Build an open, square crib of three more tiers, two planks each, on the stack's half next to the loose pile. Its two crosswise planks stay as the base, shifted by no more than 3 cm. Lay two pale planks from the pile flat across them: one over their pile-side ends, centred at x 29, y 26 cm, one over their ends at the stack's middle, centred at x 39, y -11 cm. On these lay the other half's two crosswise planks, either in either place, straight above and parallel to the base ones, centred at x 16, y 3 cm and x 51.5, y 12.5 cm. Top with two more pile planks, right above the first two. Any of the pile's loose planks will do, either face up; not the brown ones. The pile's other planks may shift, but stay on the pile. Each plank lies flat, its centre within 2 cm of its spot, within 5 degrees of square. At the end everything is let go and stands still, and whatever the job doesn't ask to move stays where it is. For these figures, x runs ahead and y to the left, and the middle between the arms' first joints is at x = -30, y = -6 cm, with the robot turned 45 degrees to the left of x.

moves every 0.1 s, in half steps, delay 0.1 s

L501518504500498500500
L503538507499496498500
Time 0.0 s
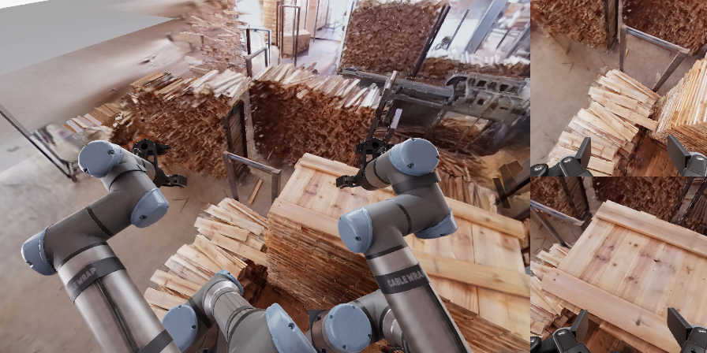C548 R571641365500588548600501500087 L416640367501587548600499501087

R516504492498496501500 L506574515497490497500
R534506482497490499500 L510604520496486495500
R567512467494480500500 L514644529493480494500
R594518455491472499500 L518676534493476494500
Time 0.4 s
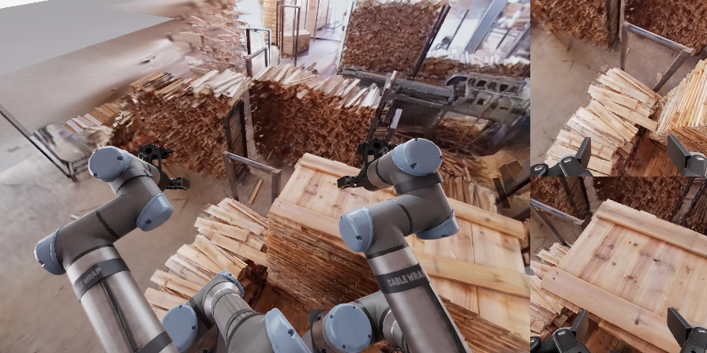C548 R573641364499588547600501501087 L417647369500588548600498504087

R630524436489462498500 L520702540493474492500
R657528424487454499500 L522718541493472492500
R680530412486446497500 L523728543492470490500
R696534404486442497500 L525734542494468490500
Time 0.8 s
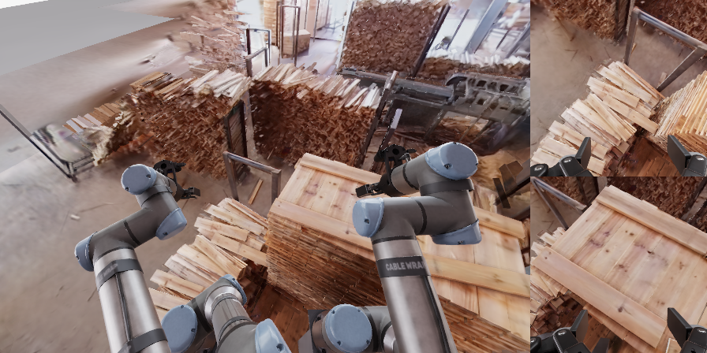C548 R587644357493591542599500516087 L419670374498589545599495515087

R705536398486440497500 L525736542494468490500
R710536394485438495500 L525736542494468490500
R714536393487438494500 L525736542494468490500
R715538390486436492500 L527736541494468490500
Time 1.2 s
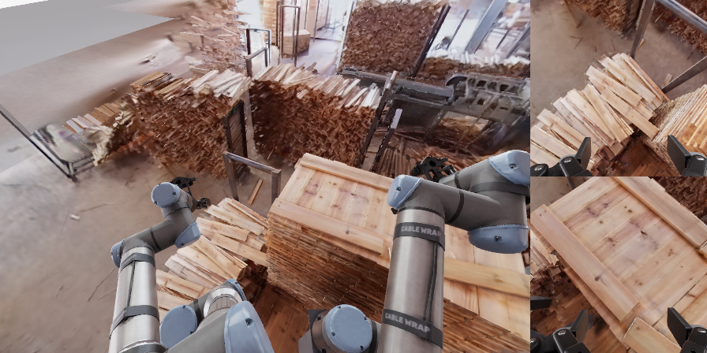C548 R611649346486593533592500539087 L421698379496591542596491528087

R715538390486436492500 L527738541495468487500
R715538390486436491500 L527738541495468487500
R711538392487438490500 L527738541495468487500
R709538392487438490500 L527738541496466489500
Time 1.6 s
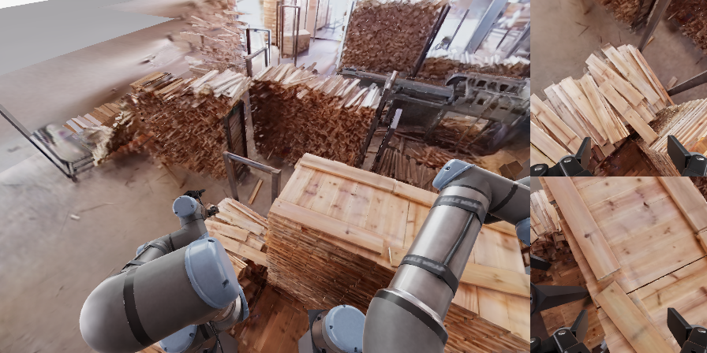C548 R637653333482596523578500562087 L424726385495592539591487541087

R695536400489444489500 L526738539497466488500
R681534408489448489500 L526738539497466488500
R655530420492454490500 L525738542497468488500
R635526432493460492500 L523738543499468487500
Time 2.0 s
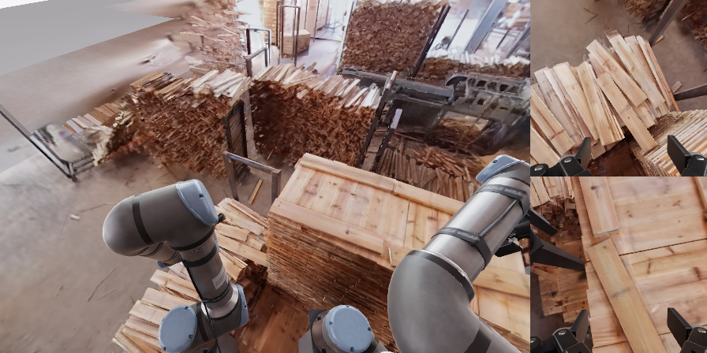C548 R663658320482598513560500580087 L427758391495593537582483554087

R607520445495468493500 L524738544499468487500
R585516458495476493500 L524740544499466487500
R561510470498482494500 L526740544499466487500
R545508478499488496500 L525740542499466487500
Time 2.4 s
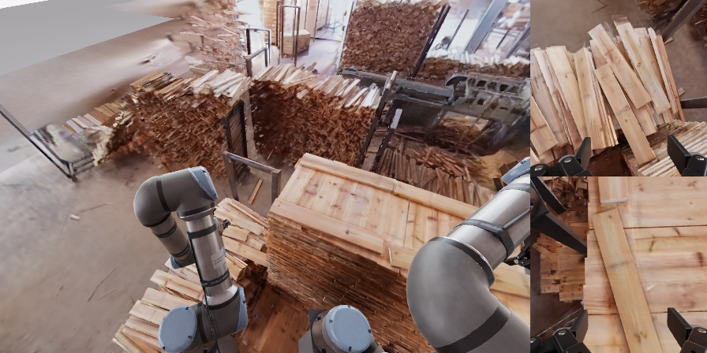C548 R674660315483598509550500587087 L429782396495593536574480564087

R529504486499492498500 L525740542501466487500
R518502491 L523740543501466487500
R511500496 L524740544503466486500
R506500498 L524740544503466486500
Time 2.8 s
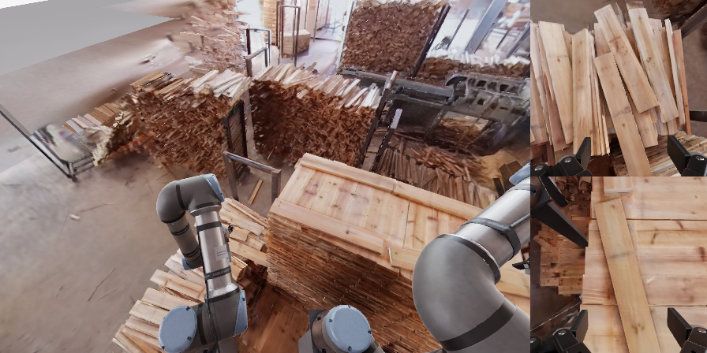C548 R678661313484598508546500589087 L432811402495594535563476574087

L524738544504466488500
L524738544504468488500
L526732544502470489500
L526724544503472490500
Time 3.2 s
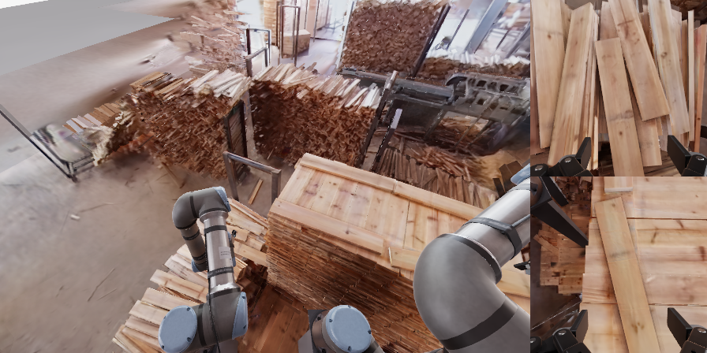C548 R679661312484598508546500589087 L435839407495593536551472581087

L526704539503478492500
L525686537502482493500
L523656532502488495500
L522634528501492497500
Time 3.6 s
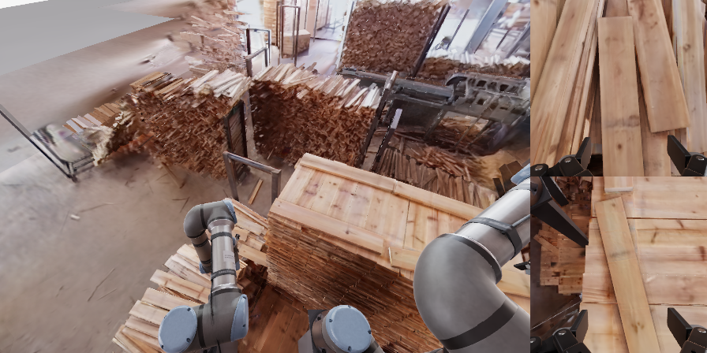C548 R679661312484598508546500589087 L438864413495593536542469586087

L518604523
L514582518
L510558513
L508542510
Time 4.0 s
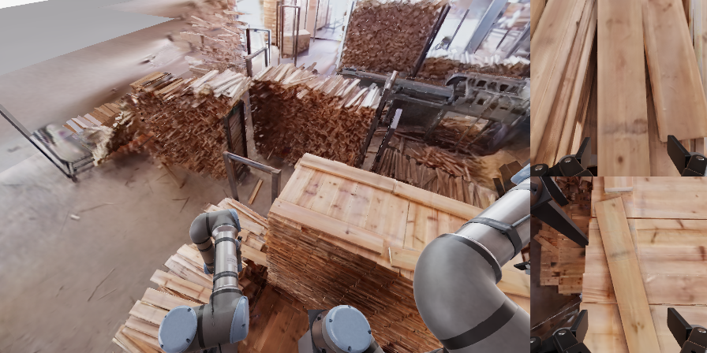C548 R679661312484598508546500589087 L440878416495593536539468586087

L506528504
L503518503
L503510501
L502506499
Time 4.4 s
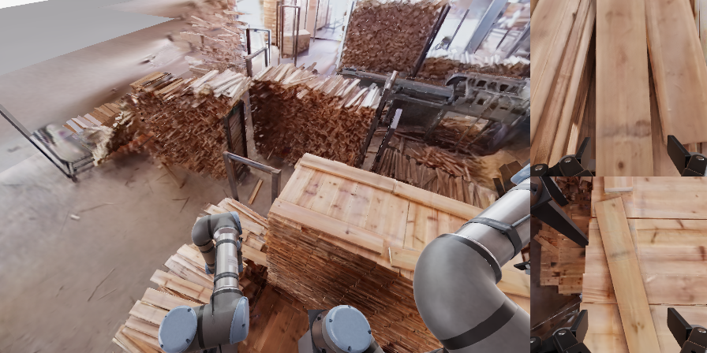C548 R679661312484598508546500589087 L441881417494593536539468586087

hold
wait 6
L500514504
L501530508500504500500
L503546512499504503500
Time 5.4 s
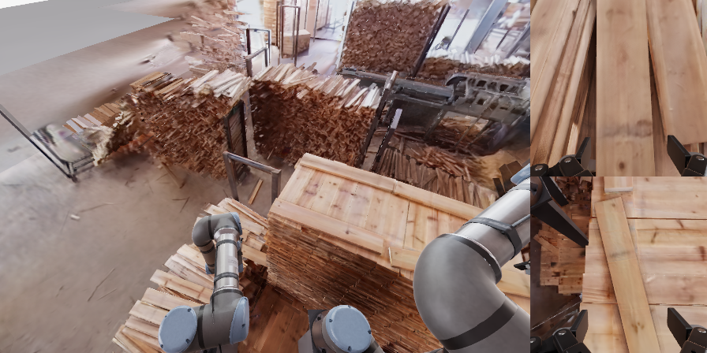C548 R679661312484598508546500589087 L441883417494593536539469587087

L505558513499506503500
L507554512499506503500
L506548510
L506540510
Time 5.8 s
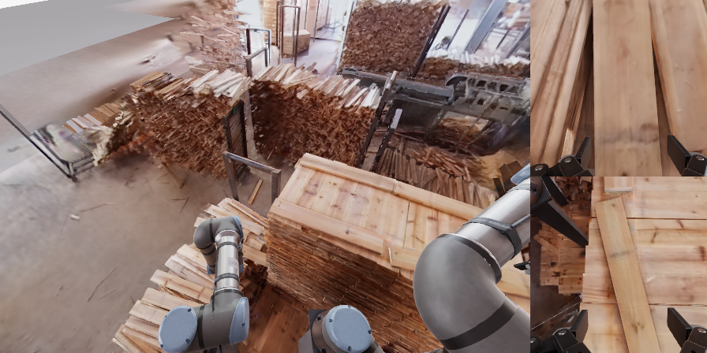C548 R679661312484598508546500589087 L441888418494593536541469586087

L506532509
L505526507
L503522507
L502516506
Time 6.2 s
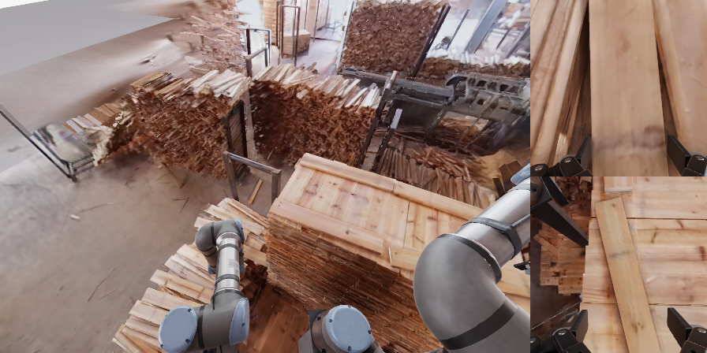C548 R679661312484598508546500589087 L442893419494593536542470586087

L501510504
L501506502
hold
L500500500500500500460
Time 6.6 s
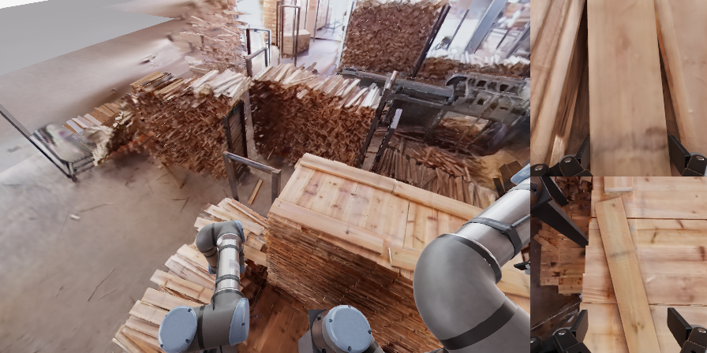C548 R679661312484598508546500589087 L442894420494593536542470585087

L500500500500500500460
L500498500500500500460
hold
L494484502500500500460
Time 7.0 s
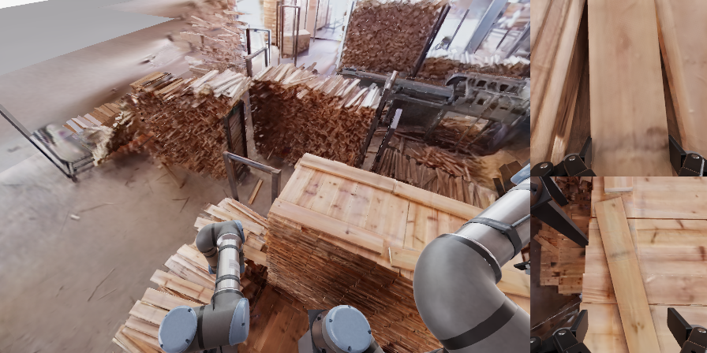C548 R679661312484598508546500589087 L442894419494593536542470585082

L490470506500500500460
L475442514496500501460
L464414523493500505490
L447380529485500510490
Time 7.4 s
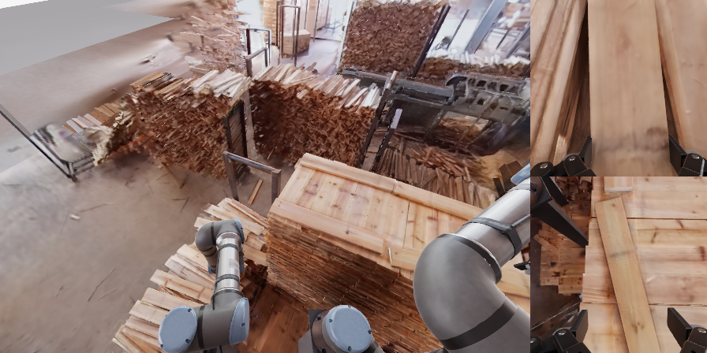C548 R679661312484598508546500589087 L441892420494593535542470586082

L435354532477502518490
L430342534472502522490
L427336533468502523490
L433348531470502522490
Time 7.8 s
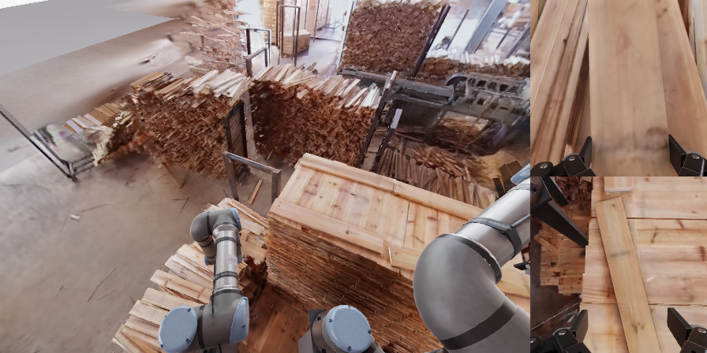C548 R679661312484598508546500589087 L433874424488596526544482588082

L440360528473500519490
L450384522479500517490
L460406518484500513490
L471430514487500511490
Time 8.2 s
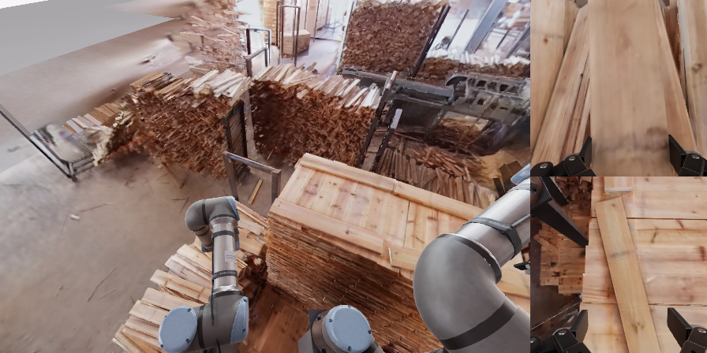C548 R679661312484598508546500589087 L427860426481597516545494589082

L480450510490500508490
L488466507493500505490
L491480506
L495488504
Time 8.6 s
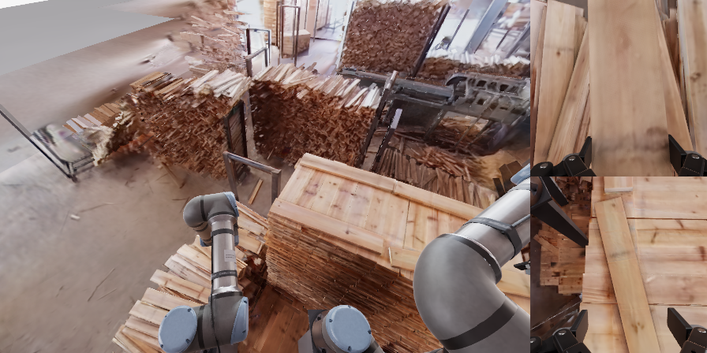C548 R679661312484598508546500589087 L424853428477597512545500589082

L497492503
L497494503
L499494503
L499496503
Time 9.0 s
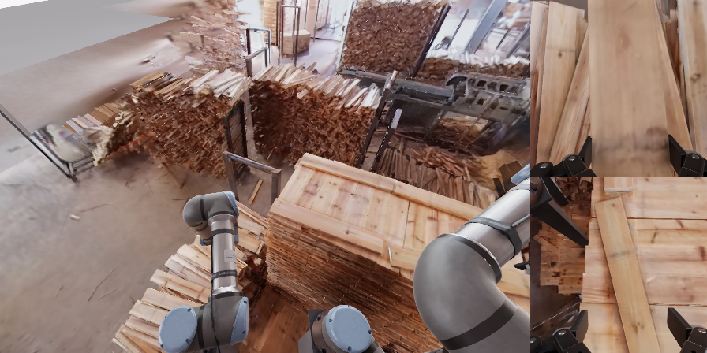C548 R679661312484598508546500589087 L424853428477597511545501589082

hold
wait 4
L497482499502504499490
L492462497500506500490
L487424494502512499490
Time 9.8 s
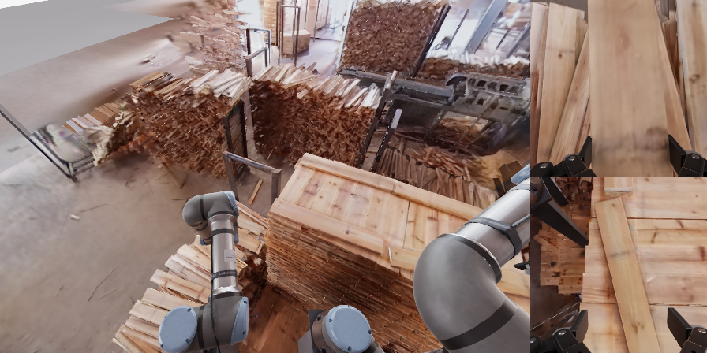C548 R679661312484598508546500589087 L424851428477597511546501589082

L483392494500516500490
L479352489500522500490
L476320488500526500490
L476292483500530500490
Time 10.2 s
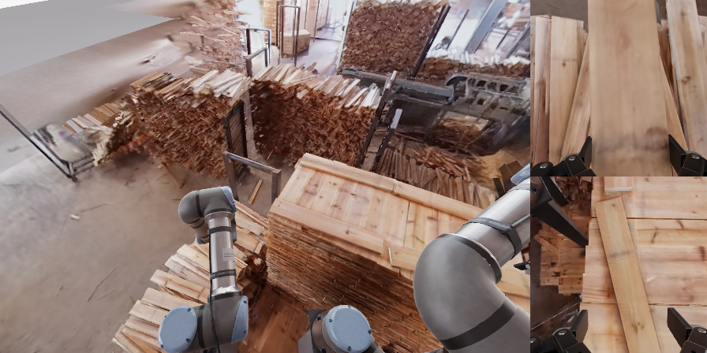C548 R679661312484598508546500589087 L422840427478597513551501586082

L477276481500532500490
L483266479500534500490
L488260475500536500490
L496258474500538500490
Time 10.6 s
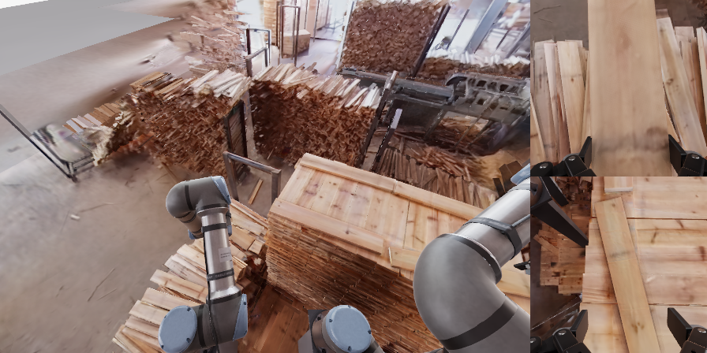C548 R679661312484598508546500589087 L419810425480597516563501577082

L504258473500540500490
L514258471500540500490
L523258470500542500490
L535260469500542500490
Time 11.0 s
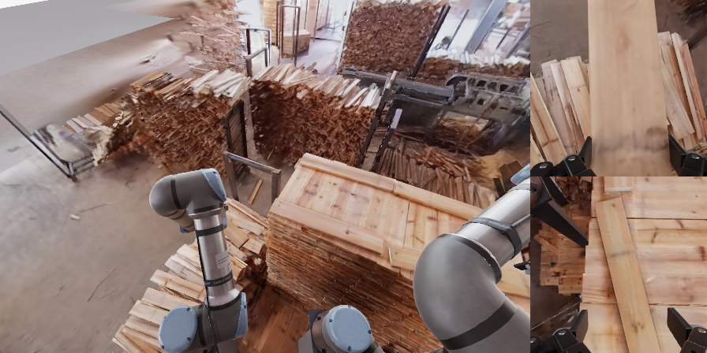C548 R679661312484598508546500589087 L420781422482597519575501566082

L545262467500542500490
L560266466500542500490
L573270463500544500490
L591276462500544500490
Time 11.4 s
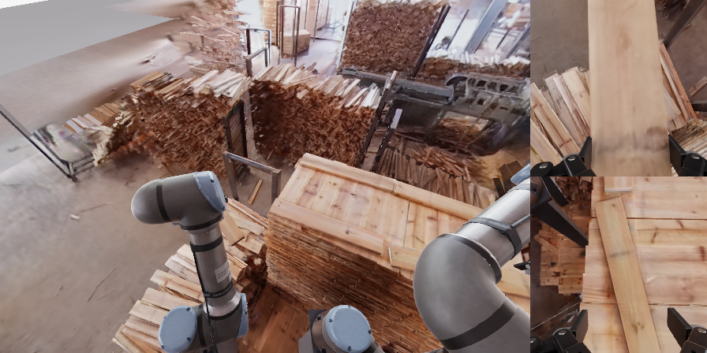C548 R679661312484598508546500589087 L424756419485597521584501554082

L604282459500546500490
L621292459500546500490
L636300458500546500490
L652310460500544500490
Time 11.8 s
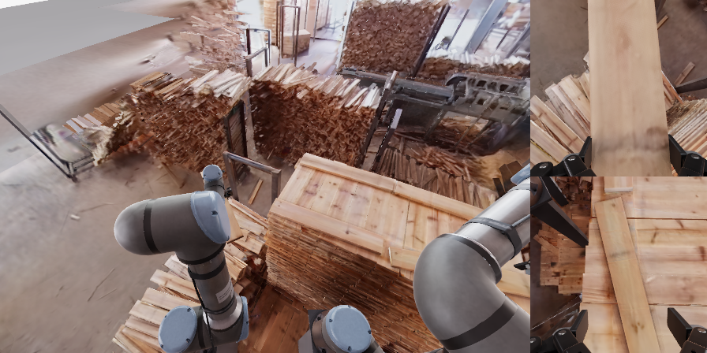C548 R679661312484598508546500589087 L438727414490597524594501535082

L666320459500544500490
L682336459500544500490
L692350459500542500490
L705366458500540500490
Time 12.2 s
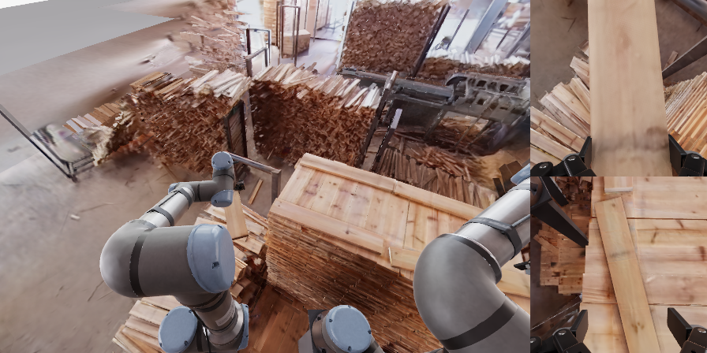C548 R679661312484598508546500589087 L457706410494597525598501517082

L713380457500540500490
L722396458500538500490
L726408459500536500490
L732424461500534500490
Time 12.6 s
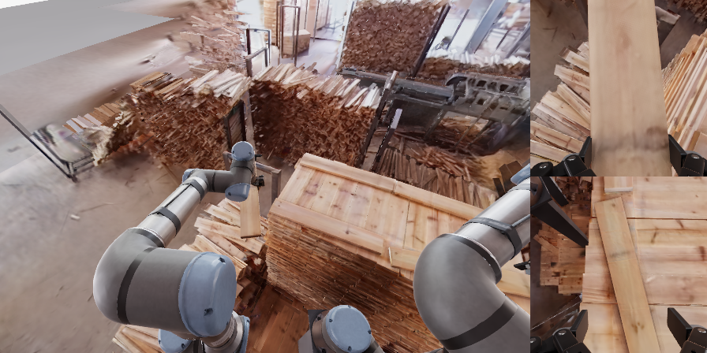C548 R679661312484598508546500589087 L480693405498597525600501503082

L736436461500532500490
L740450460500530500490
L742460461500530500490
L745470462500528500490
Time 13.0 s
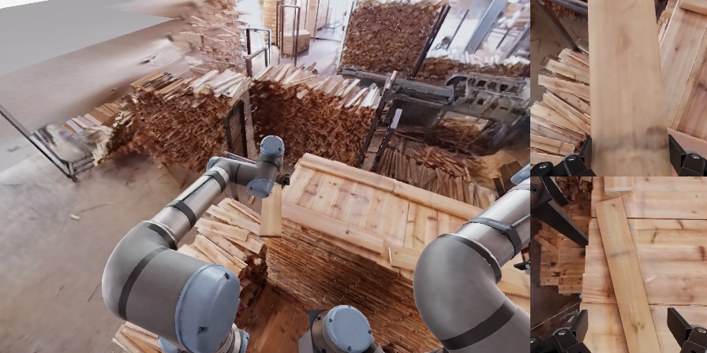C548 R679661312484598508546500589087 L507685401501597526599501489082

L745480462500528500490
L746488464500526500490
L748496463500524500490
L748504463500524500490
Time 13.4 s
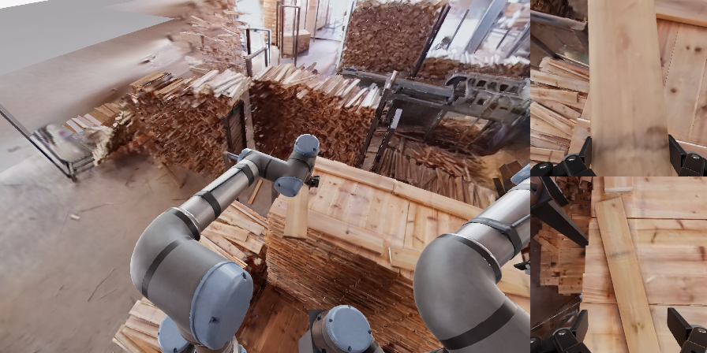C548 R679661312484598508546500589087 L540682396505597525597501476082

L748508465500522500490
L746516466500522500490
L746520466500520500490
L746526466500520500490
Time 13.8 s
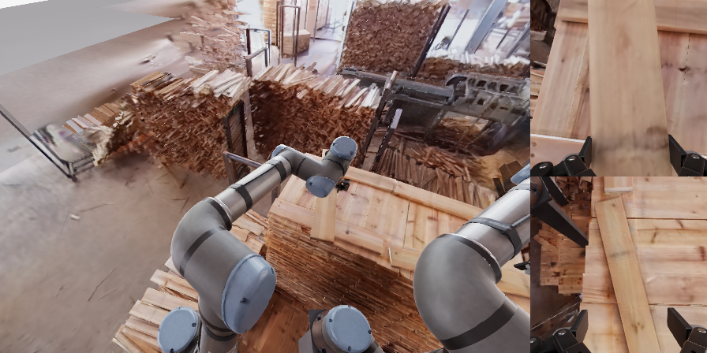C548 R679661312484598508546500589087 L566682393507597525595501469082

L746530466500520500490
L741542468500518500490
L736552468500518500490
L712570471500516500490
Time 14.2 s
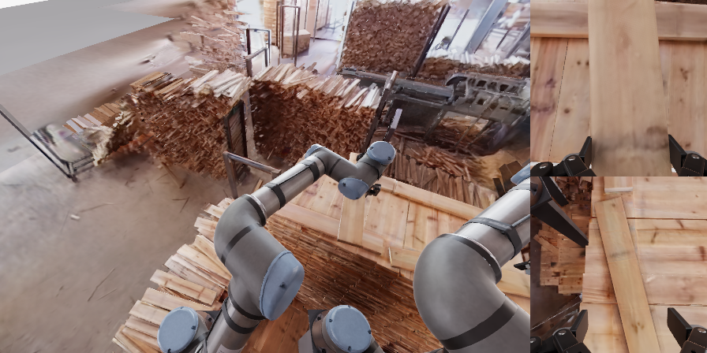C548 R679661312484598508546500589087 L595686390509597524592502461082

L687588474500514500490
L642602479500510500490
L603610483500508500490
L567602489
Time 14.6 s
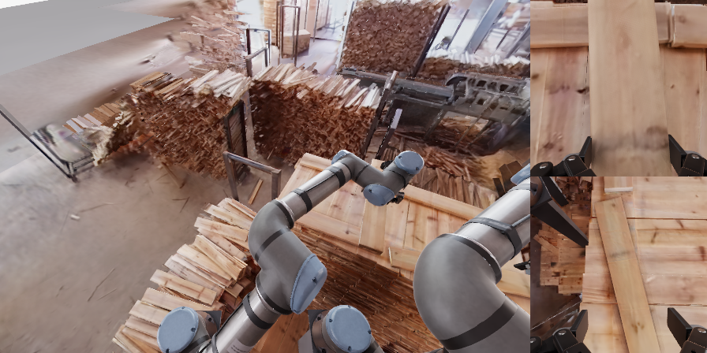C548 R679661312484598508546500589087 L618695387510597524590502455082

L540590493
L522570496
L512552497
L506538498
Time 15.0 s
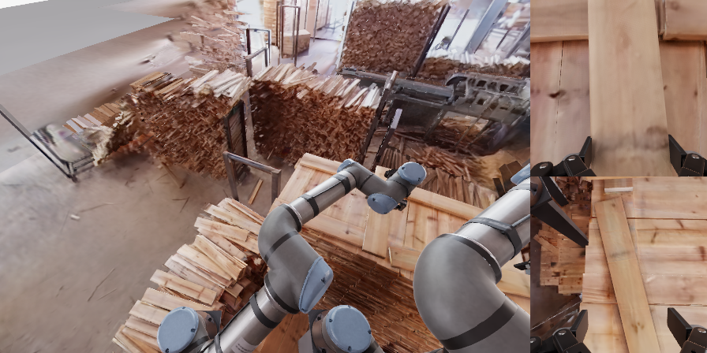C548 R679661312484598508546500589087 L624706386511597524589501454082

L504524499
L502516499
L502510499
L502508499
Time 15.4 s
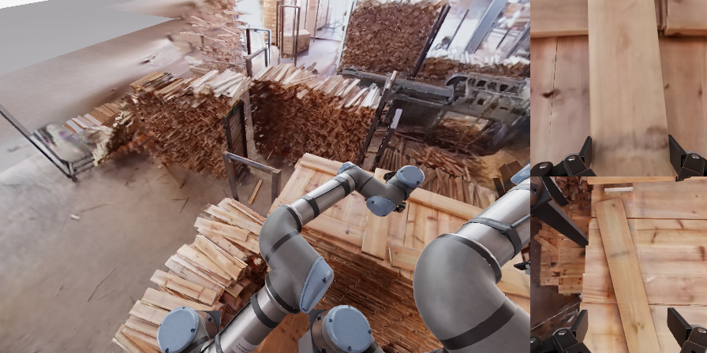C548 R679661312484598508546500589087 L624708386511597524589501454082

L502508499
L501506497
L501504497
hold
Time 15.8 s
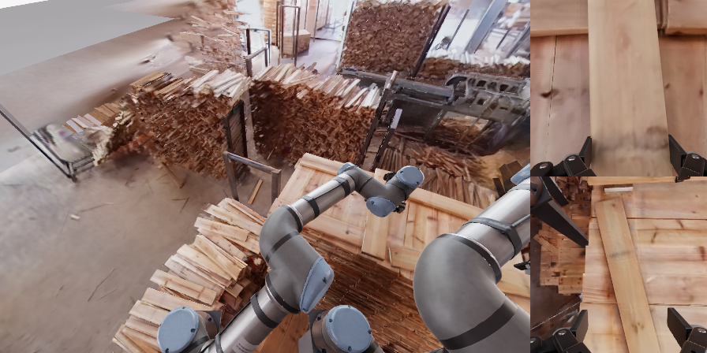C548 R679661312484598508546500589087 L624709385511597524589502454082

hold
hold
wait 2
L498498501500500500514
L498498501500500500505
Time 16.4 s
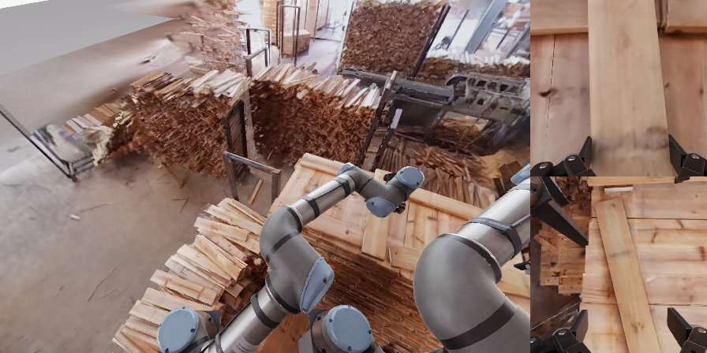C548 R679661312484598508546500589087 L624709385511597524589502454082

L498472501500500500505
L499446503500500500505
L483400505500496500505
L464360508500494500500
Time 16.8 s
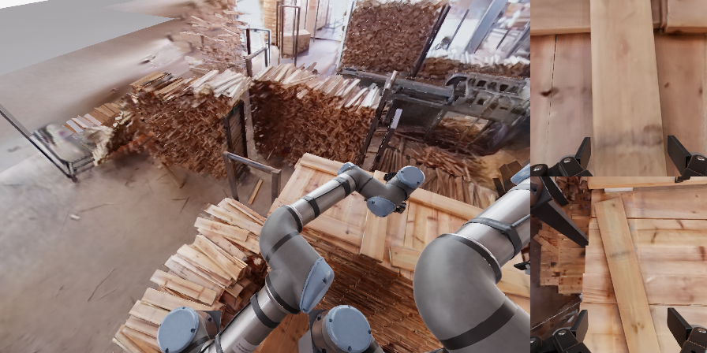C548 R679661312484598508546500589087 L624707385510597523589502454087

L400358520501484502500
L340364530501474502500
L281392539501466504500
L239420542500458504500
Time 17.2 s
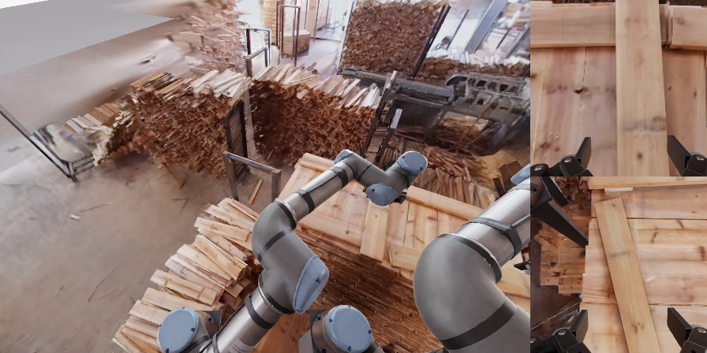C548 R679661312484598508546500589087 L615691387509597524591502459087

L214442543500454504500
L200458540500452504500
L192472537500450504500
L190482531500450504500
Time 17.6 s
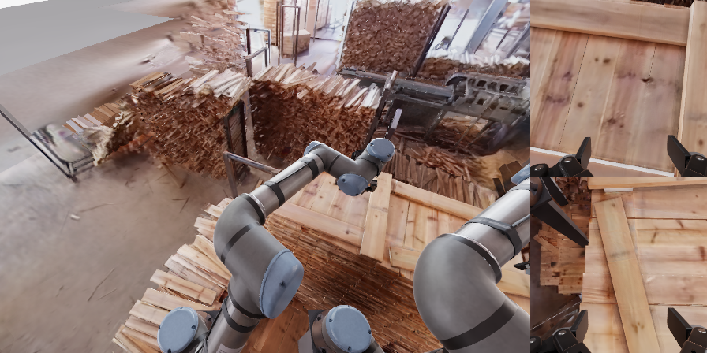C548 R679661312484598508546500589087 L582683393502597525597504476087

L188496526500450504500
L188506519499450503500
L187518513499450503500
L189528506497450503500
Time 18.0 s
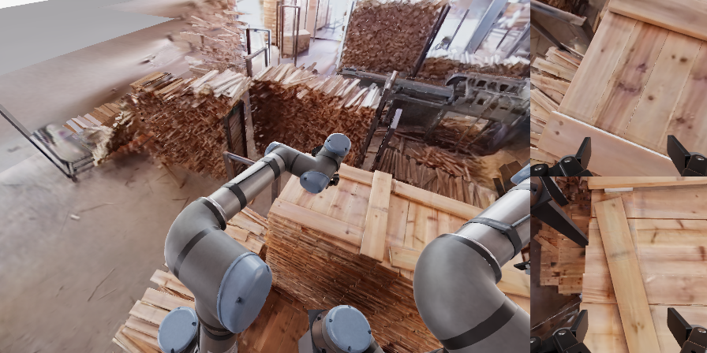C548 R679661312484598508546500589087 L545682397496597524600506496087

L190542499497448503500
L193554494497448503500
L196568486497448503500
L199580478497450503500
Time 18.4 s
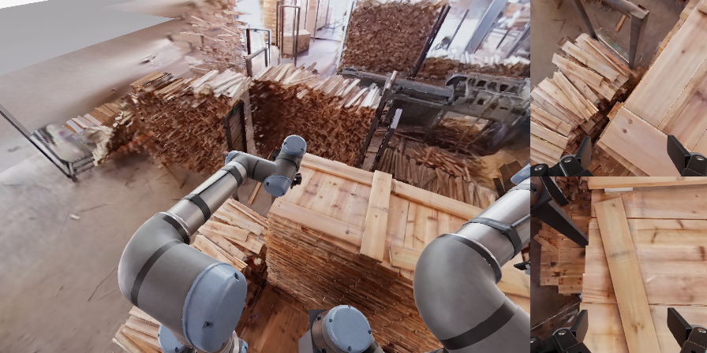C548 R679661312484598508546500589087 L508686397489597522598507517087

L205594470497450503500
L210606461497450503500
L218622454497452503500
L224632447497452503500
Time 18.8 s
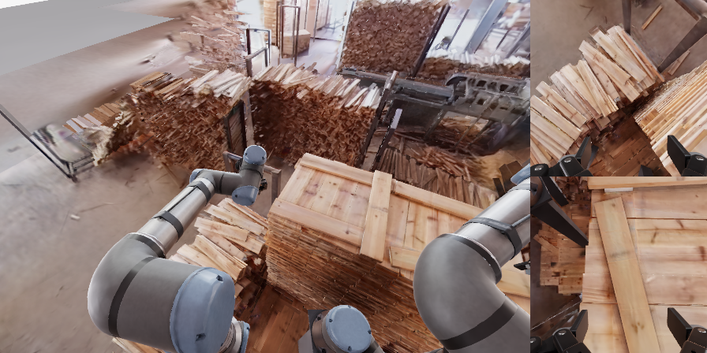C548 R679661312484598508546500589087 L472697395484597518592509537087

L233646439497454503500
L241656432497454503500
L251668424497456503500
L260678418497456503500
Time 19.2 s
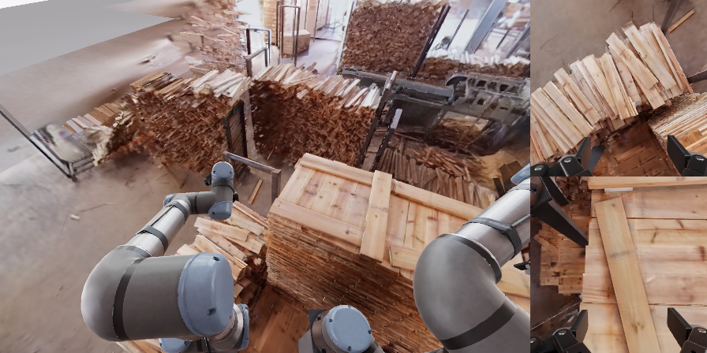C548 R679661312484598508546500589087 L440714389479597513583510554087

L269690410496458501500
L280698404496460501500
L291706399496460501500
L300712396498462501500
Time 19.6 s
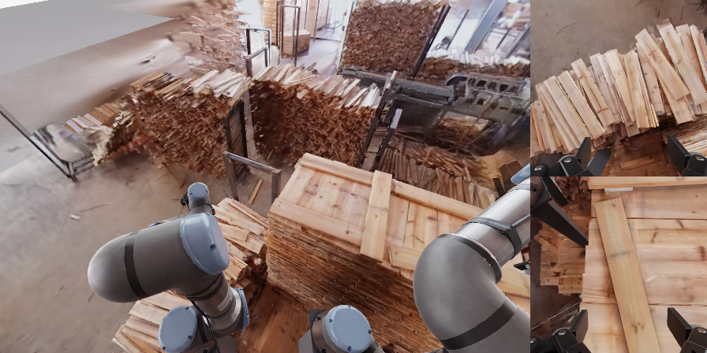C548 R679661312484598508546500589087 L411736379476597508572512568087

L311720389498464501500
L320726386498466501500
L329730382497466499500
L339736378497468499500
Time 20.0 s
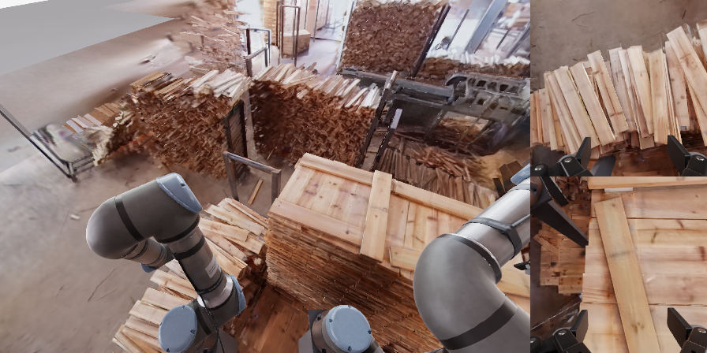C548 R679661312484598508546500589087 L388762367475597503561513578087

L349740377497468499500
L354744375497470499500
L362748373498470501500
L368752371498472501500
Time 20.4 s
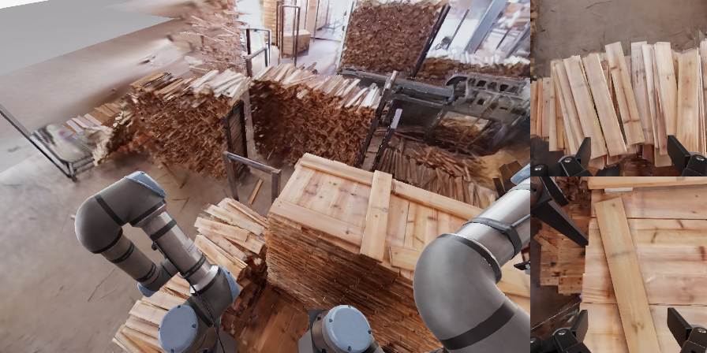C548 R679661312484598508546500589087 L368791353475597499550514585087

L378756369498474501500
L384760367498474501500
L390762367497476499500
L396764365497476499500
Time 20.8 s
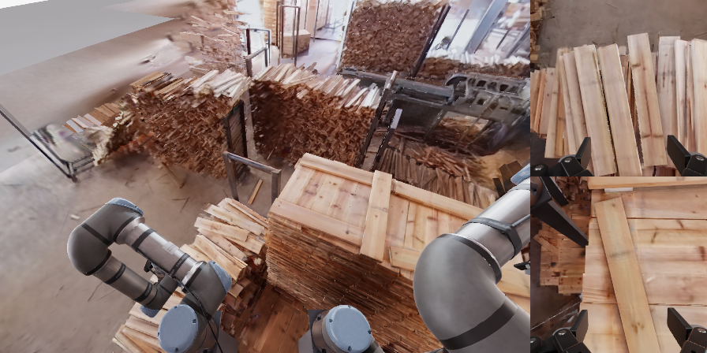C548 R679661312484598508546500589087 L352821338475597495540515590087

L403764368497478499500
L409762372498478501500
L425746390498482501500
L437730404498486501500
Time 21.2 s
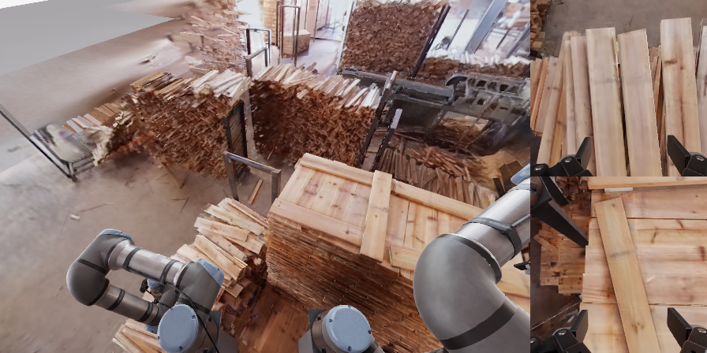C548 R679661312484598508546500589087 L338856321476597492530516594087

L453696428500490500500
L466666447500494500500
L477628464
L486598475
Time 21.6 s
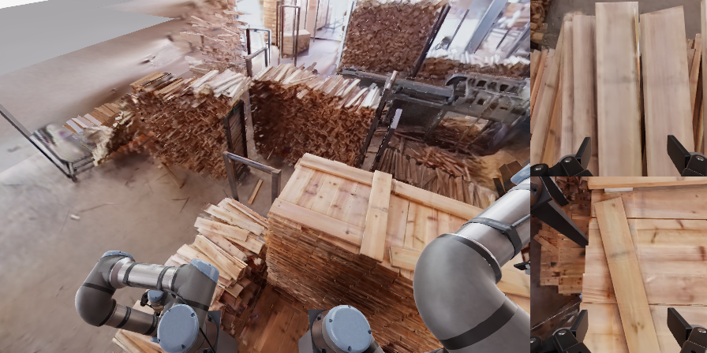C548 R679661312484598508546500589087 L333876313476597490527516595087

L492570484
L494550490
L498532494
L499520496
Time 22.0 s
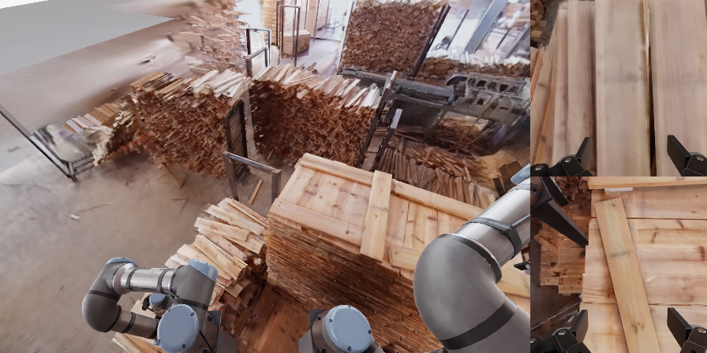C548 R679661312484598508546500589087 L332886311476597490526516595087

L499512498
L502506499
L502504499
hold
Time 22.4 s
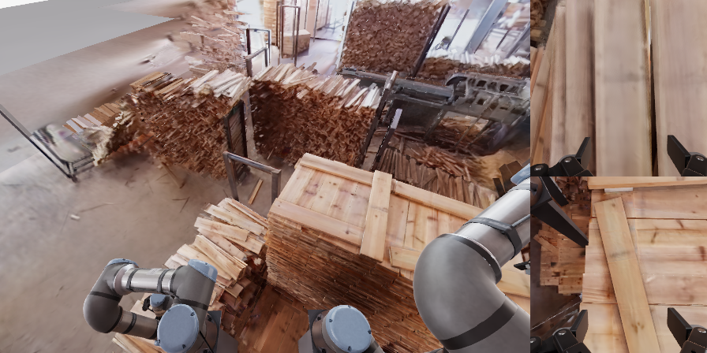C548 R679661312484598508546500589087 L331888311476597490526516595087

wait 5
R501516502500496500500 L497514497500502500500
R501534504 L493528492502504499500
R501568508500488500500 L489544489502506499500
R503598512501484502500 L487556488502508499500
R501630514501478502500 L487554490502506499500
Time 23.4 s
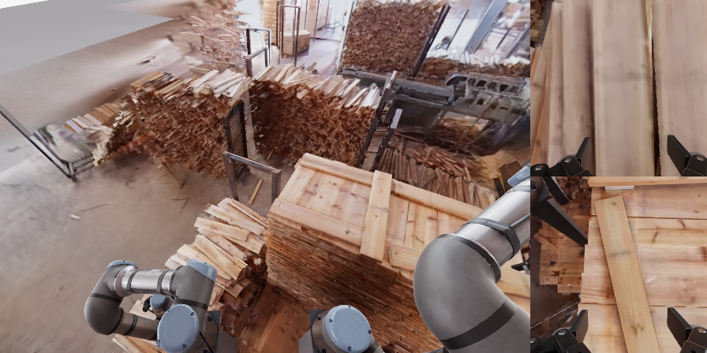C548 R679665313484598508544500590087 L331891310476597491527515595087

R503652518501474502500 L490550491
R503658518501474502500 L493540492
R502656516501476502500 L494534496
R501638514501478502500 L496528495
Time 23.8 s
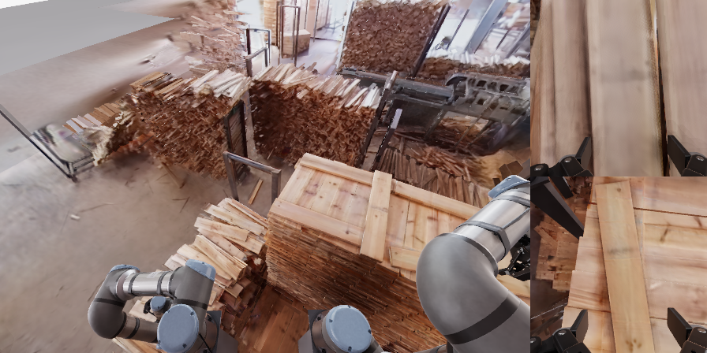C548 R679681315483598506535500594087 L330897309476597492529515594087

R501622513501482502500 L497524497
R501596508501486502500 L497516499
R500576506501490502500 L497510499
R500556504501494502500 L500506500
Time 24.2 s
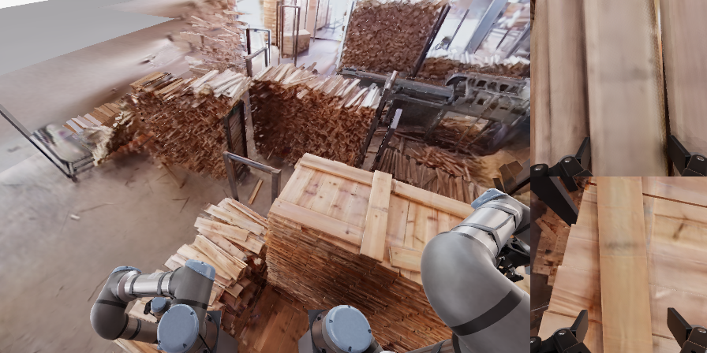C548 R680697316481598505527500596087 L329900308476597492530515594087

R499540503
R499526503 L500500500500502500460
R498516501 L502500499500502500460
R500510500 L502498499500502500460
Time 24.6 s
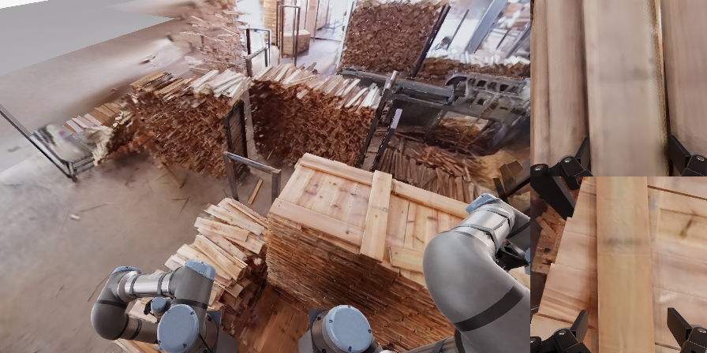C548 R680701317481598505526500597087 L329900308476597492530515594087

R500506500
L496484501500500500460
L489472504500500500460
L476442509501500497460
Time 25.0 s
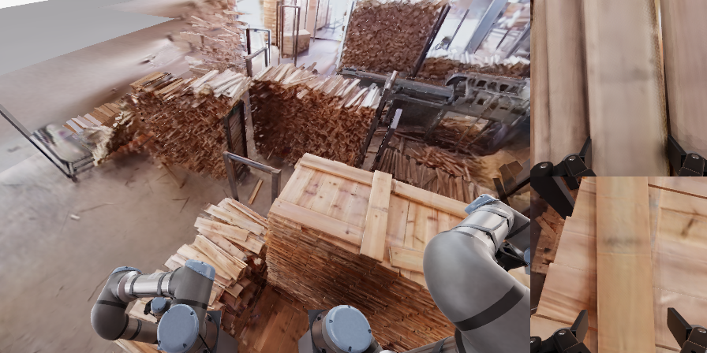C548 R680702317481598505526500597087 L329900308476597493530515594082

L460416513503500497490
L445382519508500493490
L434354524511500489490
L429340526512500487490
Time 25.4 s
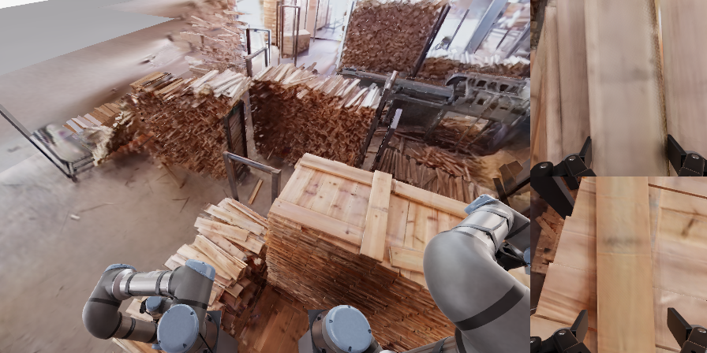C548 R680702317481598505526500597087 L325891310478597494531513594082

L427334527514500486490
L432348524514500486490
L440362521512500487490
L451386517511500489490
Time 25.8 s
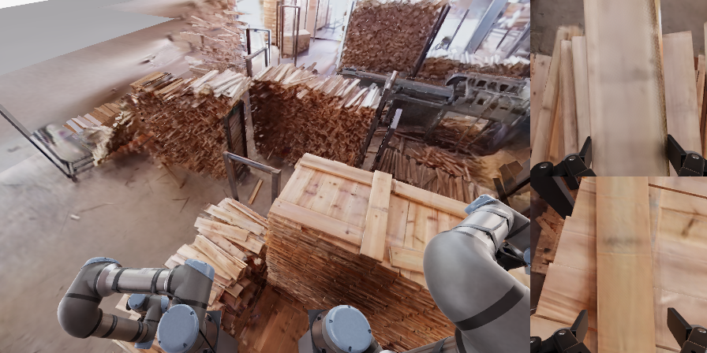C548 R680702317481598505526500597087 L317873313484599499531506595082

L460406513508500493490
L470430512507500495490
L478450509
L485468506
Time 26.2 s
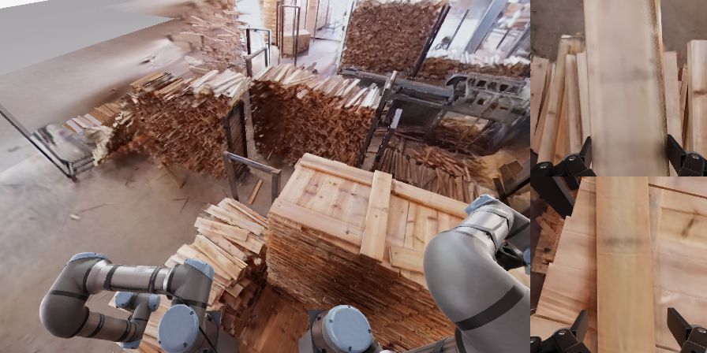C548 R680702317481598505526500597087 L312861314488599503531501595082

L491480504
L494488502
L496492501
L497494499
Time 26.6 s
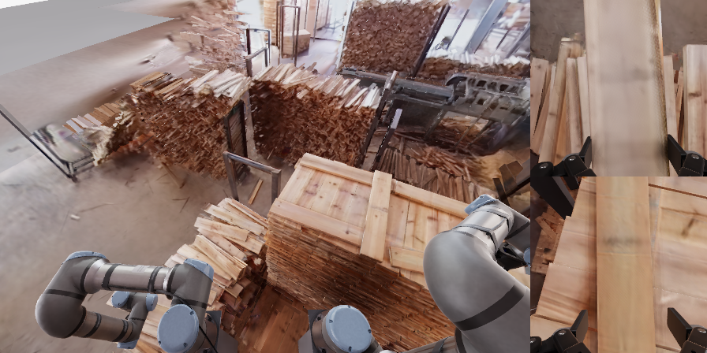C548 R680702317481598505526500597087 L311858315488599504531500595082

L497498499
hold
hold
hold
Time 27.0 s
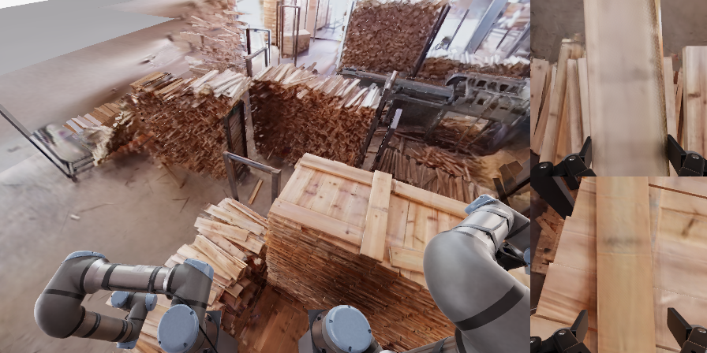C548 R680702317481598505526500597087 L311858315488599504531500595082

hold
R500516500 L507486508499504498490
R500532500497500499500 L515470518499506498490
R500548500 L528438534499512498490
R500562500496500500500 L542410548500516500490
R500558500 L559376567500522500490
R500552500 L572350579500528500490
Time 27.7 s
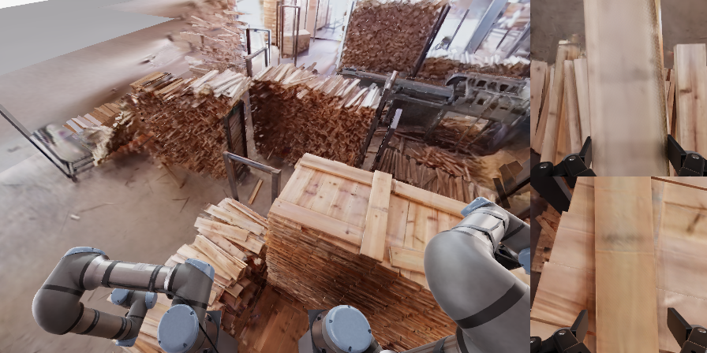C548 R680707317481598504526501597087 L313852318489599504535500594082

R500544500 L583328592500532500490
R500538500 L593314601500534500490
R500532500 L601308604500536500490
R500528500 L608306606500536500490
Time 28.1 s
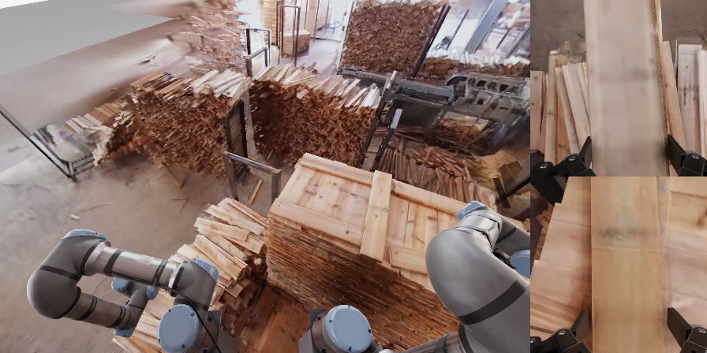C548 R680713317481598504526501597087 L323829330489599506548500588082

R498520501 L612306606500536500490
R498514501 L616308605500538500490
R498510501 L619310606500538500490
R500506500 L623312606500538500490
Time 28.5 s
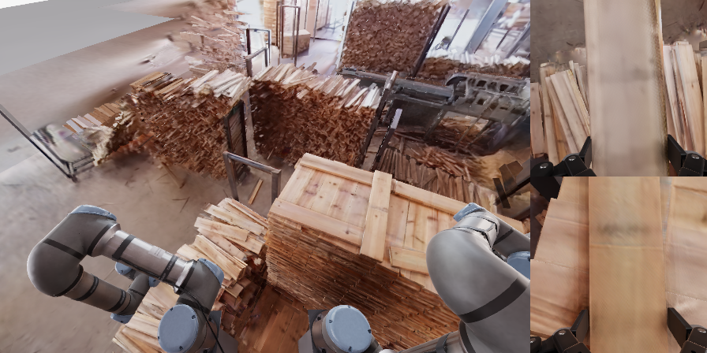C548 R680714317481598504526502597087 L334809341490599507559500581082

R500504500501500502460 L627314605500538500490
R500502500501500502460 L631316605500538500490
R500500500500500500460 L635320604500538500490
L640322604500538500490
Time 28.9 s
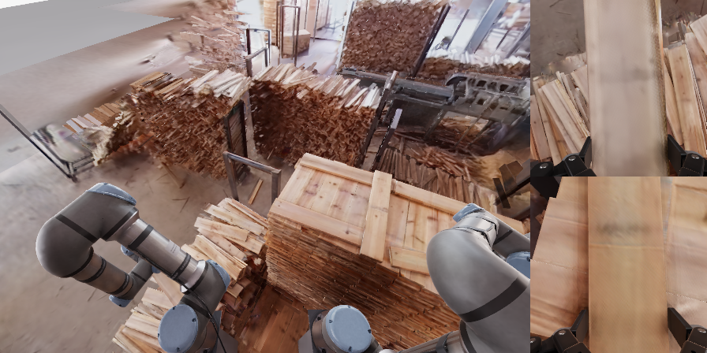C548 R680715317481598503526502597083 L349786354491599509571500570082

R500480500500500500460 L643326603500538500490
R500464500500500500460 L647328601500538500490
R500434500500500500460 L652332602500538500490
R503410501 L655334600500538500490
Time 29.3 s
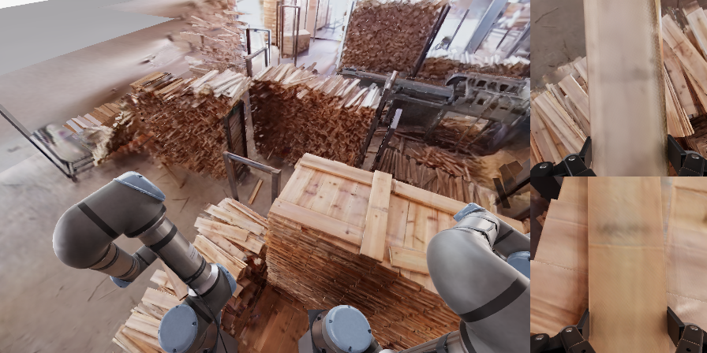C548 R679714316480598503526502597080 L365765367493599510581500558082

R503404501503500501490 L658338601500540500490
R501408502 L660340601500540500490
R500424500 L666344600500540500490
R500440500 L670348599500540500490
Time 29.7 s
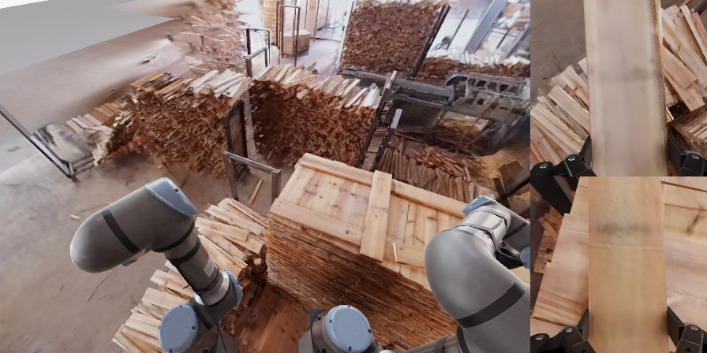C548 R680704317480598504526502597080 L383746379494599511590500544082

R500460500 L676354599500538500490
R500474500 L682358596500538500490
R500484500 L688364596500538500490
R500490500 L692370595500538500490
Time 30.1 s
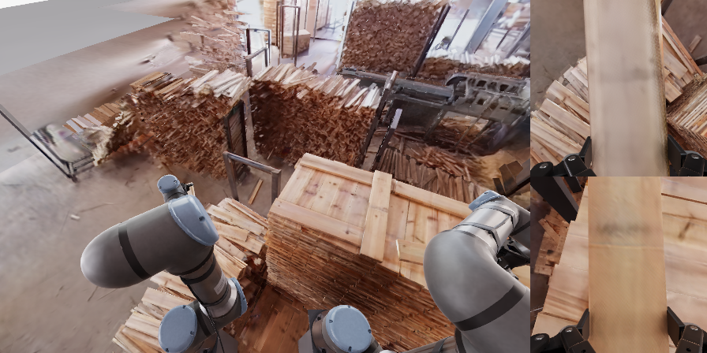C548 R680699317479598504526501597080 L404729391496599512596500529082

R501494502 L697378592500538500490
R501494502 L701384591500538500490
L707392589500538500490
L710398587498538501490
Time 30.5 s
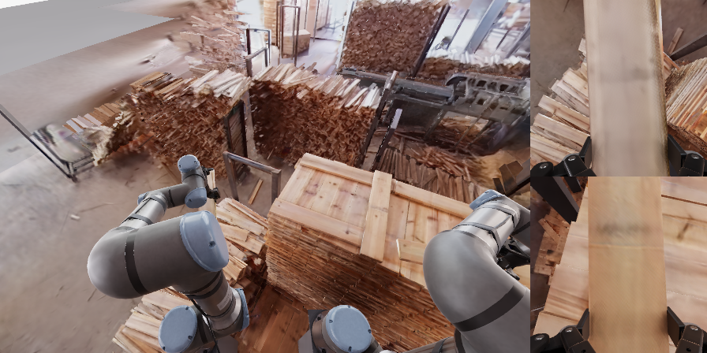C548 R680698317480598504526501597080 L427714403498599512599500514082

L715410583498538501490
L719416582498538501490
L724426578500538500490
L727434576500536500490
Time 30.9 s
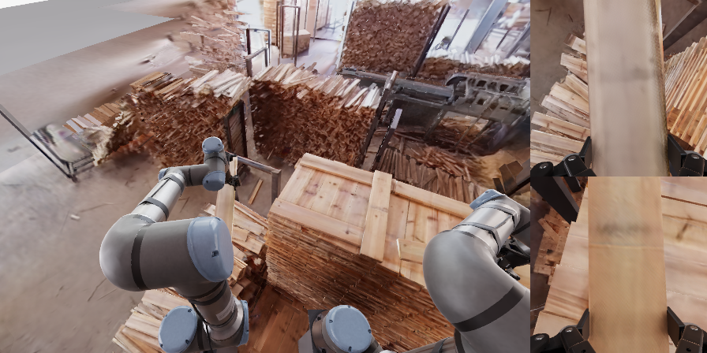C548 R680697317480598505526501597080 L452703414500599512600500498082

L730444573500536500490
L733452570500534500490
L735462567500534500490
L738468564500534500490
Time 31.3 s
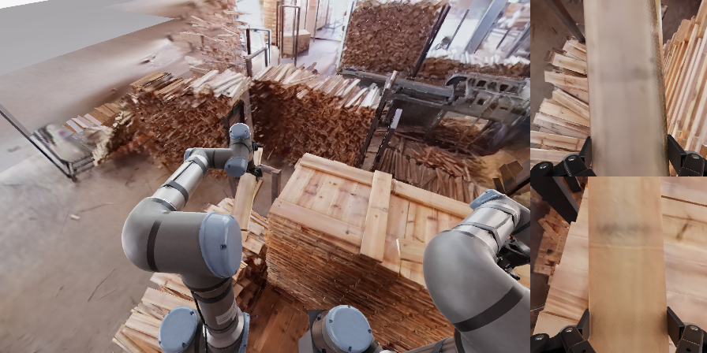C548 R680697317480598504526501597080 L482695424502599512598500481082

L739478561501532502490
L742486558501532502490
L740500554501530502490
L737512551500530500490
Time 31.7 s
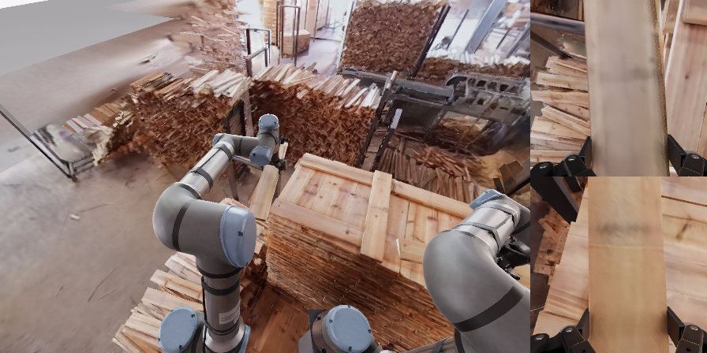C548 R680697317480598505526501597080 L507692431503599512595500470082

L715538545500526500490
L696560539500524500490
L651580529500518500490
L611596521500514500490
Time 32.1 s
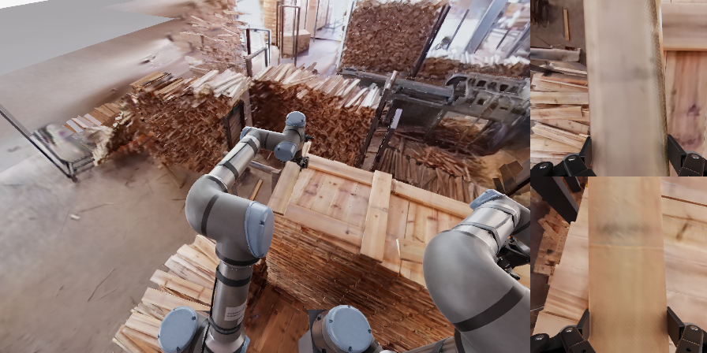C548 R680697317480598504526501597080 L533696437505599511591500459082

L571592511500508500490
L542584507
L523566504
L513552499
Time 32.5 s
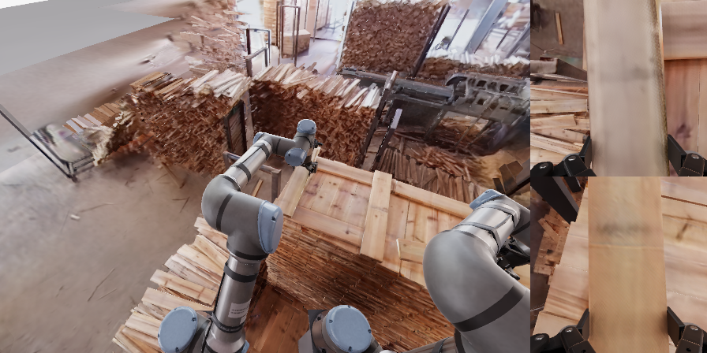C548 R680698317480598504526501597080 L543706439505599511589500455082

L506536498
L504524499
L504514499
L503508497
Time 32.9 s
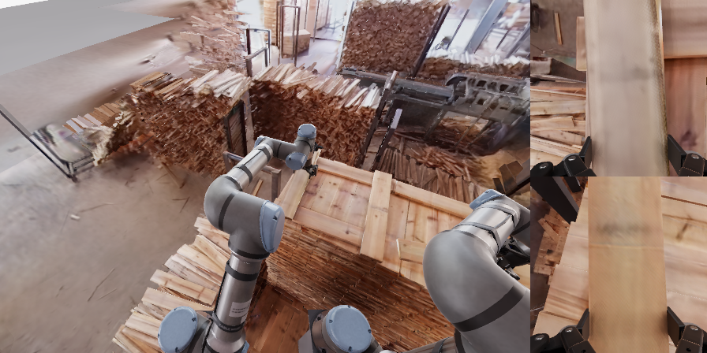C548 R680698317480598504526501597080 L544711439505599511589500455082

L503506497
L501504497
L501504497
hold
hold
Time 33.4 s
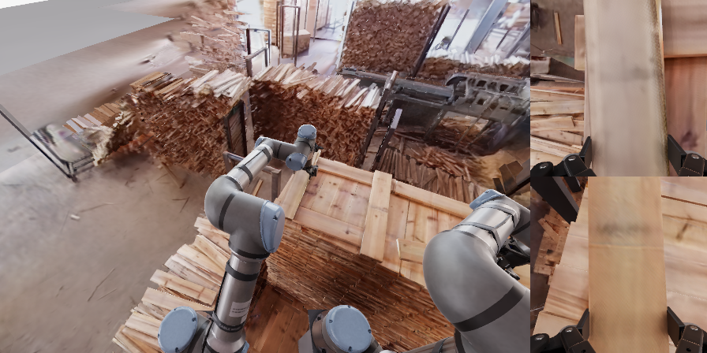C548 R680698317480598504526501597080 L544711439505599511589500455082

hold
hold
hold
R483500507 L500498500500500500514
R465500514502502499490 L500498500500500500505
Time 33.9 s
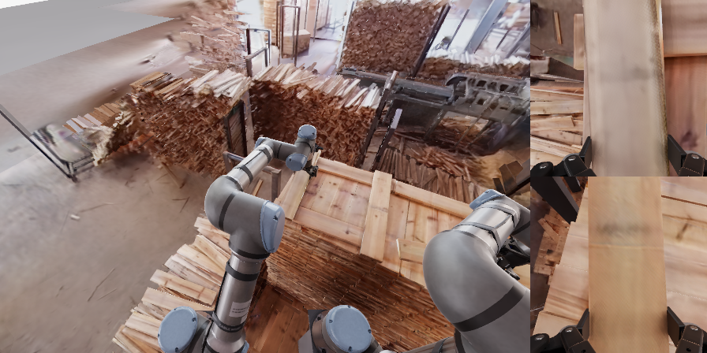C548 R680698317480598504526501597080 L544712439505599511589500455082

R430500530 L500478500500500500505
R401498543502506499490 L500456500500500500505
R363496560502508499490 L489418500500498500505
R333496574502510499490 L480382497
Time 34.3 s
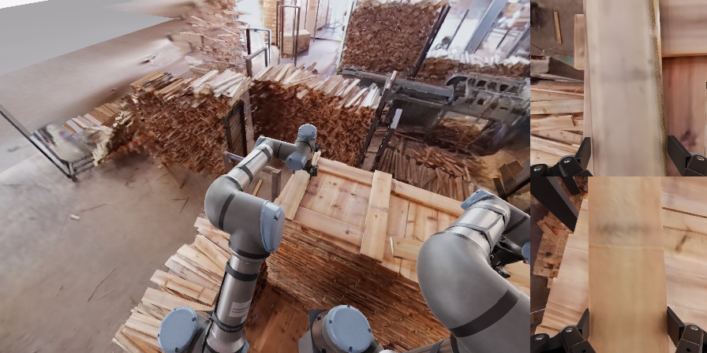C548 R671698320480598505527500596080 L544709439505599511589500455086

R309496583502510499490 L431374488499490498500
R292496590502510499490 L385374481499482498500
R282496592500510500490 L334404471501472497500
R279496593500512500490 L297434459500466496500
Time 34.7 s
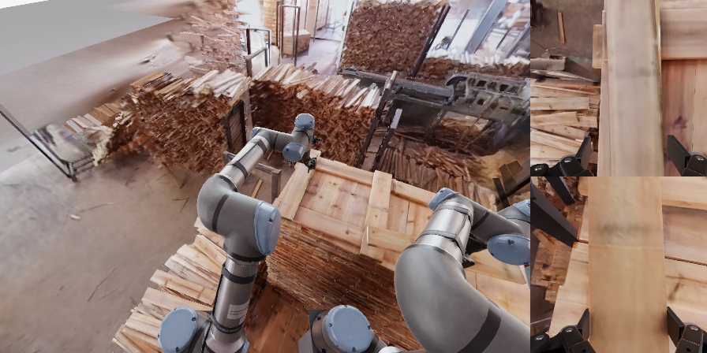C548 R651697329480598506530500595080 L538696438505599511591500458086

R277496594500512500490 L273466452500462496500
R274498593500512500490 L260486446500460496500
R274498593502512499490 L256504441500458496500
R274498593502512499490 L254516437502456495500
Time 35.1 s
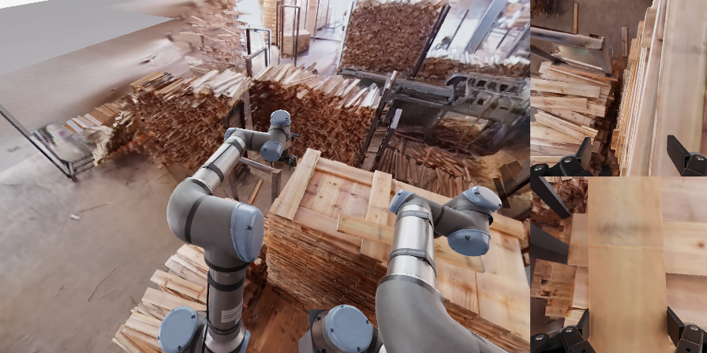C548 R621696342481598507536500593080 L508691432505599512597499474086

R274496593502512499490 L256528432502454495500
R274496593502512499490 L258538430503454497500
R276496592500510500490 L262552424503454497500
R278498591500510500490 L265562420503454497500
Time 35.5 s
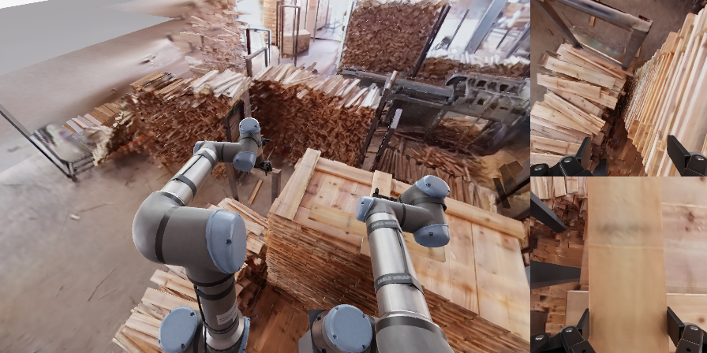C548 R598696353482598508540500592080 L482694425504599513599497490086

R293506585500510500490 L270574416503454497500
R308512580500510500490 L275584414502454495500
R339528565502508499490 L283596411502454495500
R365544555502508499490 L287606407503454497500
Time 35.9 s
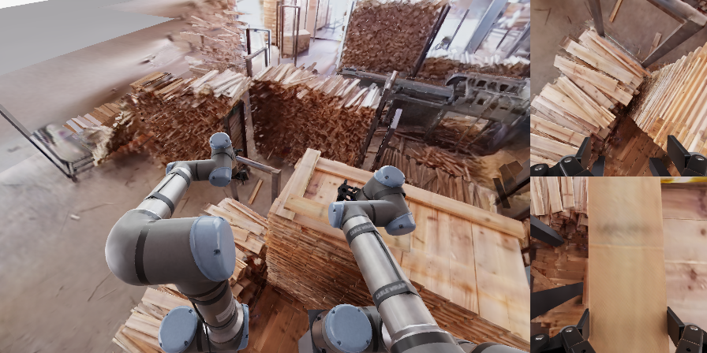C548 R573697363482598509543500590080 L454702416503599515599496509086

R405554537 L295618404503454497500
R439558524 L302628401503454497500
R466552513 L311638400503456497500
R483542507 L319644399505456496500
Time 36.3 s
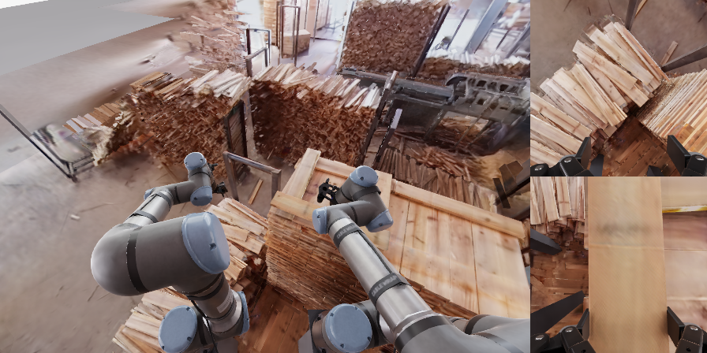C548 R560702368483598510545499589080 L429716405501599517596494528087

R493528503 L326654396506456498500
R496518501 L333662396504458499500
R498510501500500500514 L343668394504458499500
R498504501500500500508 L348674392504458499500
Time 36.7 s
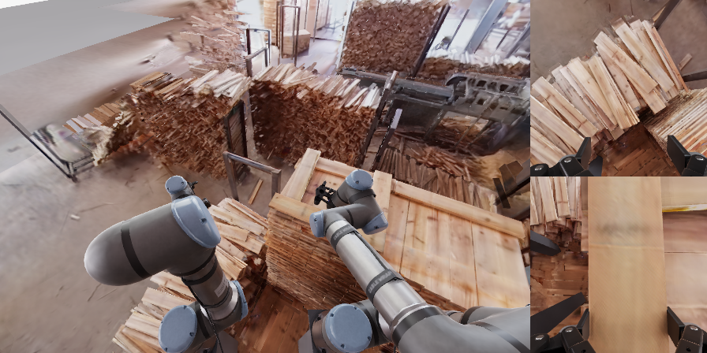C548 R559706369483598510546499589080 L408734393499598518589493545087

R500476500500500500508 L357680393503460497500
R500450500500500500508 L363686391504460499500
R523406504500500500508 L372690391504460499500
R543370507 L378694391504462499500
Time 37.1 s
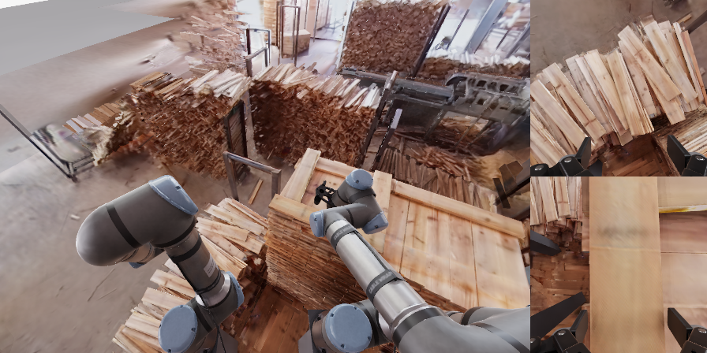C548 R559704369483598510546499589088 L390756381496598519580491559087

R614384516 L386698390504462499500
R676408521 L390702390504462499500
R732446527498502501500 L397706390504464499500
R770478532 L403708390504464499500
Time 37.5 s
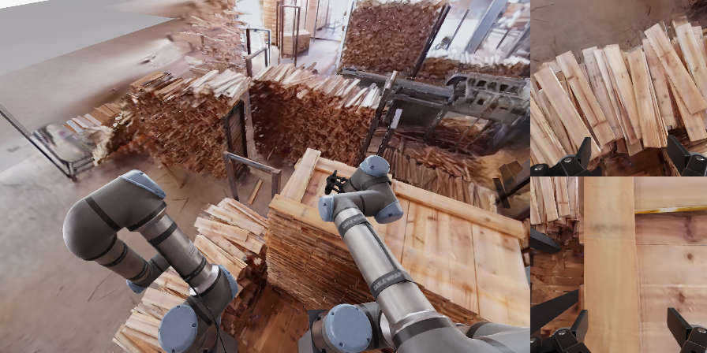C548 R573690371483598510546499589087 L374782367493598520568490572087

R792500534 L408712392504466499500
R803512534501504502500 L413714392504466500500
R810520533 L417718393504466500500
R812522535 L422720393504466500500
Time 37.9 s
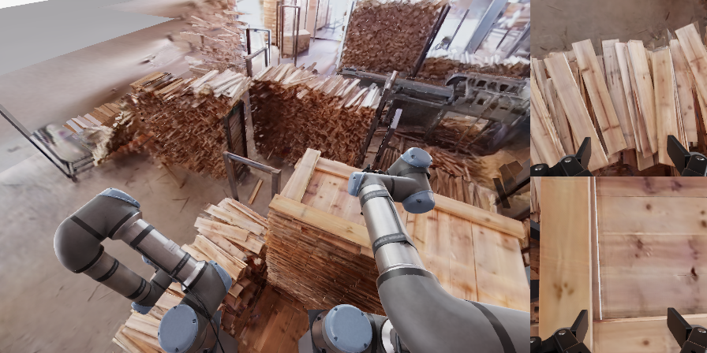C548 R603690375483598510547499588087 L363805356491598520559489580087

R812524535 L428722393504468500500
R814524534500502500500 L431724394504468500500
R813526532500504500500 L435724394504468500500
R813526532 L439726395504468500500
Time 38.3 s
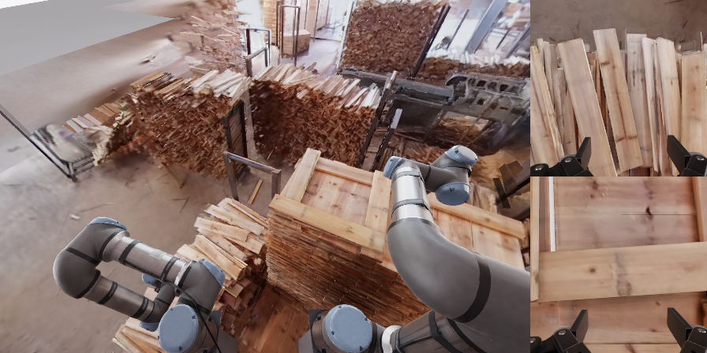C548 R640692380482598510548499588087 L354831343488597520547487587087

R809526532 L445724403503472501500
R807526532 L452724409503474501500
R784526528499502503500 L462710429503478501500
R762526526 L471698447502482499500
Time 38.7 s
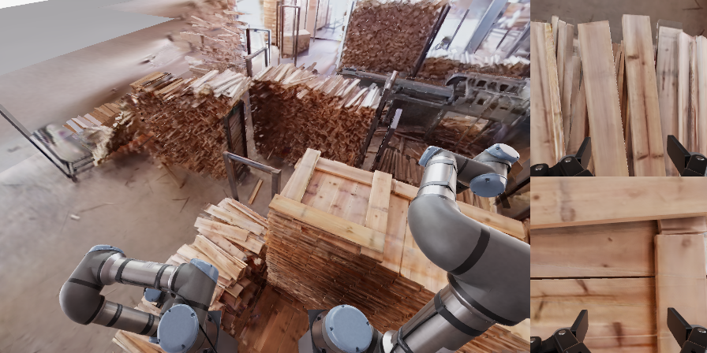C548 R677695385483598511549499587087 L347858331485597520536486592087

R718528520 L482672466502488499500
R681528517 L490648480502492499500
R635528511 L494616491
R600528508 L497592497
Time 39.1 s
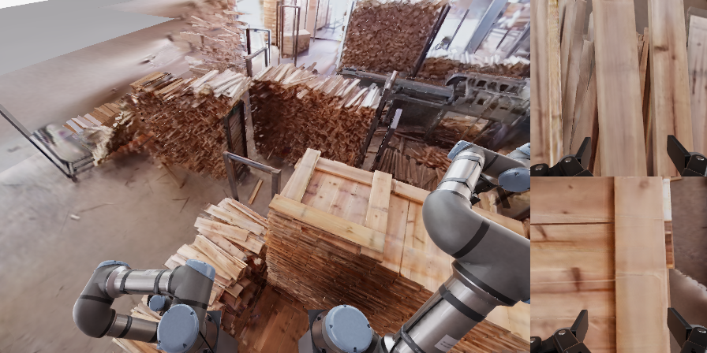C548 R707698388482598510549500587087 L344881326484597520530486594087

R566526504 L498566501
R542524503 L501548502
R524518501 L501530502
R513512499 L501518502
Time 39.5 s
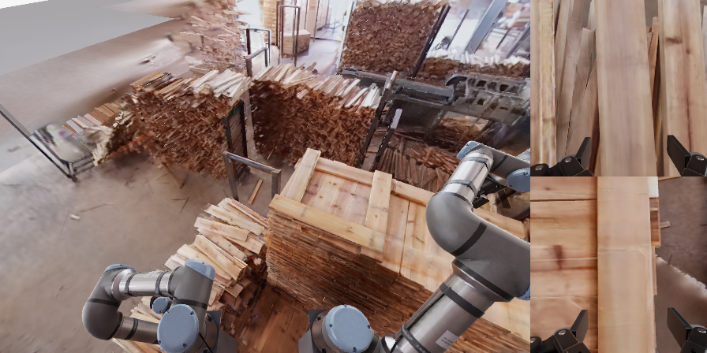C548 R714701389482598510549500587087 L344889326484597520530485594087

R506506500 L501510502
R504504499 L501506502
hold
hold
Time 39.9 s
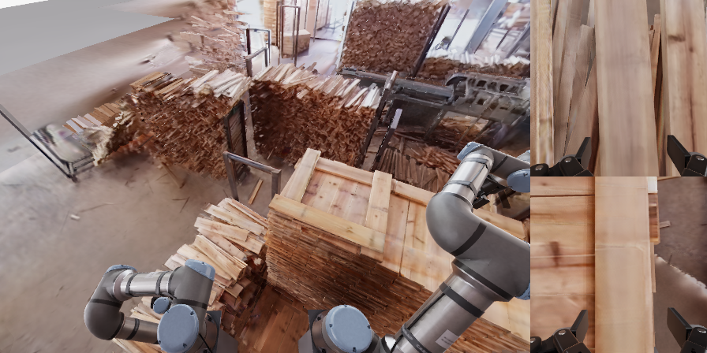C548 R715702389482598510549500587087 L344890326484597520530485594087

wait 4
R496516501499502498500 L499512503
R494530500499502496500 L498528507499500503500
R492546501498500494500 L497546510
R488552503498500494500 L498558511
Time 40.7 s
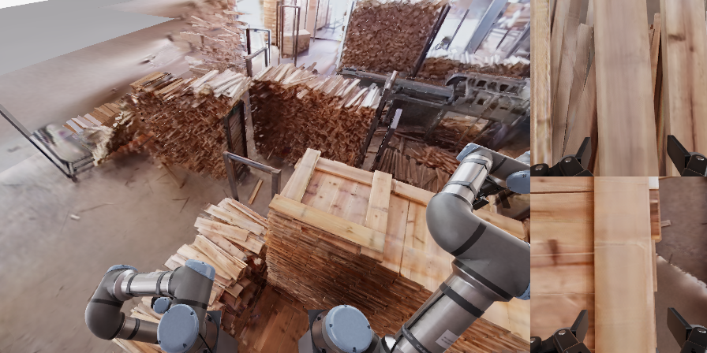C548 R715704389482598510550500587087 L344891327484597520530485594087

R490548502 L500558511
R493542503 L499552509
R496534501 L500542506
R498528501 L500536504
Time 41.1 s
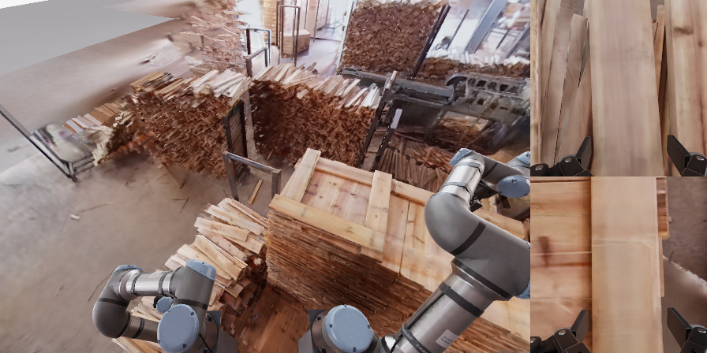C548 R714710389484598509550500587087 L344898328483597520530486594087

R498524501 L501530504
R498522501 L501526502
R498518501 L501518502
R498512501 L500512500
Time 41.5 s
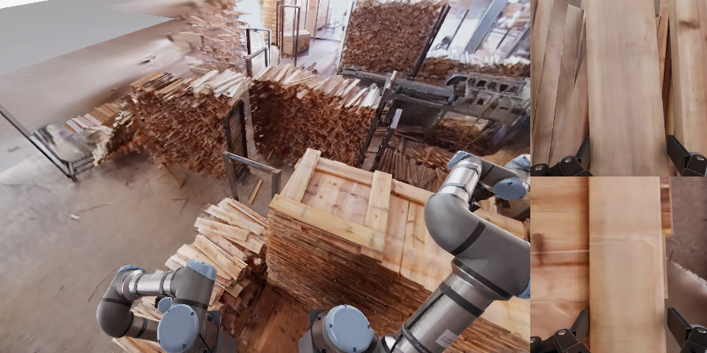C548 R714713389484598509549500587087 L344902329483597520530486594087

R498508501 L500506500
R498506501
R498502501500500500460 L500502500500500500460
R498502501500500500460 L500500500500500500460
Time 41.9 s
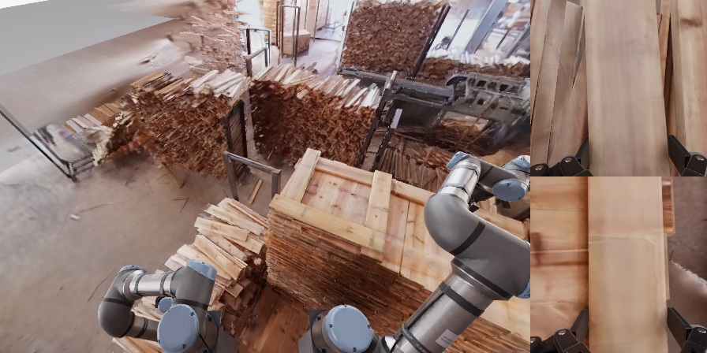C548 R714714389484598509549500587087 L344902329483597520530486594087

R498500501500500500460 L500500500500500500460
L500498500
R498482501500500500460 L496484501500500500460
R498466501500500500460 L493472503500500500460
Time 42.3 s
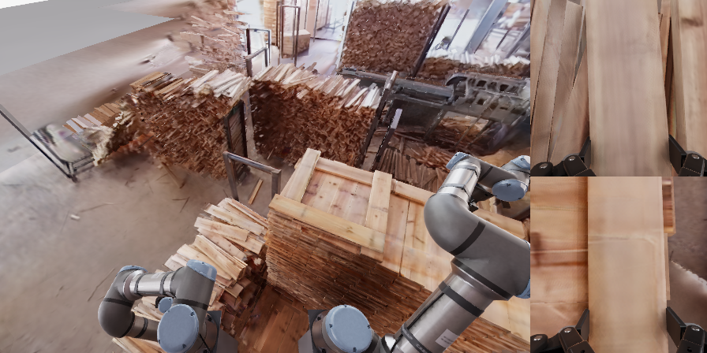C548 R714714389484598509550500587081 L344903329483597520530486594082

R498436501501500502460 L483442505498500501460
R501408502 L472416506496500501490
R501398504 L463380510491500504490
R501400502503500503490 L455354511486500503490
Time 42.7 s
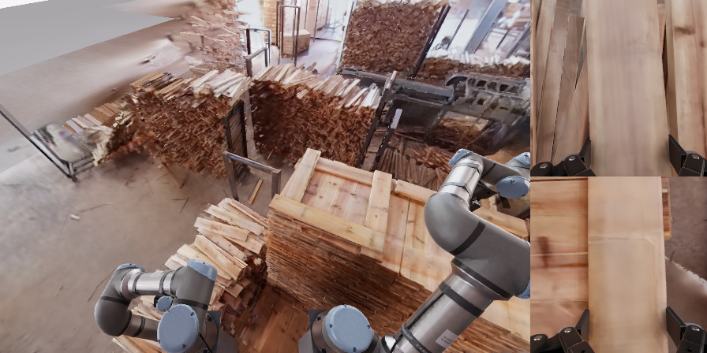C548 R714709389483598509550501587081 L342897329483597519530486594082

R502418499 L453340512484500504490
R502436499 L451334513483500505490
R502456499 L458348512484500504490
R502470499 L461362511484500504490
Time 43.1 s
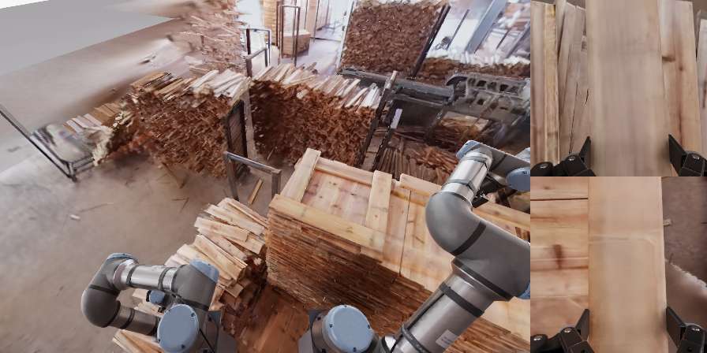C548 R714699389482598510550501587081 L336877331482598512530493595082

R500482500 L469388510488500503490
R500488500 L475408508490500502490
R500492500 L481432505493500503490
R502492499 L486450503
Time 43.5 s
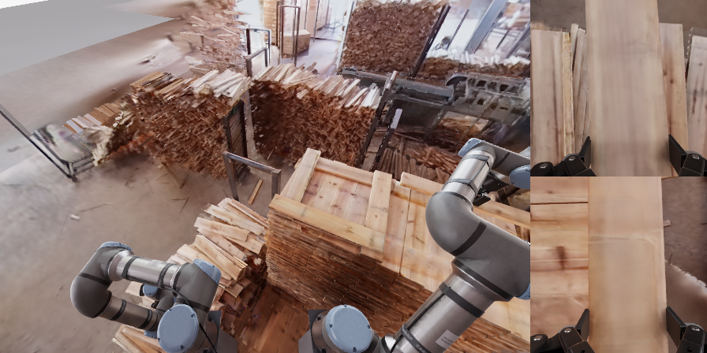C548 R714698389482598510550501587081 L333865332481598508530498595082

R502492499 L490468502
R502492499 L494480500
R502494499 L496488500
L498492501
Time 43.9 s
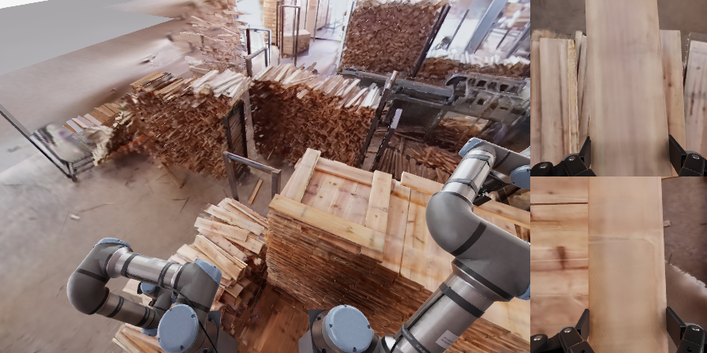C548 R714697389482598510550500587081 L332861332480598506530500595082

L498496501
hold
hold
hold
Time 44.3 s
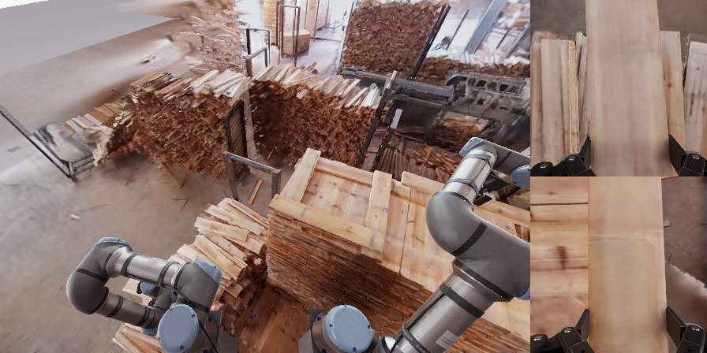C548 R714697389482598510550500587081 L332860332480598506530500595082

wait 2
R482502509 L505482507500502500490
R466502518 L510466513500504500490
R437500536 L522432528500510500490
R410500550 L529404540500516500490
R376498568500498500490 L542368557500522500490
R348496583 L553340569500528500490
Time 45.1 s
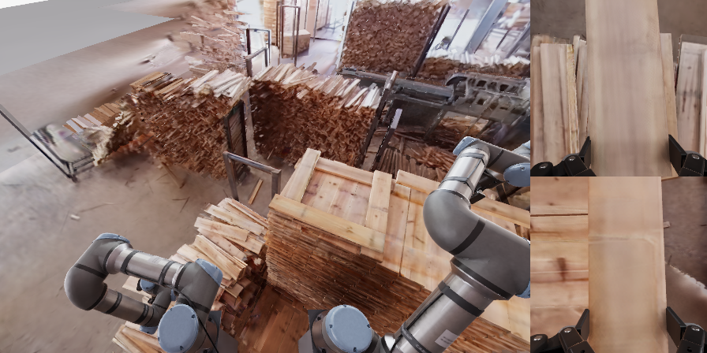C548 R708697392482598510549500587081 L334853335480598507533500594082

R324496595 L564318580500532500490
R308496603 L572304586500536500490
R299496607500498500490 L580296589500538500490
R295496608 L584292589500538500490
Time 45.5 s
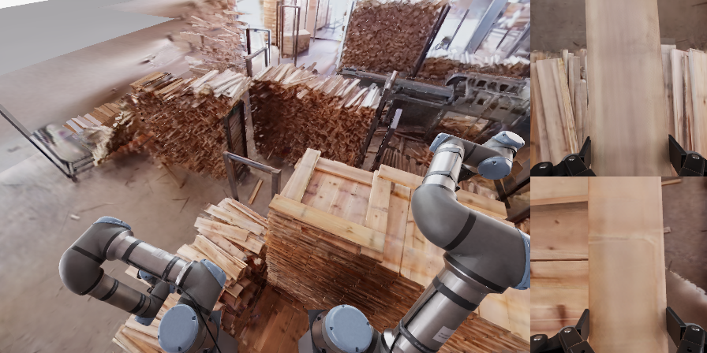C548 R688696403482598510549500587081 L340833344481598509545500589082

R293494609500496500490 L589292590500538500490
R292494610 L593292590500540500490
R292494610 L598294591499540498490
R290494610 L602296591499540498490
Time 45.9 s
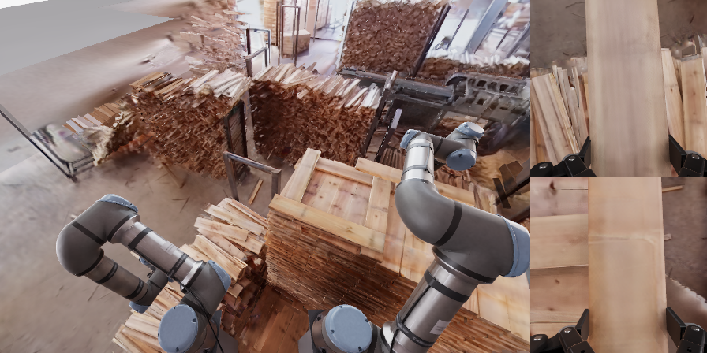C548 R664695417482598510548500588081 L350808355483598512559501581082

R290496610500498500490 L607298591499540498490
R290496612500496500490 L611300592500540500490
R293498609 L617302590500540500490
R299498607 L621304590500540500490
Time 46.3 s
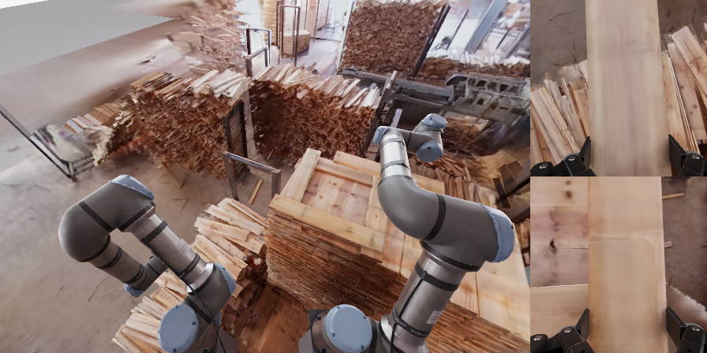C548 R639695430482598509547500588081 L362783366485598514571500570082

R313506599 L627308588500542500490
R327514591497498499490 L629310589500542500490
R358532575 L636314589500542500490
R383548563 L638316590502542499490
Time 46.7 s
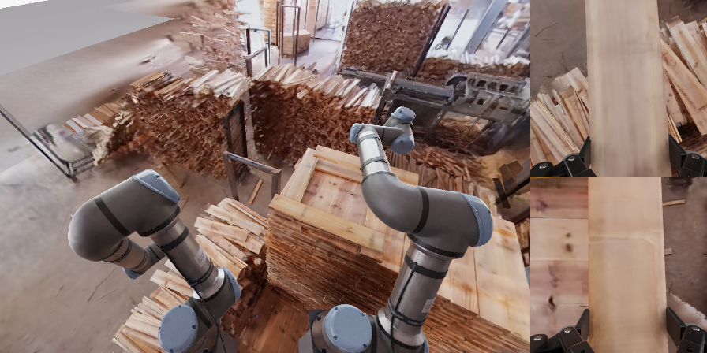C548 R616695442482598509546500589081 L377760377488598516582501557082

R421556544 L645320589502542499490
R451560528 L651324589502542499490
R473554513 L659330588500542500490
R487546505 L663334587500542500490
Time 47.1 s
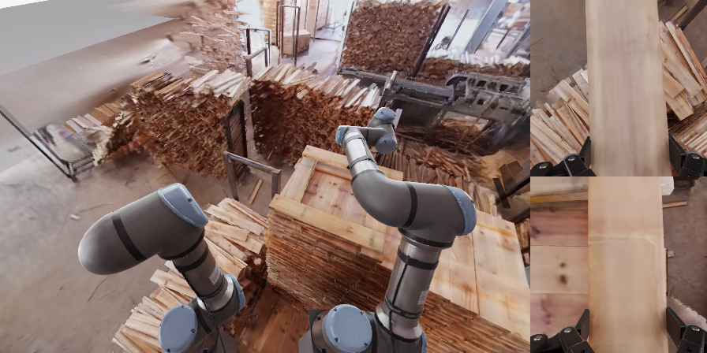C548 R605700448483598508545500589081 L393739388491598519591500542082

R493532503 L671342586500542500490
R496522501 L675346584500542500490
R498514501500500500514 L682354581500542500490
R498510501500500500507 L688360581500542500490
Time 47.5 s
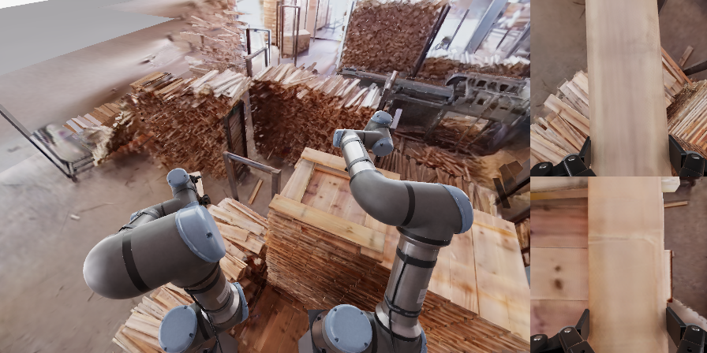C548 R604704449483598508545500589081 L416718400495598520597500523082

R499478498500500500507 L696370578500542500490
R499450498500500500507 L700376576500540500490
R513404473500500500507 L707388574500540500490
R527364449 L713396571500540500490
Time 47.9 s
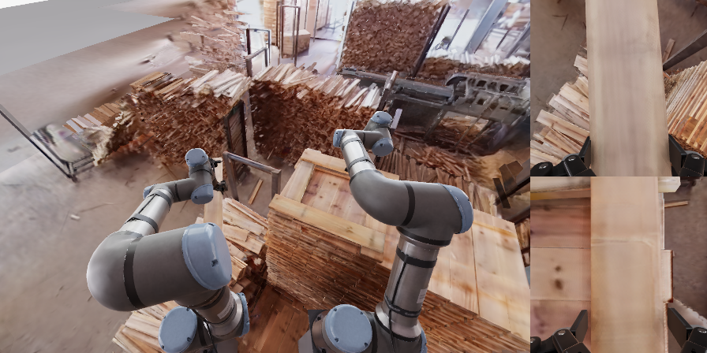C548 R604703449483598508545501589088 L436704408498598520600500508082

R565368382 L718408569500540500490
R598380322 L722418568500540500490
R625404271 L727430564500538500490
R642422236 L731438562500538500490
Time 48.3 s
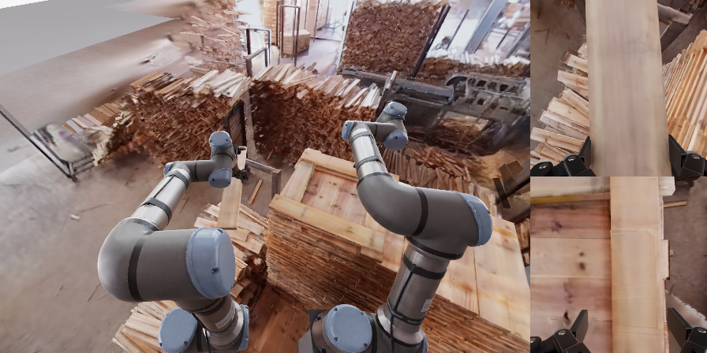C548 R611688437483598509545500589087 L462693417501598520600500492082

R650434218499500498500 L735450558500536500490
R653440210 L738460555500536500490
R653442206 L741470550500534500490
R654444203 L742480547500532500490
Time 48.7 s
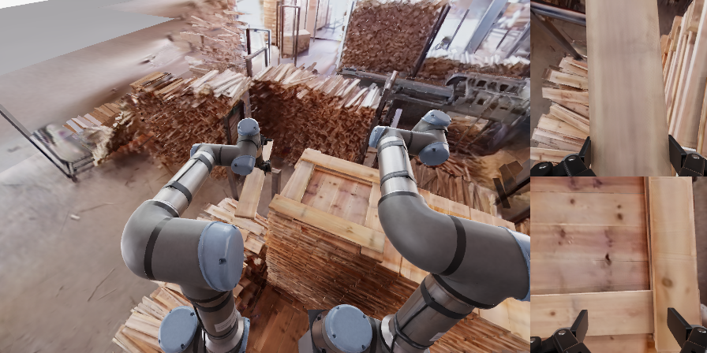C548 R629679405483598509545500589087 L489686424505598520597500477082

R654444203 L740494543500532500490
R654444203 L737508540500530500490
R654444203 L716534536500528500490
R653444204497500499500 L695556531500524500490
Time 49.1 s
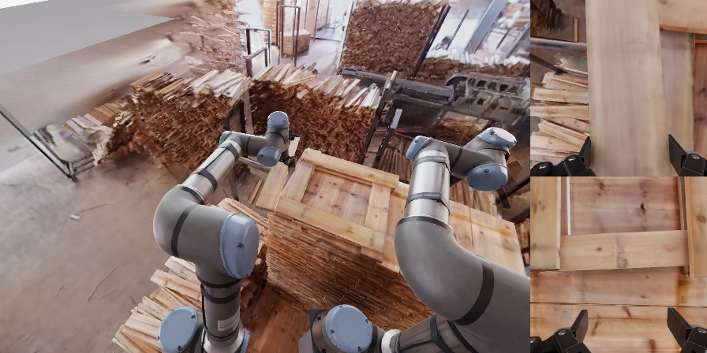C548 R648672370484598509545500589087 L518685429507598519593500464082

R643446218 L649578523500518500490
R635446235 L610592517500514500490
R616452274 L570590514502508499490
R598460307 L542582509
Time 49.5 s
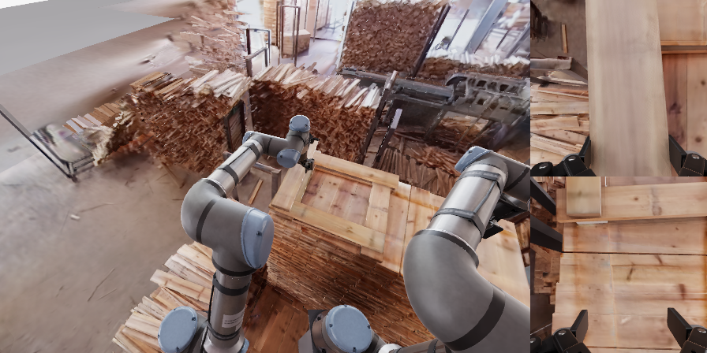C548 R666666337484598508545500589087 L537693432509598518590500456082

R573470353 L522566506
R556478390 L510554503
R539484425 L504536500
R526490447 L503522501
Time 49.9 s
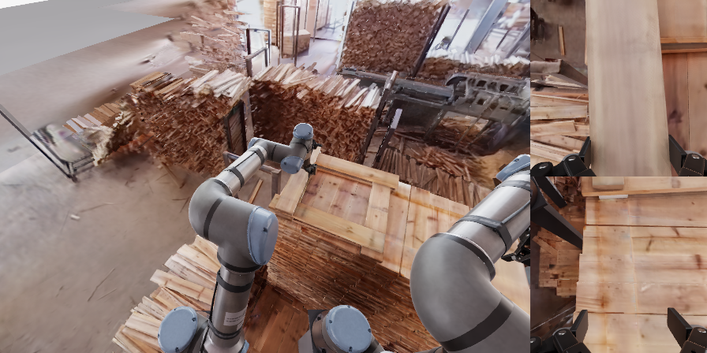C548 R676662318484598508545500589087 L541701433509598519589500455082

R515492468 L500514500
R510496481 L500508500
R505496490 L500506500
R502498495 L500506500
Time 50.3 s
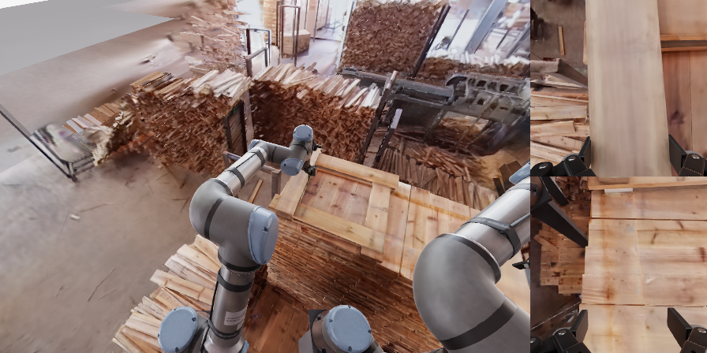C548 R678661313484598508545500589087 L541703433509598519589500455082

R500498496 L501504502
hold
hold
hold
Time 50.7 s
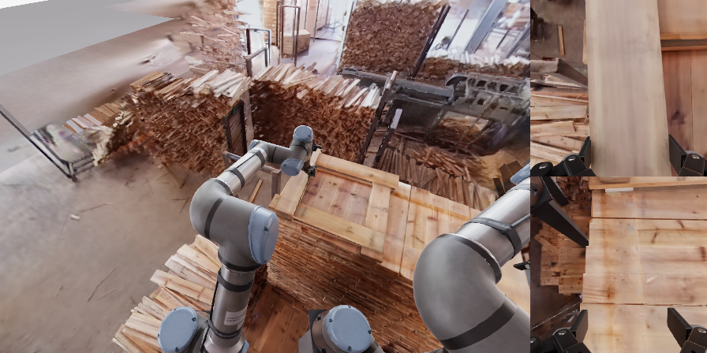C548 R679661312484598508545500589087 L541703433509598519589500455082

hold
hold
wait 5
L499500498498500501514
L499498498500500500505
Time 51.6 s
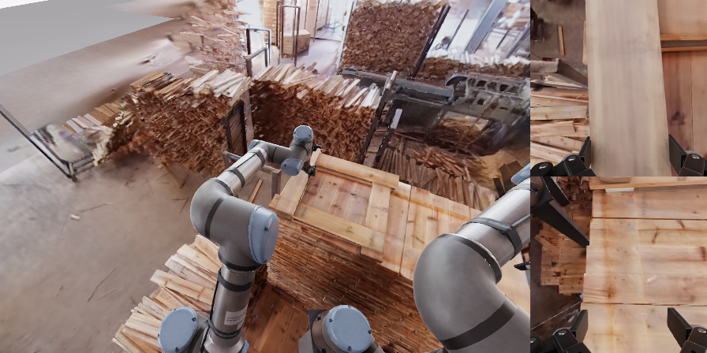C548 R679661312484598508545501589087 L541703433509598519589500455082

L499478498500500500505
L500460500500500500505
L491422499500500500505
L481392497500498500500
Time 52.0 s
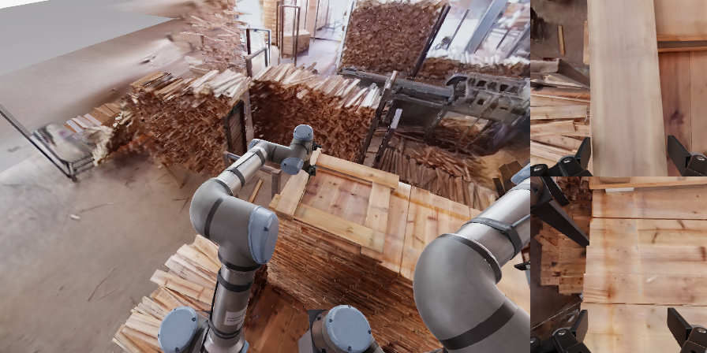C548 R679661312484598508545501589087 L541701433509598519589500455087

L434384489500490500500
L390384483500482500500
L340414475501474502500
L301446468501468502500
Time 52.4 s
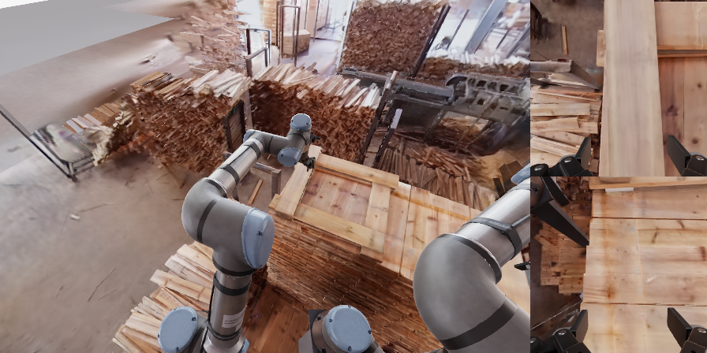C548 R679661312484598508545501589087 L535688432509598519591500458087

L277478463501462502500
L265500459501460502500
L259518455501458502500
L258532453501458502500
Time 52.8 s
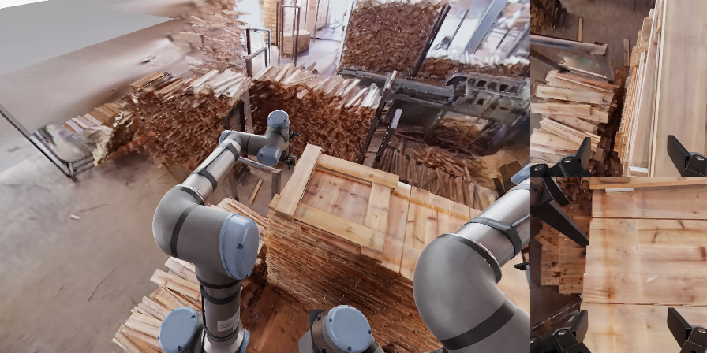C548 R679661312484598508545501589087 L510683429505598520596501471087

L259544450501456502500
L260554448501456502500
L266568446501456502500
L267578443501456502500
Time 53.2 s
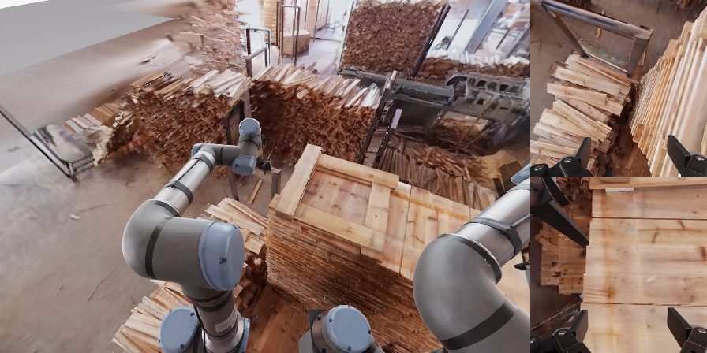C548 R679661312484598508545501589087 L481688423501598521599502489087

L273590441501454502500
L276598439501454502500
L284610436501454502500
L290620436501454502500
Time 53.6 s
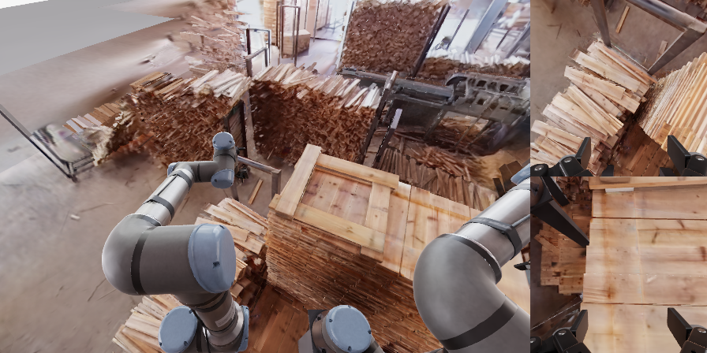C548 R679661312484598508545501589087 L454698417496598521600503507087

L298632433501456502500
L304640433501456502500
L312650432501456502500
L318660430501456502500
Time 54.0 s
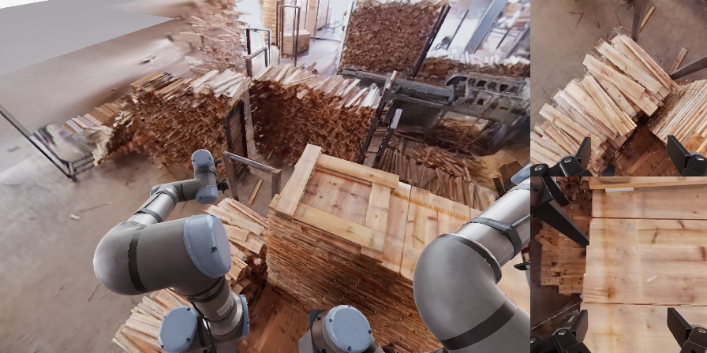C548 R679661312484598508545501589087 L429713410491597521597503526087

L327670430501456502500
L332676428501456502500
L343684428500458500500
L349688428498458501500
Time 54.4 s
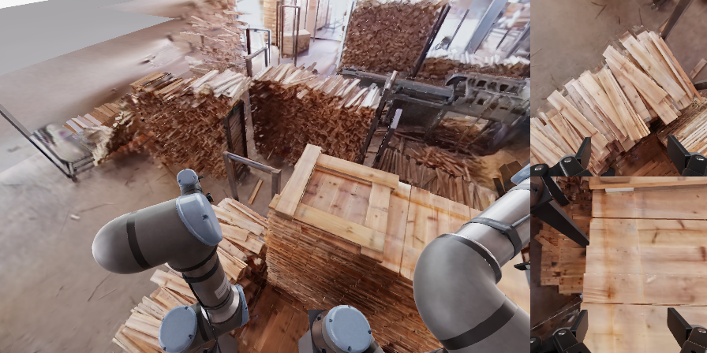C548 R679661312484598508545501589087 L408732402487597519590504543087

L358694427498460501500
L364698427498460501500
L373704427499460503500
L379708427499460503500
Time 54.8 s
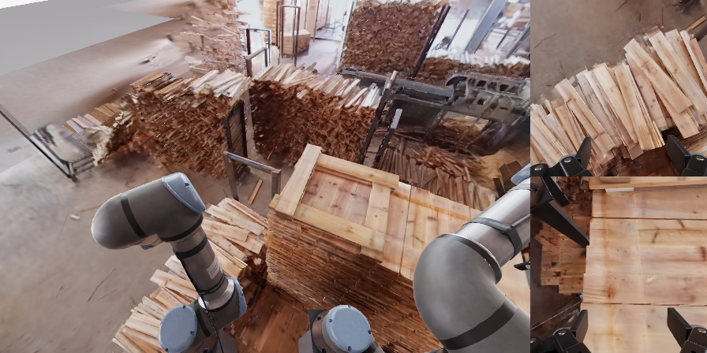C548 R679661312484598508545501589087 L390755394483597516582504557087

L387712426501462502500
L394716426500462500500
L401718427500464500500
L403720428500464500500
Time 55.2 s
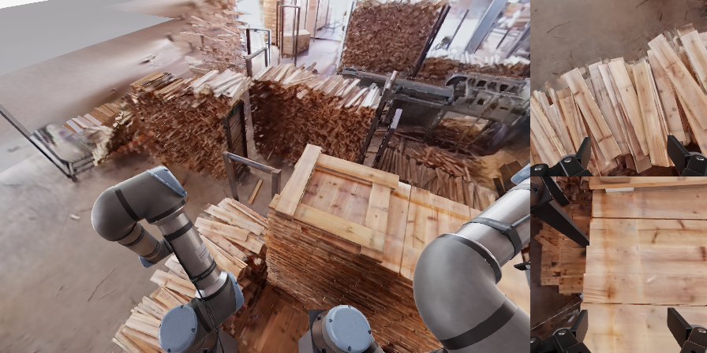C548 R679661312484598508545501589087 L376780386480597513572505570087

L410724430498464501500
L415726430499466503500
L421728430499466503500
L425730430499466503500
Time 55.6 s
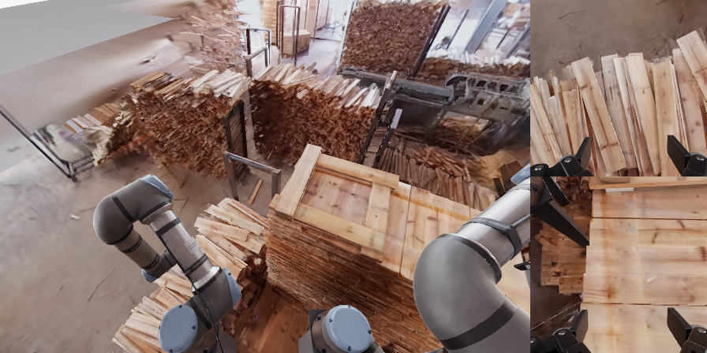C548 R679661312484598508545501589087 L364806379478597510561505579087

L430732431498468501500
L434732431500468500500
L439734432500468500500
L441736433500468500500
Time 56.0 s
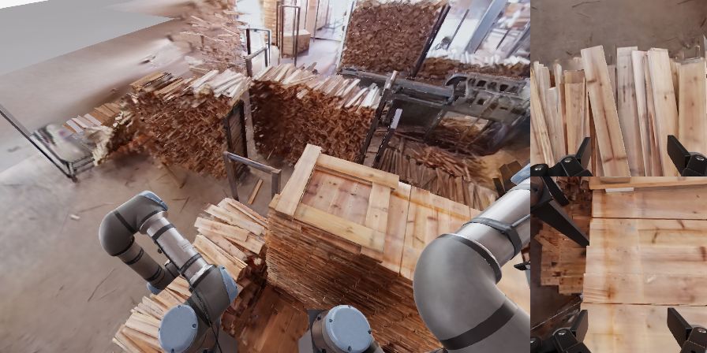C548 R679661312484598508545501589087 L355834371477597507549506587087

L449732436498472501500
L455728440498474501500
L464712447498480501500
L474696454500484500500
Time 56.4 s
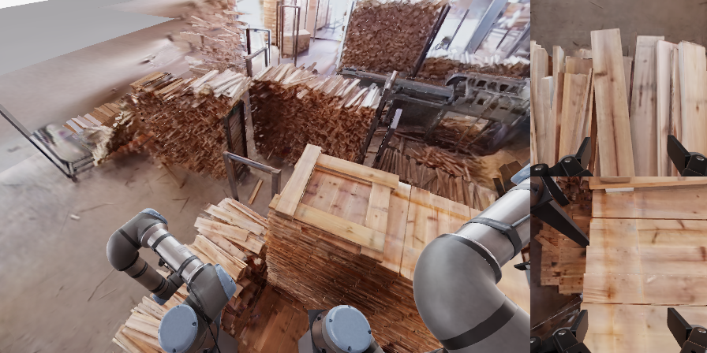C548 R679661312484598508545501589087 L348861364476597503539506592087

L484668463500488500500
L489644472500492500500
L495614481500494500500
L499590486
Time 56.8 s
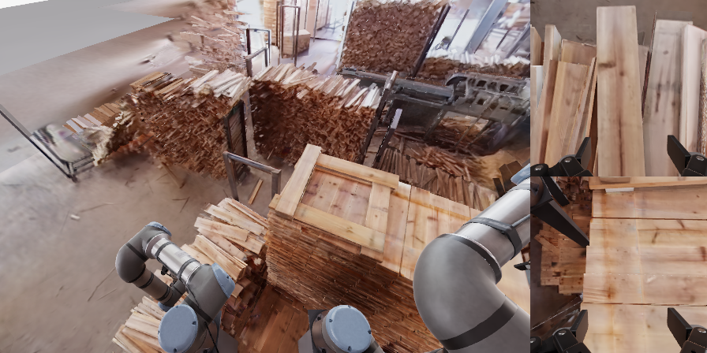C548 R679661312484598508545501589087 L345882360475597502534506594087

L500566489
L503548490
L503530492
L502518495
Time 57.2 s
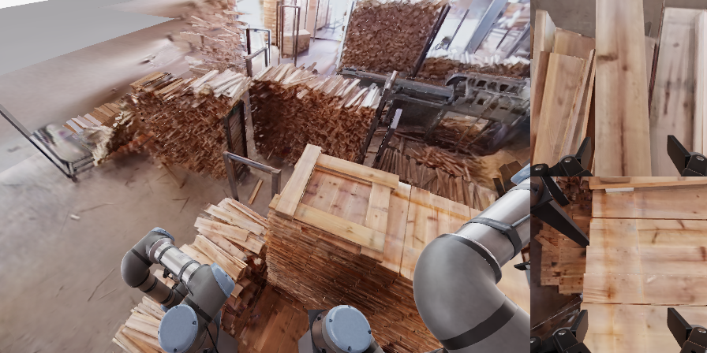C548 R679661312484598508545501589087 L345891359475597502533506594087

L503510497
L503506497
L503504497
L503502497
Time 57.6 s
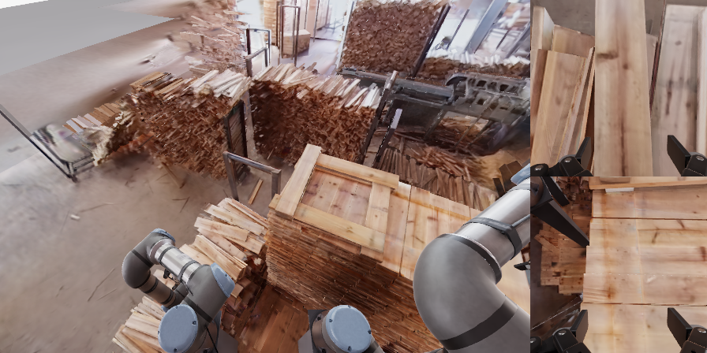C548 R679661312484598508545501589087 L345893358475597502532506594087

L503502497
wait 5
L499514496
L498530494500504500500
L494546491500506500500
L494558491502508499500
L495554493502508499500
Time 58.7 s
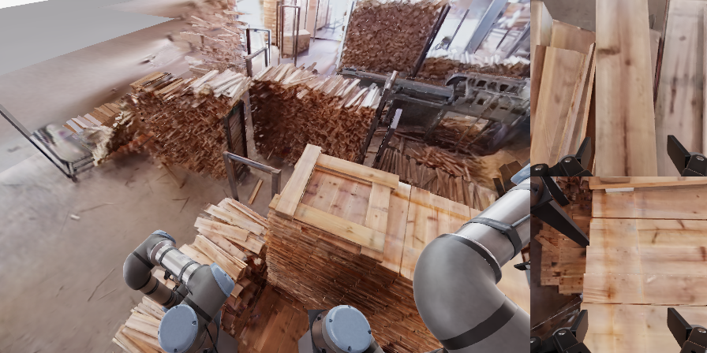C548 R679661312484598508545501589087 L345896357475597502533507594087

L496548495
L497540497
L497534499
L497528499
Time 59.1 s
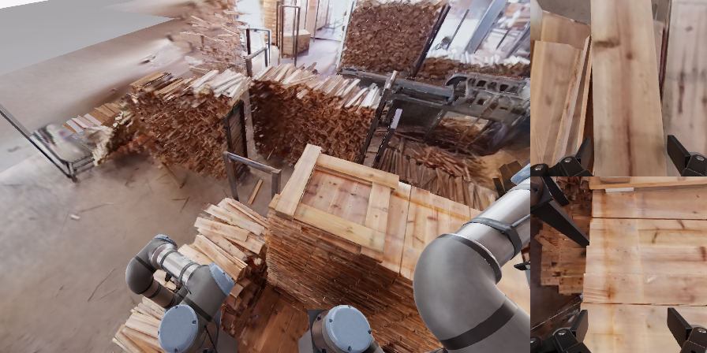C548 R679661312484598508545501589087 L345902356476597503536506593087

L498524501
L498516501
L499510503
L499506503
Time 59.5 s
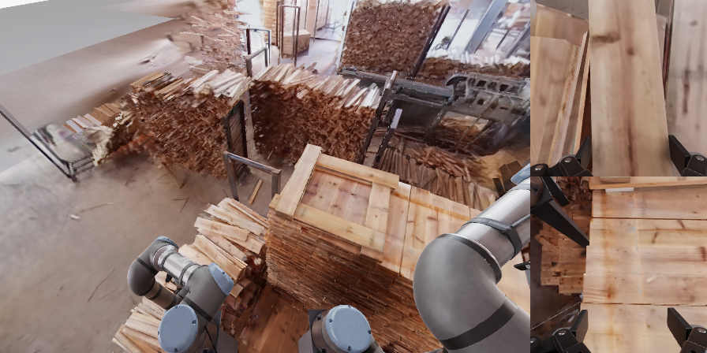C548 R679661312484598508545501589087 L345905356476597503536506593087

hold
L499500503500500500460
L499500503500500500460
L499498503500500500460
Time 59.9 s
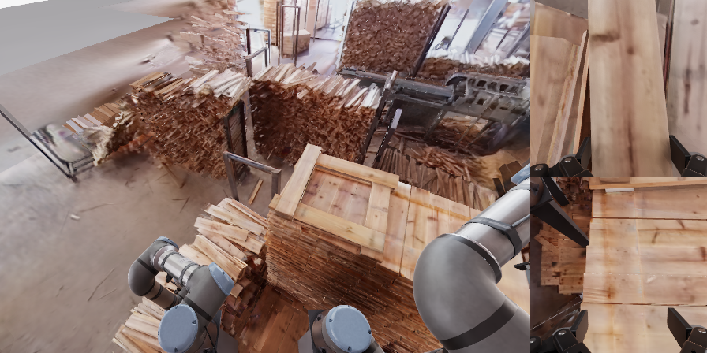C548 R679661312484598508545501589087 L345905356476597503536506593087

hold
L498482501500500500460
L496468501500500500460
L494434502501500502460
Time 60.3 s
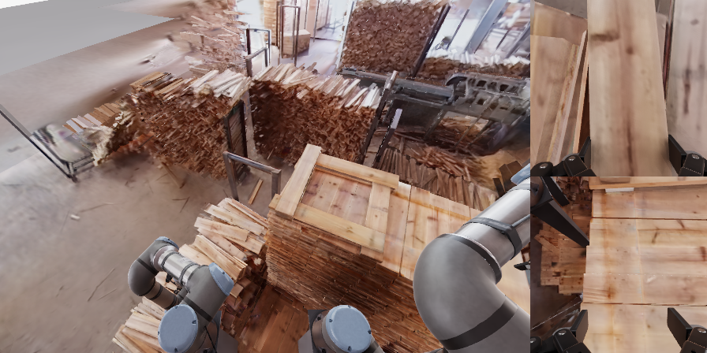C548 R679661312484598508545501589087 L345905356476597503536506593082

L491406504
L489366504503500501490
L487334505
L487304505504500500490
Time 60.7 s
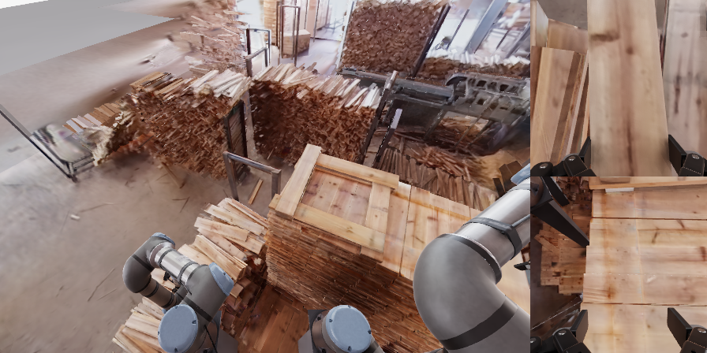C548 R679661312484598508545501589087 L344895357476597503536506593082

L485284506506500500490
L485274506506500500490
L485270506506500500490
L487282505506500500490
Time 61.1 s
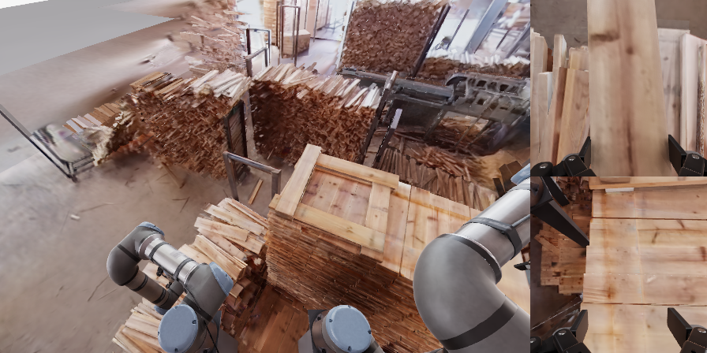C548 R679661312484598508545501589087 L342871357476597505536504593082

L488296503507500502490
L490322502507500502490
L490344502
L492374501
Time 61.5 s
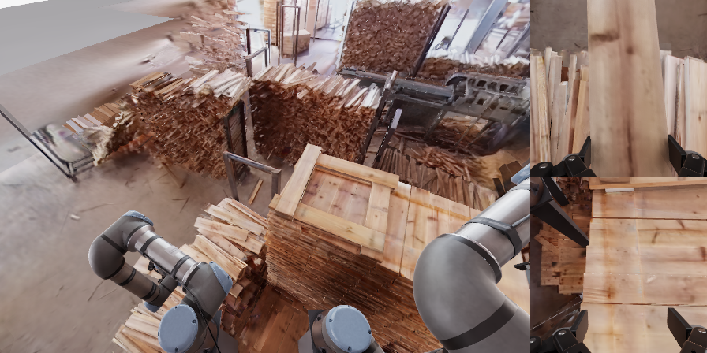C548 R679661312484598508545501589087 L341847358476597508536502593082

L494400500
L496428500
L497448499
L498466501
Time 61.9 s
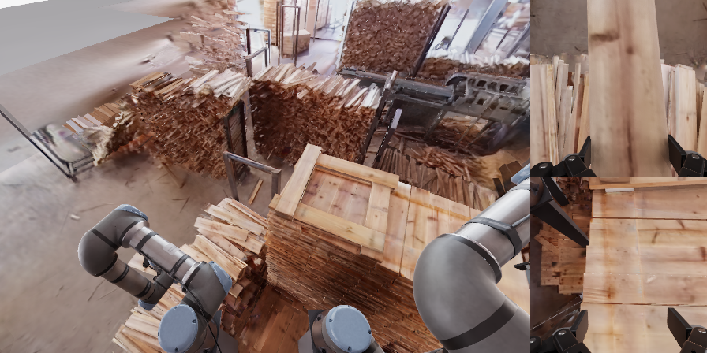C548 R679661312484598508545501589087 L340833358476597509536501593082

L498478501
L498488501
L500492500
L500496500
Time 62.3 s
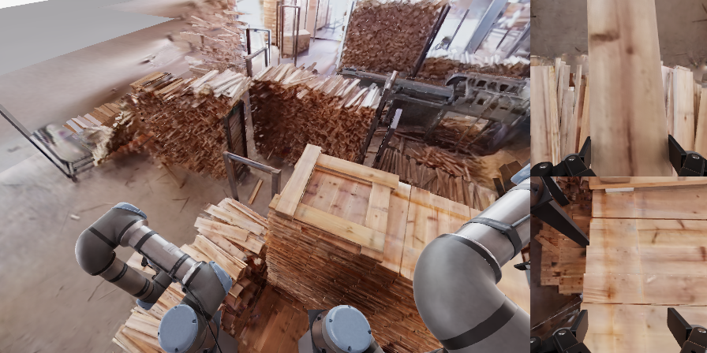C548 R679661312484598508545501589087 L340831358476597509536501593082

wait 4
L504482505502502499490
L510464509500506500490
L523430519500512500490
L532402526500516500490
L549364537500522500490
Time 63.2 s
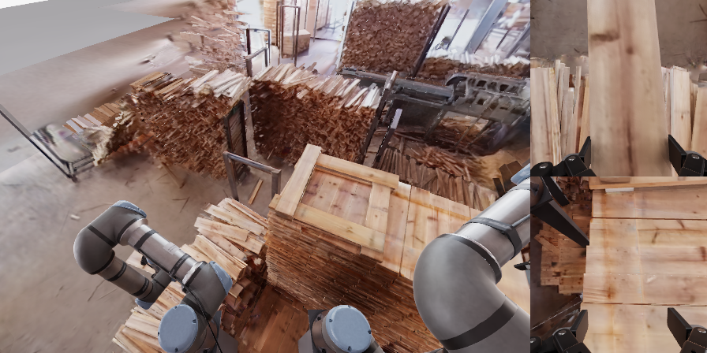C548 R679661312484598508545501589087 L341826359476597510538500593082

L561336545500528500490
L575312550500532500490
L585298553500536500490
L596292553499538498490
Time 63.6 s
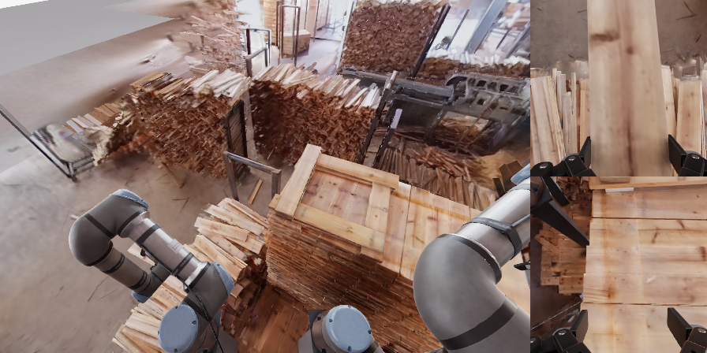C548 R679661312484598508545501589087 L347808365477596512547500588082

L603290554499538498490
L611290553499538498490
L615292552500538500490
L623294551500540500490
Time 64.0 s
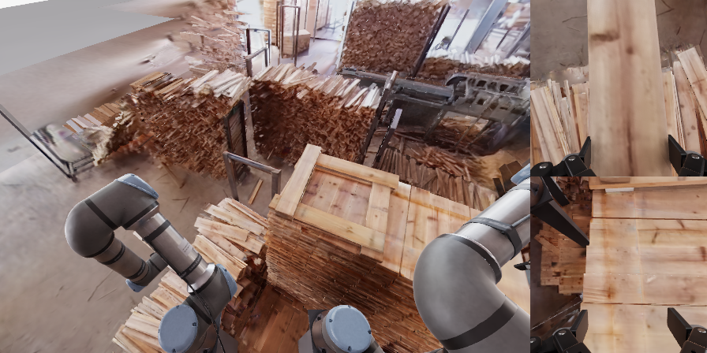C548 R679661312484598508545501589087 L360779372480597516562500579082

L629298548500540500490
L637302547500540500490
L642306545500540500490
L650312544500540500490
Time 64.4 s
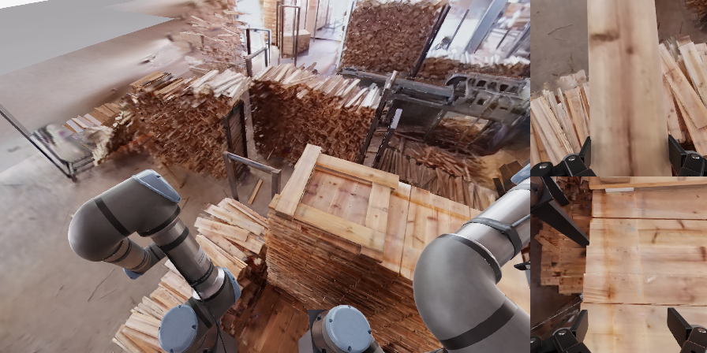C548 R679661312484598508545501589087 L375755379482597519574500567082

L658316541498540501490
L665322538498540501490
L670326539500540500490
L677332536500540500490
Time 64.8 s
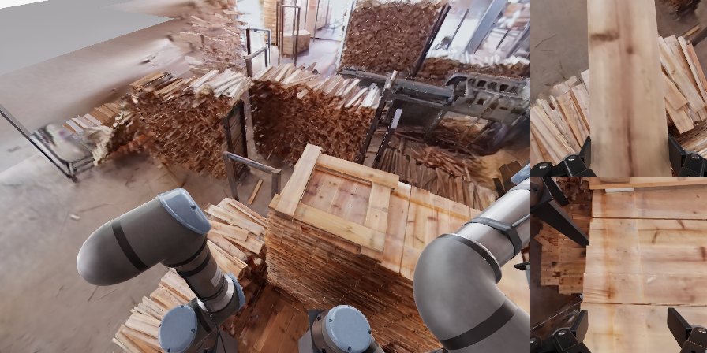C548 R679661312484598508545501589087 L392736383485597521583500556082

L681338534500540500490
L688346531500540500490
L694352529500538500490
L701360526500538500490
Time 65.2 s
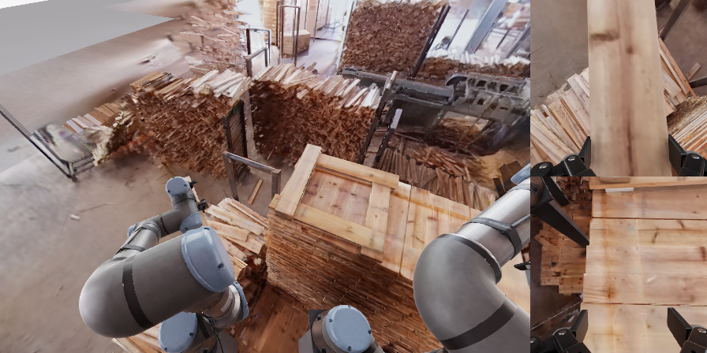C548 R679661312484598508545501589087 L413716388489597524591500541082

L707368524500538500490
L714378519500538500490
L718386518500536500490
L722394514498536501490
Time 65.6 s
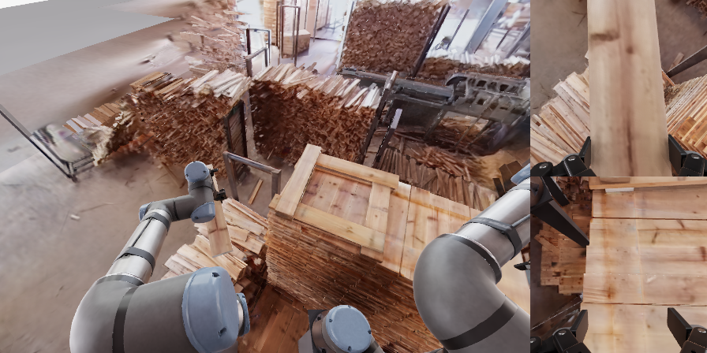C548 R679661312484598508545501589087 L438701391493597525596500527082

L726402512498536501490
L732412510498534501490
L733422508500534500490
L737432506500532500490
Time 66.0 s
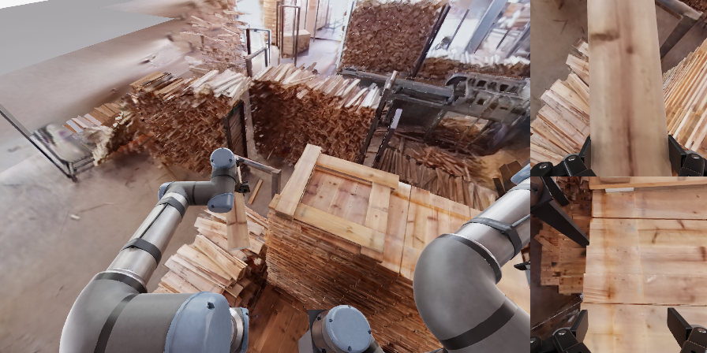C548 R679661312484598508545501589087 L468688393497597525599500510082

L740438503500532500490
L741448500501532502490
L744454497501530502490
L746464496501530502490
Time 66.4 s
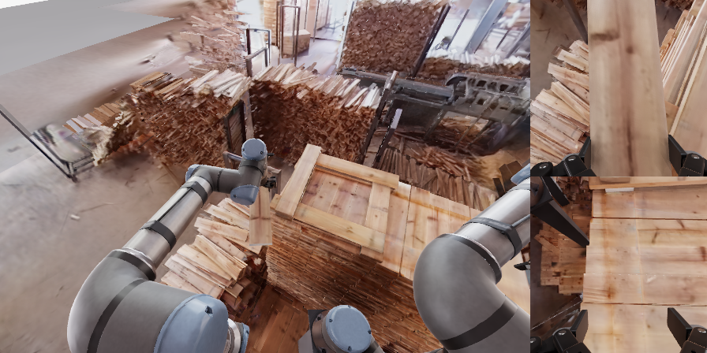C548 R679661312484598508545501589087 L496680393501597526600500497082

L745470494500528500490
L746478492500528500490
L747484489500528500490
L746490487500526500490
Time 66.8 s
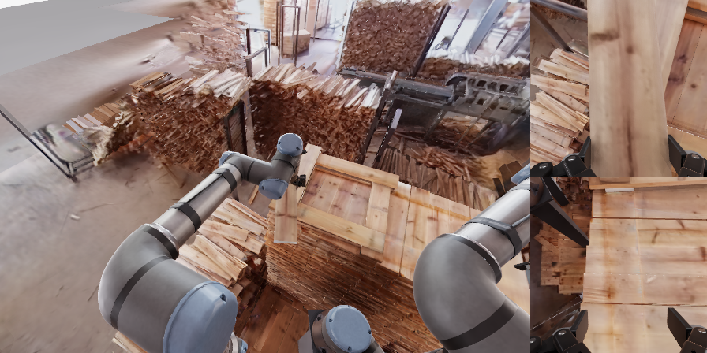C548 R679661312484598508545501589087 L522677393503597526599500487082

L748496487500526500490
L747502485500524500490
L747508483498524501490
L748514480499524503490
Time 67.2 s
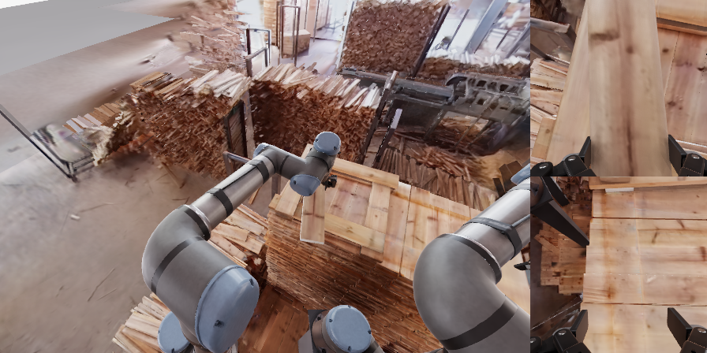C548 R679661312484598508545501589087 L551676392506597525597500476082

L748518480501524502490
L747524478501522502490
L745528477500522500490
L740540477500520500490
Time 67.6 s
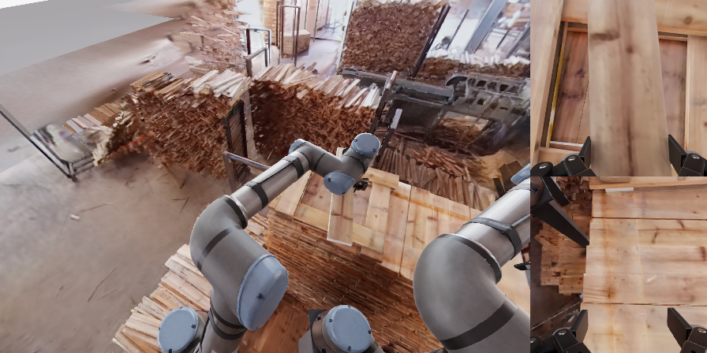C548 R679661312484598508545501589087 L585678389509597524594500466082

L736548476500520500490
L710568478500518500490
L687586478500516500490
L640600484500512500490
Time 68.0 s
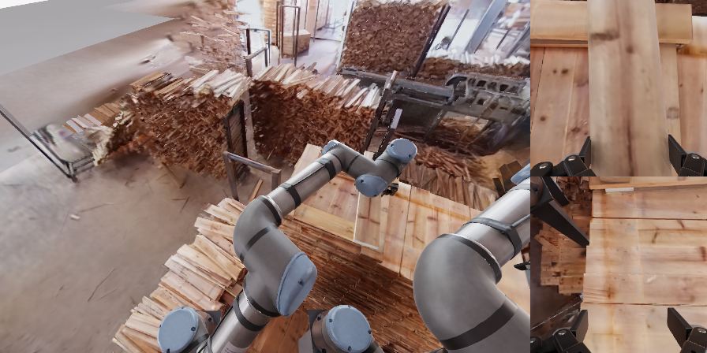C548 R679661312484598508545501589087 L612684387511597523591500458082

L603610488501508502490
L564602492
L537590496
L520568496
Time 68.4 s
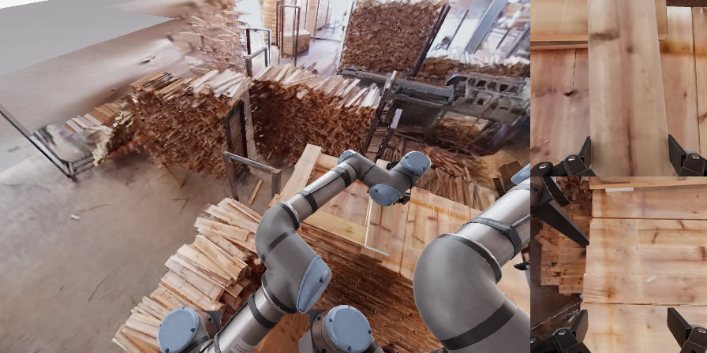C548 R679661312484598508545501589087 L623695386511597523590500455082

L510552498
L504538499
L502524499
L502516499
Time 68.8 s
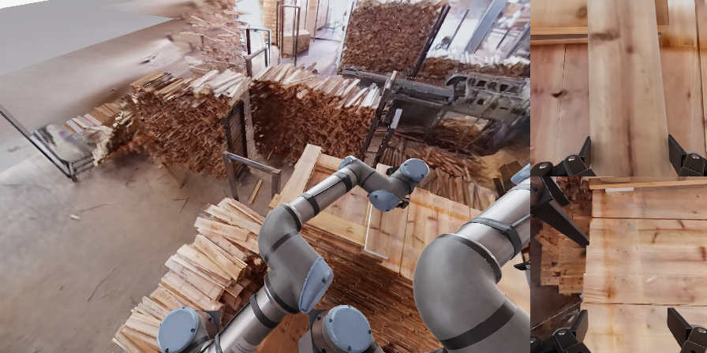C548 R679661312484598508545501589087 L624701385511597523589500455082

L502510499
L502508499
L500508500
L500506500
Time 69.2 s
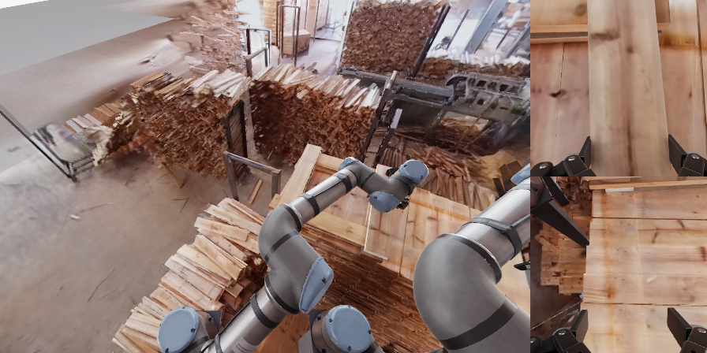C548 R679661312484598508545501589087 L624702385511597523589501455082

hold
hold
hold
hold
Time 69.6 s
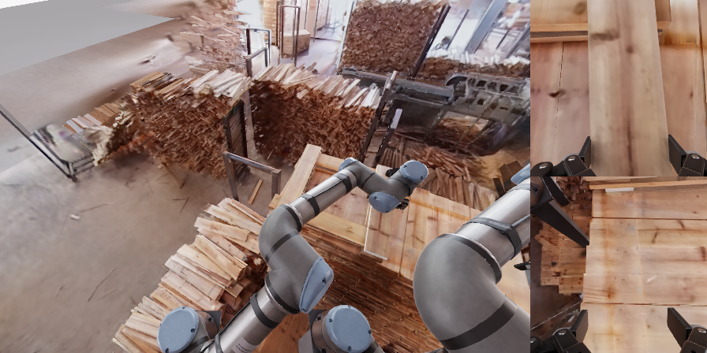C548 R679661312484598508545501589087 L624703385511597523589501455082

hold
hold
L500498500499500498514
L500496500499500498505
L500478500499500498505
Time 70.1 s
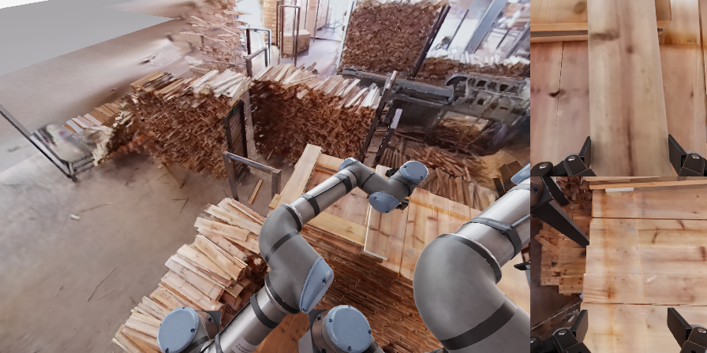C548 R679661312484598508545501589087 L624703385511597523589501455082

L500458500500500500505
L494422500500500500505
L487396499
L466366494
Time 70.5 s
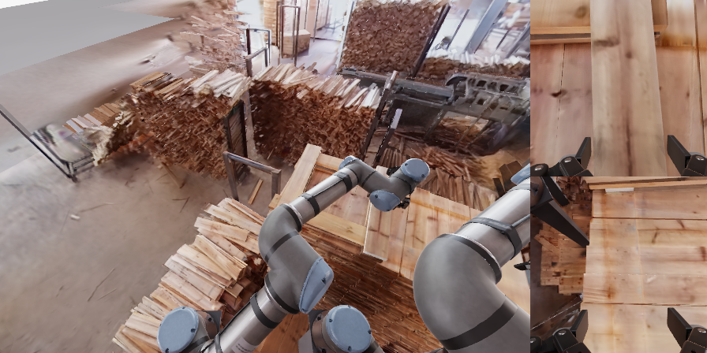C548 R679661312484598508545501589087 L624699385511597523589500455087

L447344491
L431338488
L421340486
L424356487
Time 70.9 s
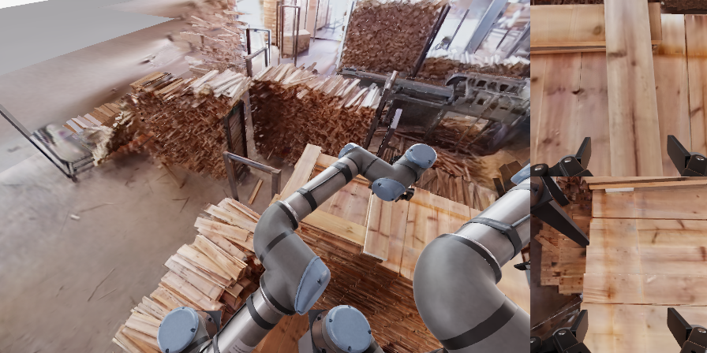C548 R679661312484598508545501589087 L618680384511597523589500455087

L428374485
L439400487
L451420489
L463440493
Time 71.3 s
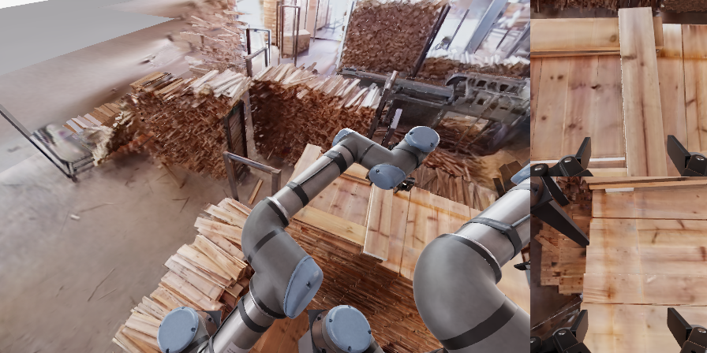C548 R679661312484598508545501589087 L611667383511597523589500455087

L473458496
L481472497
L489482498
L494490500
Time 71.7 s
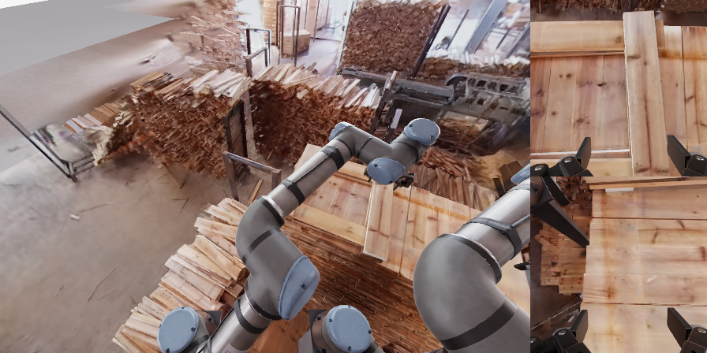C548 R679661312484598508545501589087 L608661382511597523589500455087

L496494500
L496496501
L498496501
hold
hold
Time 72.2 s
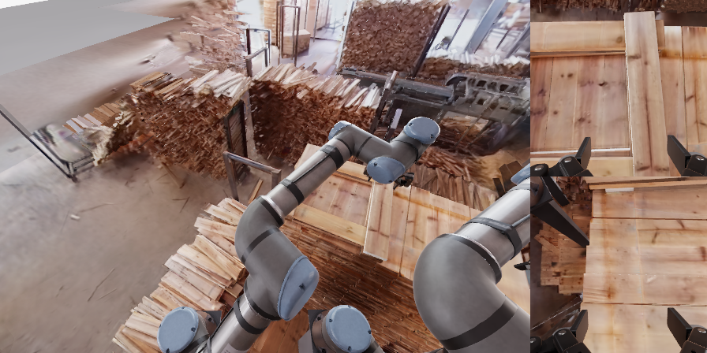C548 R679661312484598508545501589087 L607660382511597523589501455087

hold
hold
hold
hold
hold
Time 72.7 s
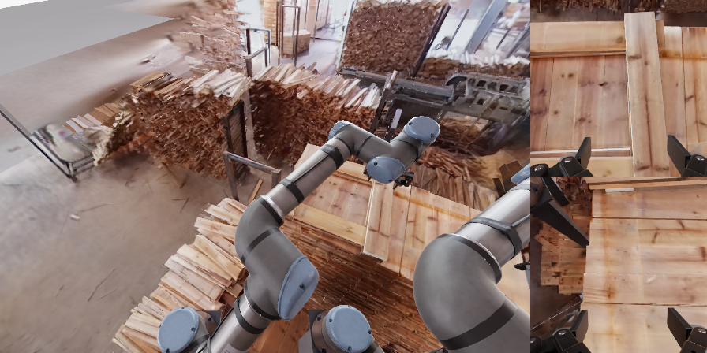C548 R679661312484598508545501589087 L607660382511597523589500455087

hold
hold
hold
hold
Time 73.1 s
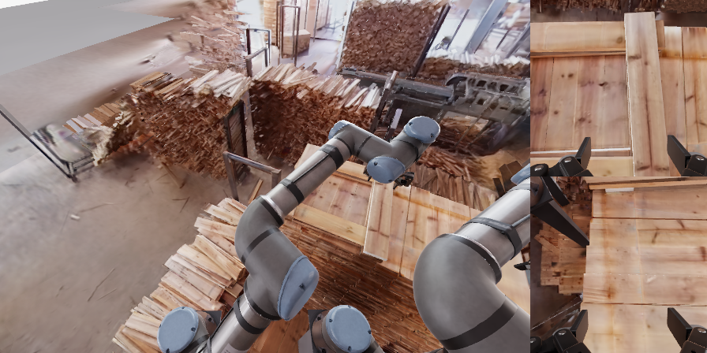C548 R679661312484598508545501589087 L607660382511597523589500455087

hold
hold
hold
hold
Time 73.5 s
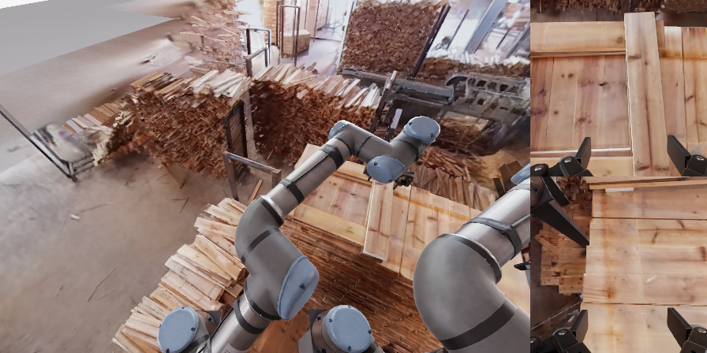C548 R679661312484598508545501589087 L607660382511597523589500455087

done
